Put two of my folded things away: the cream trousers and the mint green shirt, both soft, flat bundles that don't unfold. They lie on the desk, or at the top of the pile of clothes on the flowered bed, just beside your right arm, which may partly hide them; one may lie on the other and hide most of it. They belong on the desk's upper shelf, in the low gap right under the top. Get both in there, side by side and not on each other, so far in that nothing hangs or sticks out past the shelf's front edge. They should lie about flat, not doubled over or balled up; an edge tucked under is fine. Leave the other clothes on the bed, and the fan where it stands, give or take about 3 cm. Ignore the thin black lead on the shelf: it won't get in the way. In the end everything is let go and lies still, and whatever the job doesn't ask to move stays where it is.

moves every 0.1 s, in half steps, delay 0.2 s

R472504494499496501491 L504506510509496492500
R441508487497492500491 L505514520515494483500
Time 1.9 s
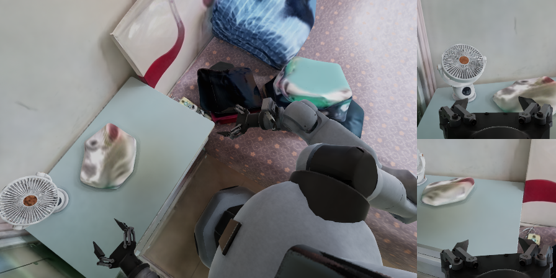C572 R506689328420557519524502597090e631648255 L410686233426525562564501577090e539666133

R434508486497490500494e490524576 L506516524516494482500e480508497
R434506486497490503490e491518580 L505514523517494483500e472504485
R434512483496490501491 L509516527516496482500
R438512484494490500493 L508516526516494482500
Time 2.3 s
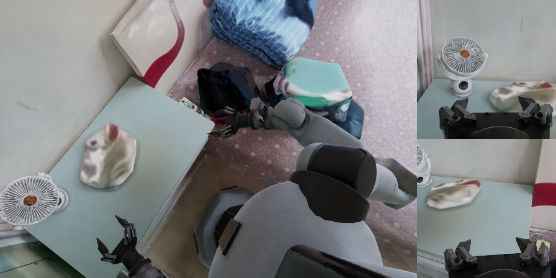C572 R496690326419557514519503598081e629652264 L411688236425527561560486579090e539668135

R434510486497490500489e474520580 L505514526517492483500e482508501
R430510487497490500491e472514587 L508516526517492481500e471506489
R437512483497490500494 L509516527515496483500
R437510486496492501490 L509514527517496483500
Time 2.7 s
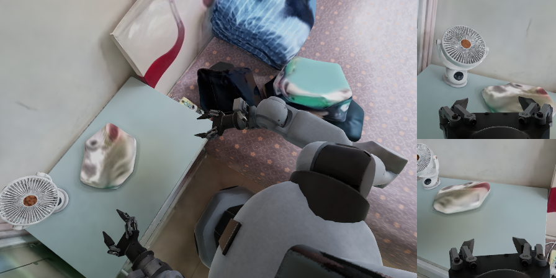C572 R480692323418557506511506599066e623658281 L412692242426530560551467579090e536670136

R433512484496490501491e458510578 L508518526517494481500e483510502
R437510488497490500493e464498587 L506516524516494482500e471506489
R439514489499490499489 L508514526516496485500
R433512484497490500491 L508516526516494482500
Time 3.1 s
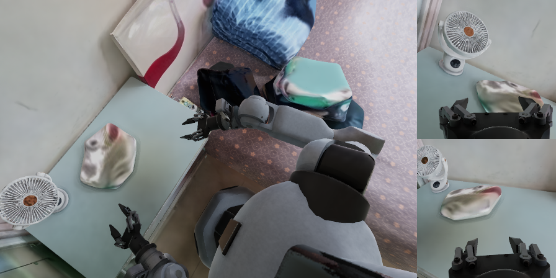C572 R469693320417556500505508599057e616661294 L414695246427531561544453576090e534672137

R437510486497492500494e449504565 L505516523516494482500e480508502
R437510488497492500490e449494571 L506514524517494483500e469508491
R435514487496490498491 L508518526516494482500
R438512487497490500493 L509516527515494483500
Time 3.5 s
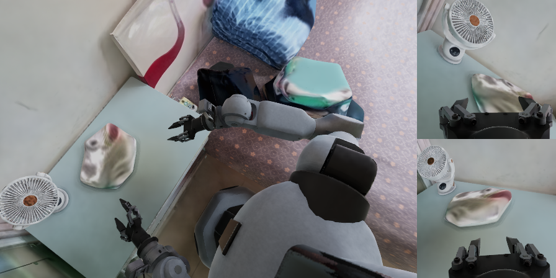C572 R454695317417556492498511599046e604663307 L415698251428533562532437571090e531674139

R435512487497490500489e439500549 L506514524515494483500e476508501
R431512485494490500491e435494553 L508518526517494481500e465506489
R438512493497492500494 L508516526515496483500
R438512490497492500490 L508516526516494482500
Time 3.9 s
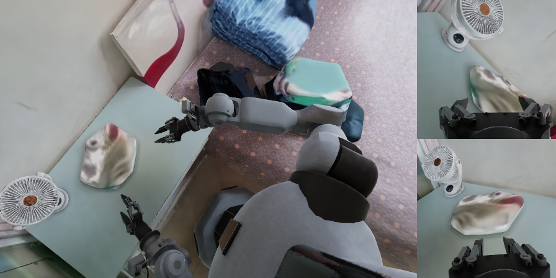C572 R440697314418555485491514599032e591664317 L416701256430535562519425564090e529675140

R433512484497490500490e431496535 L506516524519492482500e480508505
R437512488497492500493e437486541 L504514521517494483500e466506491
R439514491499492499490 L506518524515496483500
R434516488497490500491 L505516526516494482500
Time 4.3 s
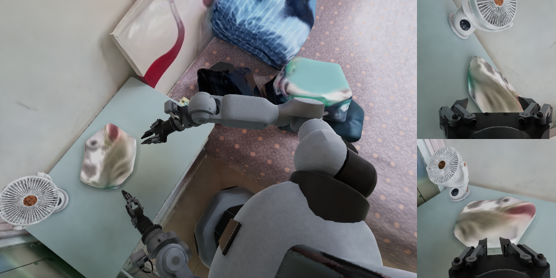C572 R429698311418554479485516598023e579665322 L417704260431536563508417555090e526677142

R435512487497492500494 L504516524515494483500e476508504
R438514490497492500492e431484527 L498516524516492482500e462508498
R434514486496490498493e427476531 L499518528516494482500
R446516493499492499500 L501516524513496485500
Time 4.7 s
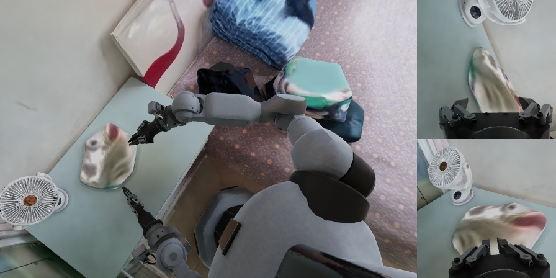C572 R416700308420553473479517596013e566665326 L418707264433537564494411545090e523678143

R445520489497494500500 L495518524510496488500e470510509
R442528486497494497500 L488518528509494492500e457510507
R461520490e453486509 L494512522504498496500
R466518493499498499500e461482512 L495516524504498493500
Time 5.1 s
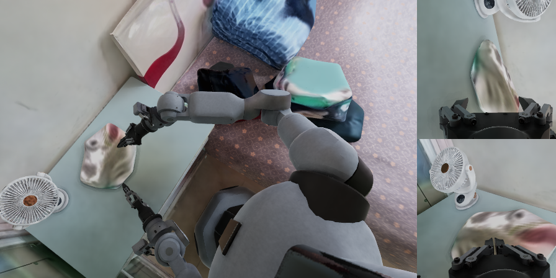C572 R404703306422553467473519594004e553662329 L417710269434538565483408536090e519680145

R468524495500496497500 L488516522504496493500e466508510
R468522489 L485514522504496493500e456506506
R482514495 L493508515
R487514495499498499500 L495508513503500497500
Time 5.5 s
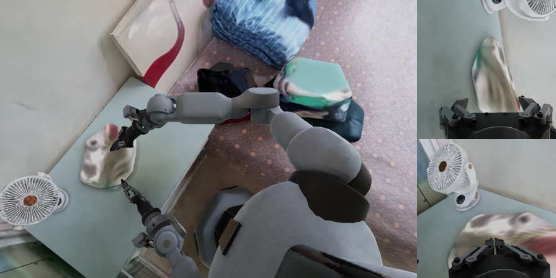C572 R395706303423553464471521593004e543660329 L414714274434539564477408532090e512682148

R485514495e480486508 L494510511e473500498
R483512494e480484508 L494508511503498497500e468500498
R487512498 L496506510
R490510498 L498506510501500499500
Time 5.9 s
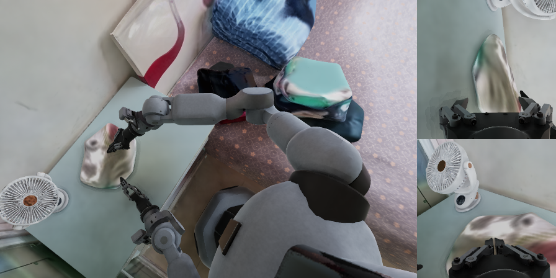C572 R393708302424553463470522593004e539659329 L413715276434539564475408530090e508683148

R490508496500498500500 L496506507502500496500
R489508497 L496504510e475500499
R489510497 L494504508501498499500e472498496
R494506497e488486508 L497502506
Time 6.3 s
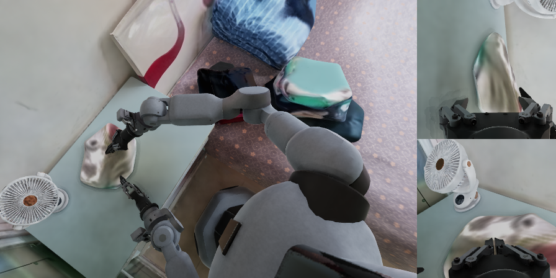C572 R390710301424553463470522593004e537658329 L412716277435539565473408528090e505683149

R499504499e494486511 L501504504
R500504506 L500502500
R500504503 L501500501
R501504501
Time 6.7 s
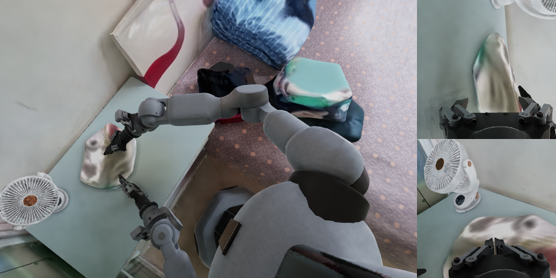C572 R389710301424553462469522593004e535657330 L412717278434539564473408528090e502683149

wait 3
R501506501
R501510501
R500514500
R501516499 Le483496491
R500514494 Le479496490
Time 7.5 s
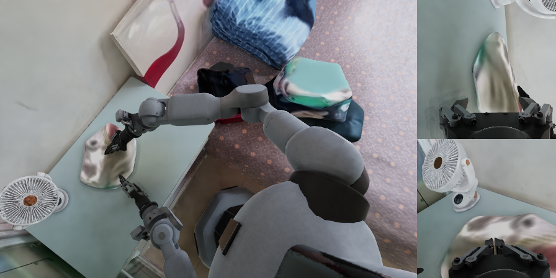C572 R389712302424553463470521593004e535657330 L412717278434539564473408528090e502683148

R502516496
R500514494e494494503
R502514496e494492506
R500514500
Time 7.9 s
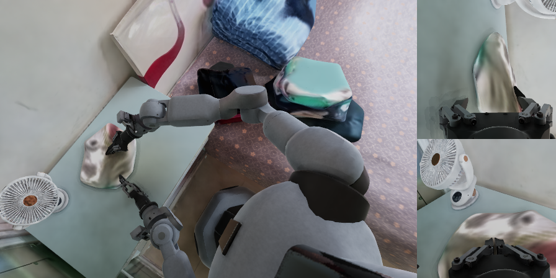C572 R389714301424553463470522593004e535657329 L412717278434539564473408528090e500682148

R500514503
R501516501 Le483496491
R503518500 Le483496491
R504522499
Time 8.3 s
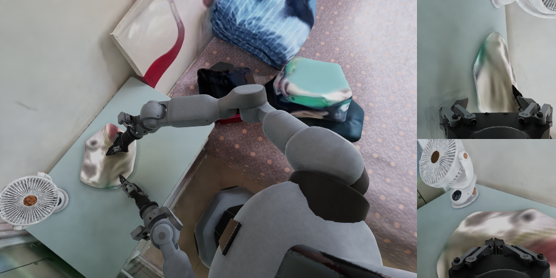C572 R389716301423552463469522593004e534657330 L412717278434539564472408528090e500682147

R500500500500500500500
R500500500
hold
hold
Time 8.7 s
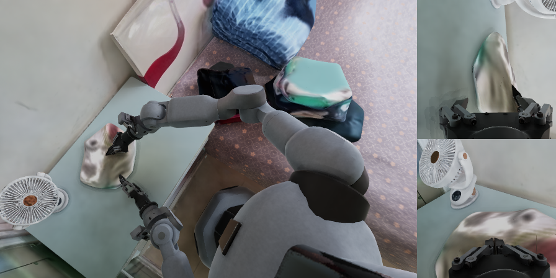C572 R389716301423552462469521593004e534657329 L412717278434539564473408528090e498682147

R500506500 L500508500
R500510500 L499518501
R501508499 L487518512
R503508500 L475510526
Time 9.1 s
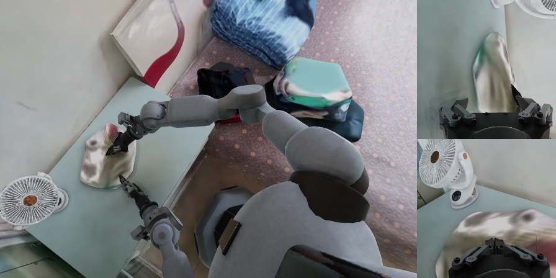C572 R388716301423551462469522593004e533657329 L412718278434539564473408528090e497682148

R503508500 L465504536
R503508500 L462504539
R503508500 L462504539
R503508500 L462504539
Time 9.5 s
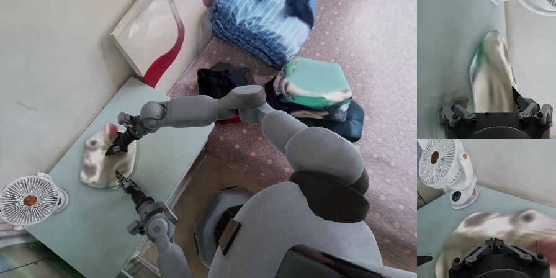C572 R388716301423551462469521593004e533657329 L405718284434539564473408528090e493684154

R503506500 L471504530e461500526
R503506500 L477504522e463496516
R504492499 L486504511
R504478499 L494504503
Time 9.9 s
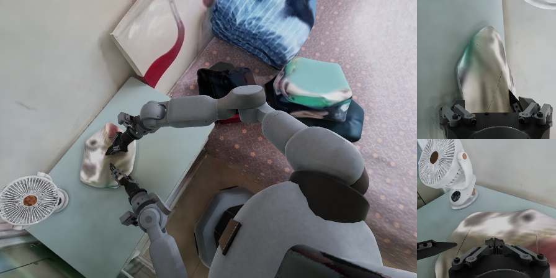C572 R388716301423551463469521593004e533657329 L399718291434539565473408528090e488684160

R501470499
R496466498 L499504499500500500460
R493464498 L499504499500500500460e482494492
R492464500 L500500500500500500465e478494491
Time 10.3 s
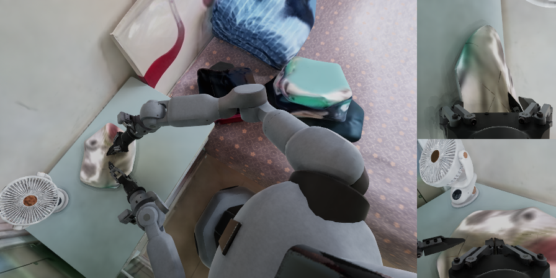C572 R390715301424554463470522593004e534656330 L399719291434539565473408528081e486684160

R491466503e500482514 L499496501499500501483
R493468501e500482514 L500496503500500500493
R492474500
R493476496 L500498500500500500460
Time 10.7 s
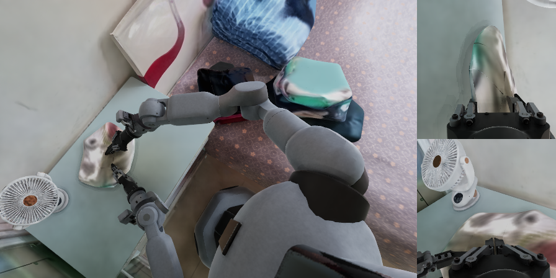C572 R389711302424553463470522593004e535654331 L399719291434539564473408528048e484683159

R494474497 L500498500500500500460
R494476497 L500500500500500500460
R492478500 L500500500500500500460e486496494
R492482500 L500500500500500500460e489496494
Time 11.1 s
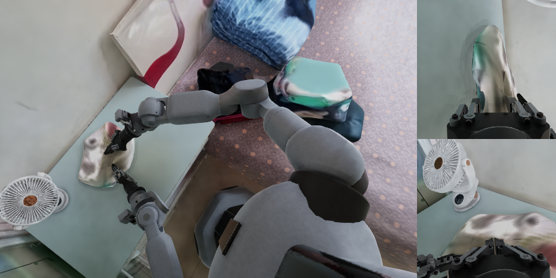C572 R390710301424553463470522593004e535654332 L399719291434539564473408528042e483683159

R492482500 L500500500500500500460
R494482500
R494482500
R494486500
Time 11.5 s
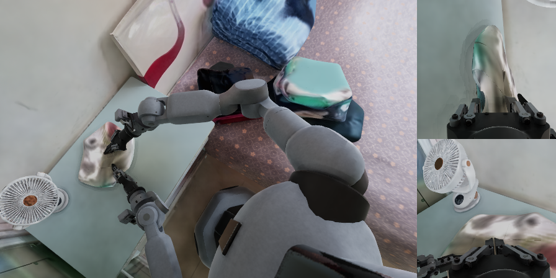C572 R390710301424553462469522593004e535653332 L399719291434539564473408528042e482683159

R496490501
R497496500
hold
hold
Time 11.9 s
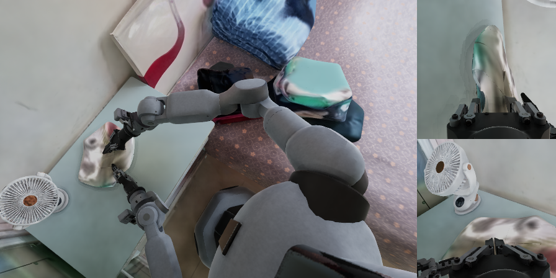C572 R389708301424552462469522593004e535653333 L399719291434539564473408528042e482683159

hold
R525490512498502504500 L506490489
R552484525497502508500 L510480479
R566488534494502508500 L512476475
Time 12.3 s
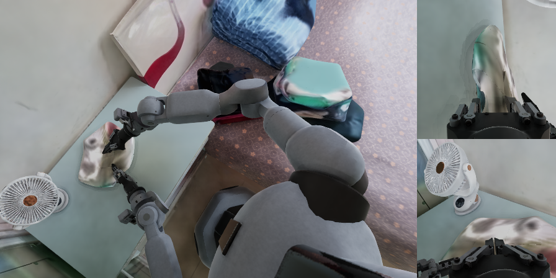C572 R389707301423551462469521593004e536653333 L399719291434539564472408528042e482683158

R567486522494502508500 L512472475
R567484516494502508500 L512470472
R562488510496500507500 L509472475
R561496495496498507500 L511470473
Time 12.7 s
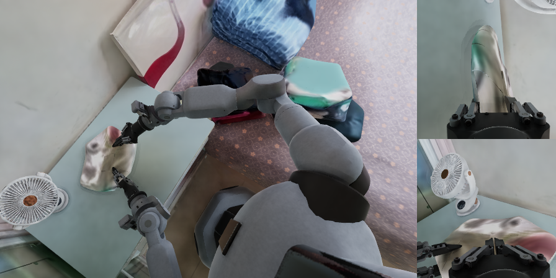C572 R403703308418544463470523593004e552652337 L402714286435540564472408528042e483681152

R567500478496498507500 L512468469
R561506475496496504500 L511470473
R556508469496496504500e554506490 L512472475
R558506462496496507500e556508486 L515472472e523494472
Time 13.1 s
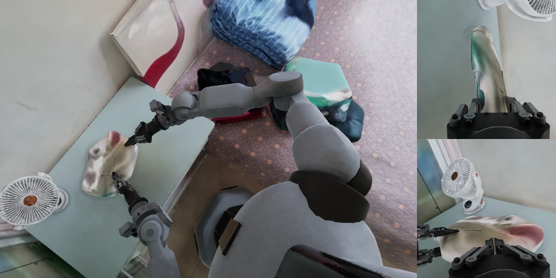C572 R416703307417539461468524592004e565651338 L405709280435540564472408528042e485680146

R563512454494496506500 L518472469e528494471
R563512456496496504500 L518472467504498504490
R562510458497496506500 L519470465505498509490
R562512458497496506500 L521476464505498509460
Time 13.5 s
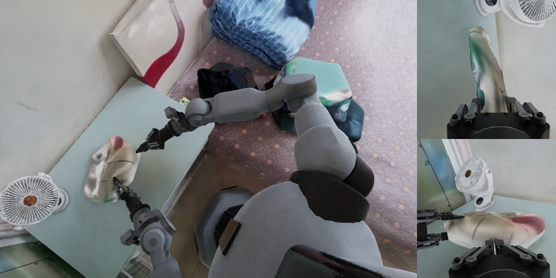C572 R427704299416534458465525590004e575651336 L409704275434538565473408527044e489678140

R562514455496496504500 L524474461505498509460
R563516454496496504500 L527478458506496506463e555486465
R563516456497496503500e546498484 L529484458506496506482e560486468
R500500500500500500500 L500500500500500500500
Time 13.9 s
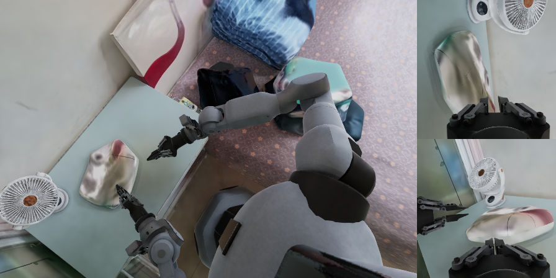C572 R439705291415528455462525589004e583649335 L413699267431531565478405523001e494675134

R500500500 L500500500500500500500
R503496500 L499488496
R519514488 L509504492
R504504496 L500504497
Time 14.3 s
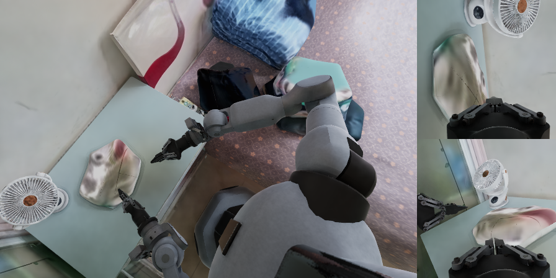C572 R442706290415528456462525589004e587650334 L415697266430529565479404520000e499675132

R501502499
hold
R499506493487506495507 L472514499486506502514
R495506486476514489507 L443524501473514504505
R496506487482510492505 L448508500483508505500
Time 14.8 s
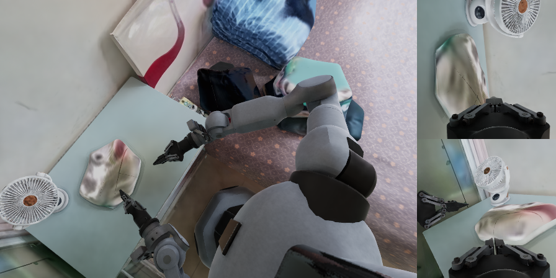C572 R442706289414528456464528589005e588650333 L415699266431532565479405525002e497674131

R495500486483512494509 L446508501483508505500
R492504488475518491508 L445524506473514504500
R496502482480510494506 L449510502483508505505
R496504484483512494510 L453512503483508505505e460498516
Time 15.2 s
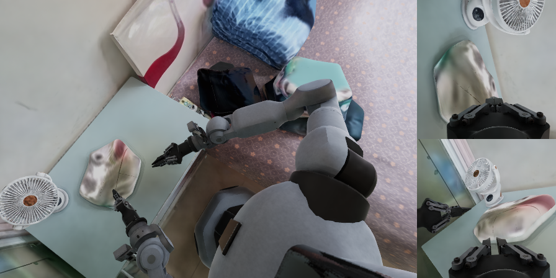C572 R440707287412527462476544586016e588653330 L403703266436541565485410542001e486673133

R492502488475518491509 L446528507473514504505
R494504476469518488514 L429524509476512504505
R500500500500500500510 L500500500500500500505
R500500500500500500506 L500500500500500500505
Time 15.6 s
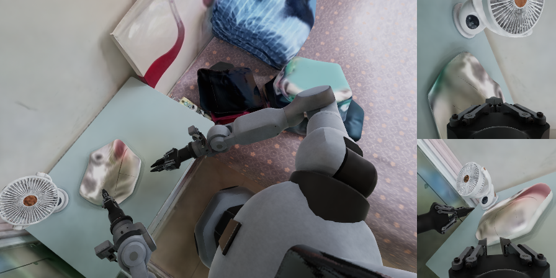C572 R439709285409527467489560580028e589655328 L396707268441549564490416554001e478672135

R497506508493506496500 L531524509494510494505
R502504493 L493506501497502500505
L504496496499500501505
L506496494499500501505
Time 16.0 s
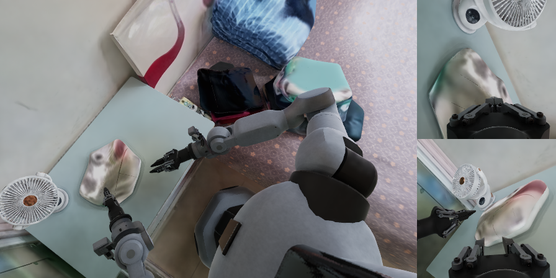C572 R439709285409527468489560580033e589656327 L397707268441548565490416554002e476672136

L506498494
L504500496
L503506489e502496493
L503504494
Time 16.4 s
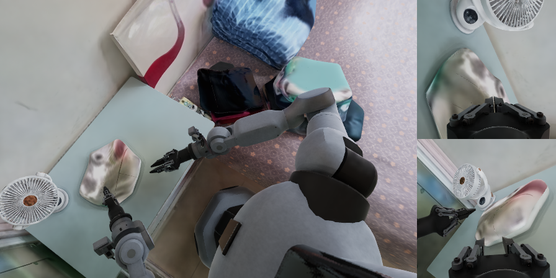C572 R439709285409527467489560579033e589656327 L397706269440548565491416553003e476672136

L502506490
L502506493
L502508490
L503506494
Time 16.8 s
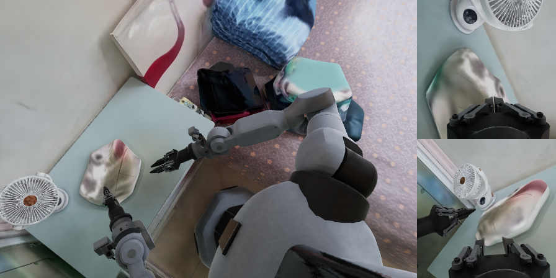C572 R439708285409527467489560579033e589656327 L397706268440548565491416553003e476672136

L502506493
L500506494
L502506493
L502504496
L502506493
L503506494
L502506493
L500506494
L500506492
L500504494
L499506490
L500506494
L497506489
L499504493
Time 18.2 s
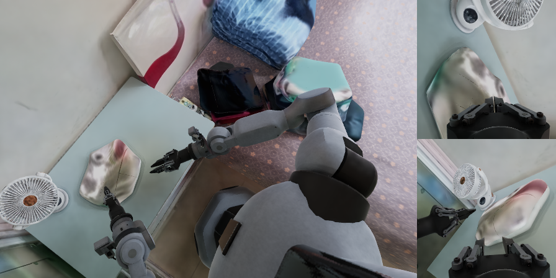C572 R439708285409527467489560579033e589656327 L397706269440548565491416553003e476672136

L500504492
L499504493
L497506489
L499504493
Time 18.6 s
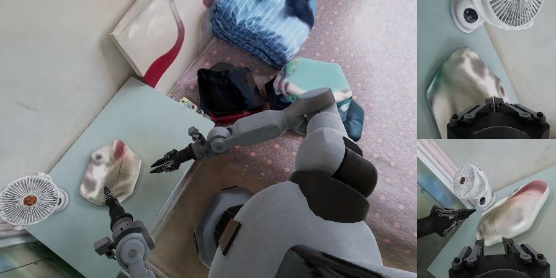C572 R439708285409527467489560579033e590656327 L397706269440548565491416554003e476672136

L497506489
L499504493
L497506489
L499504493
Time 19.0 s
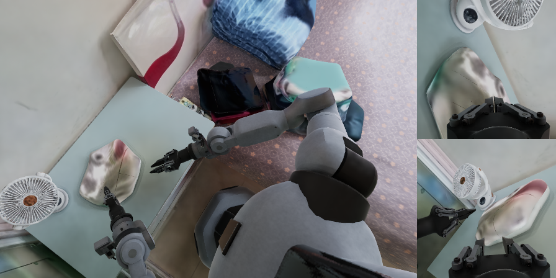C572 R439708285409527467489560579033e590656327 L397706269440548565491416553003e476672136

L496506490
L497504494
L497506491
L499504493
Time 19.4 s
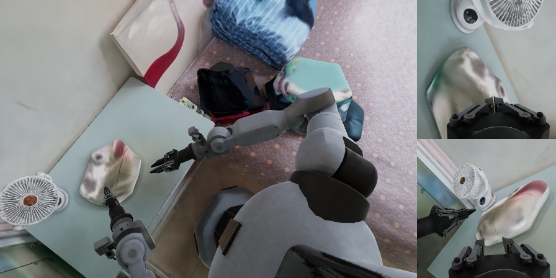C572 R439708285409527467489560579034e590656327 L397706269440548565491416554003e476672136

L499506493
L500504494
L499506490
L499506493
L499506490
L499506493
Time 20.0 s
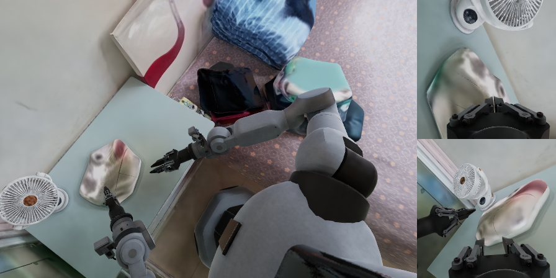C572 R439708285409527467489560579033e590656327 L397706269440548565491416554003e476672136

L497506489
L497504491
L499506490
L499504493
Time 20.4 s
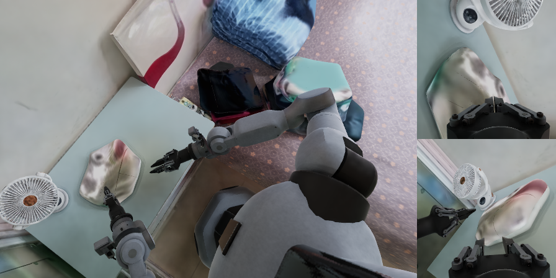C572 R439708285409527467489560579033e590656327 L397706269440548565491416553003e476672136

L497508489e502496493
L499506493
L499508487e503496492
L497506491
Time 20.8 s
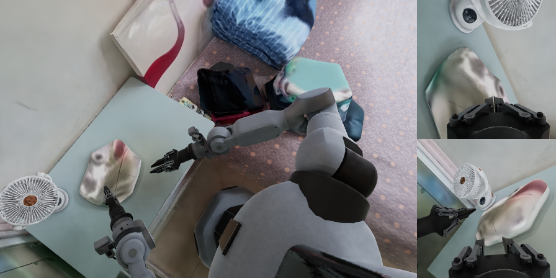C572 R439708285409527467489560579034e590656327 L397706269440548565491416554003e476672136

L497506489e503498494
L500506492
L499508487e502498493
L499506493
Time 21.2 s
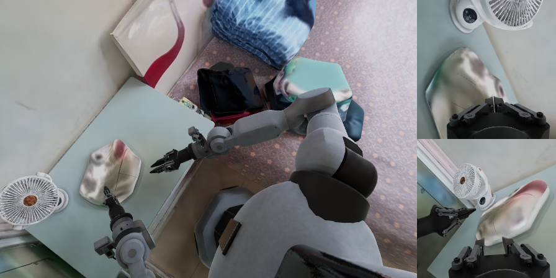C572 R439708285409527467489560579033e590656327 L397705269440547565491416553003e476672136

L498510486e502496493
L500506492
L499508487e504498493
L500506492e504500496
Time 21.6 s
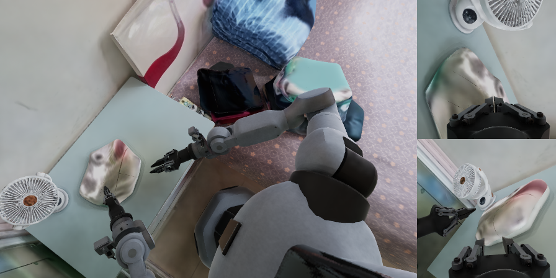C572 R439708285409527467489560579034e590656327 L397705269440547565491416553003e476672136

L499512484e504496490
L497508489
L499504493
L499504496
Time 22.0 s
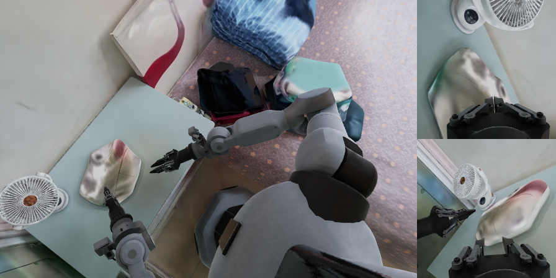C572 R439708285409527467489560579034e590656327 L397706268440548564491416554003e476672136

L500506492
L500504494e524512508
L500504492e548526518
L497506491e559532527
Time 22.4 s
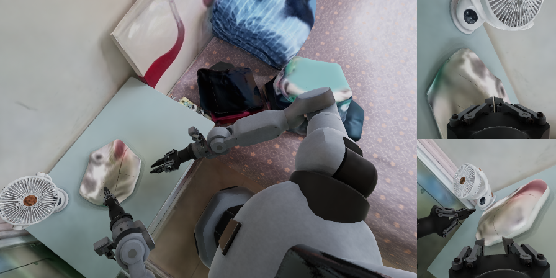C572 R439708285409527467489560579034e590656327 L397706269441548565492416554003e479674137

Le557532534
Le557528537
L499502496e556526538
L499502496e554524542
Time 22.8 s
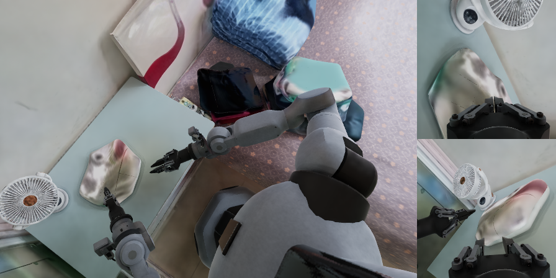C572 R439708285409527467489560579034e590656327 L397706268441548565492416554003e488678142

L500502497e564526553
L499504496e568526560
L499504496
L500506494
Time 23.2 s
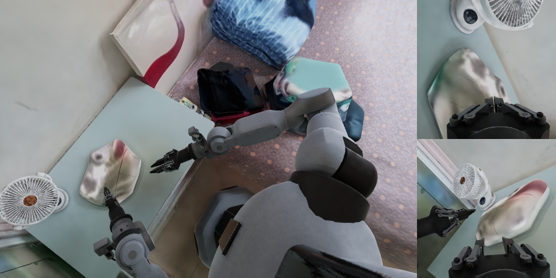C572 R439708285409527467489560579034e590656327 L397706269441548565491416554003e497682149

L502506496
L501504499
hold
hold
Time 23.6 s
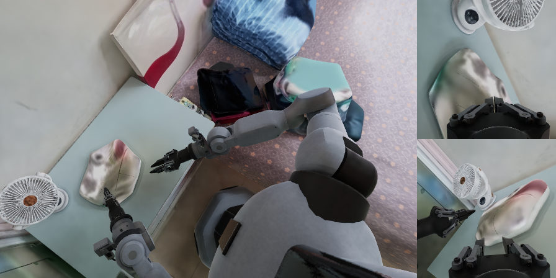C572 R439708285409527467489560579034e590656327 L397706268441548565491416554003e500684152

R494502494490508496507 L486508502497502500500
R490504487478516491507 L470512506496504501500
R489504480472520491512 L459508509496506501500e445494497
R489504483473520489509 L460508510496506501500e439492494
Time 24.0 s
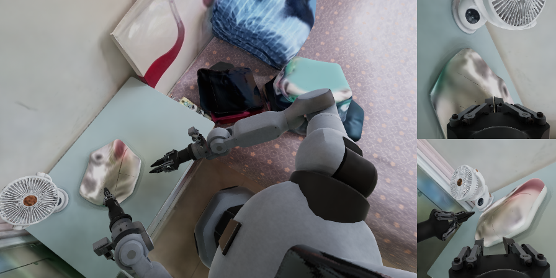C572 R438709284409528470494564576037e590658325 L396707268441549564491417555003e500684153

R489502483473520489513 L464510512494506503500
R488500484473518489509 L473516515494506503500
R488502484472518491512 L476518515494506503500
R488502487473520492508e501532458 L478520515494508503500
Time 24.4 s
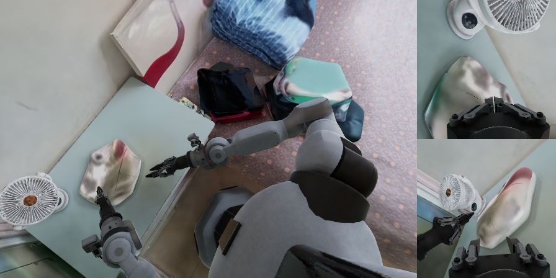C572 R436710281407530477510578562051e590663319 L388710270443551565494419558003e490683153

R489506486473520489512e501534452 L488510511496506501500e472494499
R488504484473520489509 L496502504e482494495
R483502488475520491512 L501498504
R483504488473520489508 L501498504
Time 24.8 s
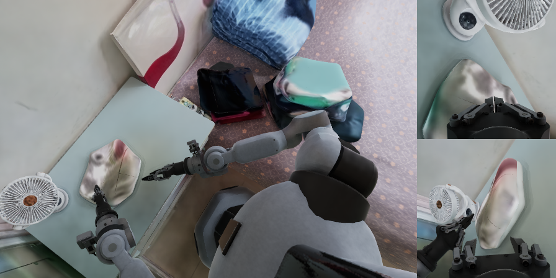C572 R433711278407533485525588540067e589670311 L385713271445552565497421561003e485682154

R482508490475518491511 L501498504
R479508490478516494508 L501498504
R475514494480514494509
R475516499485510495506
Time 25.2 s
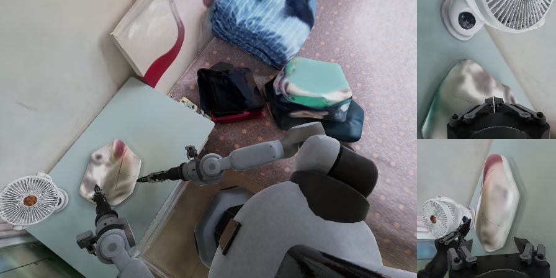C572 R429712275408537491535592520080e587675303 L385713272445552565497421561003e484682154

R479514504490508498500
R483514505493508498506
R486512502494506497505
R487510504494504497500
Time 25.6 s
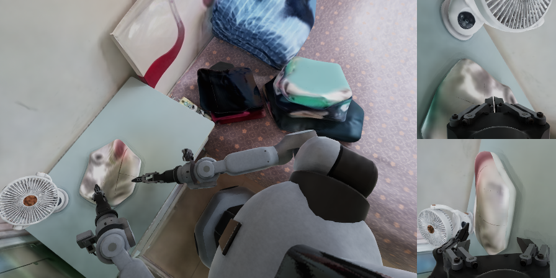C572 R426714274408538492537592510086e583679298 L385713272445552565497421561003e484682154

R487508504496504498500
R489510503496504498500
R489510503496504498500
R490510504
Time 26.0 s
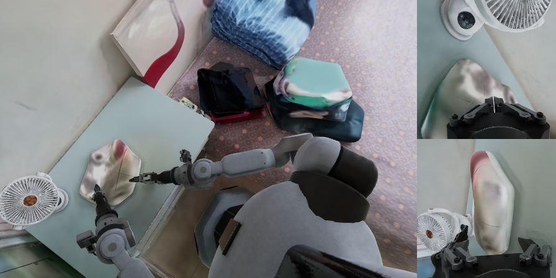C572 R423715274408538493538592505089e581680296 L385713272445552565497421561003e484682154

R496506504
R498504504
R500504503
R500504503
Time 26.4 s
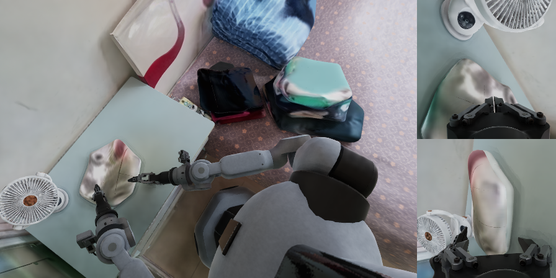C572 R422716274408539494538592503089e580681295 L385713272445552565497421561003e484682154

R500504503
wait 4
L500504500
L500510500
L500514500
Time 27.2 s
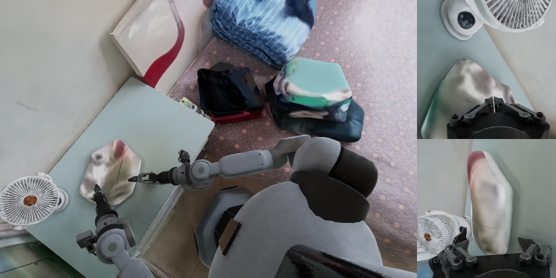C572 R422716274408539494539592503089e580681295 L385713272445552565497421561003e484682154

L499514499
L499514499
L500514497
L501516499
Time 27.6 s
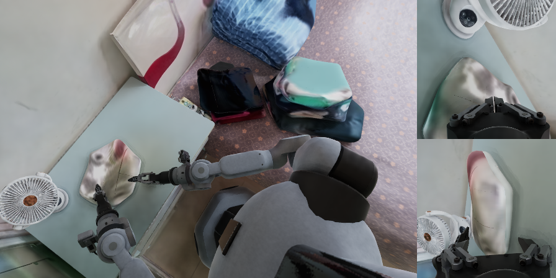C572 R422716274408539494539592503089e580681295 L385715272445552565498421561003e484682154

L501516499
L503518497
L503520497
L504524496
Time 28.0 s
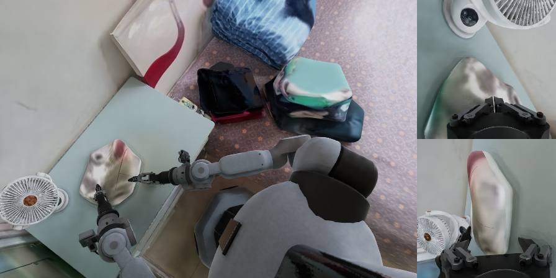C572 R422716274408539494539592503089e580681295 L384716272445551566498420561003e485682154

L500500500500500500500
L500500500
hold
L501504499
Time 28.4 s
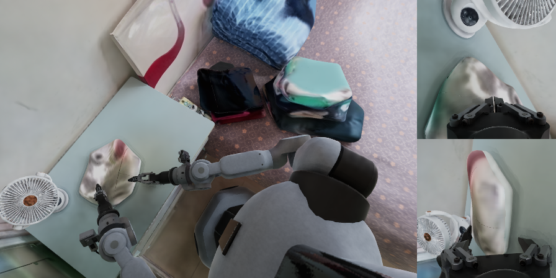C572 R422716274408539494539592503089e580681295 L384716273445551566498420560003e485682154

R502510493 L501508499
R500520486 L501512499
R481518485 L501510499
R459510489 L501510499
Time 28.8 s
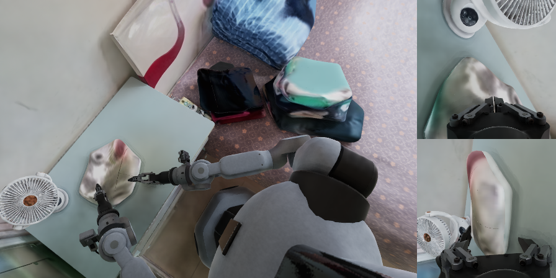C572 R421717274408539495539592504089e579682295 L384717273445551566499420560003e485682154

R449508493 L501510499
R449508493 L501508499
R449508493 L503508497
R448508494 L503508497
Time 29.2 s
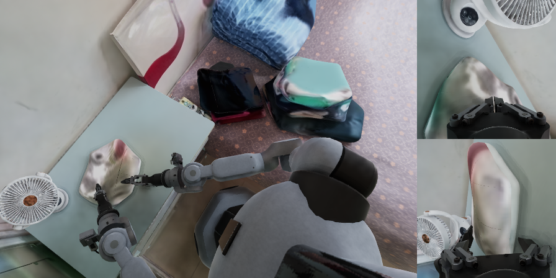C572 R413718272408538495538592503089e571684292 L384717273445550566499420560003e485682154

R458508496 L503508497
R466508496 L503508497
R485508495 L503492497e492496491
R496508496e490494521 L503478497e490496490
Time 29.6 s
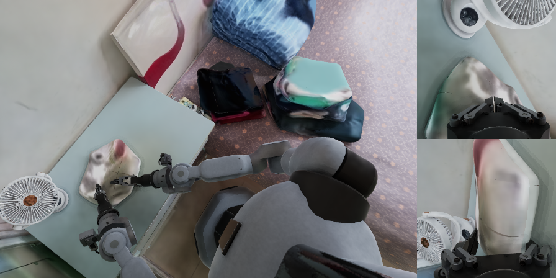C572 R402718272408538495538592503089e562685292 L384717273444550566499420560003e484682154

R502506496e495492527 L500470500
R504506496501498499460 L498466504
R503506497501498499460 L496466504
R501502499500500500466 L496468504
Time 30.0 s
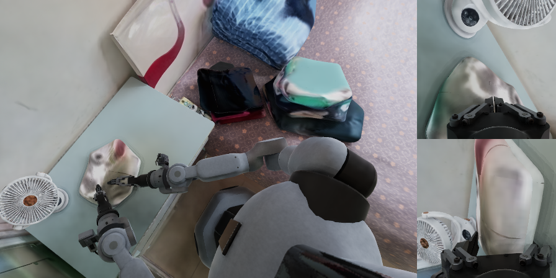C572 R401718272408539495538592503084e559684294 L385715272445553565497421561003e484682154

R500498500499500501485 L493470501
R500498500500500500495e497494520 L492468500
Re494492522 L492474500
R499496499501500501460 L492474500
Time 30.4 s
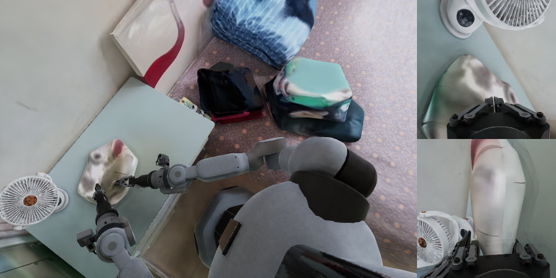C572 R402719271408539494539592503046e559684294 L385712273446553565497421561003e483682154

R499496499499500501460 L493474501
R500498500499500501460 L492474500
R500498500500500500460 L492480500
R500500500500500500460 L492482500
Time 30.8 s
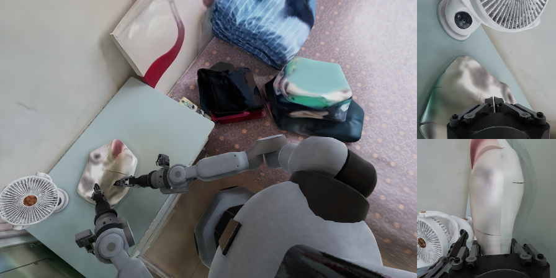C572 R402719271408539494539592503041e559684296 L385711273446553565497421561003e483682154

R500500500500500500460 L493484501
L493484501
L493484501
L494488500
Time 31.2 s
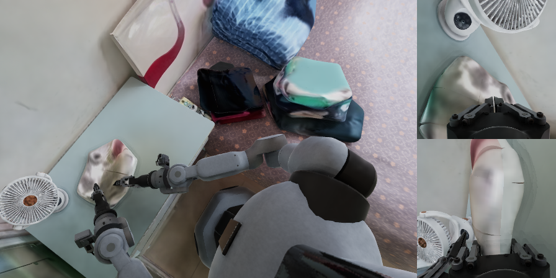C572 R402719271408539494539592503041e559683296 L385710272445552565498421561003e483682154

L497492500
L499496501
hold
hold
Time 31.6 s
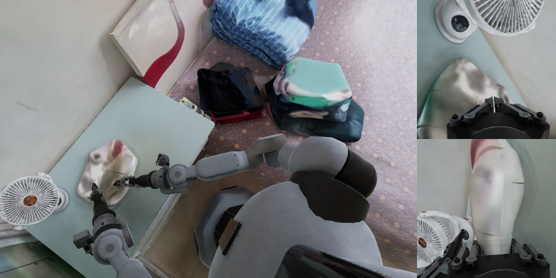C572 R402719271408539494539592503041e559683297 L384709273445551566498420561003e482682154

hold
hold
R508494503 L513484476504498504500
R520488506 L527468455507498510500
R522486506 L530472450505498511500
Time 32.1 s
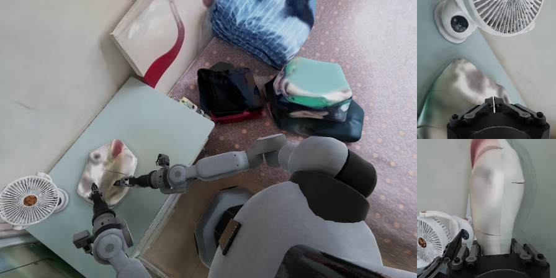C572 R402719271408539494539592503041e559683297 L384707272444550566499420560003e483681152

R521484508 L535474453507498510500
R522482509 L541474450507498510500
R520486509 L537482454505498509500
R522484509 L545492460504498510500
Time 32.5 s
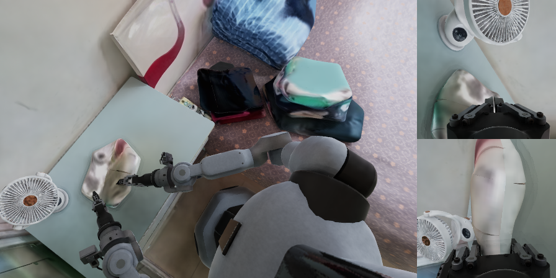C572 R407716272408539494539592504041e564682299 L391700262439541568505417555003e493679141

R527482511 L556500460505500511500
R525482509 L557506468505502509500
R524480508500502503490 L557512468503500509500
R525476509500504506490 L563512471504500510500
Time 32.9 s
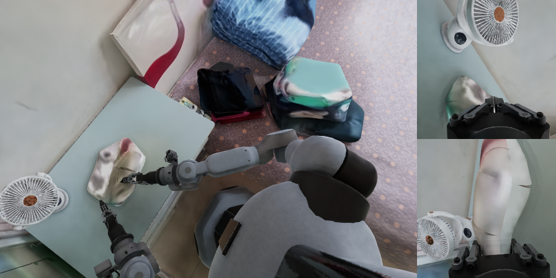C572 R411714274408539494539592504041e568681301 L400699255436534569511415551003e503675132

R525476509500504506490 L570520472504500510500
R528474509498502507490 L571522474504502510500
R529470511500504508490 L574522474505502509500
R531472509500504508490 L570522472504500507500
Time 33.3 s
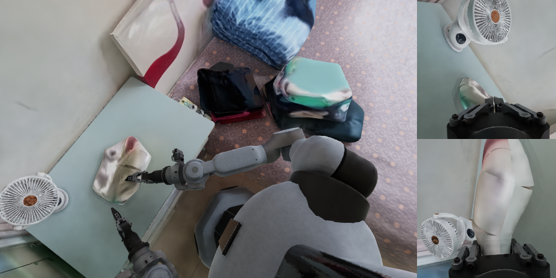C572 R417710275407536496536593502041e575680301 L413700249433524571520414548003e516668123

R531472506498504507490 L573526472504500507500
R531470509498504507490 L573524472504502510500
R528470509500504508490 L570528472503502509500
R517478506500502506490 L543520484
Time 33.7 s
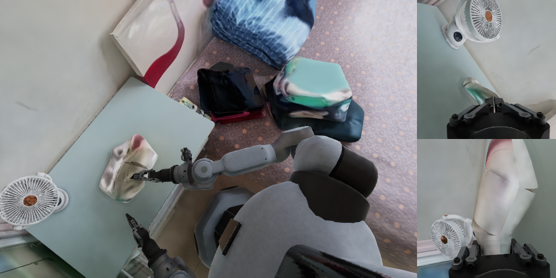C572 R424705277405532498532595501041e582678302 L426702243432515572527414544003e525661119

R521478508500502506490 L517514495
R527470511500504508490 L503502500
R530474508500504506490
R515482505
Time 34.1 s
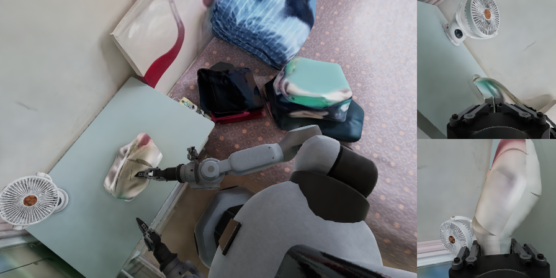C572 R428702278404528500528596500041e587676302 L431704241432514572529415543003e529658117

R511480506500502506490e519496491
R513480507500502506490e522496488
R515484505500502506490
R510482504
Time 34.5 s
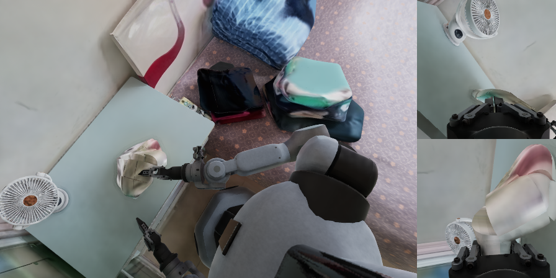C572 R433699279403526501526597499041e592674302 L431704241432513572529415543003e529658117

R510486504
R508484506500502503490
R508484506
R508484503500502506490
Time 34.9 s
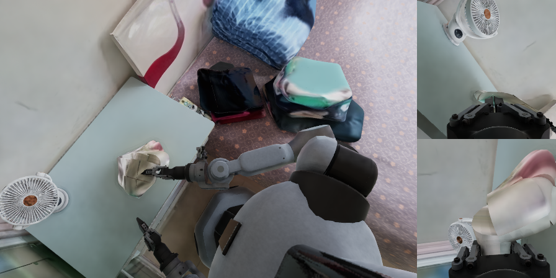C572 R435698279403525502525597499041e595673301 L431704241432513572529415543003e529658117

R504486504
R500490503
R498492504
R498492504
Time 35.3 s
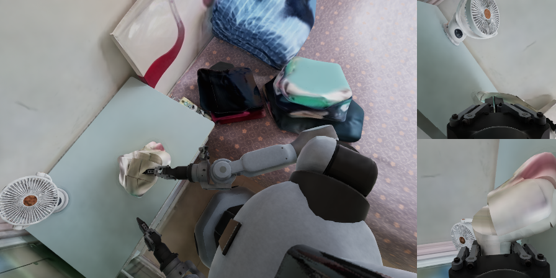C572 R436697280403523502523597499041e596672301 L431704241432514572529415543003e529658117

R498492504
R500492503
R500492500
R500494500
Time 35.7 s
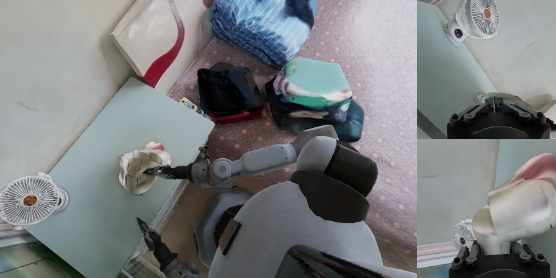C572 R436697280403523503523597499041e596672301 L431704241432514572529415543003e529658117

hold
hold
hold
hold
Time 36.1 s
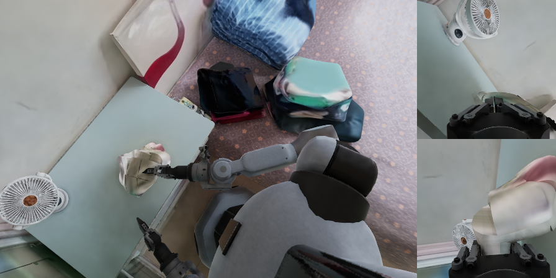C572 R436696280403522503522597499041e597672301 L431704241432514572529415543003e529658117

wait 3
R516492502501502501490 L530506505500506506500
R531486504501504504490 L559514513498512513500
R538484502500504506490 L570526513497514511500
R540484501500504506490 L568524513497514511500
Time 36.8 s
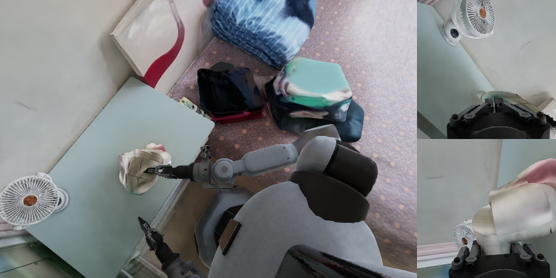C572 R438695280402521504521598499041e598671301 L435704242434511574534416542003e529658117

R541482502500504506490 L570522513497514514500
R538484502500502506490 L569522512497514514500
R540484504500504506490 L567522516497514514500
R544482505500506506490 L567520522497516514500
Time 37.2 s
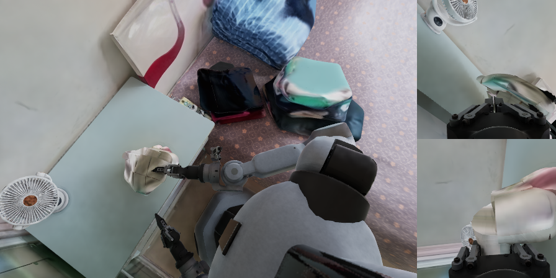C572 R447691281402516507516599499041e607665300 L451708245442505581548422539003e531657116

R538484500 L556518521498514513500
R540484501501504504490e537472487 L552514525497516514500
R547478505501504507490e543468484 L557514534495520518500
R538488502500504506490 L542510527498516513500e504510513
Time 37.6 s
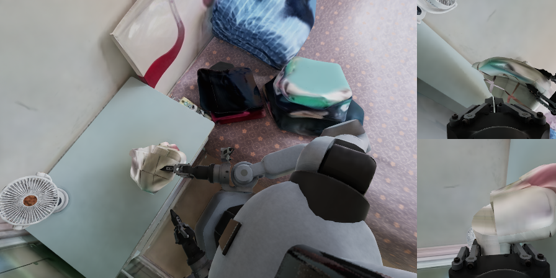C572 R455687282401512510512599499041e614660300 L464711250451501587560428535003e531657117

R538486502501504504490 L539510529495518513500e500512511
R547480505500506506490 L546508539491524517500
R535486502 L532504531495518513500
R537488501500504506490 L530504535495520513500
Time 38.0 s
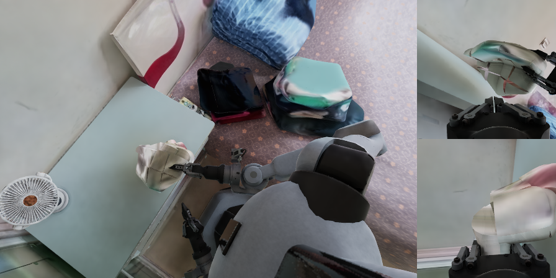C572 R463683283401508513508600500041e620654298 L473713256462500593571436529003e531659119

R547480505501504507490 L543508548492526518500
R535490502 L526502536495518513500
R537488504501504504490 L526502536495518513500
R548478504500506508490e530462482 L538504549492526518500
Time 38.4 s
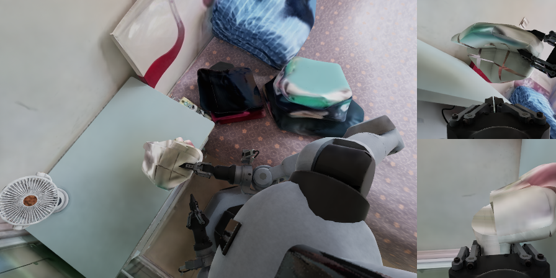C572 R471680283401504516504600500041e626646298 L481714265478500597582445519003e525663121

R535490502e525472482 L522500537495518513500
R514500500 L523500536495518513500
L540504548492526518500
L523498539497518514500
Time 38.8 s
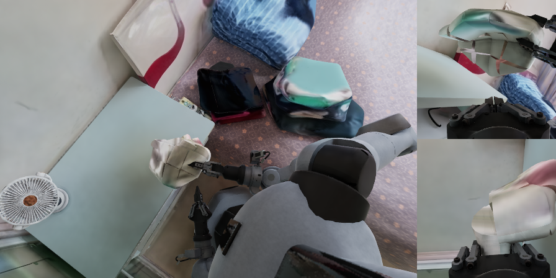C572 R478677284402500518500600500041e630641296 L488715272493504600589455508003e520667123

L520496536497516511500
L532502539494520514500
L527496540497520514500
L514494523498512507500
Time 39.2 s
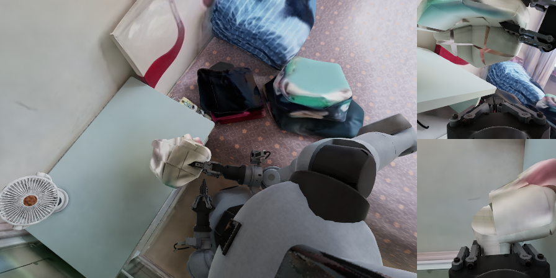C572 R478677284402500518500600500041e630641296 L495716280506508599593464497003e515670127

L509498519497508506500
Re503502489 L515500519497510508500
Re505502487 L512496522498510507500
L509498519498508504500
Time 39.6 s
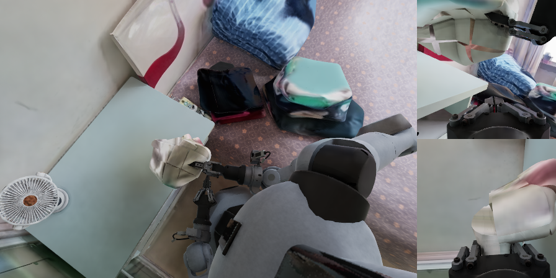C572 R478677284402500518500600500041e630641296 L498716284513511599595469491003e511673129

L508498514498506504500
L508498512498506504500
L507498510498506504500
L505498511501506504500
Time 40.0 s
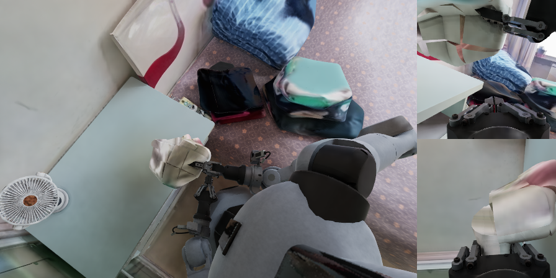C572 R478677284402500518500600500041e631641295 L500716288518513597595472486003e509675132

L507498513500506503500
L503502509
hold
hold
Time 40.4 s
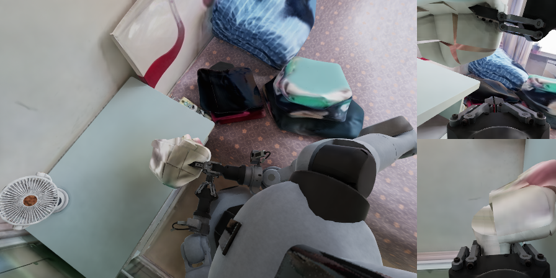C572 R478677284402500518500600500041e631641295 L502716290521514597595474483003e507676133

hold
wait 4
R526502489 L504500504
R554504479 L510502510
R550508480 L508502509
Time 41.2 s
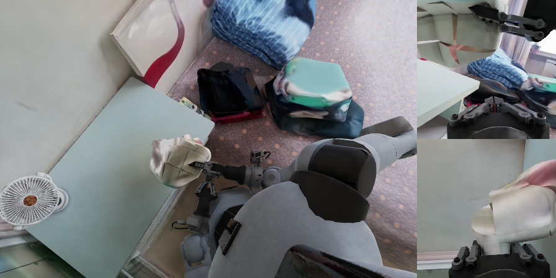C572 R479677284402500518500600500041e632639294 L502716290522514597595474482003e507676134

R551508482e523462484 L507502510500500503500
R560508479e526454478 L507504510
R551512482 L507500510
R551512482 L505504509
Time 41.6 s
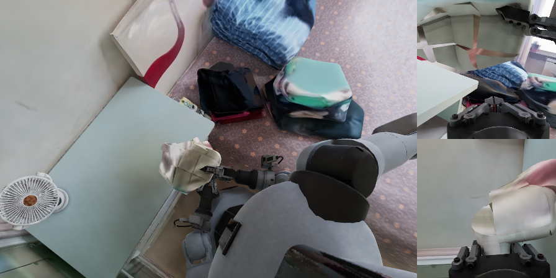C572 R489677280402499518499600500041e635632293 L503717292522514597595475482003e508677135

R561508480 L507508510
R551512482 L507506507
R549524481e513476473 L505512509
R554530479e515482464 L505520509
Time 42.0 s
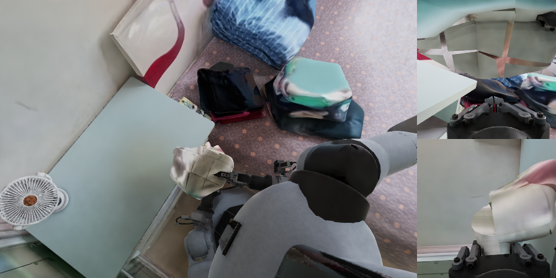C572 R501678275402500518500600499041e639624290 L505718294522514597595475482003e509678137

R549556481 L504538507
R534570487 L504548504
R520556489 L501540501
R516556491 L500544500
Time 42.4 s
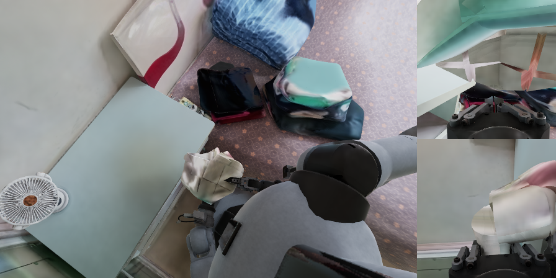C572 R509687272402500518500600500041e641624285 L506724295521514597595475482003e509679140

R514564489 L499552501e483508517
R514564492 L500552500e480508514
R514566492e491538464 L499552499
R513570490e488544459 L496556501
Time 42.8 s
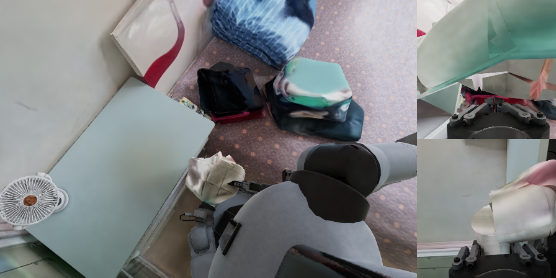C572 R512697271402500518500600500041e640630280 L506732296522514597595475482003e508681143

R513562496 L496548501
R503564503 L486544511499496501500
R494568503 L475546518500492503500e482512533
R494550503 L483532514501494501500e478508523
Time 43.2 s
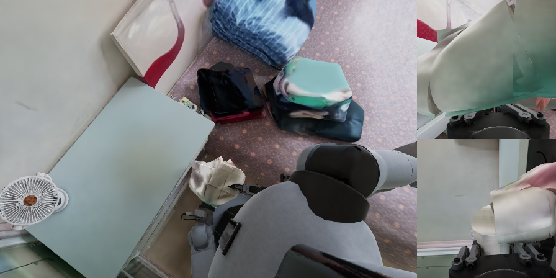C572 R513710270402500518500600500041e637638274 L505743296521514597596476483003e505683149

R490548507 L477530516501492501500
R481560509 L464534529503488503500
R487546510 L474524522500492503500
R487546510e478536482 L467524520500492503500e478506529
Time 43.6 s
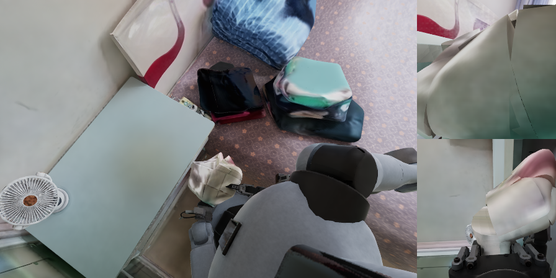C572 R510721271402499518499600500041e633646271 L501749301515513598597477489003e503685155

R478558515e468546481 L457530527501488504500e476508542
R467560529 L452534534501488504500
R461554540 L453532531501486504500
R452542543503504497490 L444530528500486503500
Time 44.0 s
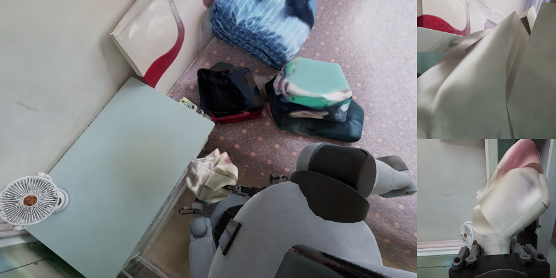C572 R507731271401500516500600499041e628654269 L493754307507512599598480495003e500686163

R448538550503506497490 L441526528500486503500e475504549
R448534558503508497490 L444516528503486503500e472502546
R454532565503508497490 L460512524503492503500
R466522537 L475506523501494501500
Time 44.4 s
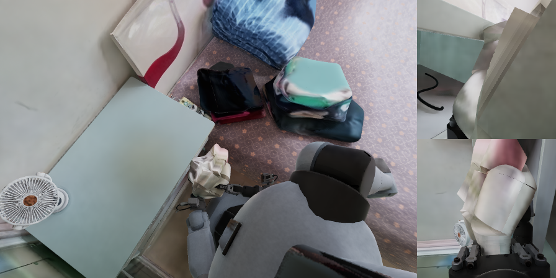C572 R500737274401501516501600499041e622661269 L483760311498513599598482505003e498687172

R491522505 L478504512
R490514504 L480504508501496501500
R487516507499500496490 L477500511503494500500
R487514507 L478500512503494500500
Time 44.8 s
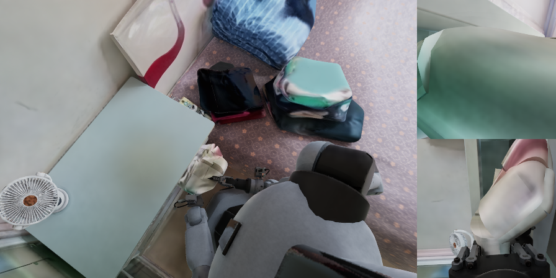C572 R494741282402501519501600500040e617666270 L478762314494512599598483508003e496687178

R490510504e493508493 L481500509e481498515
R490510504e492508491 L481502507500496500500e480498511
R493512507 L490500507
R493512507 L489502505501498501500
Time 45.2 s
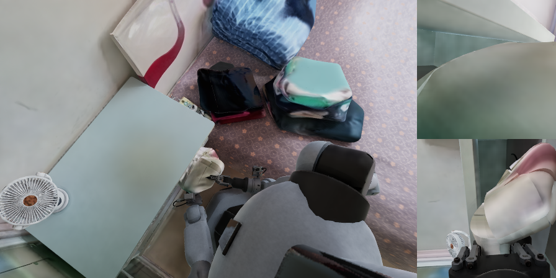C572 R491742283402502518502600500040e616667270 L474763316491511599598483511003e494687182

R493512507 L488500508
R497510506 L493498507501496501500
R500508503 L494496503
R503506500 L499496501e493500498
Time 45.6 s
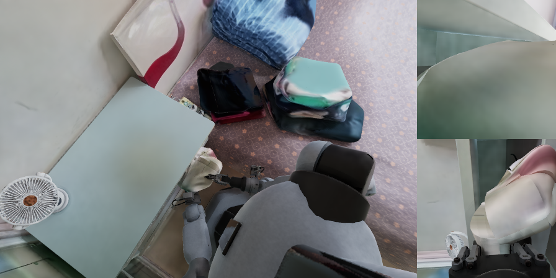C572 R489743284402502518502600500040e615668270 L472764317489511599598484513003e493687184

R503506500
R501504499 L500496500
L497496500
hold
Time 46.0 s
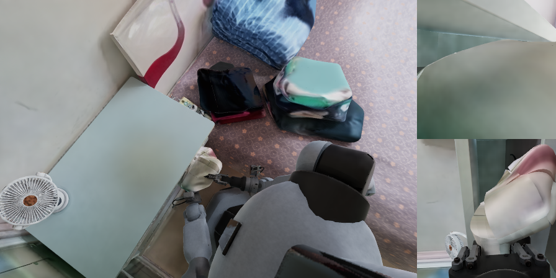C572 R489744284402503518503600500040e614668270 L472763318489511599598484513003e492687184

hold
hold
hold
hold
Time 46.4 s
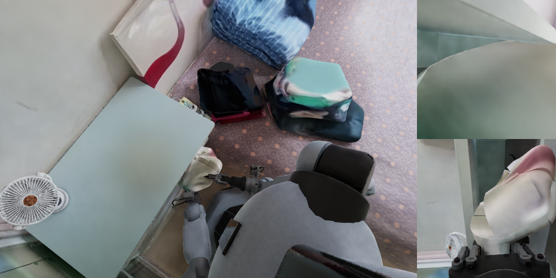C572 R489744284402503518503600500040e614668270 L472763318488511599598484513003e492687184

hold
R480504508 L480502508
R460506516 L459504514500502497500
R460518510499500496490 L452504490
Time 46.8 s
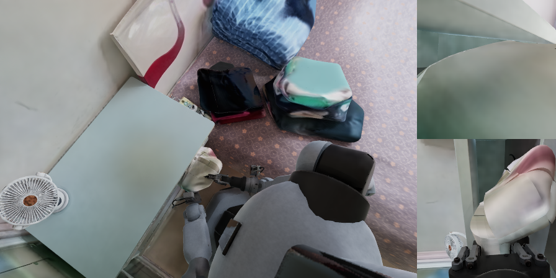C572 R489745284402504519504600500040e613669270 L471763318489511599598484513003e491687184

R473534498497500491490 L456504462
R483538491497500491490 L466506438
R489542488499500490490 L475502433
R497536494499500490490 L487498452
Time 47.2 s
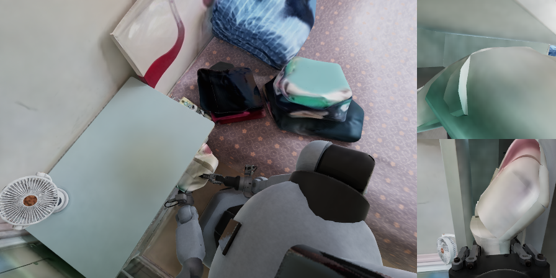C572 R483749285402507518507600498040e610672270 L464764314490511599598483512003e488686183

R501532499500500492490 L496494455501498499500
R503532500499500493490 L501488443501496499500
R503534497499500493490 L506490439
R502526493499500493490 L509490439500498497500
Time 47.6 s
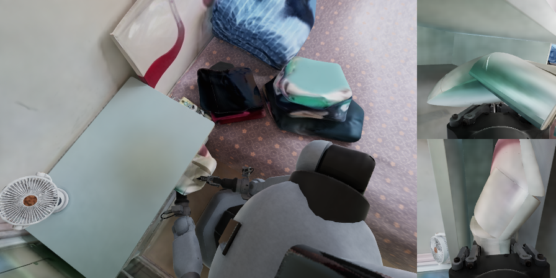C572 R481754283402511518511599498040e607674269 L460765299488512598597483514003e487686170

R496516493 L505490435499496496500
R494514494 L502496429497496497500
R496514498500500497490 L506494431499496499500
R497512497500500494490 L503494431499494499500
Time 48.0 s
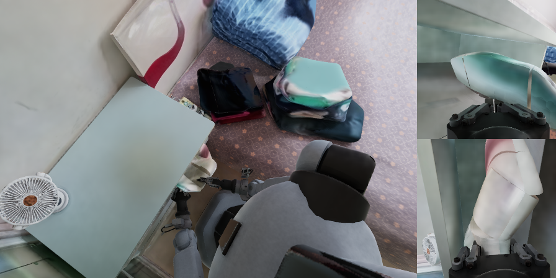C572 R480758282403514518514599497040e606675268 L462764286486514598597481516003e489684157

R494512497 L502496429
R487502498e494504514 L506496428499496496500
R484504501e491506517 L508494427497494494500e538482442
R486504502500498497490 L510494430497494494500e545482446
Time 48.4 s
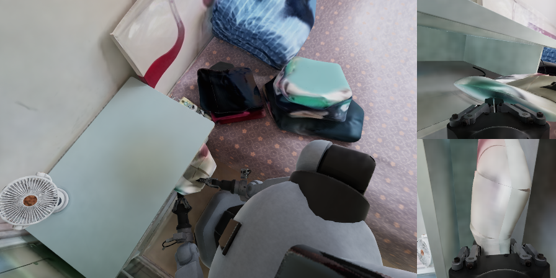C572 R480760282403517519516599497040e605675268 L462762274484514598596481519003e491681146

R477504511 L510494430500488492500
R468498519 L512490428502484490500
R463494524 L519490430502482487500
R457498530 L519490430502482484500e563474456
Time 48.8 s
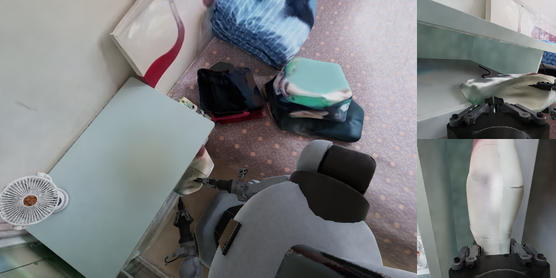C572 R475761283403518518517598497040e603676271 L464760259477514596593475526003e500676135

R444498542500502497490 L519486430503480486500e573472461
R500500500500500500490 L500500500500500500500
R500500500 L500500500500500500500
R499494501 L483490494503494500500
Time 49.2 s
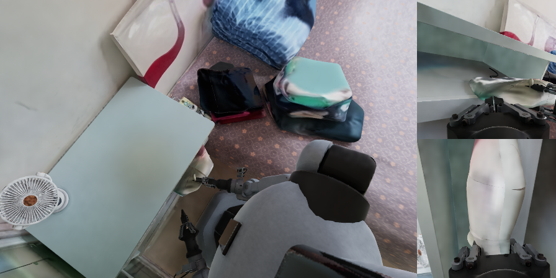C572 R476761282403518517518598496040e603676271 L468758249470515594589468534003e508672128

R504496499 L509508480
R500496503 L504508493
R500494503 L502506496
R500496503 L502506496
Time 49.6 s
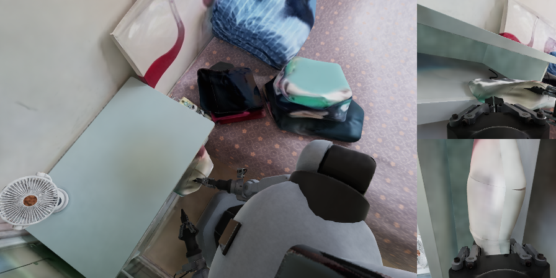C572 R476761282403518517518598496040e603676271 L466757249468514594588468535003e508672128

L500504497
hold
hold
R507498516500496500490
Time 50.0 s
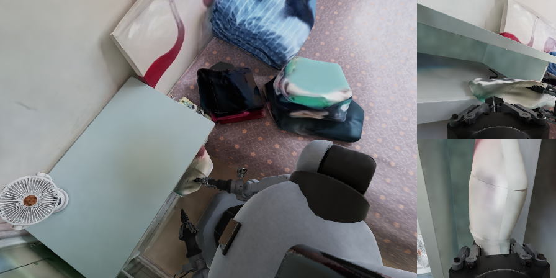C572 R476761282403518517518598496040e603676271 L466757249468514594588468535003e508672128

R513496529501492499490
R509496538501494499490
R498496535501494499490
R479496531
R467496532
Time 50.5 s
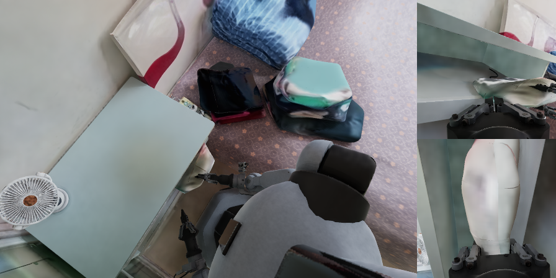C572 R478760287402519512519598497040e604675276 L466757248468514594588468535003e508672128

R458496529
R460500527
R457502530
R454502530
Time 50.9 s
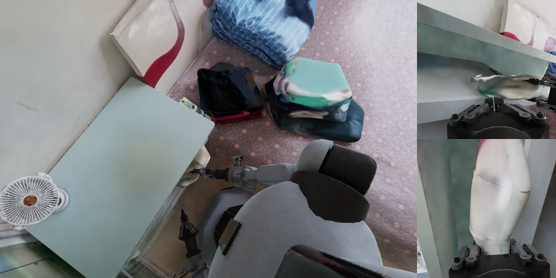C572 R471759293402519511518598498040e601677280 L466757248468514594588468535003e508672128

R451500533
R448500533
R445500535e459518500
R444502537e456518500
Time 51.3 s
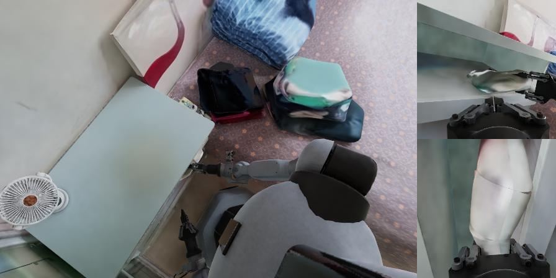C572 R461759299402519511519598498040e594679282 L466757248468514594588468535003e508672128

R450502537
R458502531
R467504523
R480504511
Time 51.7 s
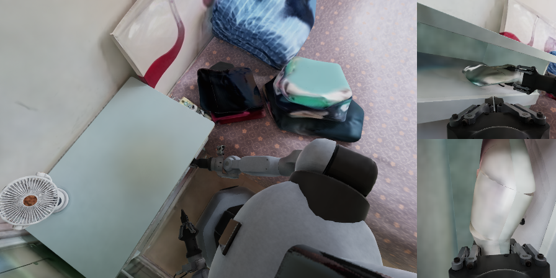C572 R451758306402518511518598498040e587682283 L466757248468514594588468535003e508672128

R484504509
R484506509
R483504511
R486504508
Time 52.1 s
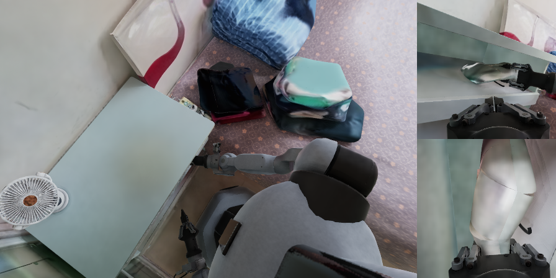C572 R447758308402518511518598499040e584683285 L466757248468514594588468535003e508672128

R487504507
R487504507
R489504505
R490504507
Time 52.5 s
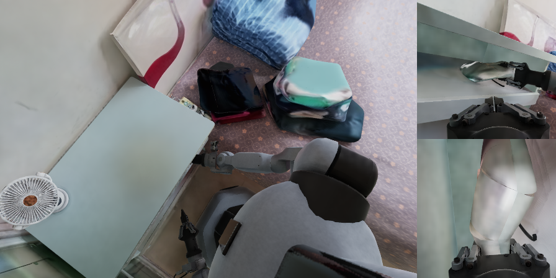C572 R445758310402518511518598499040e582683285 L466757248468514594588468535003e508672128

R493504504
R496504501
R497504500e498498510
R499504499e500498508
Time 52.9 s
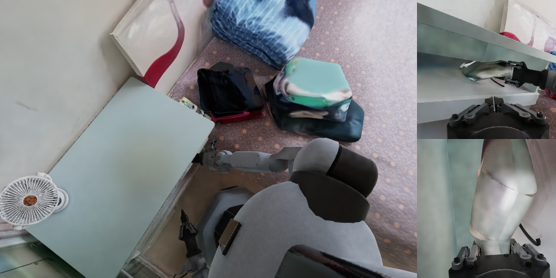C572 R443758311402518511518598499040e580684286 L466757248468514594588468535003e508672128

R500504497
R501504499
hold
hold
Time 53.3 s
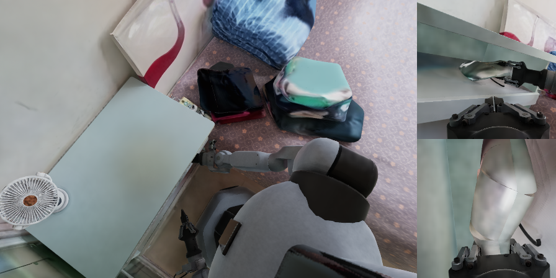C572 R443758311402519511518598498040e580684287 L466757248468514594588468535003e508672128

hold
hold
hold
hold
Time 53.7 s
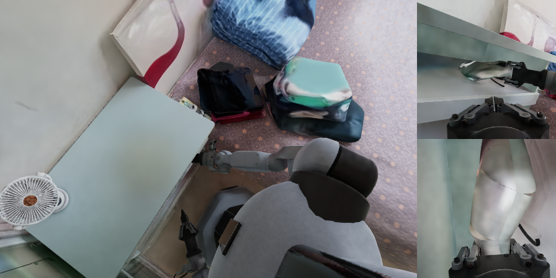C572 R443759311402519511519598498040e580684287 L466757248468514594588468535003e508672128

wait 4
R500500500500500500514
hold
hold
R501500501500500500494
R501500501500500500491
R500500500500500500493
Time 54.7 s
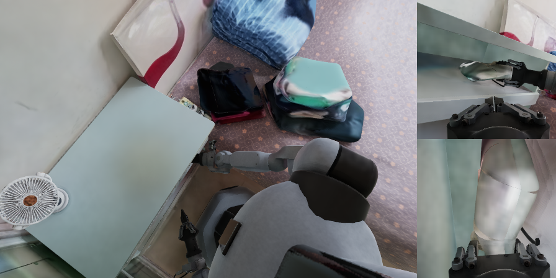C572 R443759311402519511519598498050e580684287 L466757248468514594588468535003e508672128

hold
hold
hold
hold
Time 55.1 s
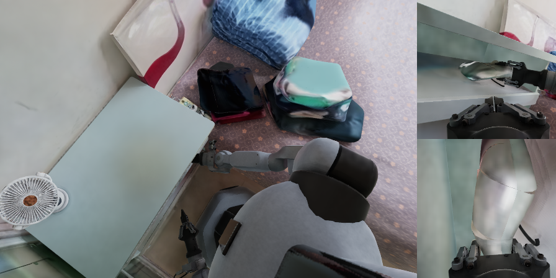C572 R443759311402519511519598498044e580684287 L466757248468514594588468535003e508672128

R500500500500500500519
R500500500500500500519
R500500500500500500514
hold
hold
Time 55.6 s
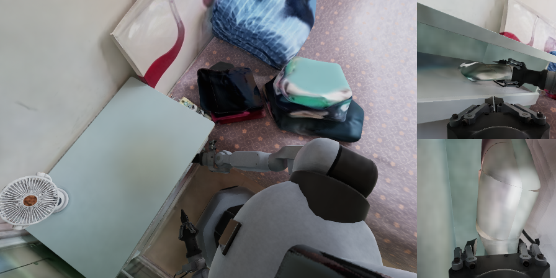C572 R443759311402519511519598498063e580684287 L466757248468514594588468535003e508672128

hold
hold
R500500500500500500513
R500500500500500500513
R500500500500500500509
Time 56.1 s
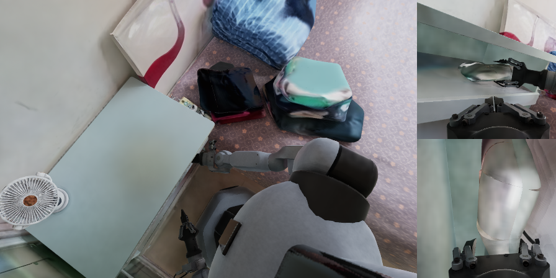C572 R443759311402519511519598498067e580684287 L466757248468514594588468535003e508672128

hold
hold
hold
hold
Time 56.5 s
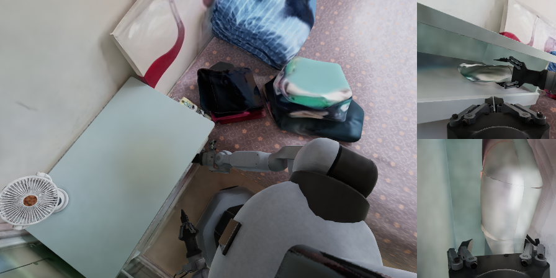C572 R443759311402519511519598498076e581683287 L466757248468514594588468535003e508672128

R530500497
R560500493
R577502494
R574498493
R571494493
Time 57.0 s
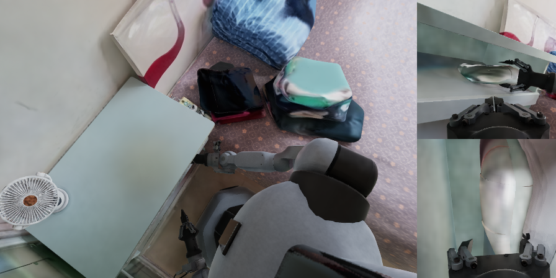C572 R452759310402519511519598498076e587681287 L466757248468514594588468535003e508672128

R574498493
R574498493
R574498493
R568498493e544480483
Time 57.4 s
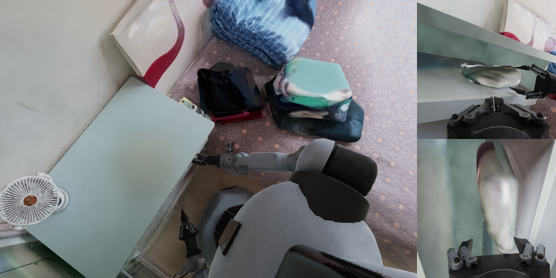C572 R465759308402519511519598498076e596678286 L466757248468514594588468535003e508672128

R568498493500500500495e543478481
R571496493500500500495
R568498493
R568494496500500500495
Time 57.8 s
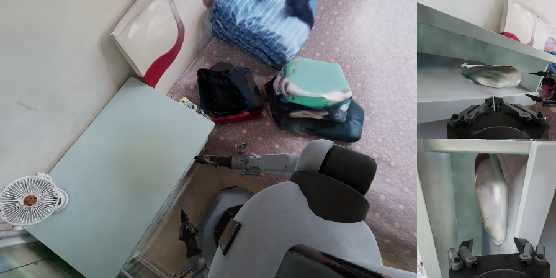C572 R481758306402519511519598498072e606673284 L466757248468514594588468535003e508672128

R569488498
R561490497
R556466507500506497495
R558440517499510496495e567440483
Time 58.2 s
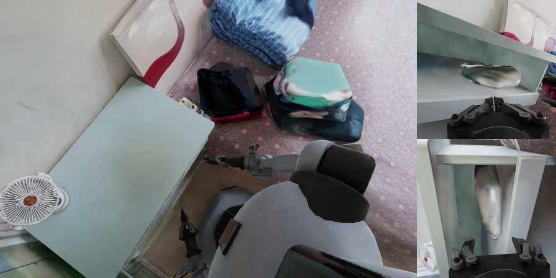C572 R495757305402519511519598498068e615666283 L466757248468514594588468535003e508672128

R557422523499510496492e574426482
R552412525499512496494
R528444515500508497500
R506478500
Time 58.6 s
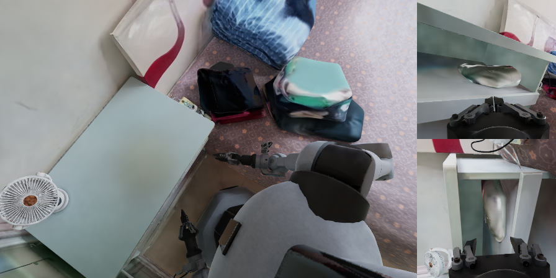C572 R506744310404523519523597495060e625656281 L466757248468514594588468535003e508672128

R497496500
hold
hold
hold
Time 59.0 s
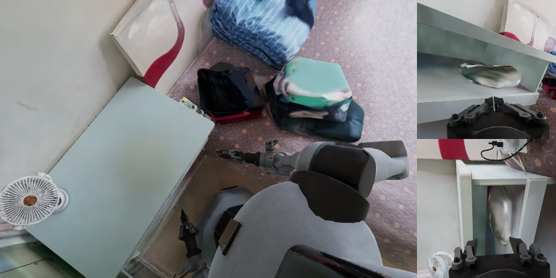C572 R507741310405523519523597495059e630649281 L466757248468514594588468535003e508672128

hold
R525474523499510499494
R547448546497518494494
R558436552497520491491
R552432552499522493494
R557436551499522493491e537428473
R558440552497522491494e532430470
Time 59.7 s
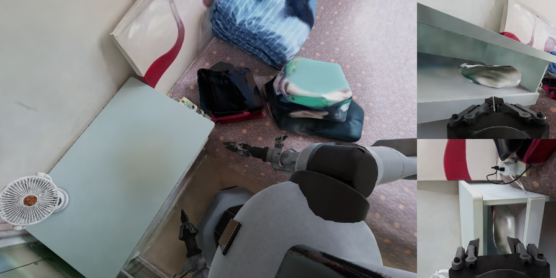C572 R516732320409528531526596490051e636640279 L466757248468514594588468535003e508672128

R555452550496522493491
R548460542496520496494
R543472536499516496500
R544476538497518494495
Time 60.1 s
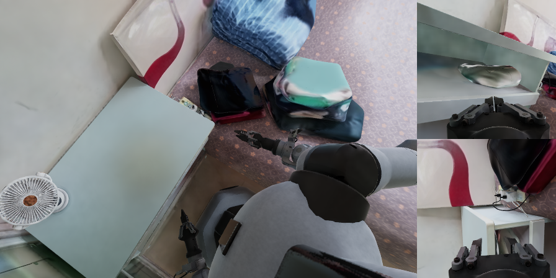C572 R528722330417534545529594483041e642627274 L466757248468514594588468535003e508672128

R550480541494522494495
R546482537494520497500e505478462
R549486537494522497495e504484460
R554486542494524497500
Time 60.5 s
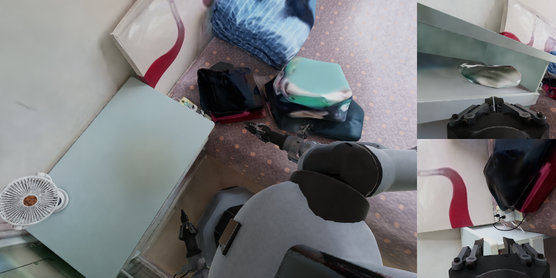C572 R538717338426538555530592476036e644619270 L466757248468514594588468535003e508672128

R550488538496520496500
R551488540496520496495
R554488542496522496495
R550488541496522496500
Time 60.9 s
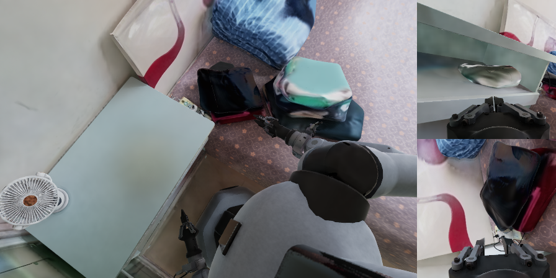C572 R550715348438543566527590466030e645616263 L466757248468514594588468535003e508672128

R550488541496522496495e499494470
R553486541496522496500e498498469
R551486540496522496500
R550488541494522497495
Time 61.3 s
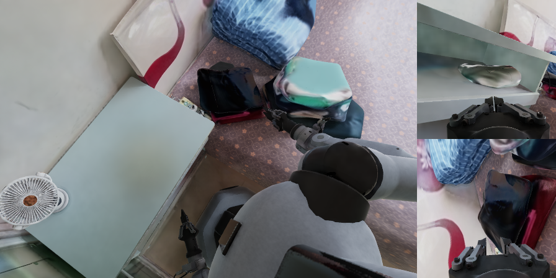C572 R560714355450547572524588459025e645614259 L466757248468514594588468535003e508672128

R553490544494522497495
R550490541496520496500e492518469
R551492540496520496495e490530460
R555490544496524496495
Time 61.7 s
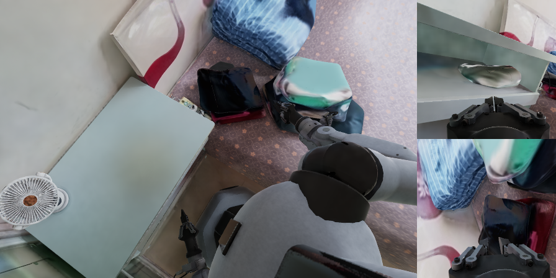C572 R573712364465553577520585450020e644614255 L466757248468514594588468535003e508672128

R551492542497522497500
R547494541496518498500e488538478
R556500541494520497500e484548474
R557498543499520499500
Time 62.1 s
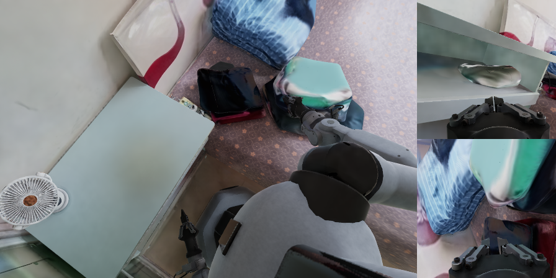C572 R583711372479558579514582444015e642619250 L466757248468514594588468535003e508672128

R556502541497518500495
R561506541494518500495
R556504541494516500500e480554491
R557506540496518498500e473566487
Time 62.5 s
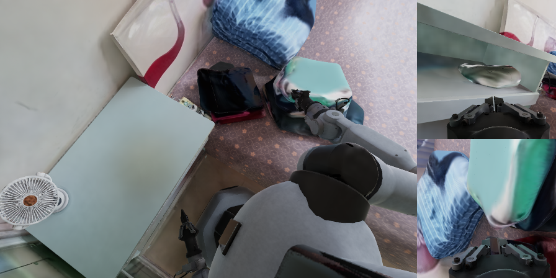C572 R594712379489560579507580441013e640626248 L466757248468514594588468535003e508672128

R563508543497520503500
R557508540496518501500
R561510538496518498500e480550514
R558512541496518498500e474560513
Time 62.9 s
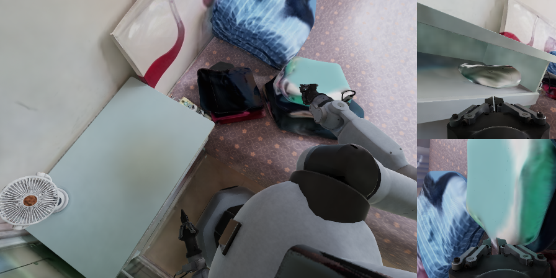C572 R607714387500563577498577437011e637636249 L466757248468514594588468535003e508672128

R558512538496518501500
R558510538496518501500
R561510538494518500500e478544529
R554512537494516500500e472552526
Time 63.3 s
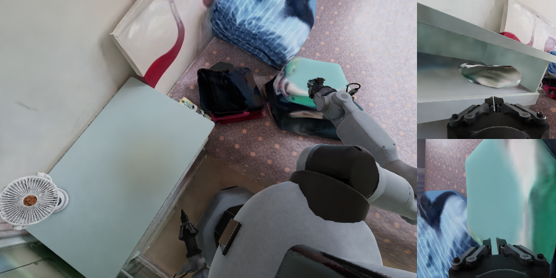C572 R618716394509566574490575434011e633644253 L466757248468514594588468535003e508672128

R532506525499510501500
R529506519500508500500
R531506518497510500500
R528506518497508500500e483526519
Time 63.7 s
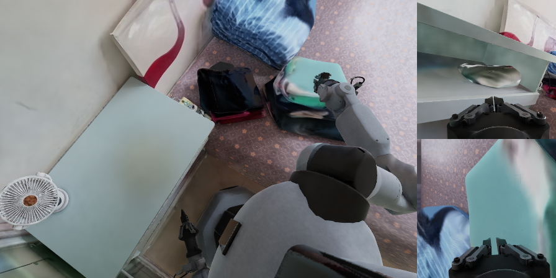C572 R626718400515568572485573434011e630650258 L466757248468514594588468535003e508672128

R521504516499506499500e480530514
R519506512499506501500
R515504510499506501500
R512502510
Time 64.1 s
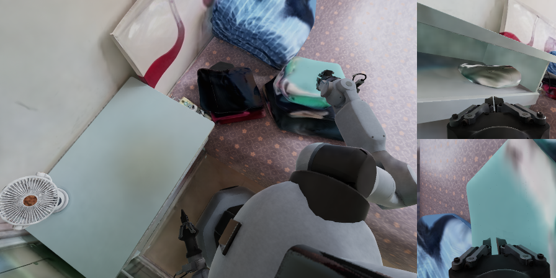C572 R631719402519570569481572433011e628653261 L466757248468514594588468535003e508672128

R511502509
R513504507500504500500e490514510
R512502510e488516511
R506502506499502501500
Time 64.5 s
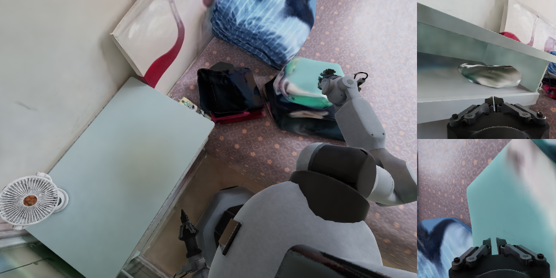C572 R633719404521570569480572433011e628654263 L466757248468514594588468535003e508672128

R507502502
hold
hold
hold
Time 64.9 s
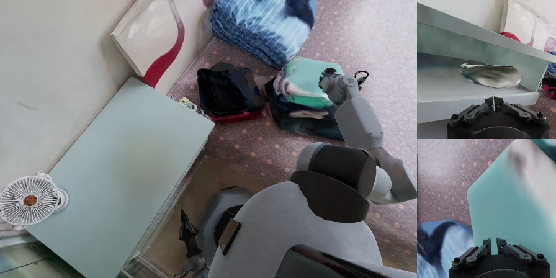C572 R634719404521570568479571433011e627656264 L466757248468514594588468535003e508672128

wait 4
R496504501
R493508501499498499500
R493510501
R493510501500496500500
R490512501500494500500
R493510498
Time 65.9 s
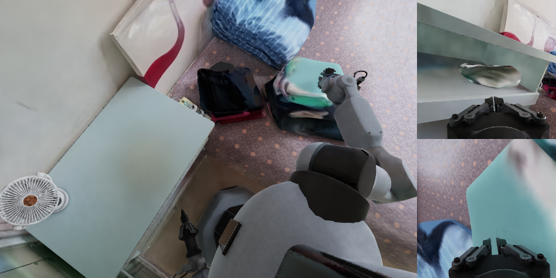C572 R633720405520570568480571433011e627656264 L466757248468514594588468535003e508672128

R493512498500496500500
R493512501
R493514498500496500500
R492512500
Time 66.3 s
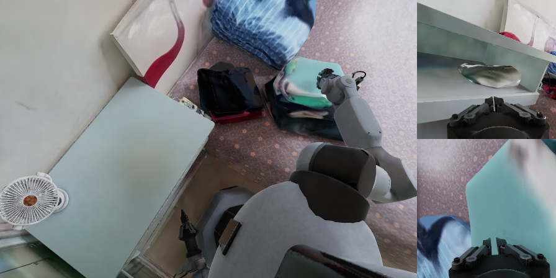C572 R632722406518570569482571432011e627656264 L466757248468514594588468535003e508672128

R493512498499496499500
R493512498
R494510500500496500500e493508498
R493510501500494500500
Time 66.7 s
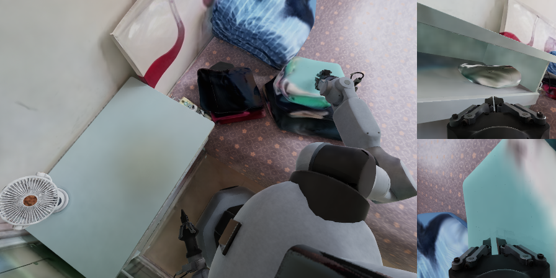C572 R630724405517570569484571431011e626656264 L466757248468514594588468535003e508672128

R494510500
R499512499
R499514499
R499516499
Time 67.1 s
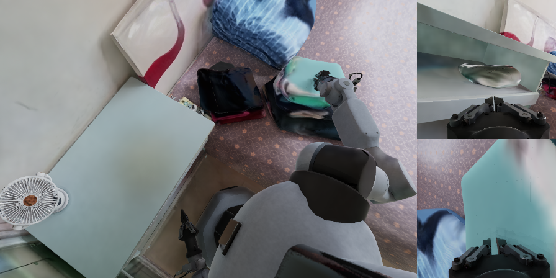C572 R629725406515570570486571431011e626657265 L466757248468514594588468535003e508672128

R499516499
R497516497
R499518496
R499520496
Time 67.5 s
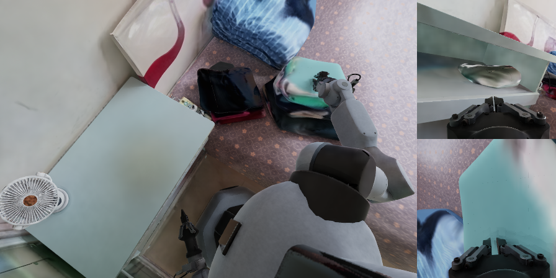C572 R629727406515570570486571431011e625658265 L466757248468514594588468535003e508672128

R500500500
R500500500500500500500
hold
hold
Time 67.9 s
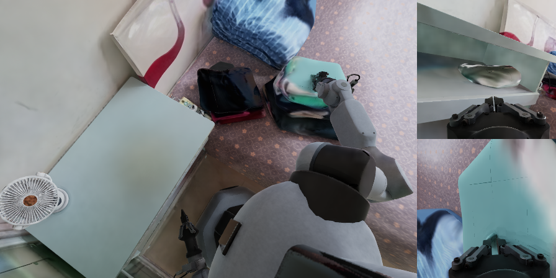C572 R629727407515570570486572432011e625658265 L466757248468514594588468535003e508672128

R500512497
R500518497
R495516480
R491514462
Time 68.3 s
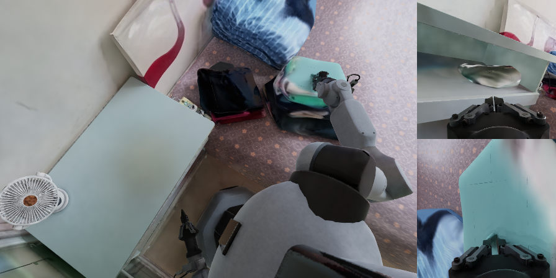C572 R629728407515569571486572432011e625658265 L466757248468514594588468535003e508672128

R489514447
R487514443
R487514443
R487512446
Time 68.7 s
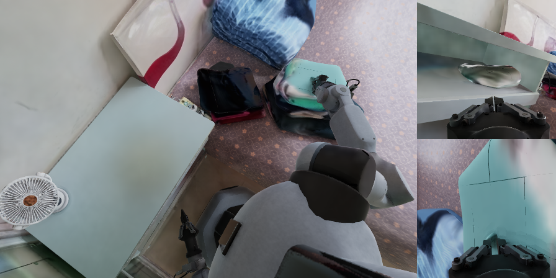C572 R628728401515568571486573433011e624658259 L466757248468514594588468535003e508672128

R492480463
R495448480
R494438473511500497517
R487448454523500495517e496474421
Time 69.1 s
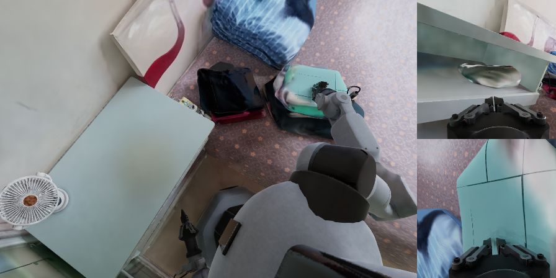C572 R627725393515570569485571431010e625656249 L466757248468514594588468535003e508672128

R483468433523500495512e492468408
R484476457514498498500
R483488453514498498523
R483484444523498495523e486470430
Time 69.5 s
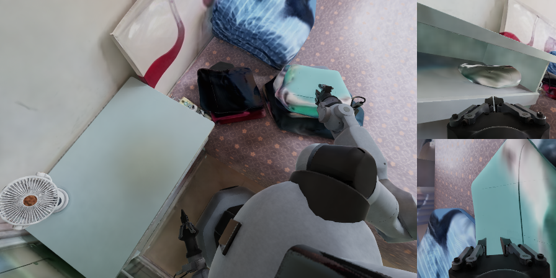C572 R625717383517559579488580442026e624650236 L466757248468514594588468535003e508672128

R482496429521500496516e489460430
R486496453514500498500
R485504461510500499523
R487500466511498497523e524458494
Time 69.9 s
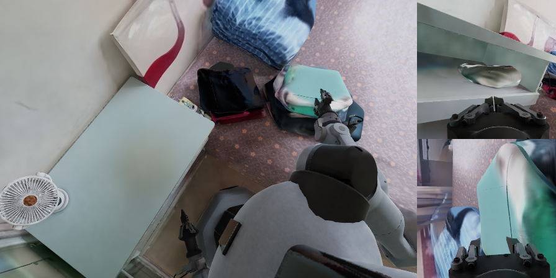C572 R623714373519547586490588454049e622645226 L466757248468514594588468535003e508672128

R490508463509498497516e524458496
R491508470509498497500
R494508476507500499500
R496508479e515480507
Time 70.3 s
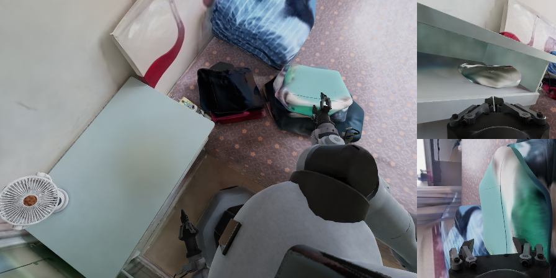C572 R621713367519538590492592462071e625639224 L466757248468514594588468535003e508672128

R498504483504500499500e522474515
R498502486
R496508484501500499500
R498502486504500499500e517482515
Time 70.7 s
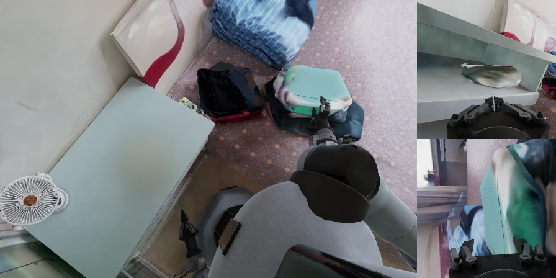C572 R621714364519535592492594465071e627636224 L466757248468514594588468535003e508672128

R498504486e525478523
R499506493
R499504496
hold
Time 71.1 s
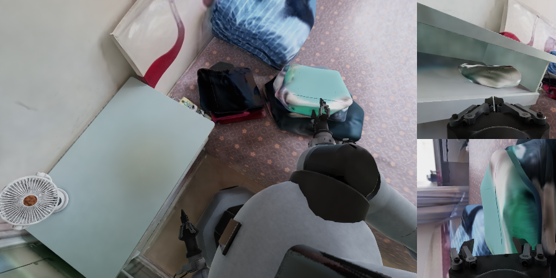C572 R620715362519534592493594467071e629634226 L466757248468514594588468535003e508672128

hold
R491518484509500497511
R482538470518500496511
R480560464517502498515
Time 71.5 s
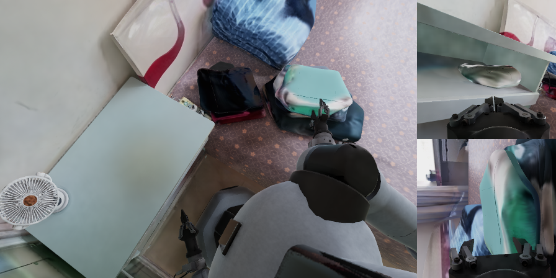C572 R620714362519530594495595471074e628636226 L466757248468514594588468535003e508672128

R485556473514502498510e492540527
R492534486507500499506e516512540
R492532494506498497500
R493530496509500497500
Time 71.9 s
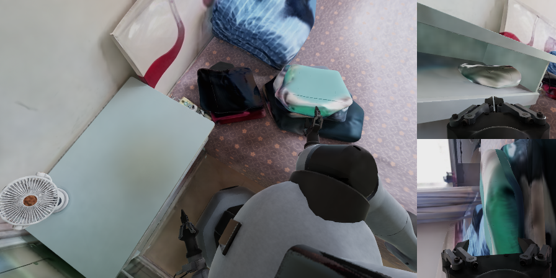C572 R616724356520520596495598481089e624644228 L466757248468514594588468535003e508672128

R492536494507500499500e492530524
R496520496e505510526
R496516501501500499500
R496514501504500499500
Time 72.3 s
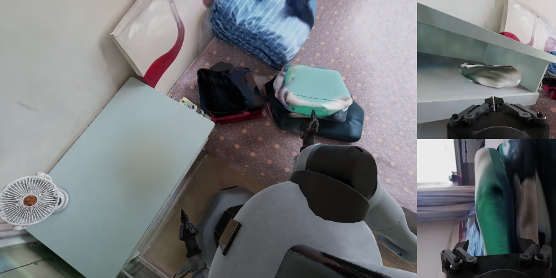C572 R616728356520514597497599486089e624648232 L466757248468514594588468535003e508672128

R494516500
R496516498504500499500
R496514498
R496516498503500500500e498512516
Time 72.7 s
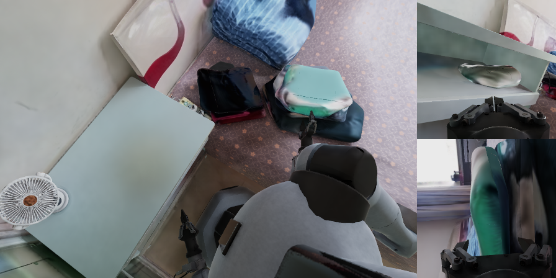C572 R615731356521512597498599488089e623650234 L466757248468514594588468535003e508672128

R497512497e500510517
R496508501
hold
hold
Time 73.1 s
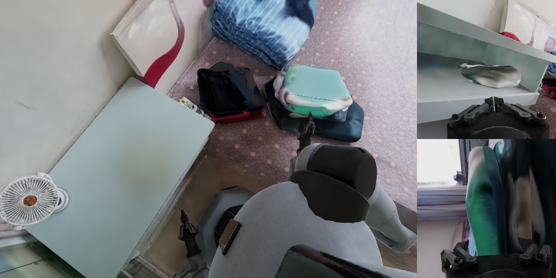C572 R615733356521510597498599490089e622653236 L466757248468514594588468535003e508672128

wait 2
R501500518
R506498536
R509496547
R513496548
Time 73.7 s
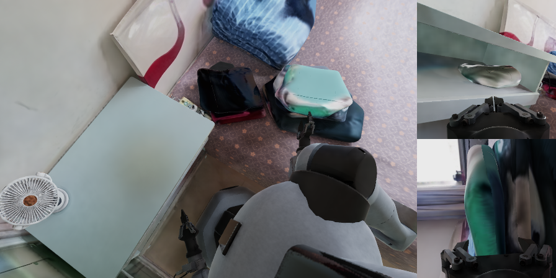C572 R615733358520510597498599490089e623653238 L466757248468514594588468535003e508672128

R512498547
R510496543e491516514
R508498528e489514503
R509498521
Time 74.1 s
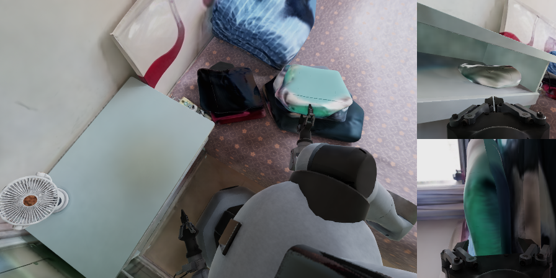C572 R616733367520510597498599490089e623655243 L466757248468514594588468535003e508672128

R508500520
R507498521
R507498519
R507498516
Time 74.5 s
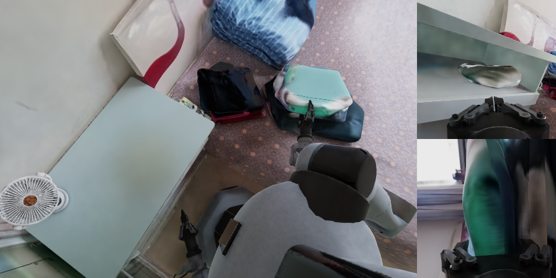C572 R617733372520510597498600490089e622657244 L466757248468514594588468535003e508672128

R505498511e490510498
R505498511501500499489e489510497
R507498513503502500489
R508496514501502501492
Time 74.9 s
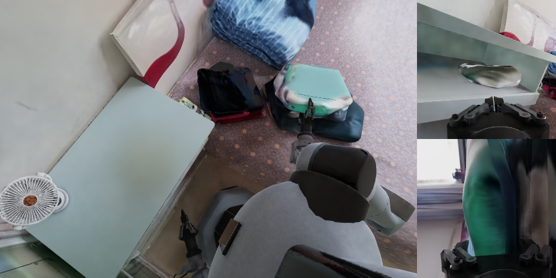C572 R617733374520510598498599490087e622658245 L466757248468514594588468535003e508672128

R507494513
R505494509501500499477
R504494507501500499477
R503494506501500499484
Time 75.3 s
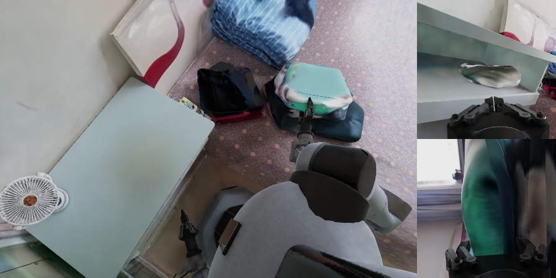C572 R618733376520510597497599490073e621659246 L466757248468514594588468535003e508672128

R503494506
R503494503
R503494503
R501496501
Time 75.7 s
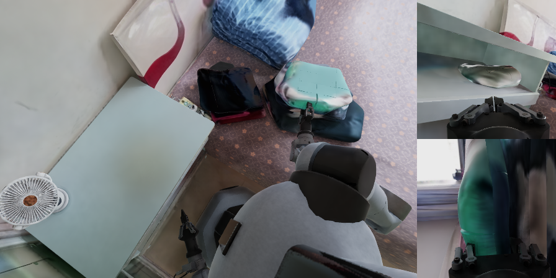C572 R618733376520510597498600491058e621659246 L466757248468514594588468535003e508672128

R501498501500500500478
R500498500500500500478
R500498500500500500485
R500500500500500500489
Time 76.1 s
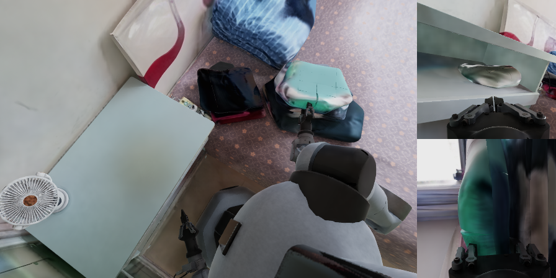C572 R619733376520509597498600491048e621659246 L466757248468514594588468535003e508672128

R500500500500500500489
R500500500500500500489
hold
hold
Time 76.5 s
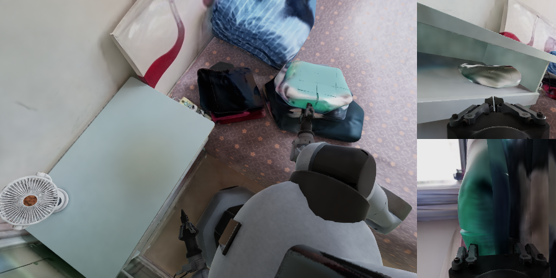C572 R619733376520509597498600491048e621659246 L466757248468514594588468535003e508672128

hold
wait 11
R496500487
R495498474
R493500460
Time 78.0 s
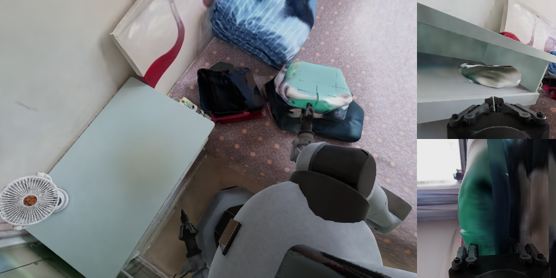C572 R618732376520509597498600491048e621659245 L466757248468514594588468535003e508672128

R491502456
R490504460
R490502466
R492502480500500500514
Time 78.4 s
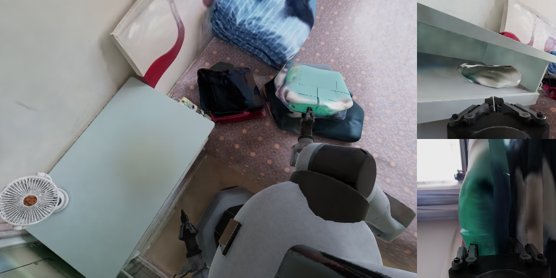C572 R618732370520509597498600491048e621657241 L466757248468514594588468535003e508672128

R496502490500500500507
R497502497
R497502497
R497502497
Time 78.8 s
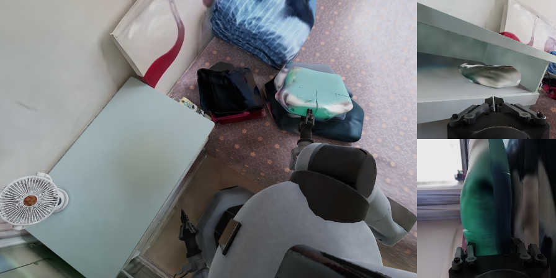C572 R617732366521509597498600491055e620657239 L466757248468514594588468535003e508672128

R497502497
R499502499499500501515
R499502499499500501515
R499502499500500500511
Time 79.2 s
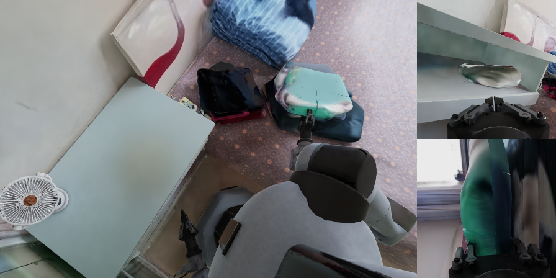C572 R617732366520509597498600491059e620657239 L466757248468514594588468535003e508672128

hold
hold
hold
hold
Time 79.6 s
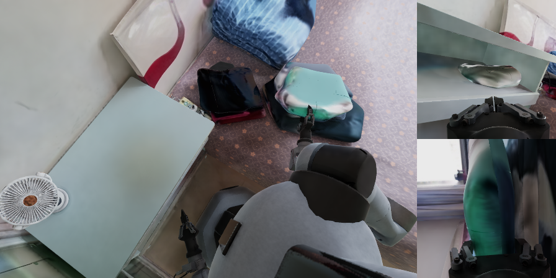C572 R616732366520509597498600491070e620657239 L466757248468514594588468535003e508672128

R501502499
R501504499
R503502509e508498517
R504502518e509500521
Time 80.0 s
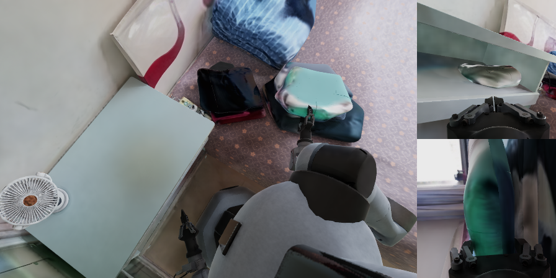C572 R617733366521509597498600491070e621657240 L466757248468514594588468535003e508672128

R502498523
R502498514
R502496514
R504496516
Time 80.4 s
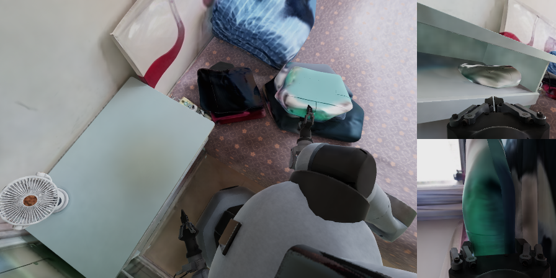C572 R617733368520509597498600491070e621657242 L466757248468514594588468535003e508672128

R504496518
R505496517
R505494517
R504494513500500500484
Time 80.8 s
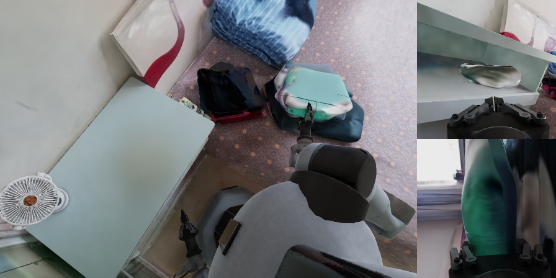C572 R617734371520510597498600491070e621658243 L466757248468514594588468535003e508672128

R501494507500500500484
R501494504501500501489
R501494504
R501494504
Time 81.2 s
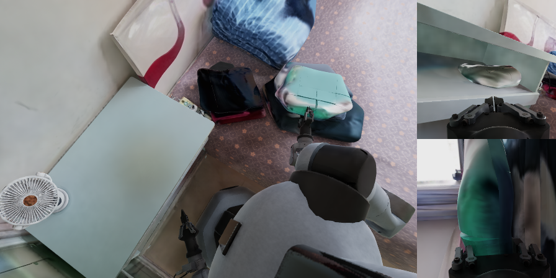C572 R617734372520510597498599490056e622658244 L466757248468514594588468535003e508672128

R503494503
R503494503
R500496503501500499463
R500498503501500499463
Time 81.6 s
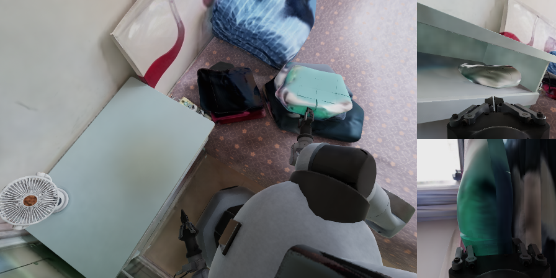C572 R618733372520510597498600490055e622658244 L466757248468514594588468535003e508672128

R499500501500500500470
R500500500500500500471
R500500500500500500471
hold
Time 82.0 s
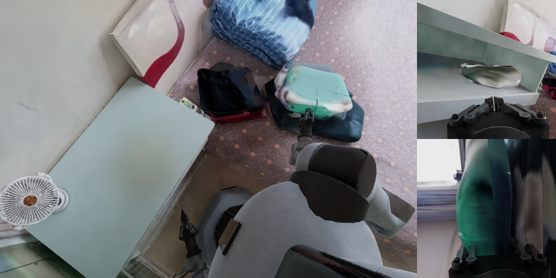C572 R618733372520509597498600491047e622657244 L466757248468514594588468535003e508672128

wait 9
R497476500497500500490
R496452501496498501490
R491436503496496501490
R490438501496498501490
R484434504496498501490e519460476
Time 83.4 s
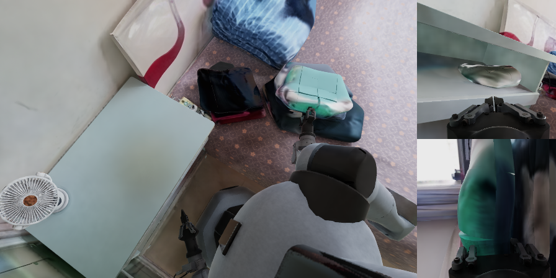C572 R617728372520512597498599488047e625653242 L466757248468514594588468535003e508672128

R479434507496496501490e516462476
R476428509499492501490
R470428512499486501490
R464428515497484500490
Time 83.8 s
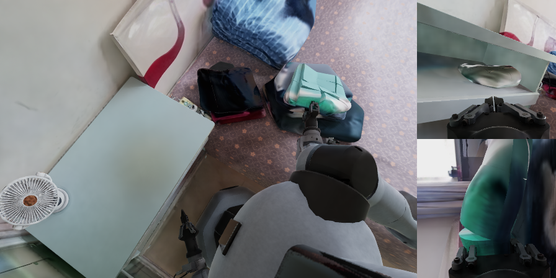C572 R615716373518517597497599483047e630644239 L466757248468514594588468535003e508672128

R461426515499484499490
R460426516500484500490
R459426517499484501490e517454498
R459426517499484501490e514458495
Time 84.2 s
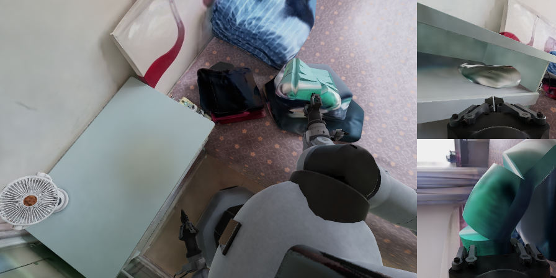C572 R607702375506520598499598480047e636632239 L466757248468514594588468535003e508672128

R459422517500484500490
R460426516499486499490
R457426516500484500490
R457424516500484500490e506464494
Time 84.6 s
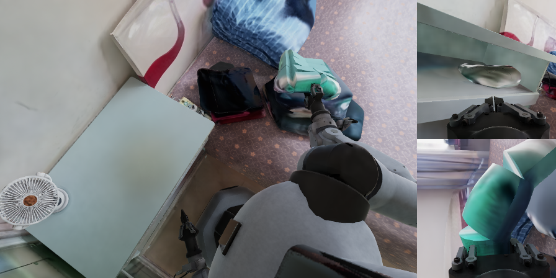C572 R599689378495523597501597477047e639622239 L466757248468514594588468535003e508672128

R460426516499484499490e502472490
R474448511501492501490
R493476504
R503496500
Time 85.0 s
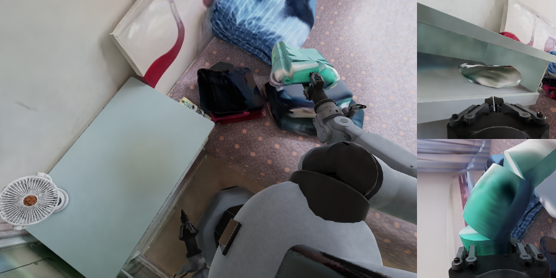C572 R592676381485524596504597476047e640616239 L466757248468514594588468535003e508672128

hold
hold
R501496501
hold
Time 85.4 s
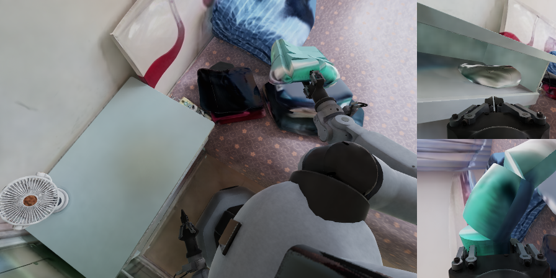C572 R592676381486525596503597476047e640616239 L466757248468514594588468535003e508672128

hold
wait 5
R470500506500490500490
R439500514500482500490
R427502517500480497490
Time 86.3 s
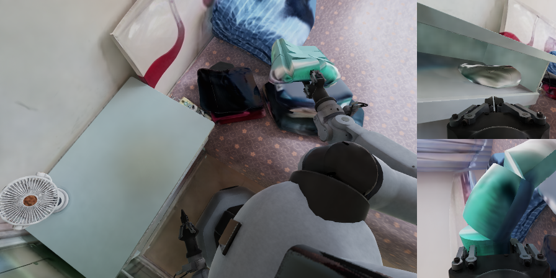C572 R590676381484524596503597476047e641616240 L466757248468514594588468535003e509672128

R430506517499480499490e499532525 Le532502508
R429510515497480500490e497538523 Le539502510
R434502518500482500490 L497500497
R432502518500480500490
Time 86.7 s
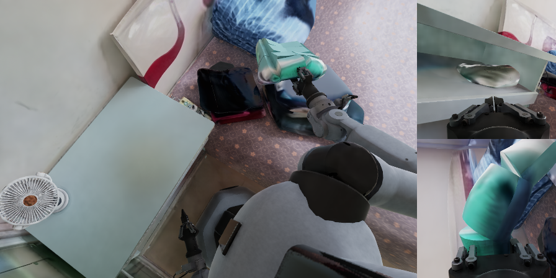C572 R575676385470524592507597477047e642619247 L466757249468514594588468535003e511673129

R430504517500480500490
R433506517500480500490e495536532 Le536502512
R430508514499480499490e492540530 Le542504515
R432502515500480500490 L494502497
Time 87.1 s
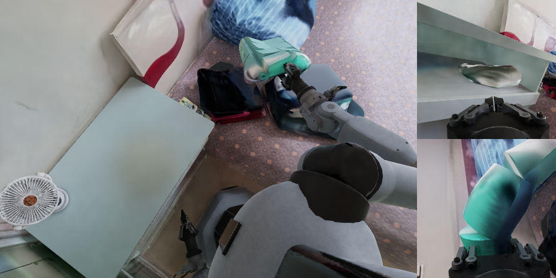C572 R561676388457524587510597479047e642624255 L467757249469514594589468534003e513673130

R433500514500480500490
R435504507499480499490 L499494493502496496506
R431508502499480499490e493522539 L500486486503494492506e541492500
R434508500500480500490e491526534 L505484485504494490500e545490501
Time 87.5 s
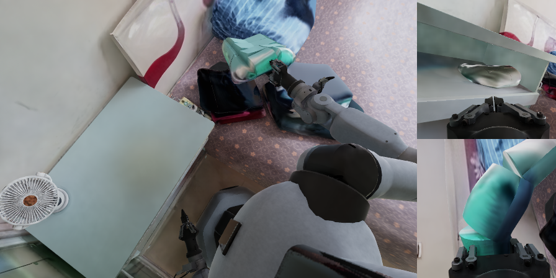C572 R549676390447523581513597481047e641629262 L466757248468514594588468535004e517673131

R435504495500480500490 L499484484504492490505
R432506493499478499490 L499484482504494490505
R438506490499480499490 L503484486504496490500
R440506486499484499490 L500486483503494492506e537488498
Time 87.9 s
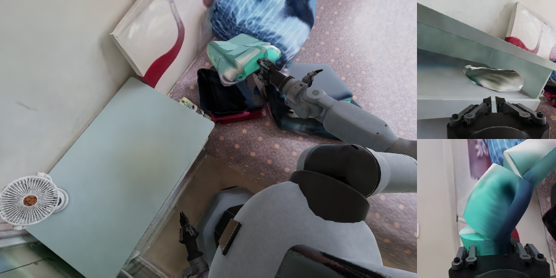C572 R535676390435523573516597483047e640632270 L466754245464514592584460538010e523671130

R434506480499484499490e491518531 L500482483504494490505e542488501
R437502480497484500490e488518528 L500484483504492490500
R437500474499484501490 L499484482504492493507
R433500470500484500490 L502482484504494490506
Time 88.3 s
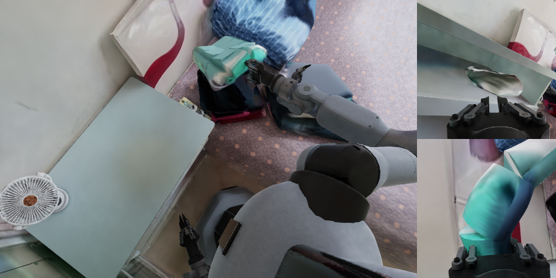C572 R521676387426524563518597485047e639634279 L466750242461514591578453541016e527668128

R436500467500484500490 L502484484504494490500
R437498463500484500490 L500482483504494493506e530486499
R436500459499484499490 L502484482504494490505e533486499
R437500457497484500490 L500484483504494490500
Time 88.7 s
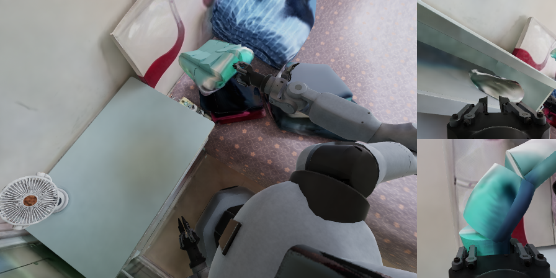C572 R509675382420523556519597487047e637635285 L466747239458513590573447543022e531666126

R439498456499484501490 L499482484504494493506
R439500453499484499490 L498482483504494493506
R439498450499484499490 L499484482504494490505
R439496450500484500490e485514525 L499484482504494490507
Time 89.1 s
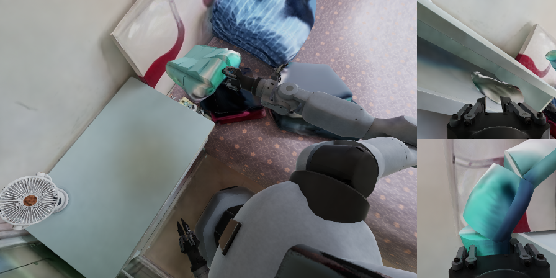C572 R499675375416523548520597489047e635636290 L466745237454513588568441544028e534663125

R439498450500484500490e484516526 L498482483504494493506
R439498450500484500490 L498482483504494493500
R439498447499482499490 L498484483504494490506
R441500446499482499490 L498484483504494490505
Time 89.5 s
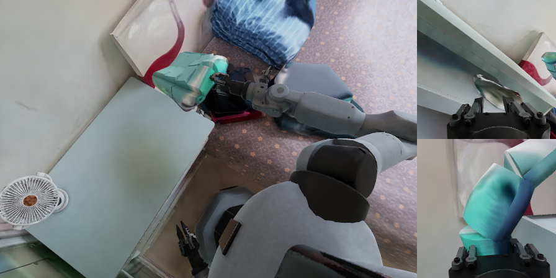C572 R486673365411523538522597492047e632638296 L465741233451514586561435545035e537660123

R443498449500484500490 L496482482504494493500
R446500446500484500490 L495482483506492492507
R446500443499484499490 L495482483509492489506
R449500446499484499490 L496482484509492489505
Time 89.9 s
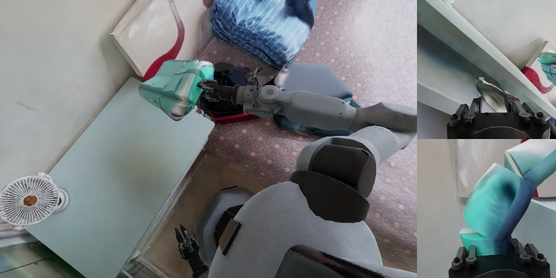C572 R476673356407523529522597494047e628638303 L464739231448515584554429546040e538658121

R452500444500482500490e475514526 L495482483509492489507
R452502441500480500490e474516525 L495480483510492488507e506484489
R456504445499482499490 L493482484509492489505e503486489
R459504445499478499490 L498484486509492489507
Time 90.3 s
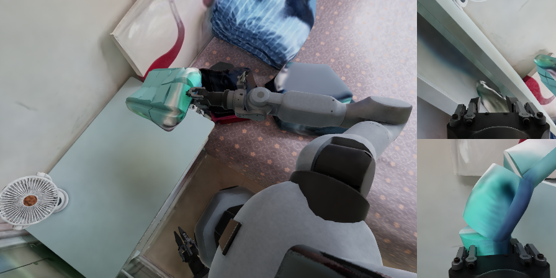C572 R465672344404523517523597497047e623640310 L463735227443514581543421544050e540655120

R459506440499472499490 L498482486510492488506
R463506447499474499490 L496482487509492489500
R465506448500476500490 L492480486509492489507
R463508441500472500490 L491480484510490488506
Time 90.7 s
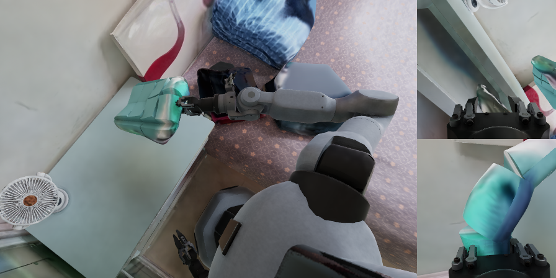C572 R457672333403523500523597500047e617642317 L462733225441515579533415541056e541652118

R469508444499474499490 L489480483509490489505
R470508445500476497490 L491480484509492489508e507484493
R469510438500474497490e459526517 L489480483509490489507e506484492
R472506441500474500490 L492482486507492490500
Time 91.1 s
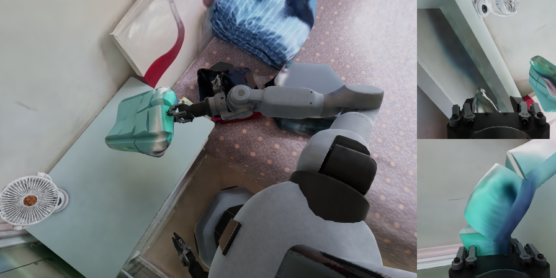C572 R450673321405524482523597505047e610645322 L460730223437516576521409537064e543649117

R470506443500474500490 L495480489509492489507
R470510440499474499490 L491478484512492489506
R472508441499476499490 L489480483510492490500
R472510441500476500490e448506530 L489480483507490490507
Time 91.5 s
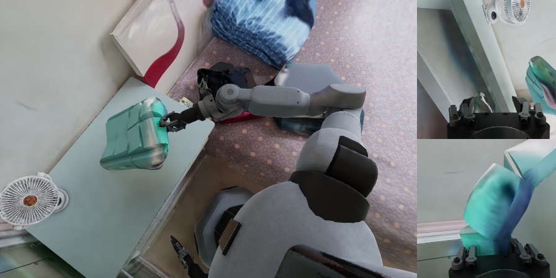C572 R444673308410523463521597509047e601649326 L459727221434518573509406532072e544647115

R471508437500472500490e440502535 L488478484509490489506
R475508441500474497490 L488478484509492492505
R470508443500474497490 L486478483509490492507
R471510437499472499490e429508524 L486478480509488489506
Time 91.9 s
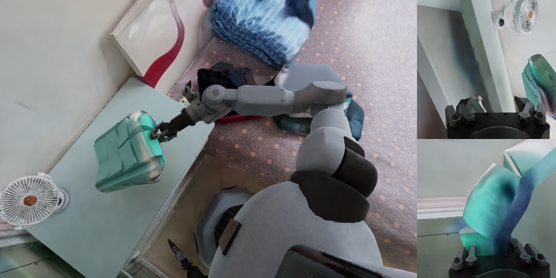C572 R438674296418524448519597514047e589652330 L458725219432520570499404526078e546644115

R473508443499476499490e434476544 L488478484510490490500e507482493
R482524449500478497490 L485476481512490489507e504482490
R487540449501480499490 L486474480512488486507
R500562456500486497490 L491480484507492493505
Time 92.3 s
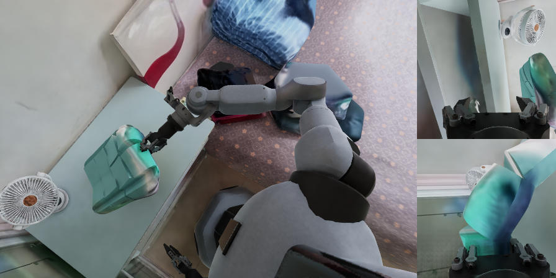C572 R433675284429523434516597516047e577652335 L456722216429522567487403519085e547641114

R509572466500492497490e477494508 L490486490
R509552483e487486512 L492492491
R510550485502496496490 L492492491
R510558482 L493492493
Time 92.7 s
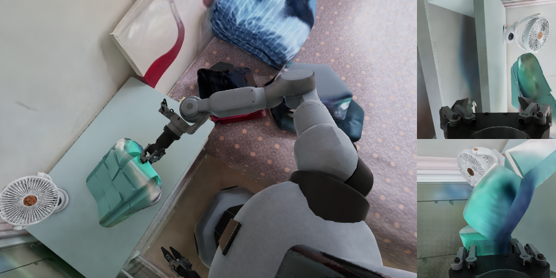C572 R433685277433524429515597518047e571649338 L455720215428524565482403515089e548639113

R510548482 L493492493
R513550482499498496490e486492508 L497494494
R512556481500498497490e481488509 L499496496
R519570476503498494490
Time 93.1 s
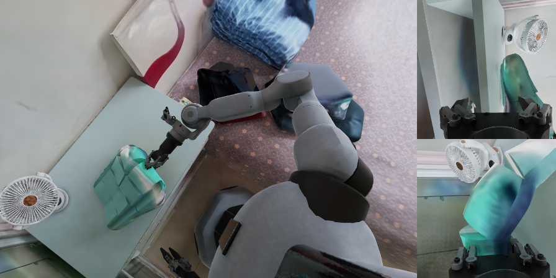C572 R435695274435524428515597519047e569650338 L455720214427523565483403515089e548639113

R520566478503498494490
R515542483 Le492500494
R513538488e490492507 Le492500494
R513538488502500496490e487488510
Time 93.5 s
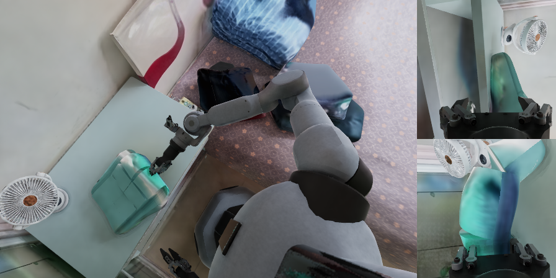C572 R437705270436527428517596521047e567650339 L454719214427522565484403515089e549639113

R517544489503500494490
R516538491
R514532495
R516536496504498493490e487488510
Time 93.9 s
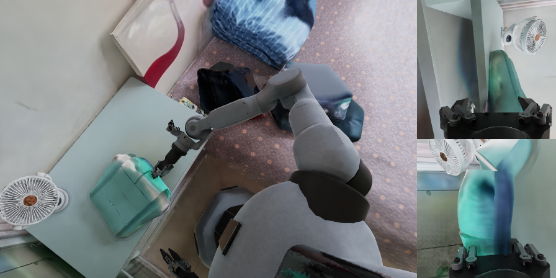C572 R438708268435526428516597520047e565649339 L455719214427522565483403515089e548639113

R514540498504498493490e484484512
R517544498506498492490
R518548499504500490490
R520550498506500492490
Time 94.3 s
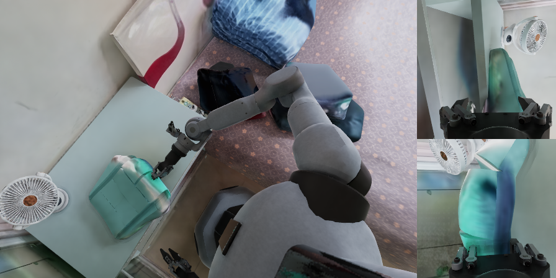C572 R438709267435525428516597520047e563648340 L455719214427522565483403515089e548639112

R523554498506498492490
R524552496504498490490e490490507
R526550498506498489490e491488508
R526548498507496490490
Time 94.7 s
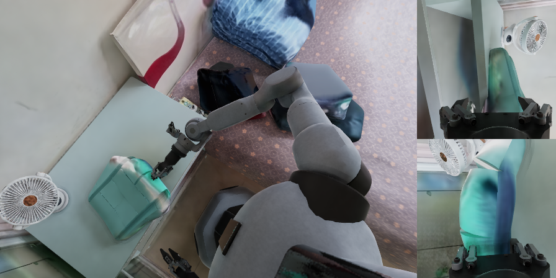C572 R437709267435525429516597519047e562648340 L455719214427522565483403515089e548639112

R525546501507498490490
R525546501507498490490
R524546499506498492490
R524546499504498490490
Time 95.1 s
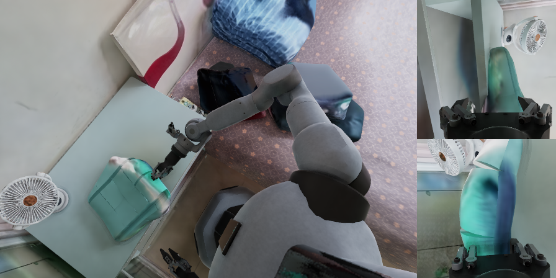C572 R437710267435525429515597520047e561647341 L455719214427522565483403515089e548639112

R525546501506498489490
R525546501506498489490
R524546499506498492490
R524546499506498492490
R513546505506496492490
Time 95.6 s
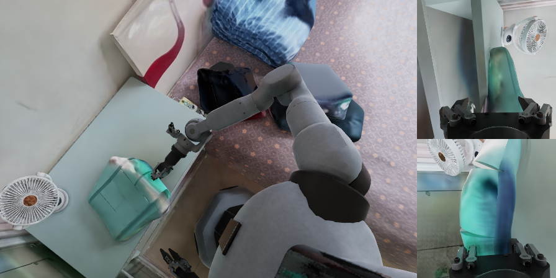C572 R437710267435525429516597520047e561647341 L455719214427522565483403515089e548639112

R501546510507492490490
R494546514507492490490
R491546514506494492490
R500538508504496493490e469488505
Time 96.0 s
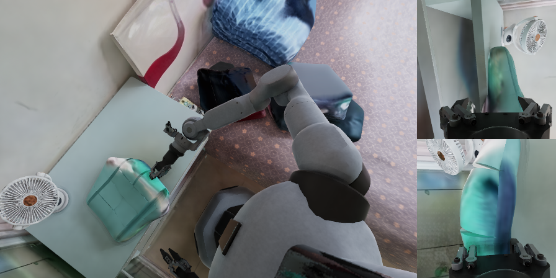C572 R434711268438527427516596522047e557647341 L455719214427522565483403515089e548639112

R493516507502496496490e466480510
R491512508503494497490
R493514507
R497514506500494497490
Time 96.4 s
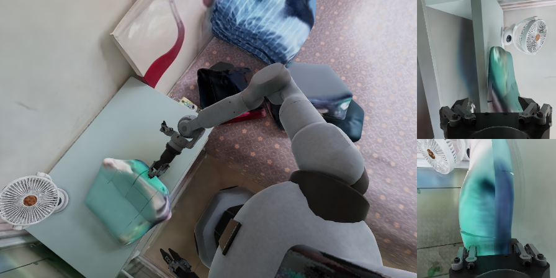C572 R433715269441529425517596524047e551645342 L455719214427522565483403515089e548639112

R501514504500490497490e463482505
R504514502501488499490e457476507
R510516502503486497490
R514516498502486496490
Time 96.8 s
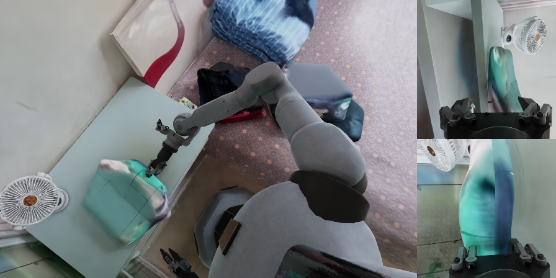C572 R432715269445528421515596524047e546644342 L455719214427522565483403515089e548639112

R514514498500486497490
R514514498501486499490e458476502
R514516498501486499490e453470503
R510516502503492497490
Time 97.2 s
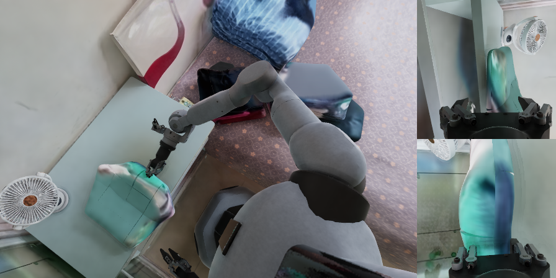C572 R434715268454527416512596524047e540641342 L455719214427522565483403515089e548639112

R508516503
R508514503
R508512503
R508512503
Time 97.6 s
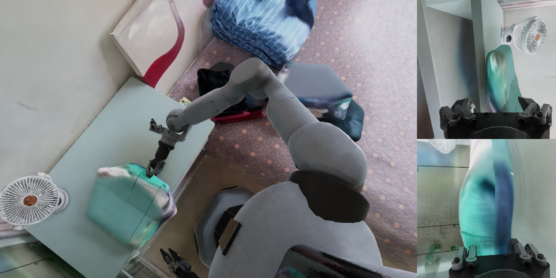C572 R434715268457528414511596525047e535639342 L455719214427522565483403515089e548639112

R506512503
R504508502
R504506502
R501504501
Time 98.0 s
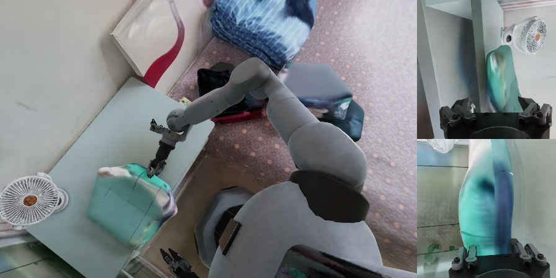C572 R435716268457528414512596526047e536639342 L455719214427522565483403515089e548639112

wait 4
L485502517
L471502533499498499500
L462498541
L465494544501496501500
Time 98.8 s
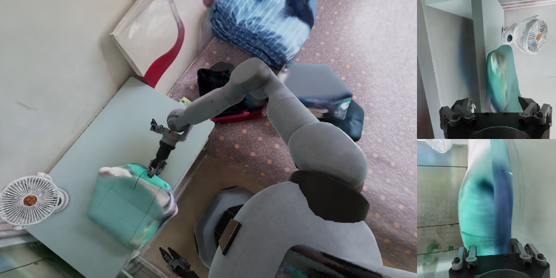C572 R435717268457529414512596526047e536639342 L452720217427524564483403516089e547642114

L464498543
L466498543501496501500
L469492535
L475490529e476522504
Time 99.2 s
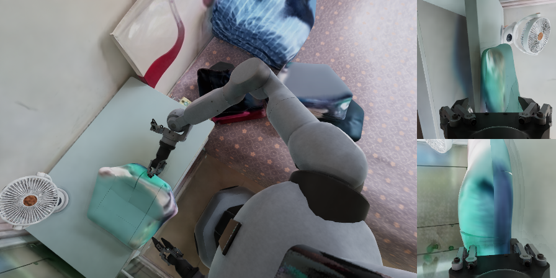C572 R435717268457529414512596526047e536639342 L444719225425523562483403515089e545649118

L477482522e473514495
L478478521
L474484525
L468490527
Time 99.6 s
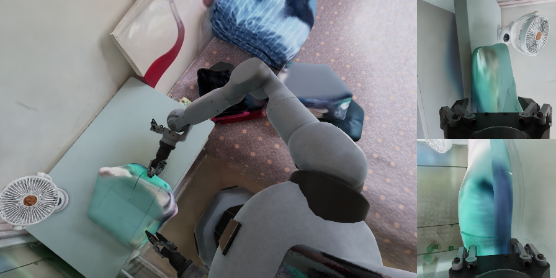C572 R435717268457529414512596526047e536639342 L440717230425523562483403515089e541654119

L478494518
L481494518
R503500497 L480496519
R503500497 L477492519e477518505
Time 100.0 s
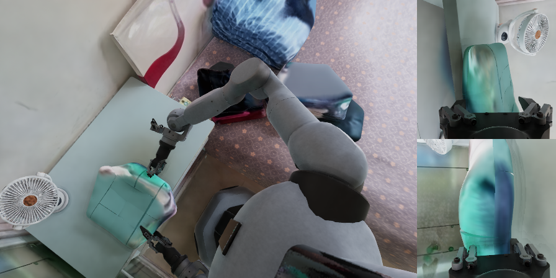C572 R434717269456529415512596526047e536639342 L435716233425523562483403515090e539657121

R504500496 L483492517e477514502
R504500496 L490492512
L491496508500500500492
L490498510500500500492
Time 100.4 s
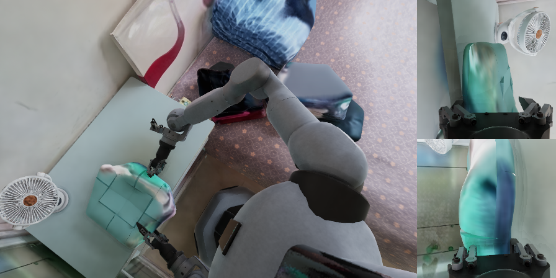C572 R435717269457529415512596526047e535639342 L432716236425523562483403515091e535660122

L486496511500500500494
L487498510
L491498508
L494498506501500501477
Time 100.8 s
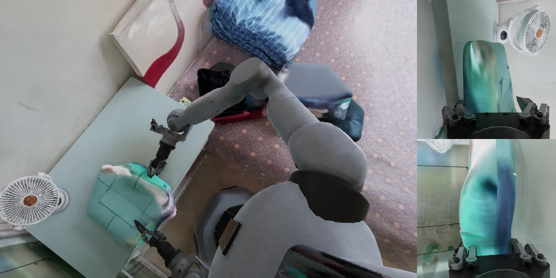C572 R435717268457529414512596526047e536639342 L430715238425523562482403516084e534661123

L500498503501500501477
L501500501500500500483
L501500501500500500495
hold
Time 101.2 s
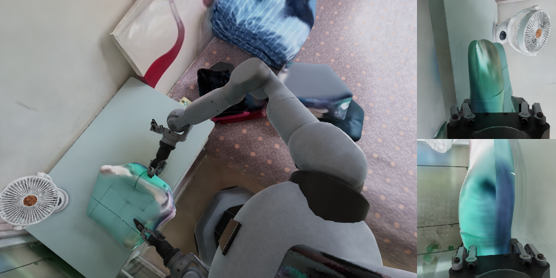C572 R435717268457529414512596526047e536639342 L429715238425523562483403515062e533662123

hold
hold
L500498500500500500477
L500498500500500500477
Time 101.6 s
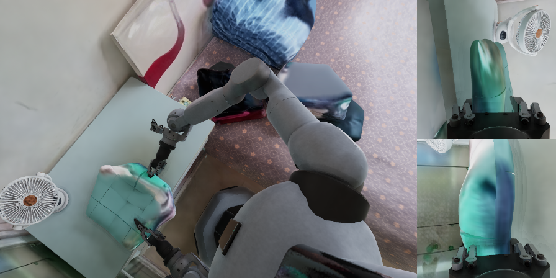C572 R435717268457529414512596526047e536639342 L429715239425523562483403515062e534662123

L500498500500500500483
L500500500500500500490
L500500500500500500491
L500500500500500500491
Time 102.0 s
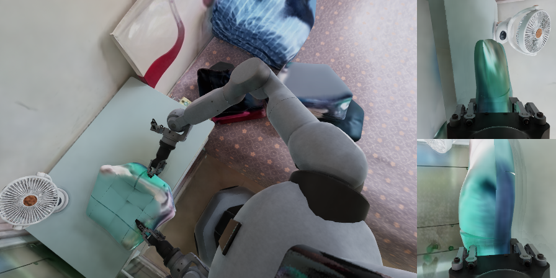C572 R435717268457529414512596526047e536639342 L429715239425523562483403515048e534662123

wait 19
R500500500500500500508
hold
hold
hold
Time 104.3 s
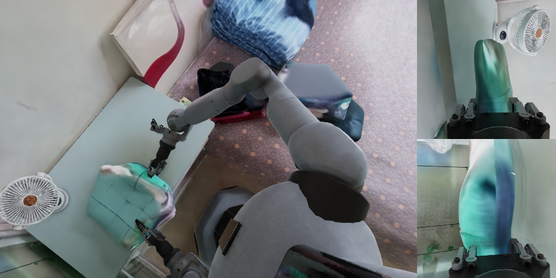C572 R435717268457529414512596526047e536639342 L429715239425523562483403515048e534662123

hold
R500500500500500500519
R500500500500500500519
R500500500500500500513
hold
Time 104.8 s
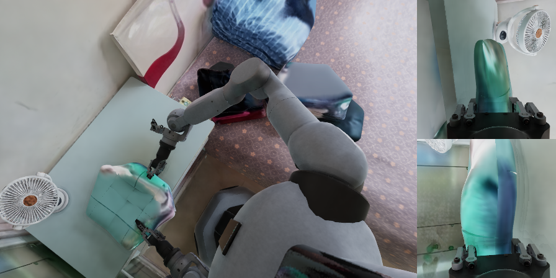C572 R435717268457529414512596526063e536639342 L429715239425523562483403515048e534662123

hold
hold
hold
R508498520500500500511
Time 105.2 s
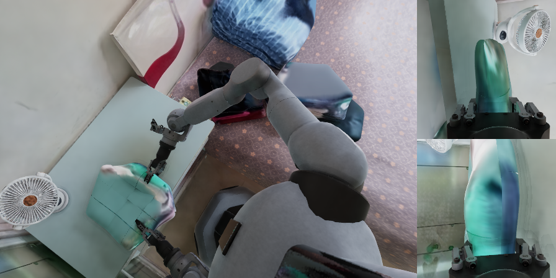C572 R435717268457529414512596526065e536638342 L429715239425523562483403515048e534662123

R517496539500500500511
R525498561501502499508 L501486499
R531496570e511462520 L503470497
R525498559e500460517 L502470496
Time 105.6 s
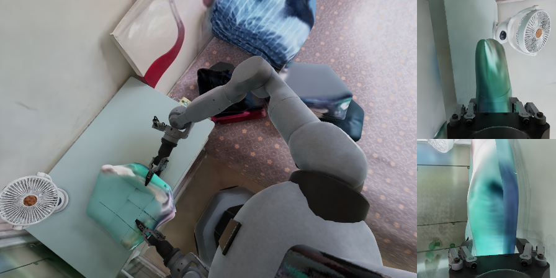C572 R438716272458528414512596525075e537637343 L429715239425523562483403515048e534662123

R538496543508502509494 L500458492
R554488534511504517494 L502444487
R568480513511506523485 L503434486
R568476490512506527488 L503436483
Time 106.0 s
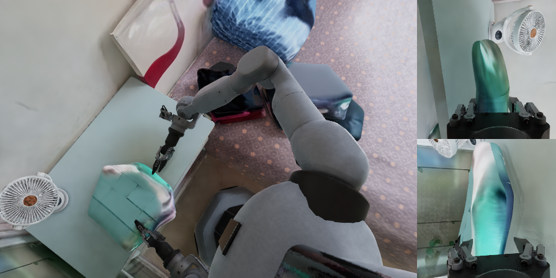C572 R446714284454529416507595529072e544630347 L431707238425524562482403515048e535658120

R551484482508502520492 L502456487
R550484480508504520487 L503454483503498503490
R557480479513506529488 L506446475506498506490
R549488484508504517492 L503456480504498504490
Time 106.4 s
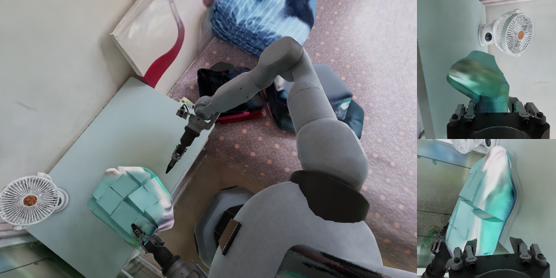C572 R457710283446526420490592537057e559626350 L432697235425523562483403515048e537653116

R540492470507504519487 L505454476504498507490
R542492463513508529489 L511442468507498510490
R539498471509504516493 L506458478504498507490
R529502461511504514488 L506460475504498507490
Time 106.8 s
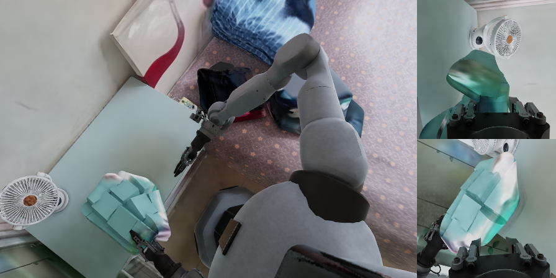C572 R466708278437522425476585546040e569624350 L434687230423516562487401510048e540646112

R525506451519510523489 L511444465507496510490
R528506454511506514492 L508456473505498509490
R521508452510504513487 L508462476506498506490
R511514448516508520489 L509452469507498507490
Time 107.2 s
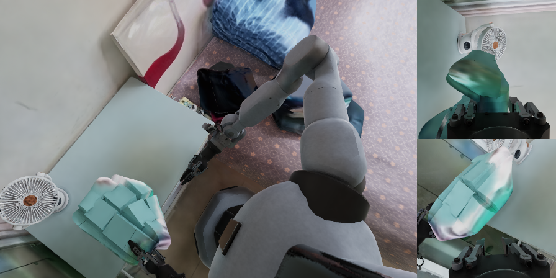C572 R473709269432521429468578554029e574625349 L436679225422511561492401507048e543638109

R519514438509506516493e509532489 L511454473505498509490
R516514438511506514489e506540486 L511454473505498509490
R504514438516510520490 L511448468505498509490
R504508441511506517494 L508454473504498507490
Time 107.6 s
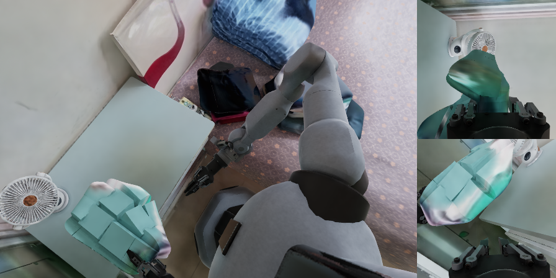C572 R475712260427520435462567563017e575630347 L438672220421505561496400503048e546631107

R500512439511502514500 L503476489
R490516440515502516500e496556473 L500490497
R492512445510500513500e506554472 L499494499
R480514453510500510500 L499492499
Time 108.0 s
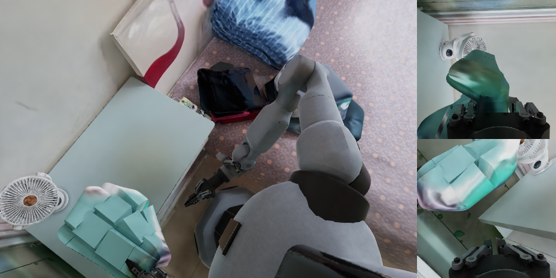C572 R474714246422516439454553572009e572640344 L440666217420501560499400501048e548624106

R467516448514498512500 L497492500
R467512445512496510500 L497494500
R467514448511496509500e491550467 L497494500
R463516450512496510500e495554460 L497496500
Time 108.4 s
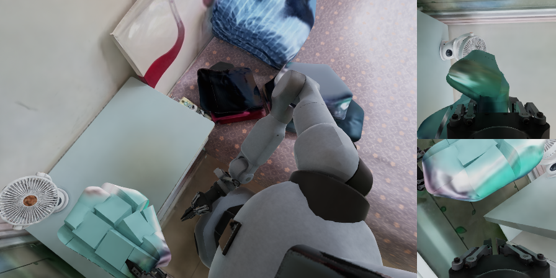C572 R470716236422514439450544574009e570649339 L440666216420501560499400501048e548624106

R462514454511498509500
R474510475507500504500
R481508480506500506500
R479510478507500504500
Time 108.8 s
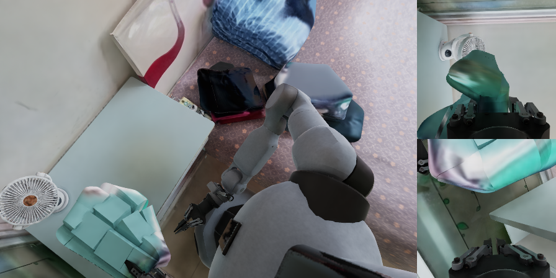C572 R464718225423514437445535576009e566658333 L440666216420501560500400501048e548624106

R479508475506500503500e495524477
R483506483504500504500e501520480
R486508488504500504500
R487506493
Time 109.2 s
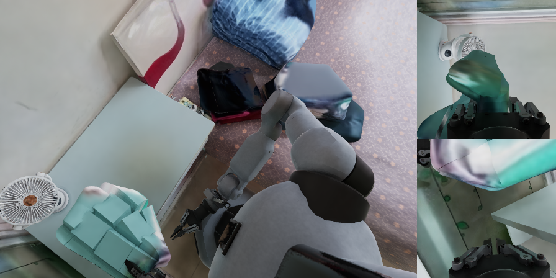C572 R461719220424514437443531576009e564661330 L440666216420501560500400501048e548624106

R489506494504500502500
R489504494
R487504495503500503500
R489504494
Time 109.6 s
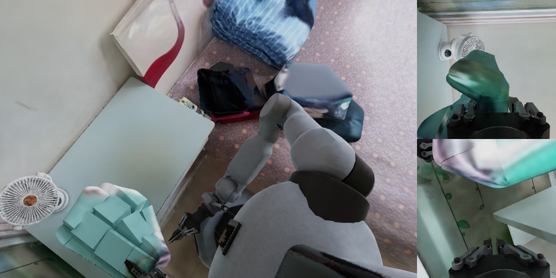C572 R460720217424514437442528576009e562664328 L440665216420501560500400501048e548624106

R490504498
R493504501
R496504504
R497504506
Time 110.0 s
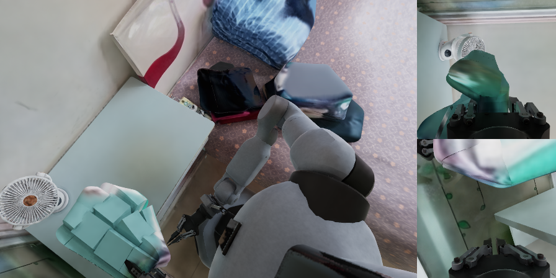C572 R458720215424513436441527576009e561665326 L440665216420501560500400501048e548624106

R497502506
R497502506
R496502504
R497502503
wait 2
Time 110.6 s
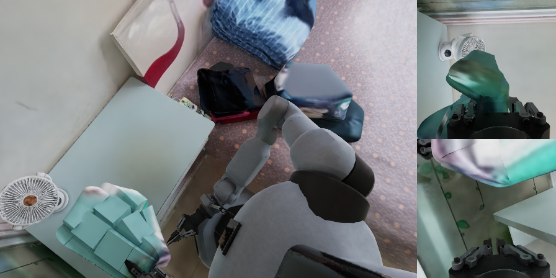C572 R458721216424514437441527576009e561665326 L440665216420501560500400501048e548624105

hold
R518502525503500500500 L522506482503498494490
R534506550 L542510466507498487490
R540508556503498497500 L548518460506498483490
R541506549 L548518460503498483490
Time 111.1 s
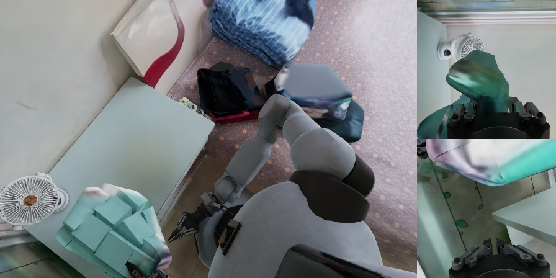C572 R461722221423514437442525577009e564662329 L444666213420501559496400497048e549618105

R543502551500498497500e555470517 L551516457503498483490
R544506549e556472513 L548518460505498485490
R541504552503500497500 L548518460505496485490
R540502553 L551520457503496483490
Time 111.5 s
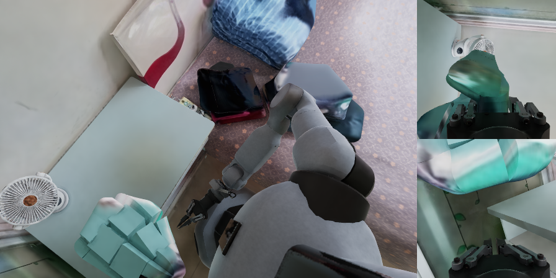C572 R469724232425517437441526577009e572655334 L453668206419507559486401493048e551603104

R538502552500500497500 L549522459503498483490
R540506553502500496500e544468508 L548528460503498483490
R544506555e549468506 L546532462503498483490
R538504552501500499500 L545532466503498483490
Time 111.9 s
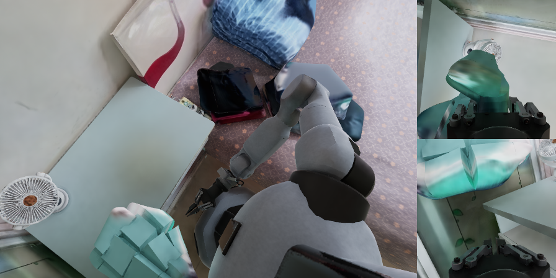C572 R477725244425520437441525577009e580648337 L462670198419513557476404488048e552591105

R538508555503500497500 L542538469503498483490e504474507
R541508558 L542544471500498483490
R540510556503500497500 L536544471499496484490
R541510555502498496500e537474498 L535546475499496484490
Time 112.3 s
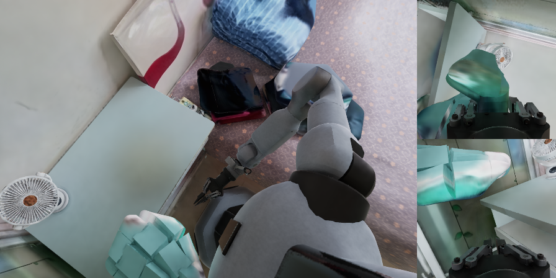C572 R484725253425521437442525577009e587642338 L468676193420519557468407485048e551586105

R541508552502498496500e540476495 L533546480499496484490
R533510552 L532544481499498487490
R523506533 L523534486499498490490
R512504516 L519530488500498492490
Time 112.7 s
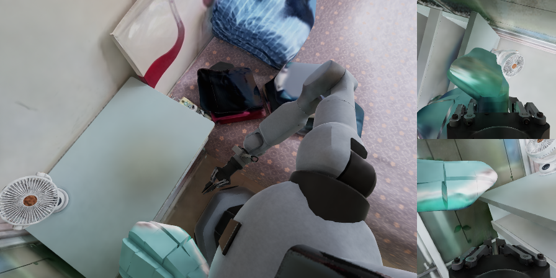C572 R492727264426523436441525577009e593637338 L474683188421526555459410484048e552585106

R506500503 L519528491500498492490
L520528489500498492490
Re514502492 L517524492500498492490
Re516504491 L514520492499500493490
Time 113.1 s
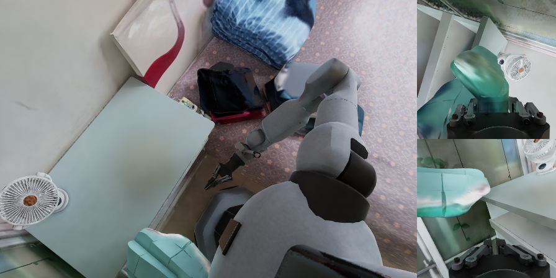C572 R494727267426524437442525577009e594635338 L477689186422530554455412483048e552586106

L511516495
L511516495499500496490
L513518493500498494490
L514518495500498494490
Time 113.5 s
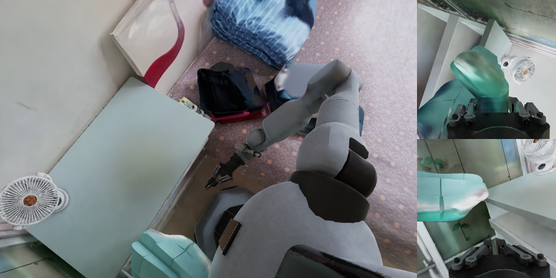C572 R494727268426524437442525577009e595636338 L478691185422532554453413484047e552586106

L513514496e490504493
Re512504492 L509508497e489502491
Re512504492 L507506502
L506506500
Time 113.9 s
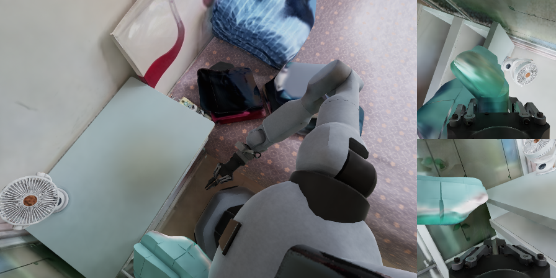C572 R494727267427524436441525577009e596636337 L479693184422533553452414483047e551587105

L506504500
L507504499
L506504497
L504504499
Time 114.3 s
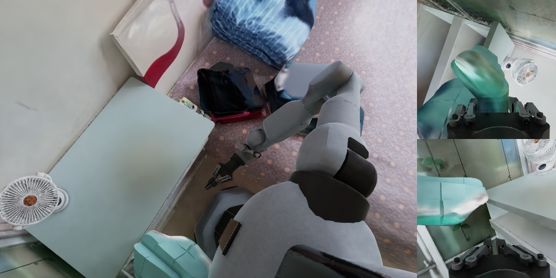C572 R494727267426524437442525577009e597636337 L479693184422533553451414483047e551587105

hold
hold
hold
hold
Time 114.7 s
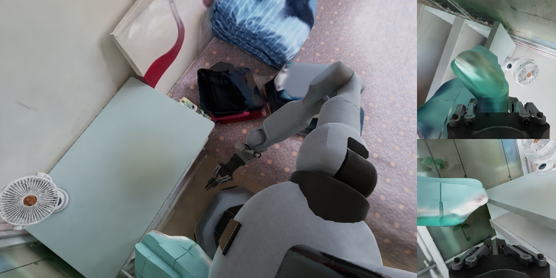C572 R494727267426524437442525577009e597636337 L480694184422534553451415483047e551588105

L501530499501500499490
L503560497504500496490
L501556499
L501554499504500499490
L503564500506500497490
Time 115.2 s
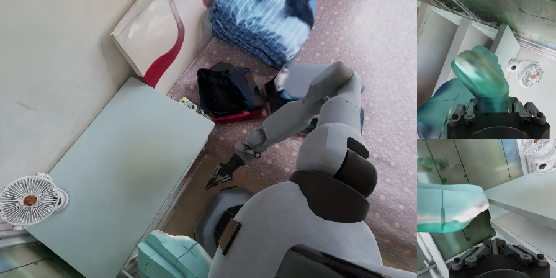C572 R494727267426524437442525577009e597636337 L481702183423535554449416482047e551595104

L501556499
L500556500503498497490
L500566500504498496490
L499552501
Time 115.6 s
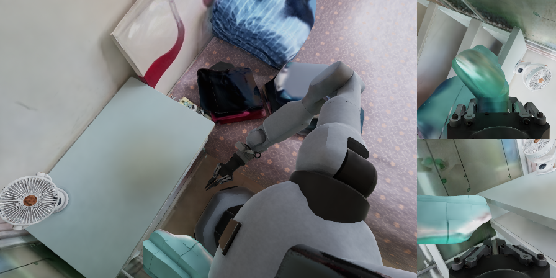C572 R494727267426524437442525577009e597636337 L481712183424535554448417480047e552605105

L487550507508500500490
L477556516514498503490
L464560523517498506490
L461556529518498508490
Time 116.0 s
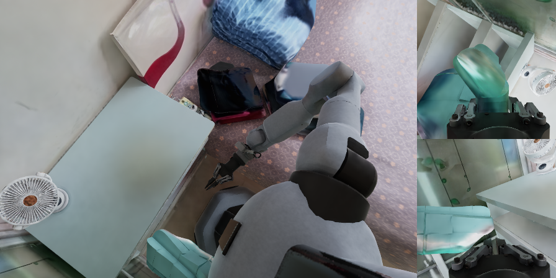C572 R494727267426524437442525577009e597636337 L480724184424533556447419476047e552616107

L457550530517500509490
L454544533517500509490
L451538533515500510490
L450534534514500512490
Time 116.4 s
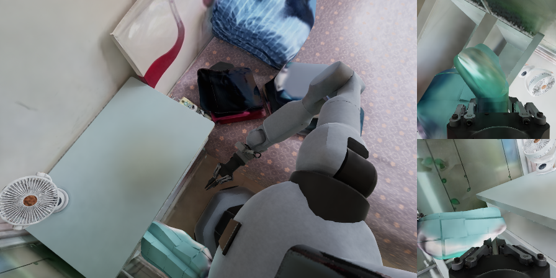C572 R494727267426524437442525577009e597636337 L471735190422521559452420464047e549637113

L448532535514502512490
L447530537517502512490
L444522537511500509490
L442518535e452544513
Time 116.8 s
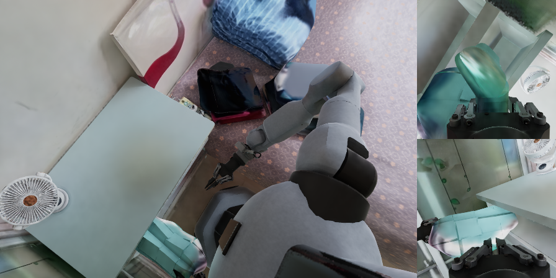C572 R494727267426524437442525577009e597636337 L461741197421507561458421456047e542652118

L445508533e452530502
L454502533500502503490
L461504529
L471504522
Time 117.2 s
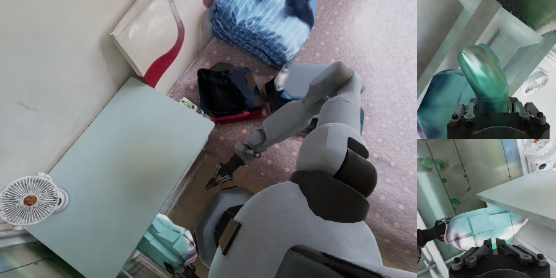C572 R494727267426524437442525577009e597636337 L453743202421505560460421454047e536659121

L473504523
L467502526498502504490e472518505
L465500530e469518505
L471496533500504503460
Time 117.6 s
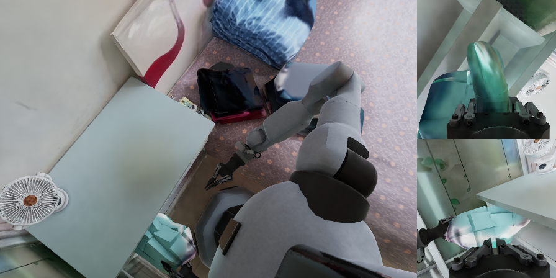C572 R494727267426524437442525577009e597636337 L449745203420505559461420454049e533661122

L474490530503504503460
L473484521504500504460
L470484520504500504490
L470484520504500504490
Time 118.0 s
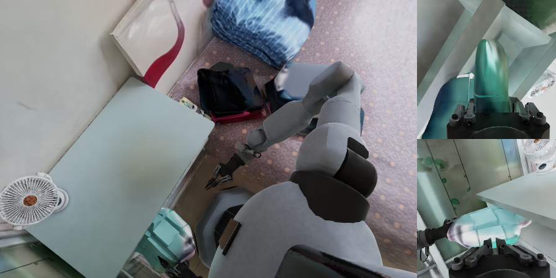C572 R494727267426524437442525577009e597636337 L446747206421507561459420456049e530663122

L474482519504500504490
L475480518504500504490
L477480519506500506490
L478478518506500506490
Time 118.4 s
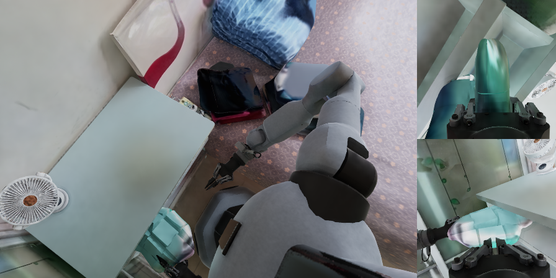C572 R494727267426524437442525577009e597636337 L445748206421507561459420457049e530663123

L478478518506500506490
L480478519504500504490
L480478519504500504490
L480476519506500506490
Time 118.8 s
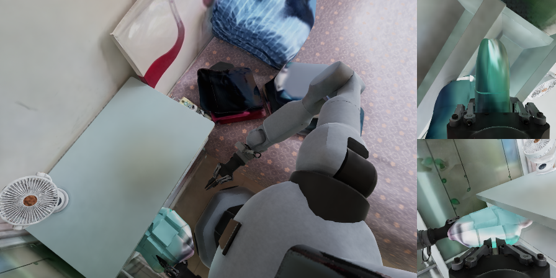C572 R494727267426524437442525577009e597636337 L445748206421507561459420457049e530663123

L481476518507500504490
L481476518507500504490
L481478518506500506490
L481478518504500504490
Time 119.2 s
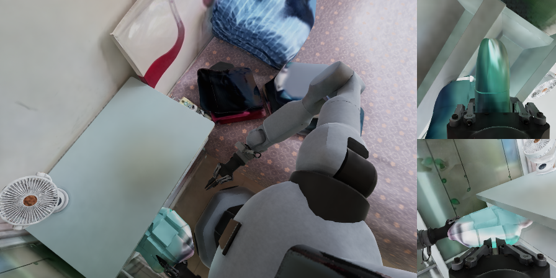C572 R494727267426524437442525577009e597636337 L445748206421507561459420457049e530663123

L481478518504500504490
L481476518506500506490
L481476518506502506490
L481478518506502506490
L481478518506500503490
L481478518506500503490
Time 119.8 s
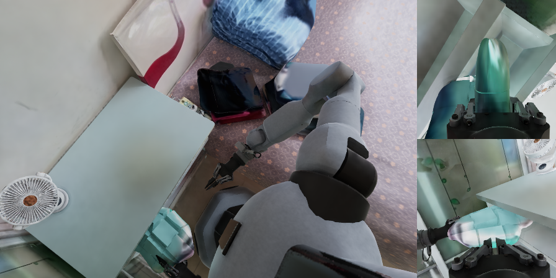C572 R494727267426524437442525577009e597636337 L445748206421507561459420457049e530663123

L483476519506500506490
L484476518506500506490
L483478517504500504490
L481478518504500504490
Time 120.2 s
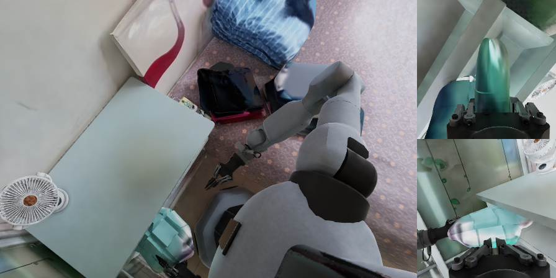C572 R494727267426524437442525577009e597636337 L445748206421507561459420456049e530664123

L481478518504500504490
L483478517506500506490
L483478517506500506490
L483478517506500503490
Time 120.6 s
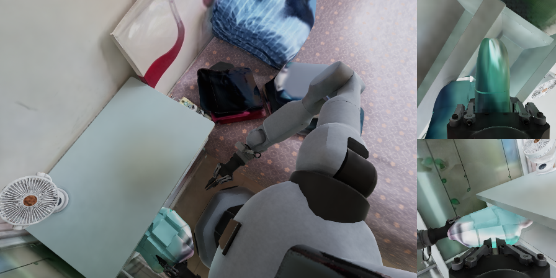C572 R494727267426524437442525577009e597636337 L445748206421507561459420457049e530664123

L483478517506502503490
L484478518506502506490
L484478518506500506490
L483478517504500504490
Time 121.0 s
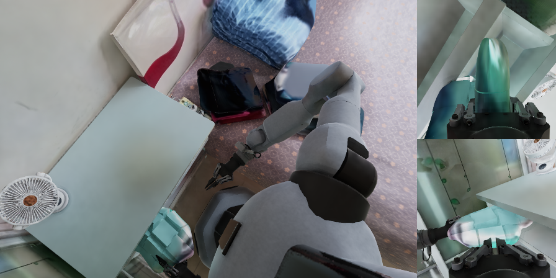C572 R494727267426524437442525577009e597636337 L445748206421507561459420457049e530664123

L483478517506500503490
L483478517506500503490
L483478517504500504490
L483478517506500506490
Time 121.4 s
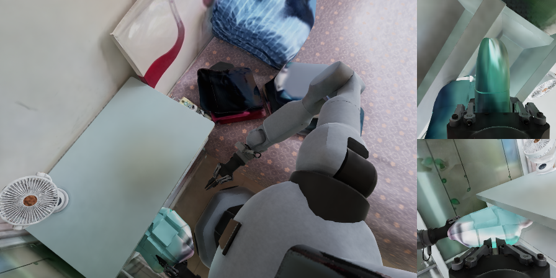C572 R494727267426524437442525577009e597637336 L445748206421507561459420456049e530663123

R493530493503502497500 L494478511504500504490
R486558483503506494500 L506478503
R486564483502506493500 L510478499
R491568484503506492500 L514484492503500500490
R486572488503506492500e500554465 L519486491
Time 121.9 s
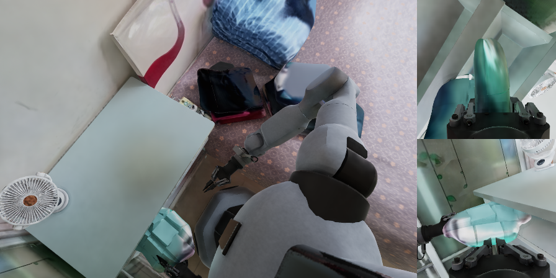C572 R491733265425525438444525579009e595642334 L446747206421507561460420456049e530663122

R489566483502506493500e502552462 L519488491
R483564488502508493500 L520490489500500500490
R481566485503506492500 L520492486
R481558485503504494500 L520494486499500499490
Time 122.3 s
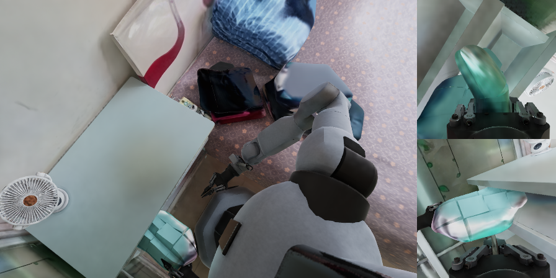C572 R489746260425530441448527581009e594652328 L451746204421507561459420456048e532660121

R479558484502504496500e488546461 L520494486
R475564480503504494500e486552453 L524494485e499484484
R478554482 L522496488499500499490e498488486
R476552484503504497500 L511500495
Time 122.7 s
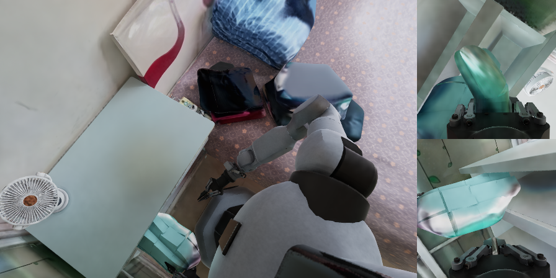C572 R484758256424533444451528583009e590661322 L455745201421508561458420457048e534658119

R475554485
R474548481502502496500 L496496501
R487532493 L496496501
R492526494e495518477 L497496500
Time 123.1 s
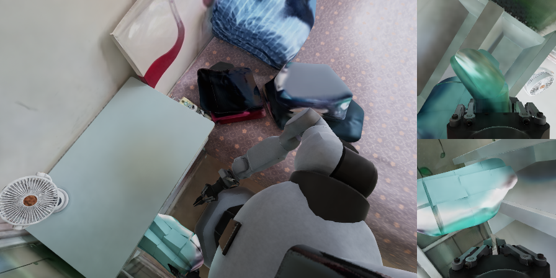C572 R478769250424536446454528584009e585670314 L458745199421510561457420458048e534656117

R490528493501502499500e494520473
R487524493
R492522497
R493520501
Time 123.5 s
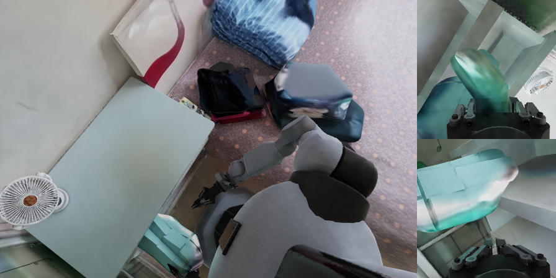C572 R476773247424536446454529584009e583674309 L457745199421509561458420458048e534656117

R494514500
R496514498501502499500
R494512497
R494512497 Le489502497
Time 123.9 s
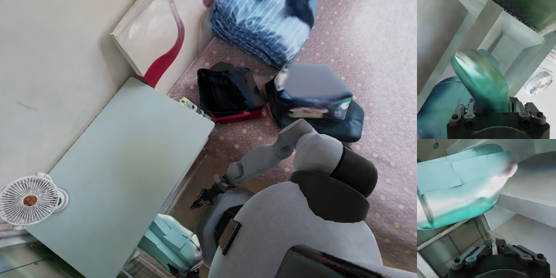C572 R474776247424537447455529585009e581675307 L457745200421509561458420458048e533656117

R497514500 Le487502495
R499510501 L501500504
R501506501e504502493
Re507502493
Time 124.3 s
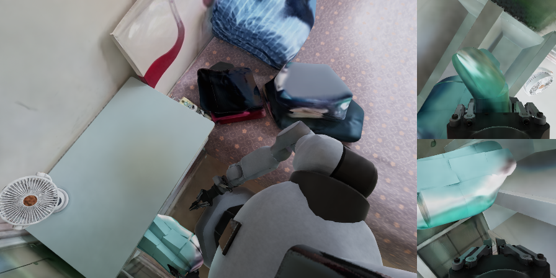C572 R473777246423537447456529585009e580676306 L457745199421509561458420458048e532656116

R501504504
R501504504
R503502503
hold
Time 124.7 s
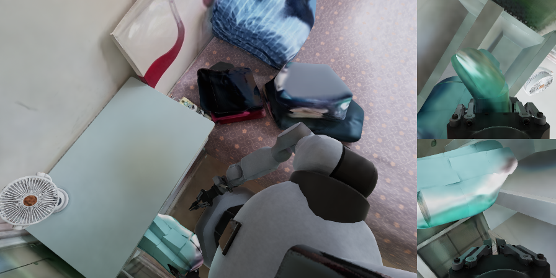C572 R473777246423537447455528585009e579678304 L457745200421509561458420458048e532656116

hold
R478510482
R456518465500500503500
R461510471
R467516474500500503500
R460524469500500503500
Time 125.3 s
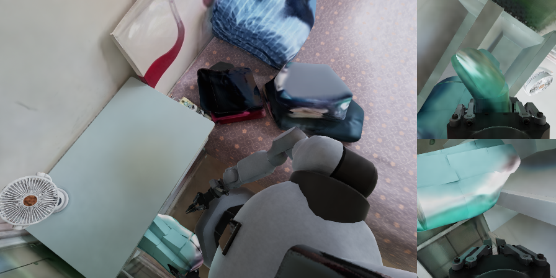C572 R467779241423535447455528585009e575680300 L457744199421509561458420458048e532656116

R465512469
R467512474498498504500e468518461
R460518469e459520451
R442508459498500504500
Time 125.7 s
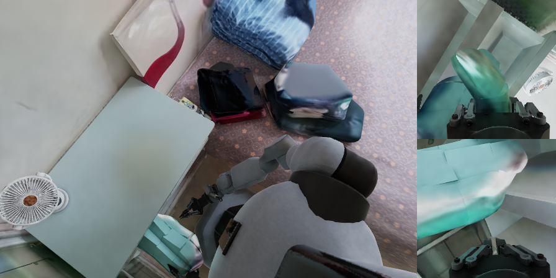C572 R461783236423534446453527584009e567684293 L457744199421509561458420458048e532656116

R444506462
R447506468500500503500
R449504463498500504500
R465494475
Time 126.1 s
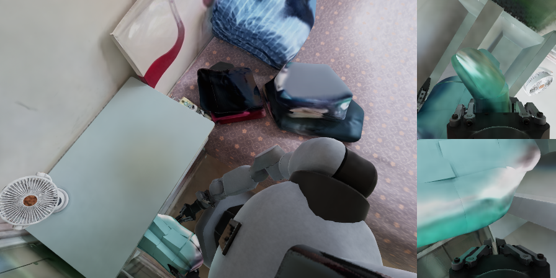C572 R449784227422531446453527584009e558687285 L457744199421509561458420458048e532656116

R483486491
R503474506501500501500
R513464507
R519462515498500507500 L499502501497500503490
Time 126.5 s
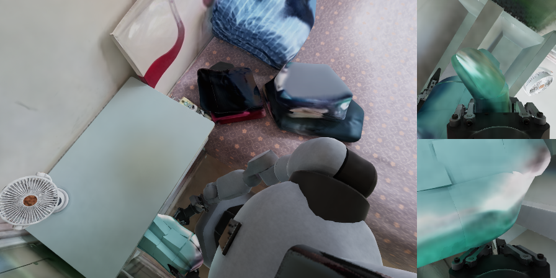C572 R444781224421530446453527584009e555687283 L457744199421509561458420458048e532656116

R519460517498500510500 L498502504496500504490
R521464522500500508500 L498502504496500504490
R518462525498502510500 L500504503494500506490
R508474514497502506500 L501504501
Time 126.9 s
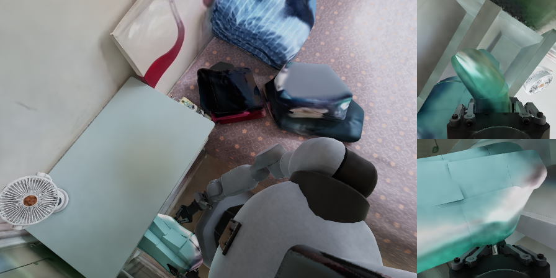C572 R449775228420527446451525584009e562686289 L457744200421509561460418459048e532657117

R505476511498502504500 L500504503496502504490
R504470513498502507500 L498504504494502506490
R504470516500502508500 L500506506493500504490
R500480503498502507500 L501504504
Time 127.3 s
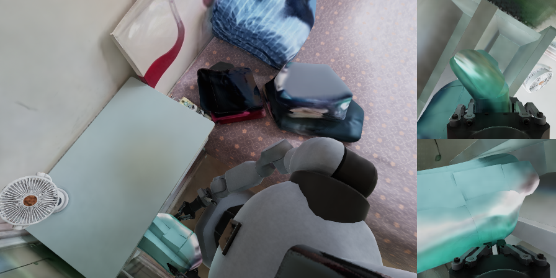C572 R452771233419524447452523585009e567685292 L456744200421508561462416462048e532657117

R497482503500502506500e514502489 L501504504497502503490
R500486508500502503500e517500489 L500502503496502504490
R500486511498504504500 L497504503494500506490
R500486511 L500502503496500504490
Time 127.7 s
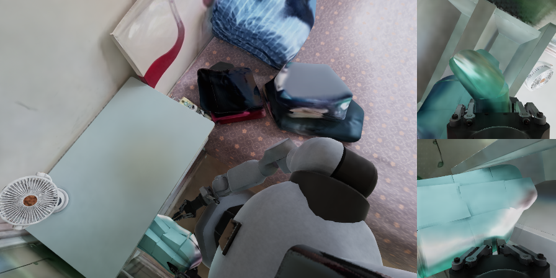C572 R452768234417521448452522585009e570684292 L456745201421508561464414465048e532658118

R501490510500502503500 L498502504496500504490
R500488511 L500502503496500504490
R500488508500502503500 L499502501
R498492507
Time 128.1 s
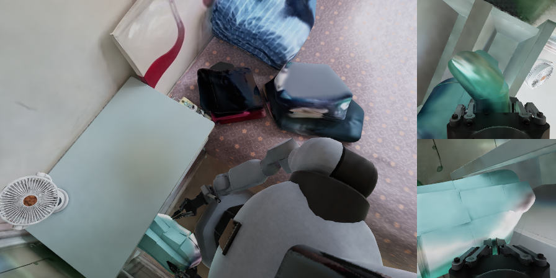C572 R452765236416519449453521586009e572684292 L456745202421507561467412467048e532658119

R498496504e504502490
Re504502490
hold
R497498497
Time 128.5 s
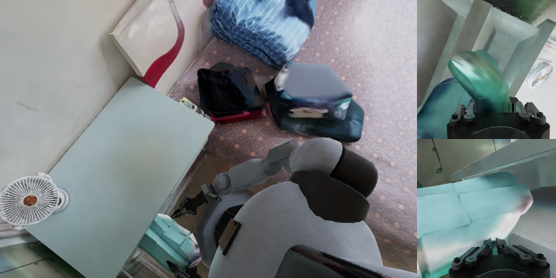C572 R452765237416519450453521586009e573684292 L456745202421507561467412467048e532659119

R499498496
hold
hold
hold
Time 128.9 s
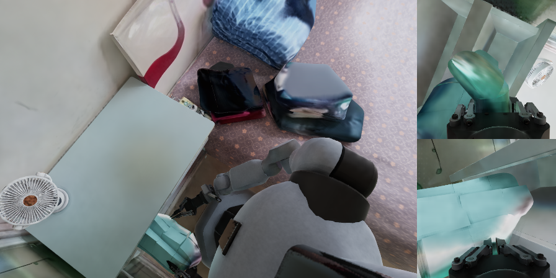C572 R452765237416518450453521586009e573684292 L456745202421507561467411467048e532659119

R525494515 L491498505
R552488531 L481496509500500497490
R551494534 L480494511503500497490
R549490531e548486504 L479492504503500497490
R552482531e554482501 L479496498
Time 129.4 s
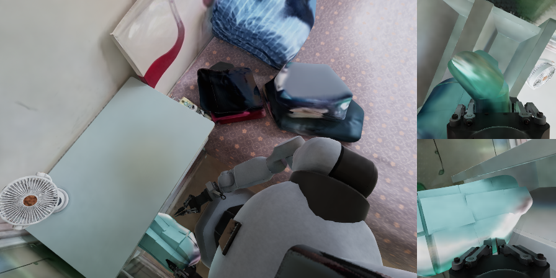C572 R460764241416519450453521586009e580681294 L454745203421508561466412467048e531659119

R549490534 L480496497501498499490
R544484535 L482498490
R546474537 L476498484501498499490
R542482535 L476498484
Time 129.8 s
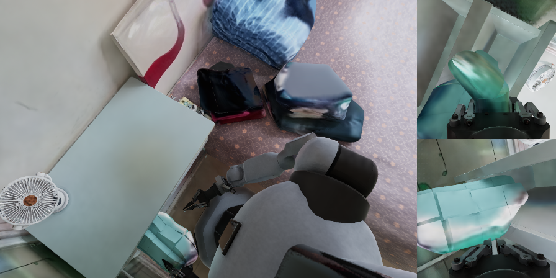C572 R469761247416518449453521586009e589677296 L451745203421509560464413466048e530659118

R539478535500500497500e544474508 L475498485500496500490
R540468539499498496500e552468511 L475498485
R536474541 L479498487
R533472540500500497500 L475498488500498503490
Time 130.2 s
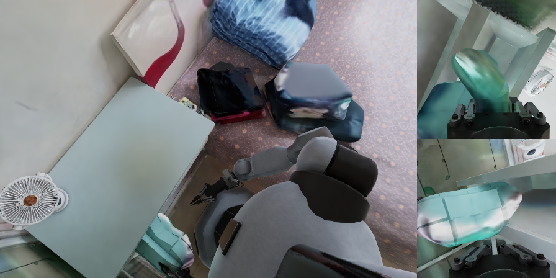C572 R478756254417520449453522585009e597672301 L447745200420509559465413465048e529659118

R540468539 L472498488
R537474536502498496500 L473498489499496501490
R529476528e532472508 L473500492
R523474525e530478499 L477498497501498501490
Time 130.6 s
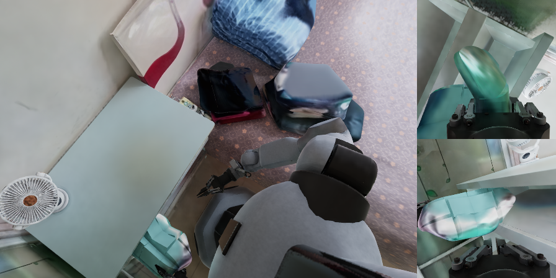C572 R485752262417522449453523585009e603666305 L444745198419508558466413465048e528659117

R523482527500500497500 L479498498
R519486523 L482498495500498503490
R514486517 L483498494
R512490510 L485496495
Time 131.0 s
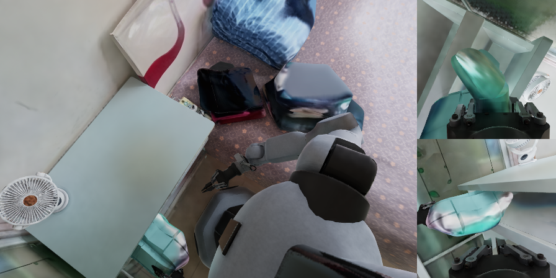C572 R490747268418523448453524585009e608660307 L440745198418508557467413465048e527660118

R506496506e512498489 L485496495
Re509504483 L482496495501496501490
L479496495
L479496495
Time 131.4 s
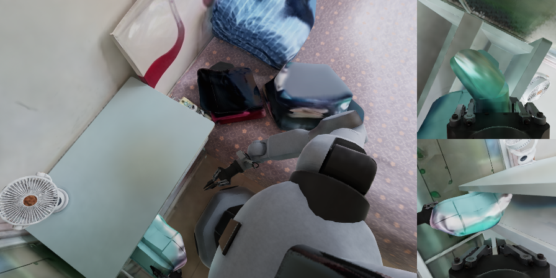C572 R491746268418523448453524585009e610659307 L438745197418508557467412465048e527660118

L479496495
L483496497
L487496495
Re504502490 L492496497
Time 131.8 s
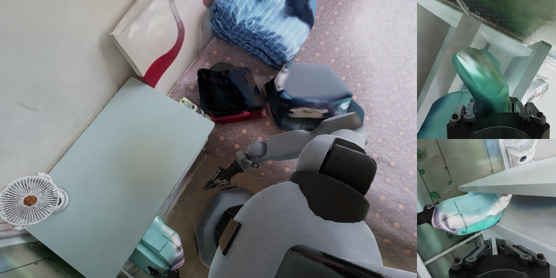C572 R491746269418523448453524585009e610659306 L436746197417508556468412464048e526661119

Re504502490 L492496497
L492496497
L492496497
L494496497
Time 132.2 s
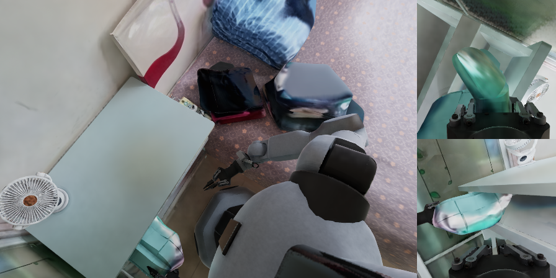C572 R492746269418523448453524585009e611660305 L436746197417507556468412464048e526661119

L496496498
hold
hold
hold
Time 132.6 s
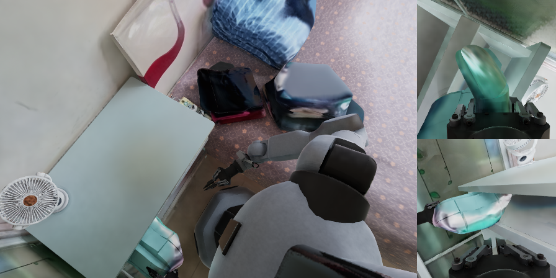C572 R491746269418523448453524585009e611660305 L435745196417507556468412464048e526661119

hold
hold
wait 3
L486502508496500504490
L468504516490500507490
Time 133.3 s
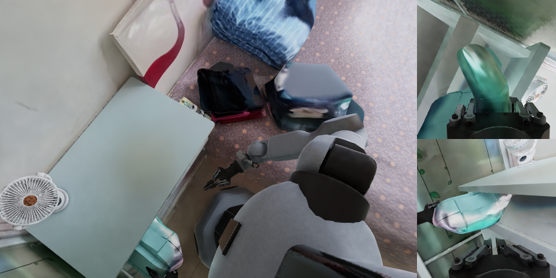C572 R491746269418523448453524585009e611660305 L435745196417507556468412464048e525661119

L457504522488500508490
L451500530490502510490
L444494537491502511490
L442490538493500510490
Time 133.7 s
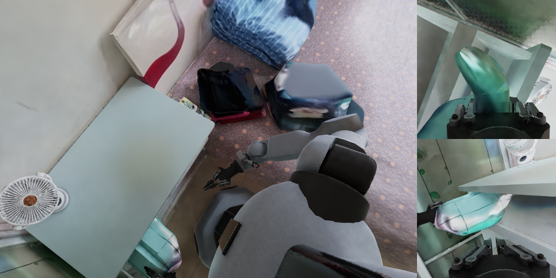C572 R491746269418523448453524585009e611660305 L430748197417509555471408472049e523663120

L463506522484500512490
L464512523476502515490
L467518523473502515490
L478520521476504512490
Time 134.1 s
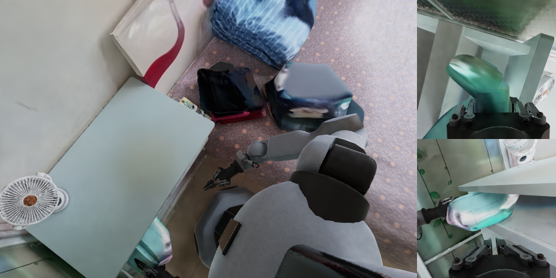C572 R491746269418523448453524585009e611660305 L419746203416506554481403482048e519668124

L485522517479504509490
L498522507487502504490
L500522506489502503490
L500522506486502502490
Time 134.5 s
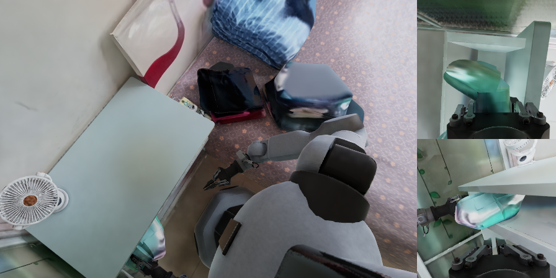C572 R491746269418523448453524585009e611660305 L414747207417506555490401495048e515670126

L498520510487502504490
L500518508487502504490
L498520507487500504490
L498520507489500503490
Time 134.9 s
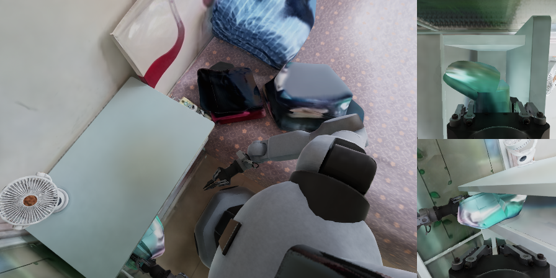C572 R491746269418523448453524585009e611660305 L412748208417506555493400502048e513671127

L503520506492502500490
L507518502
L510516499
L510516499
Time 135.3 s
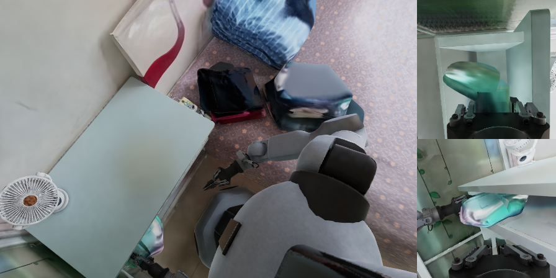C572 R491746269418523448453524585009e611660305 L410749209417507555496400507048e512672128

L510516499e508502506
L508512500
L503506497
L502504496
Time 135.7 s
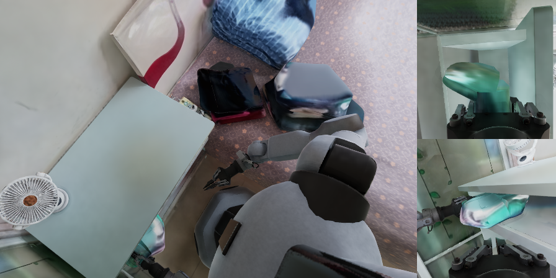C572 R491746269418523448453524585009e611660305 L411751210417508555496400508048e512672129

L501504499
hold
hold
hold
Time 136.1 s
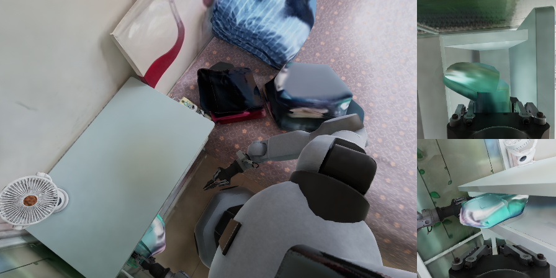C572 R491746269418523448453524585009e611660305 L411751209417508555495400508048e513672129

hold
L500504517497500500490
L498510535
L496510548496500498490
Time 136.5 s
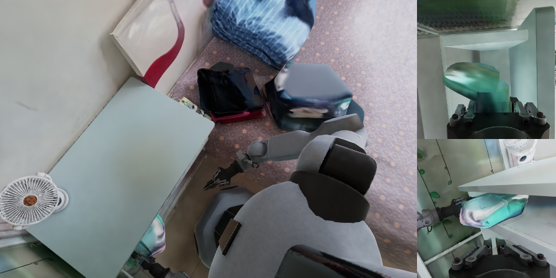C572 R491746269418523448453524585009e611660305 L411752209417510555495401510048e513673130

L494512549
L490510548496502498490
L489512549496502496490
L483512549497502494490
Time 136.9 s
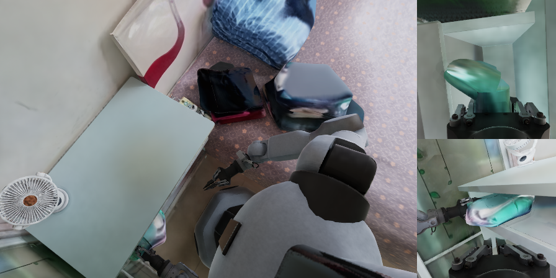C572 R491746269418523448453524585009e611660305 L410754218417512555494401513048e512676134

L482514550497502491490
L473512550497502491490
L470508550499502493490
L468502547499502493490
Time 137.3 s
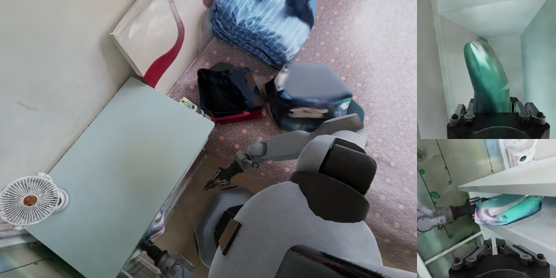C572 R491746269418523448453524585009e611660305 L406758227418518555488402516048e508678138

L469502537499500493490
L474496530502500493490
L484494521
L487494518
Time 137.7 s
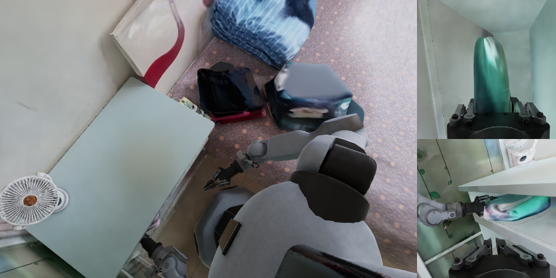C572 R491746269418523448453524585009e611660305 L401759233420523555483403517048e505680141

L485498517500500497490
L485498517
L487496518503500497490
L488498517
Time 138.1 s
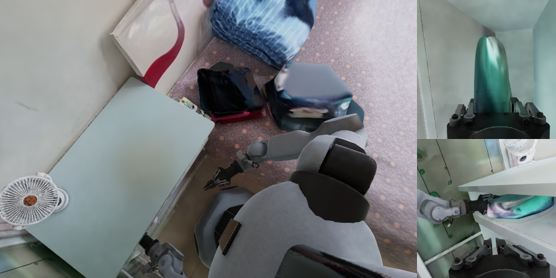C572 R491746269418523448453524585009e611660305 L398759236420525555481403517048e503680143

L488498514500500497490
L488498514
L490494512
L494496508
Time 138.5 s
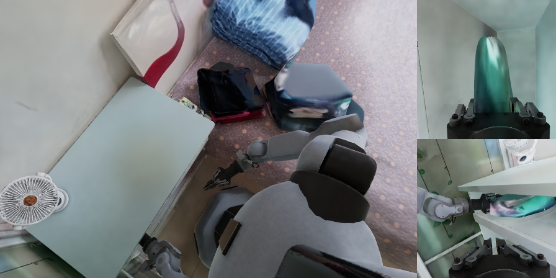C572 R491746269418523448453524585009e611660305 L396760238421527555479404517047e501681144

L498500504
hold
L500498503
L500498503
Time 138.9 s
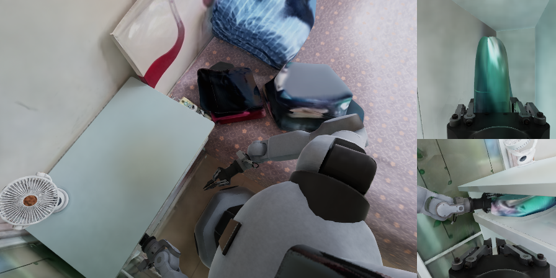C572 R491746269418523448453524585009e611660305 L395759239421527555479404516047e501681145

L500498503
L500498503
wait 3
L488498508503498500490
L478496515504498502490
L477496516
L486500505
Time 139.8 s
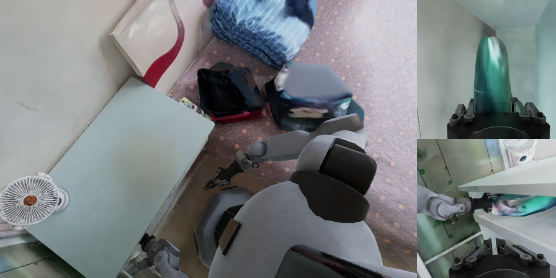C572 R491746269418523448453524585009e611660305 L393759241420525555479403514047e500682146

L490502504501500501490
L489502505
L486502508503500503490
L486500508
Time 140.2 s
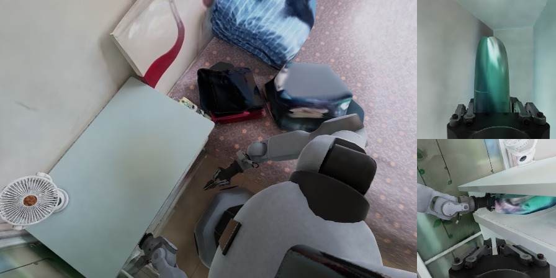C572 R491746269418523448453524585009e611660305 L391759242420524555480403514047e498683148

L487504507
L490502507501500501490
L496502504
Le490498496
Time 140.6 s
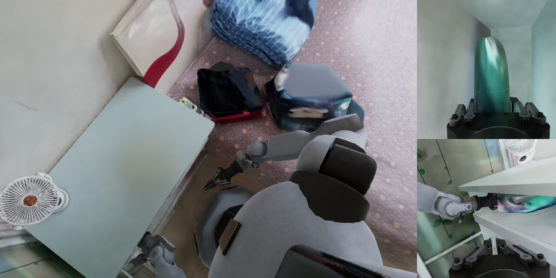C572 R491746269418523448453524585009e611660305 L388758244419521555482402512047e496683151

Le490496493
hold
hold
hold
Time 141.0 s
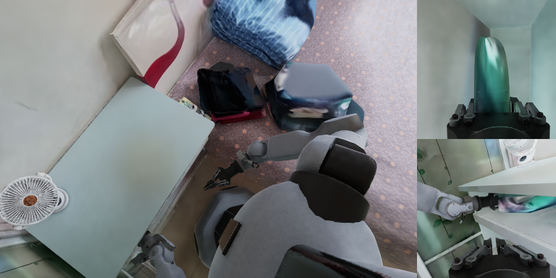C572 R491746269418523448453524585009e611660305 L388758244419521555482402511047e495683151

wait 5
L500500500500500500508
hold
hold
hold
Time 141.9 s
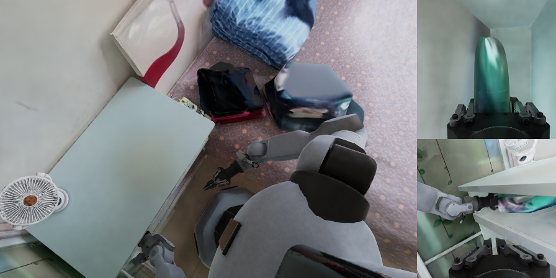C572 R491746269418523448453524585009e611660305 L388758244419521555482402512048e495683151

hold
L500500500500500500518
L500500500500500500518
L500500500500500500513
hold
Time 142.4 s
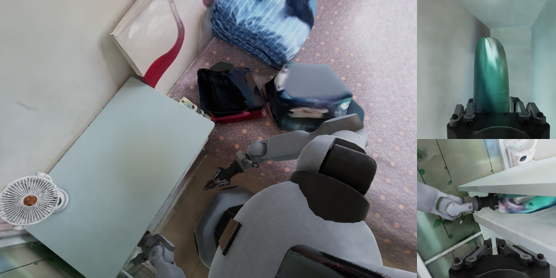C572 R491746269418523448453524585009e611660305 L388758244419521555482402512062e495683151

hold
hold
hold
L504500496500500500513
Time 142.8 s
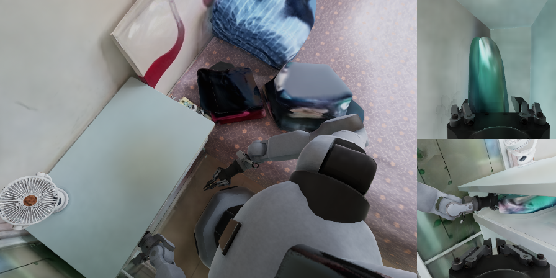C572 R491746269418523448453524585009e611660305 L388758244419521555482402512065e495683151

L510500493500500500513
L533500477500500500509
L555502462
L556506460
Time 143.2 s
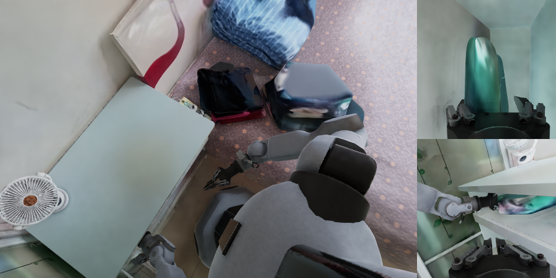C572 R491746269418523448453524585009e611660305 L390758243419520556483402511077e497682149

L553502460
L553498458
L552502459
L553502460
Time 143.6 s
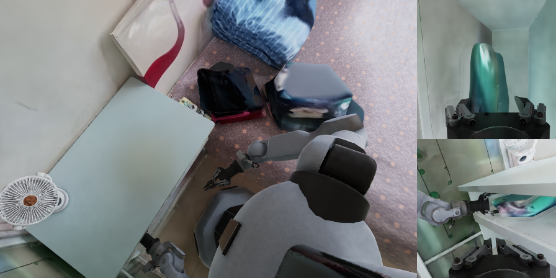C572 R491746269418523448453524585009e611660305 L402758235420520556483402511077e503680142

L556498458
L556504455
L556504455
L556500455
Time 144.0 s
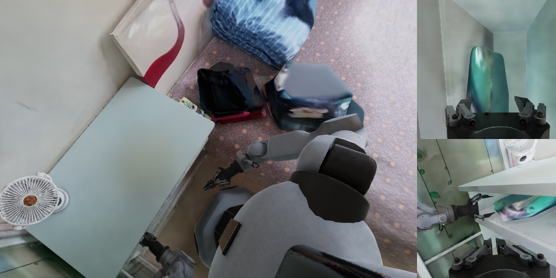C572 R491746269418523448453524585009e611660305 L411758229420520556483402511077e510677136

L559502455
L559504455499498499493
L558502453499498499493
L553502458499500499495
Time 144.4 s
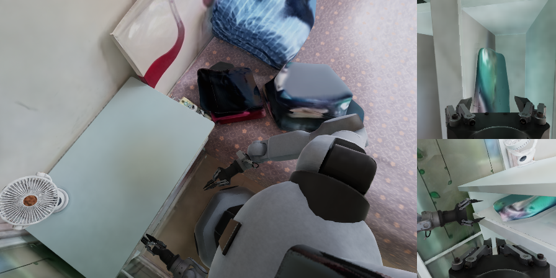C572 R491746269418523448453524585009e611660305 L425758220419520556483402511076e517672129

L533502468
L526502475
L526500478
L527502477
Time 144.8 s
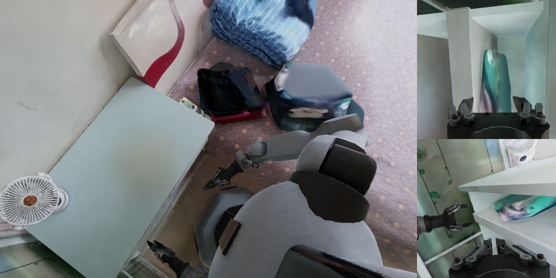C572 R491746269418523448453524585009e611660305 L433757214420521556483402512072e521668126

L522502479
L516500482e520492498
L513502485e518494499
L515502486
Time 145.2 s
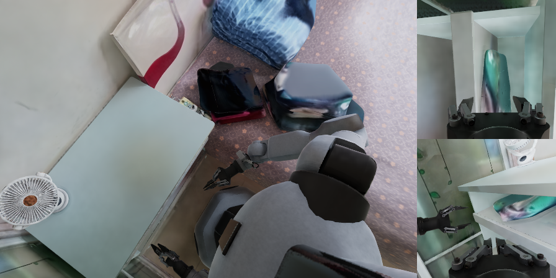C572 R491746269418523448453524585009e611660305 L437757210420521556483402512072e524667124

L514502489
L514502489
L512502489
L509502492
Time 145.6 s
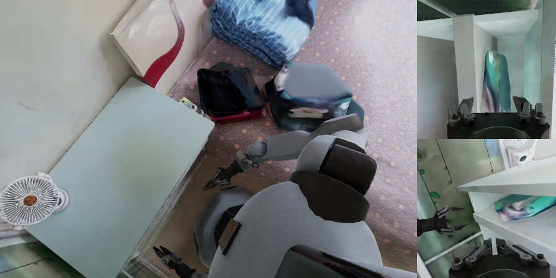C572 R491746269418523448453524585009e611660305 L440757209420521556483402512072e526666124

L503502494
hold
hold
hold
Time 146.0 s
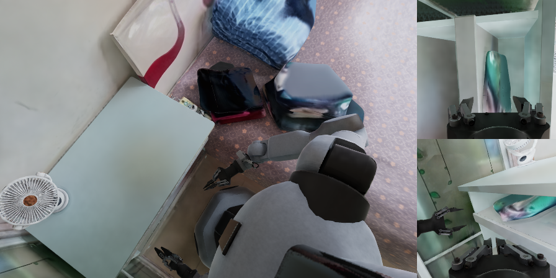C572 R491746269418523448453524585009e611660305 L440757208420521556483402512072e526665123

hold
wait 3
R500500500500500500540
R500500500500500500540
R500500500500500500540
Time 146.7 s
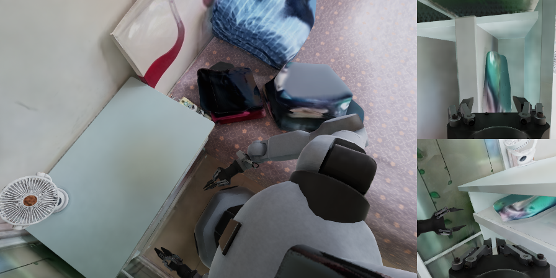C572 R491746269418523448453524585019e611660305 L441757208420521555483402512072e526665123

R500500500500500500529
R500500500500500500517
R500500500500500500507
hold
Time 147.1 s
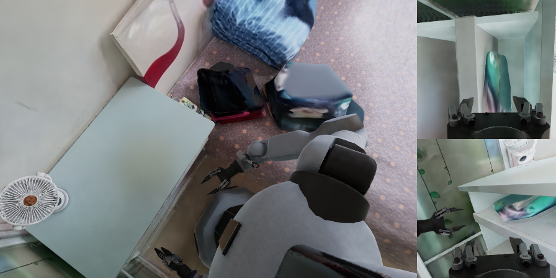C572 R491746269418523448453524585066e611660305 L441757208420521555483402512072e526665123

hold
hold
hold
hold
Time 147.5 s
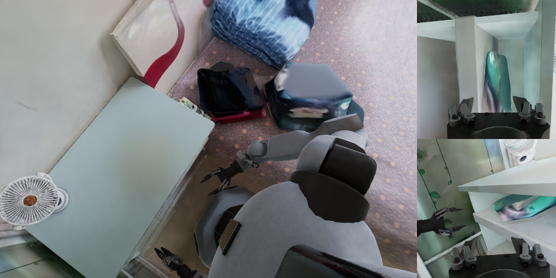C572 R491746269418523448453524585067e611660305 L441757208420521555483402512072e526665123

hold
hold
hold
hold
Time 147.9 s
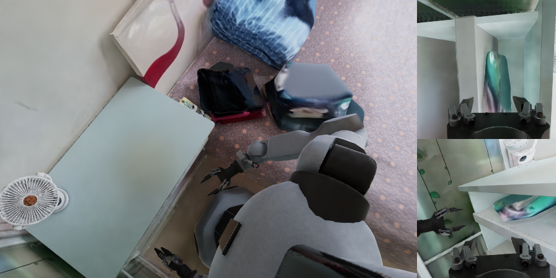C572 R491746269418523448453524585067e611660305 L441757208420521555483402512072e526665123

hold
hold
hold
hold
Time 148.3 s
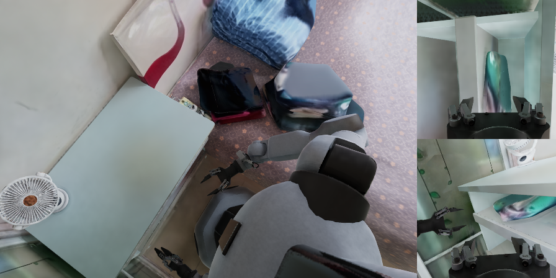C572 R491746269418523448453524585067e611660305 L441757208420521555483402512072e526665123

done
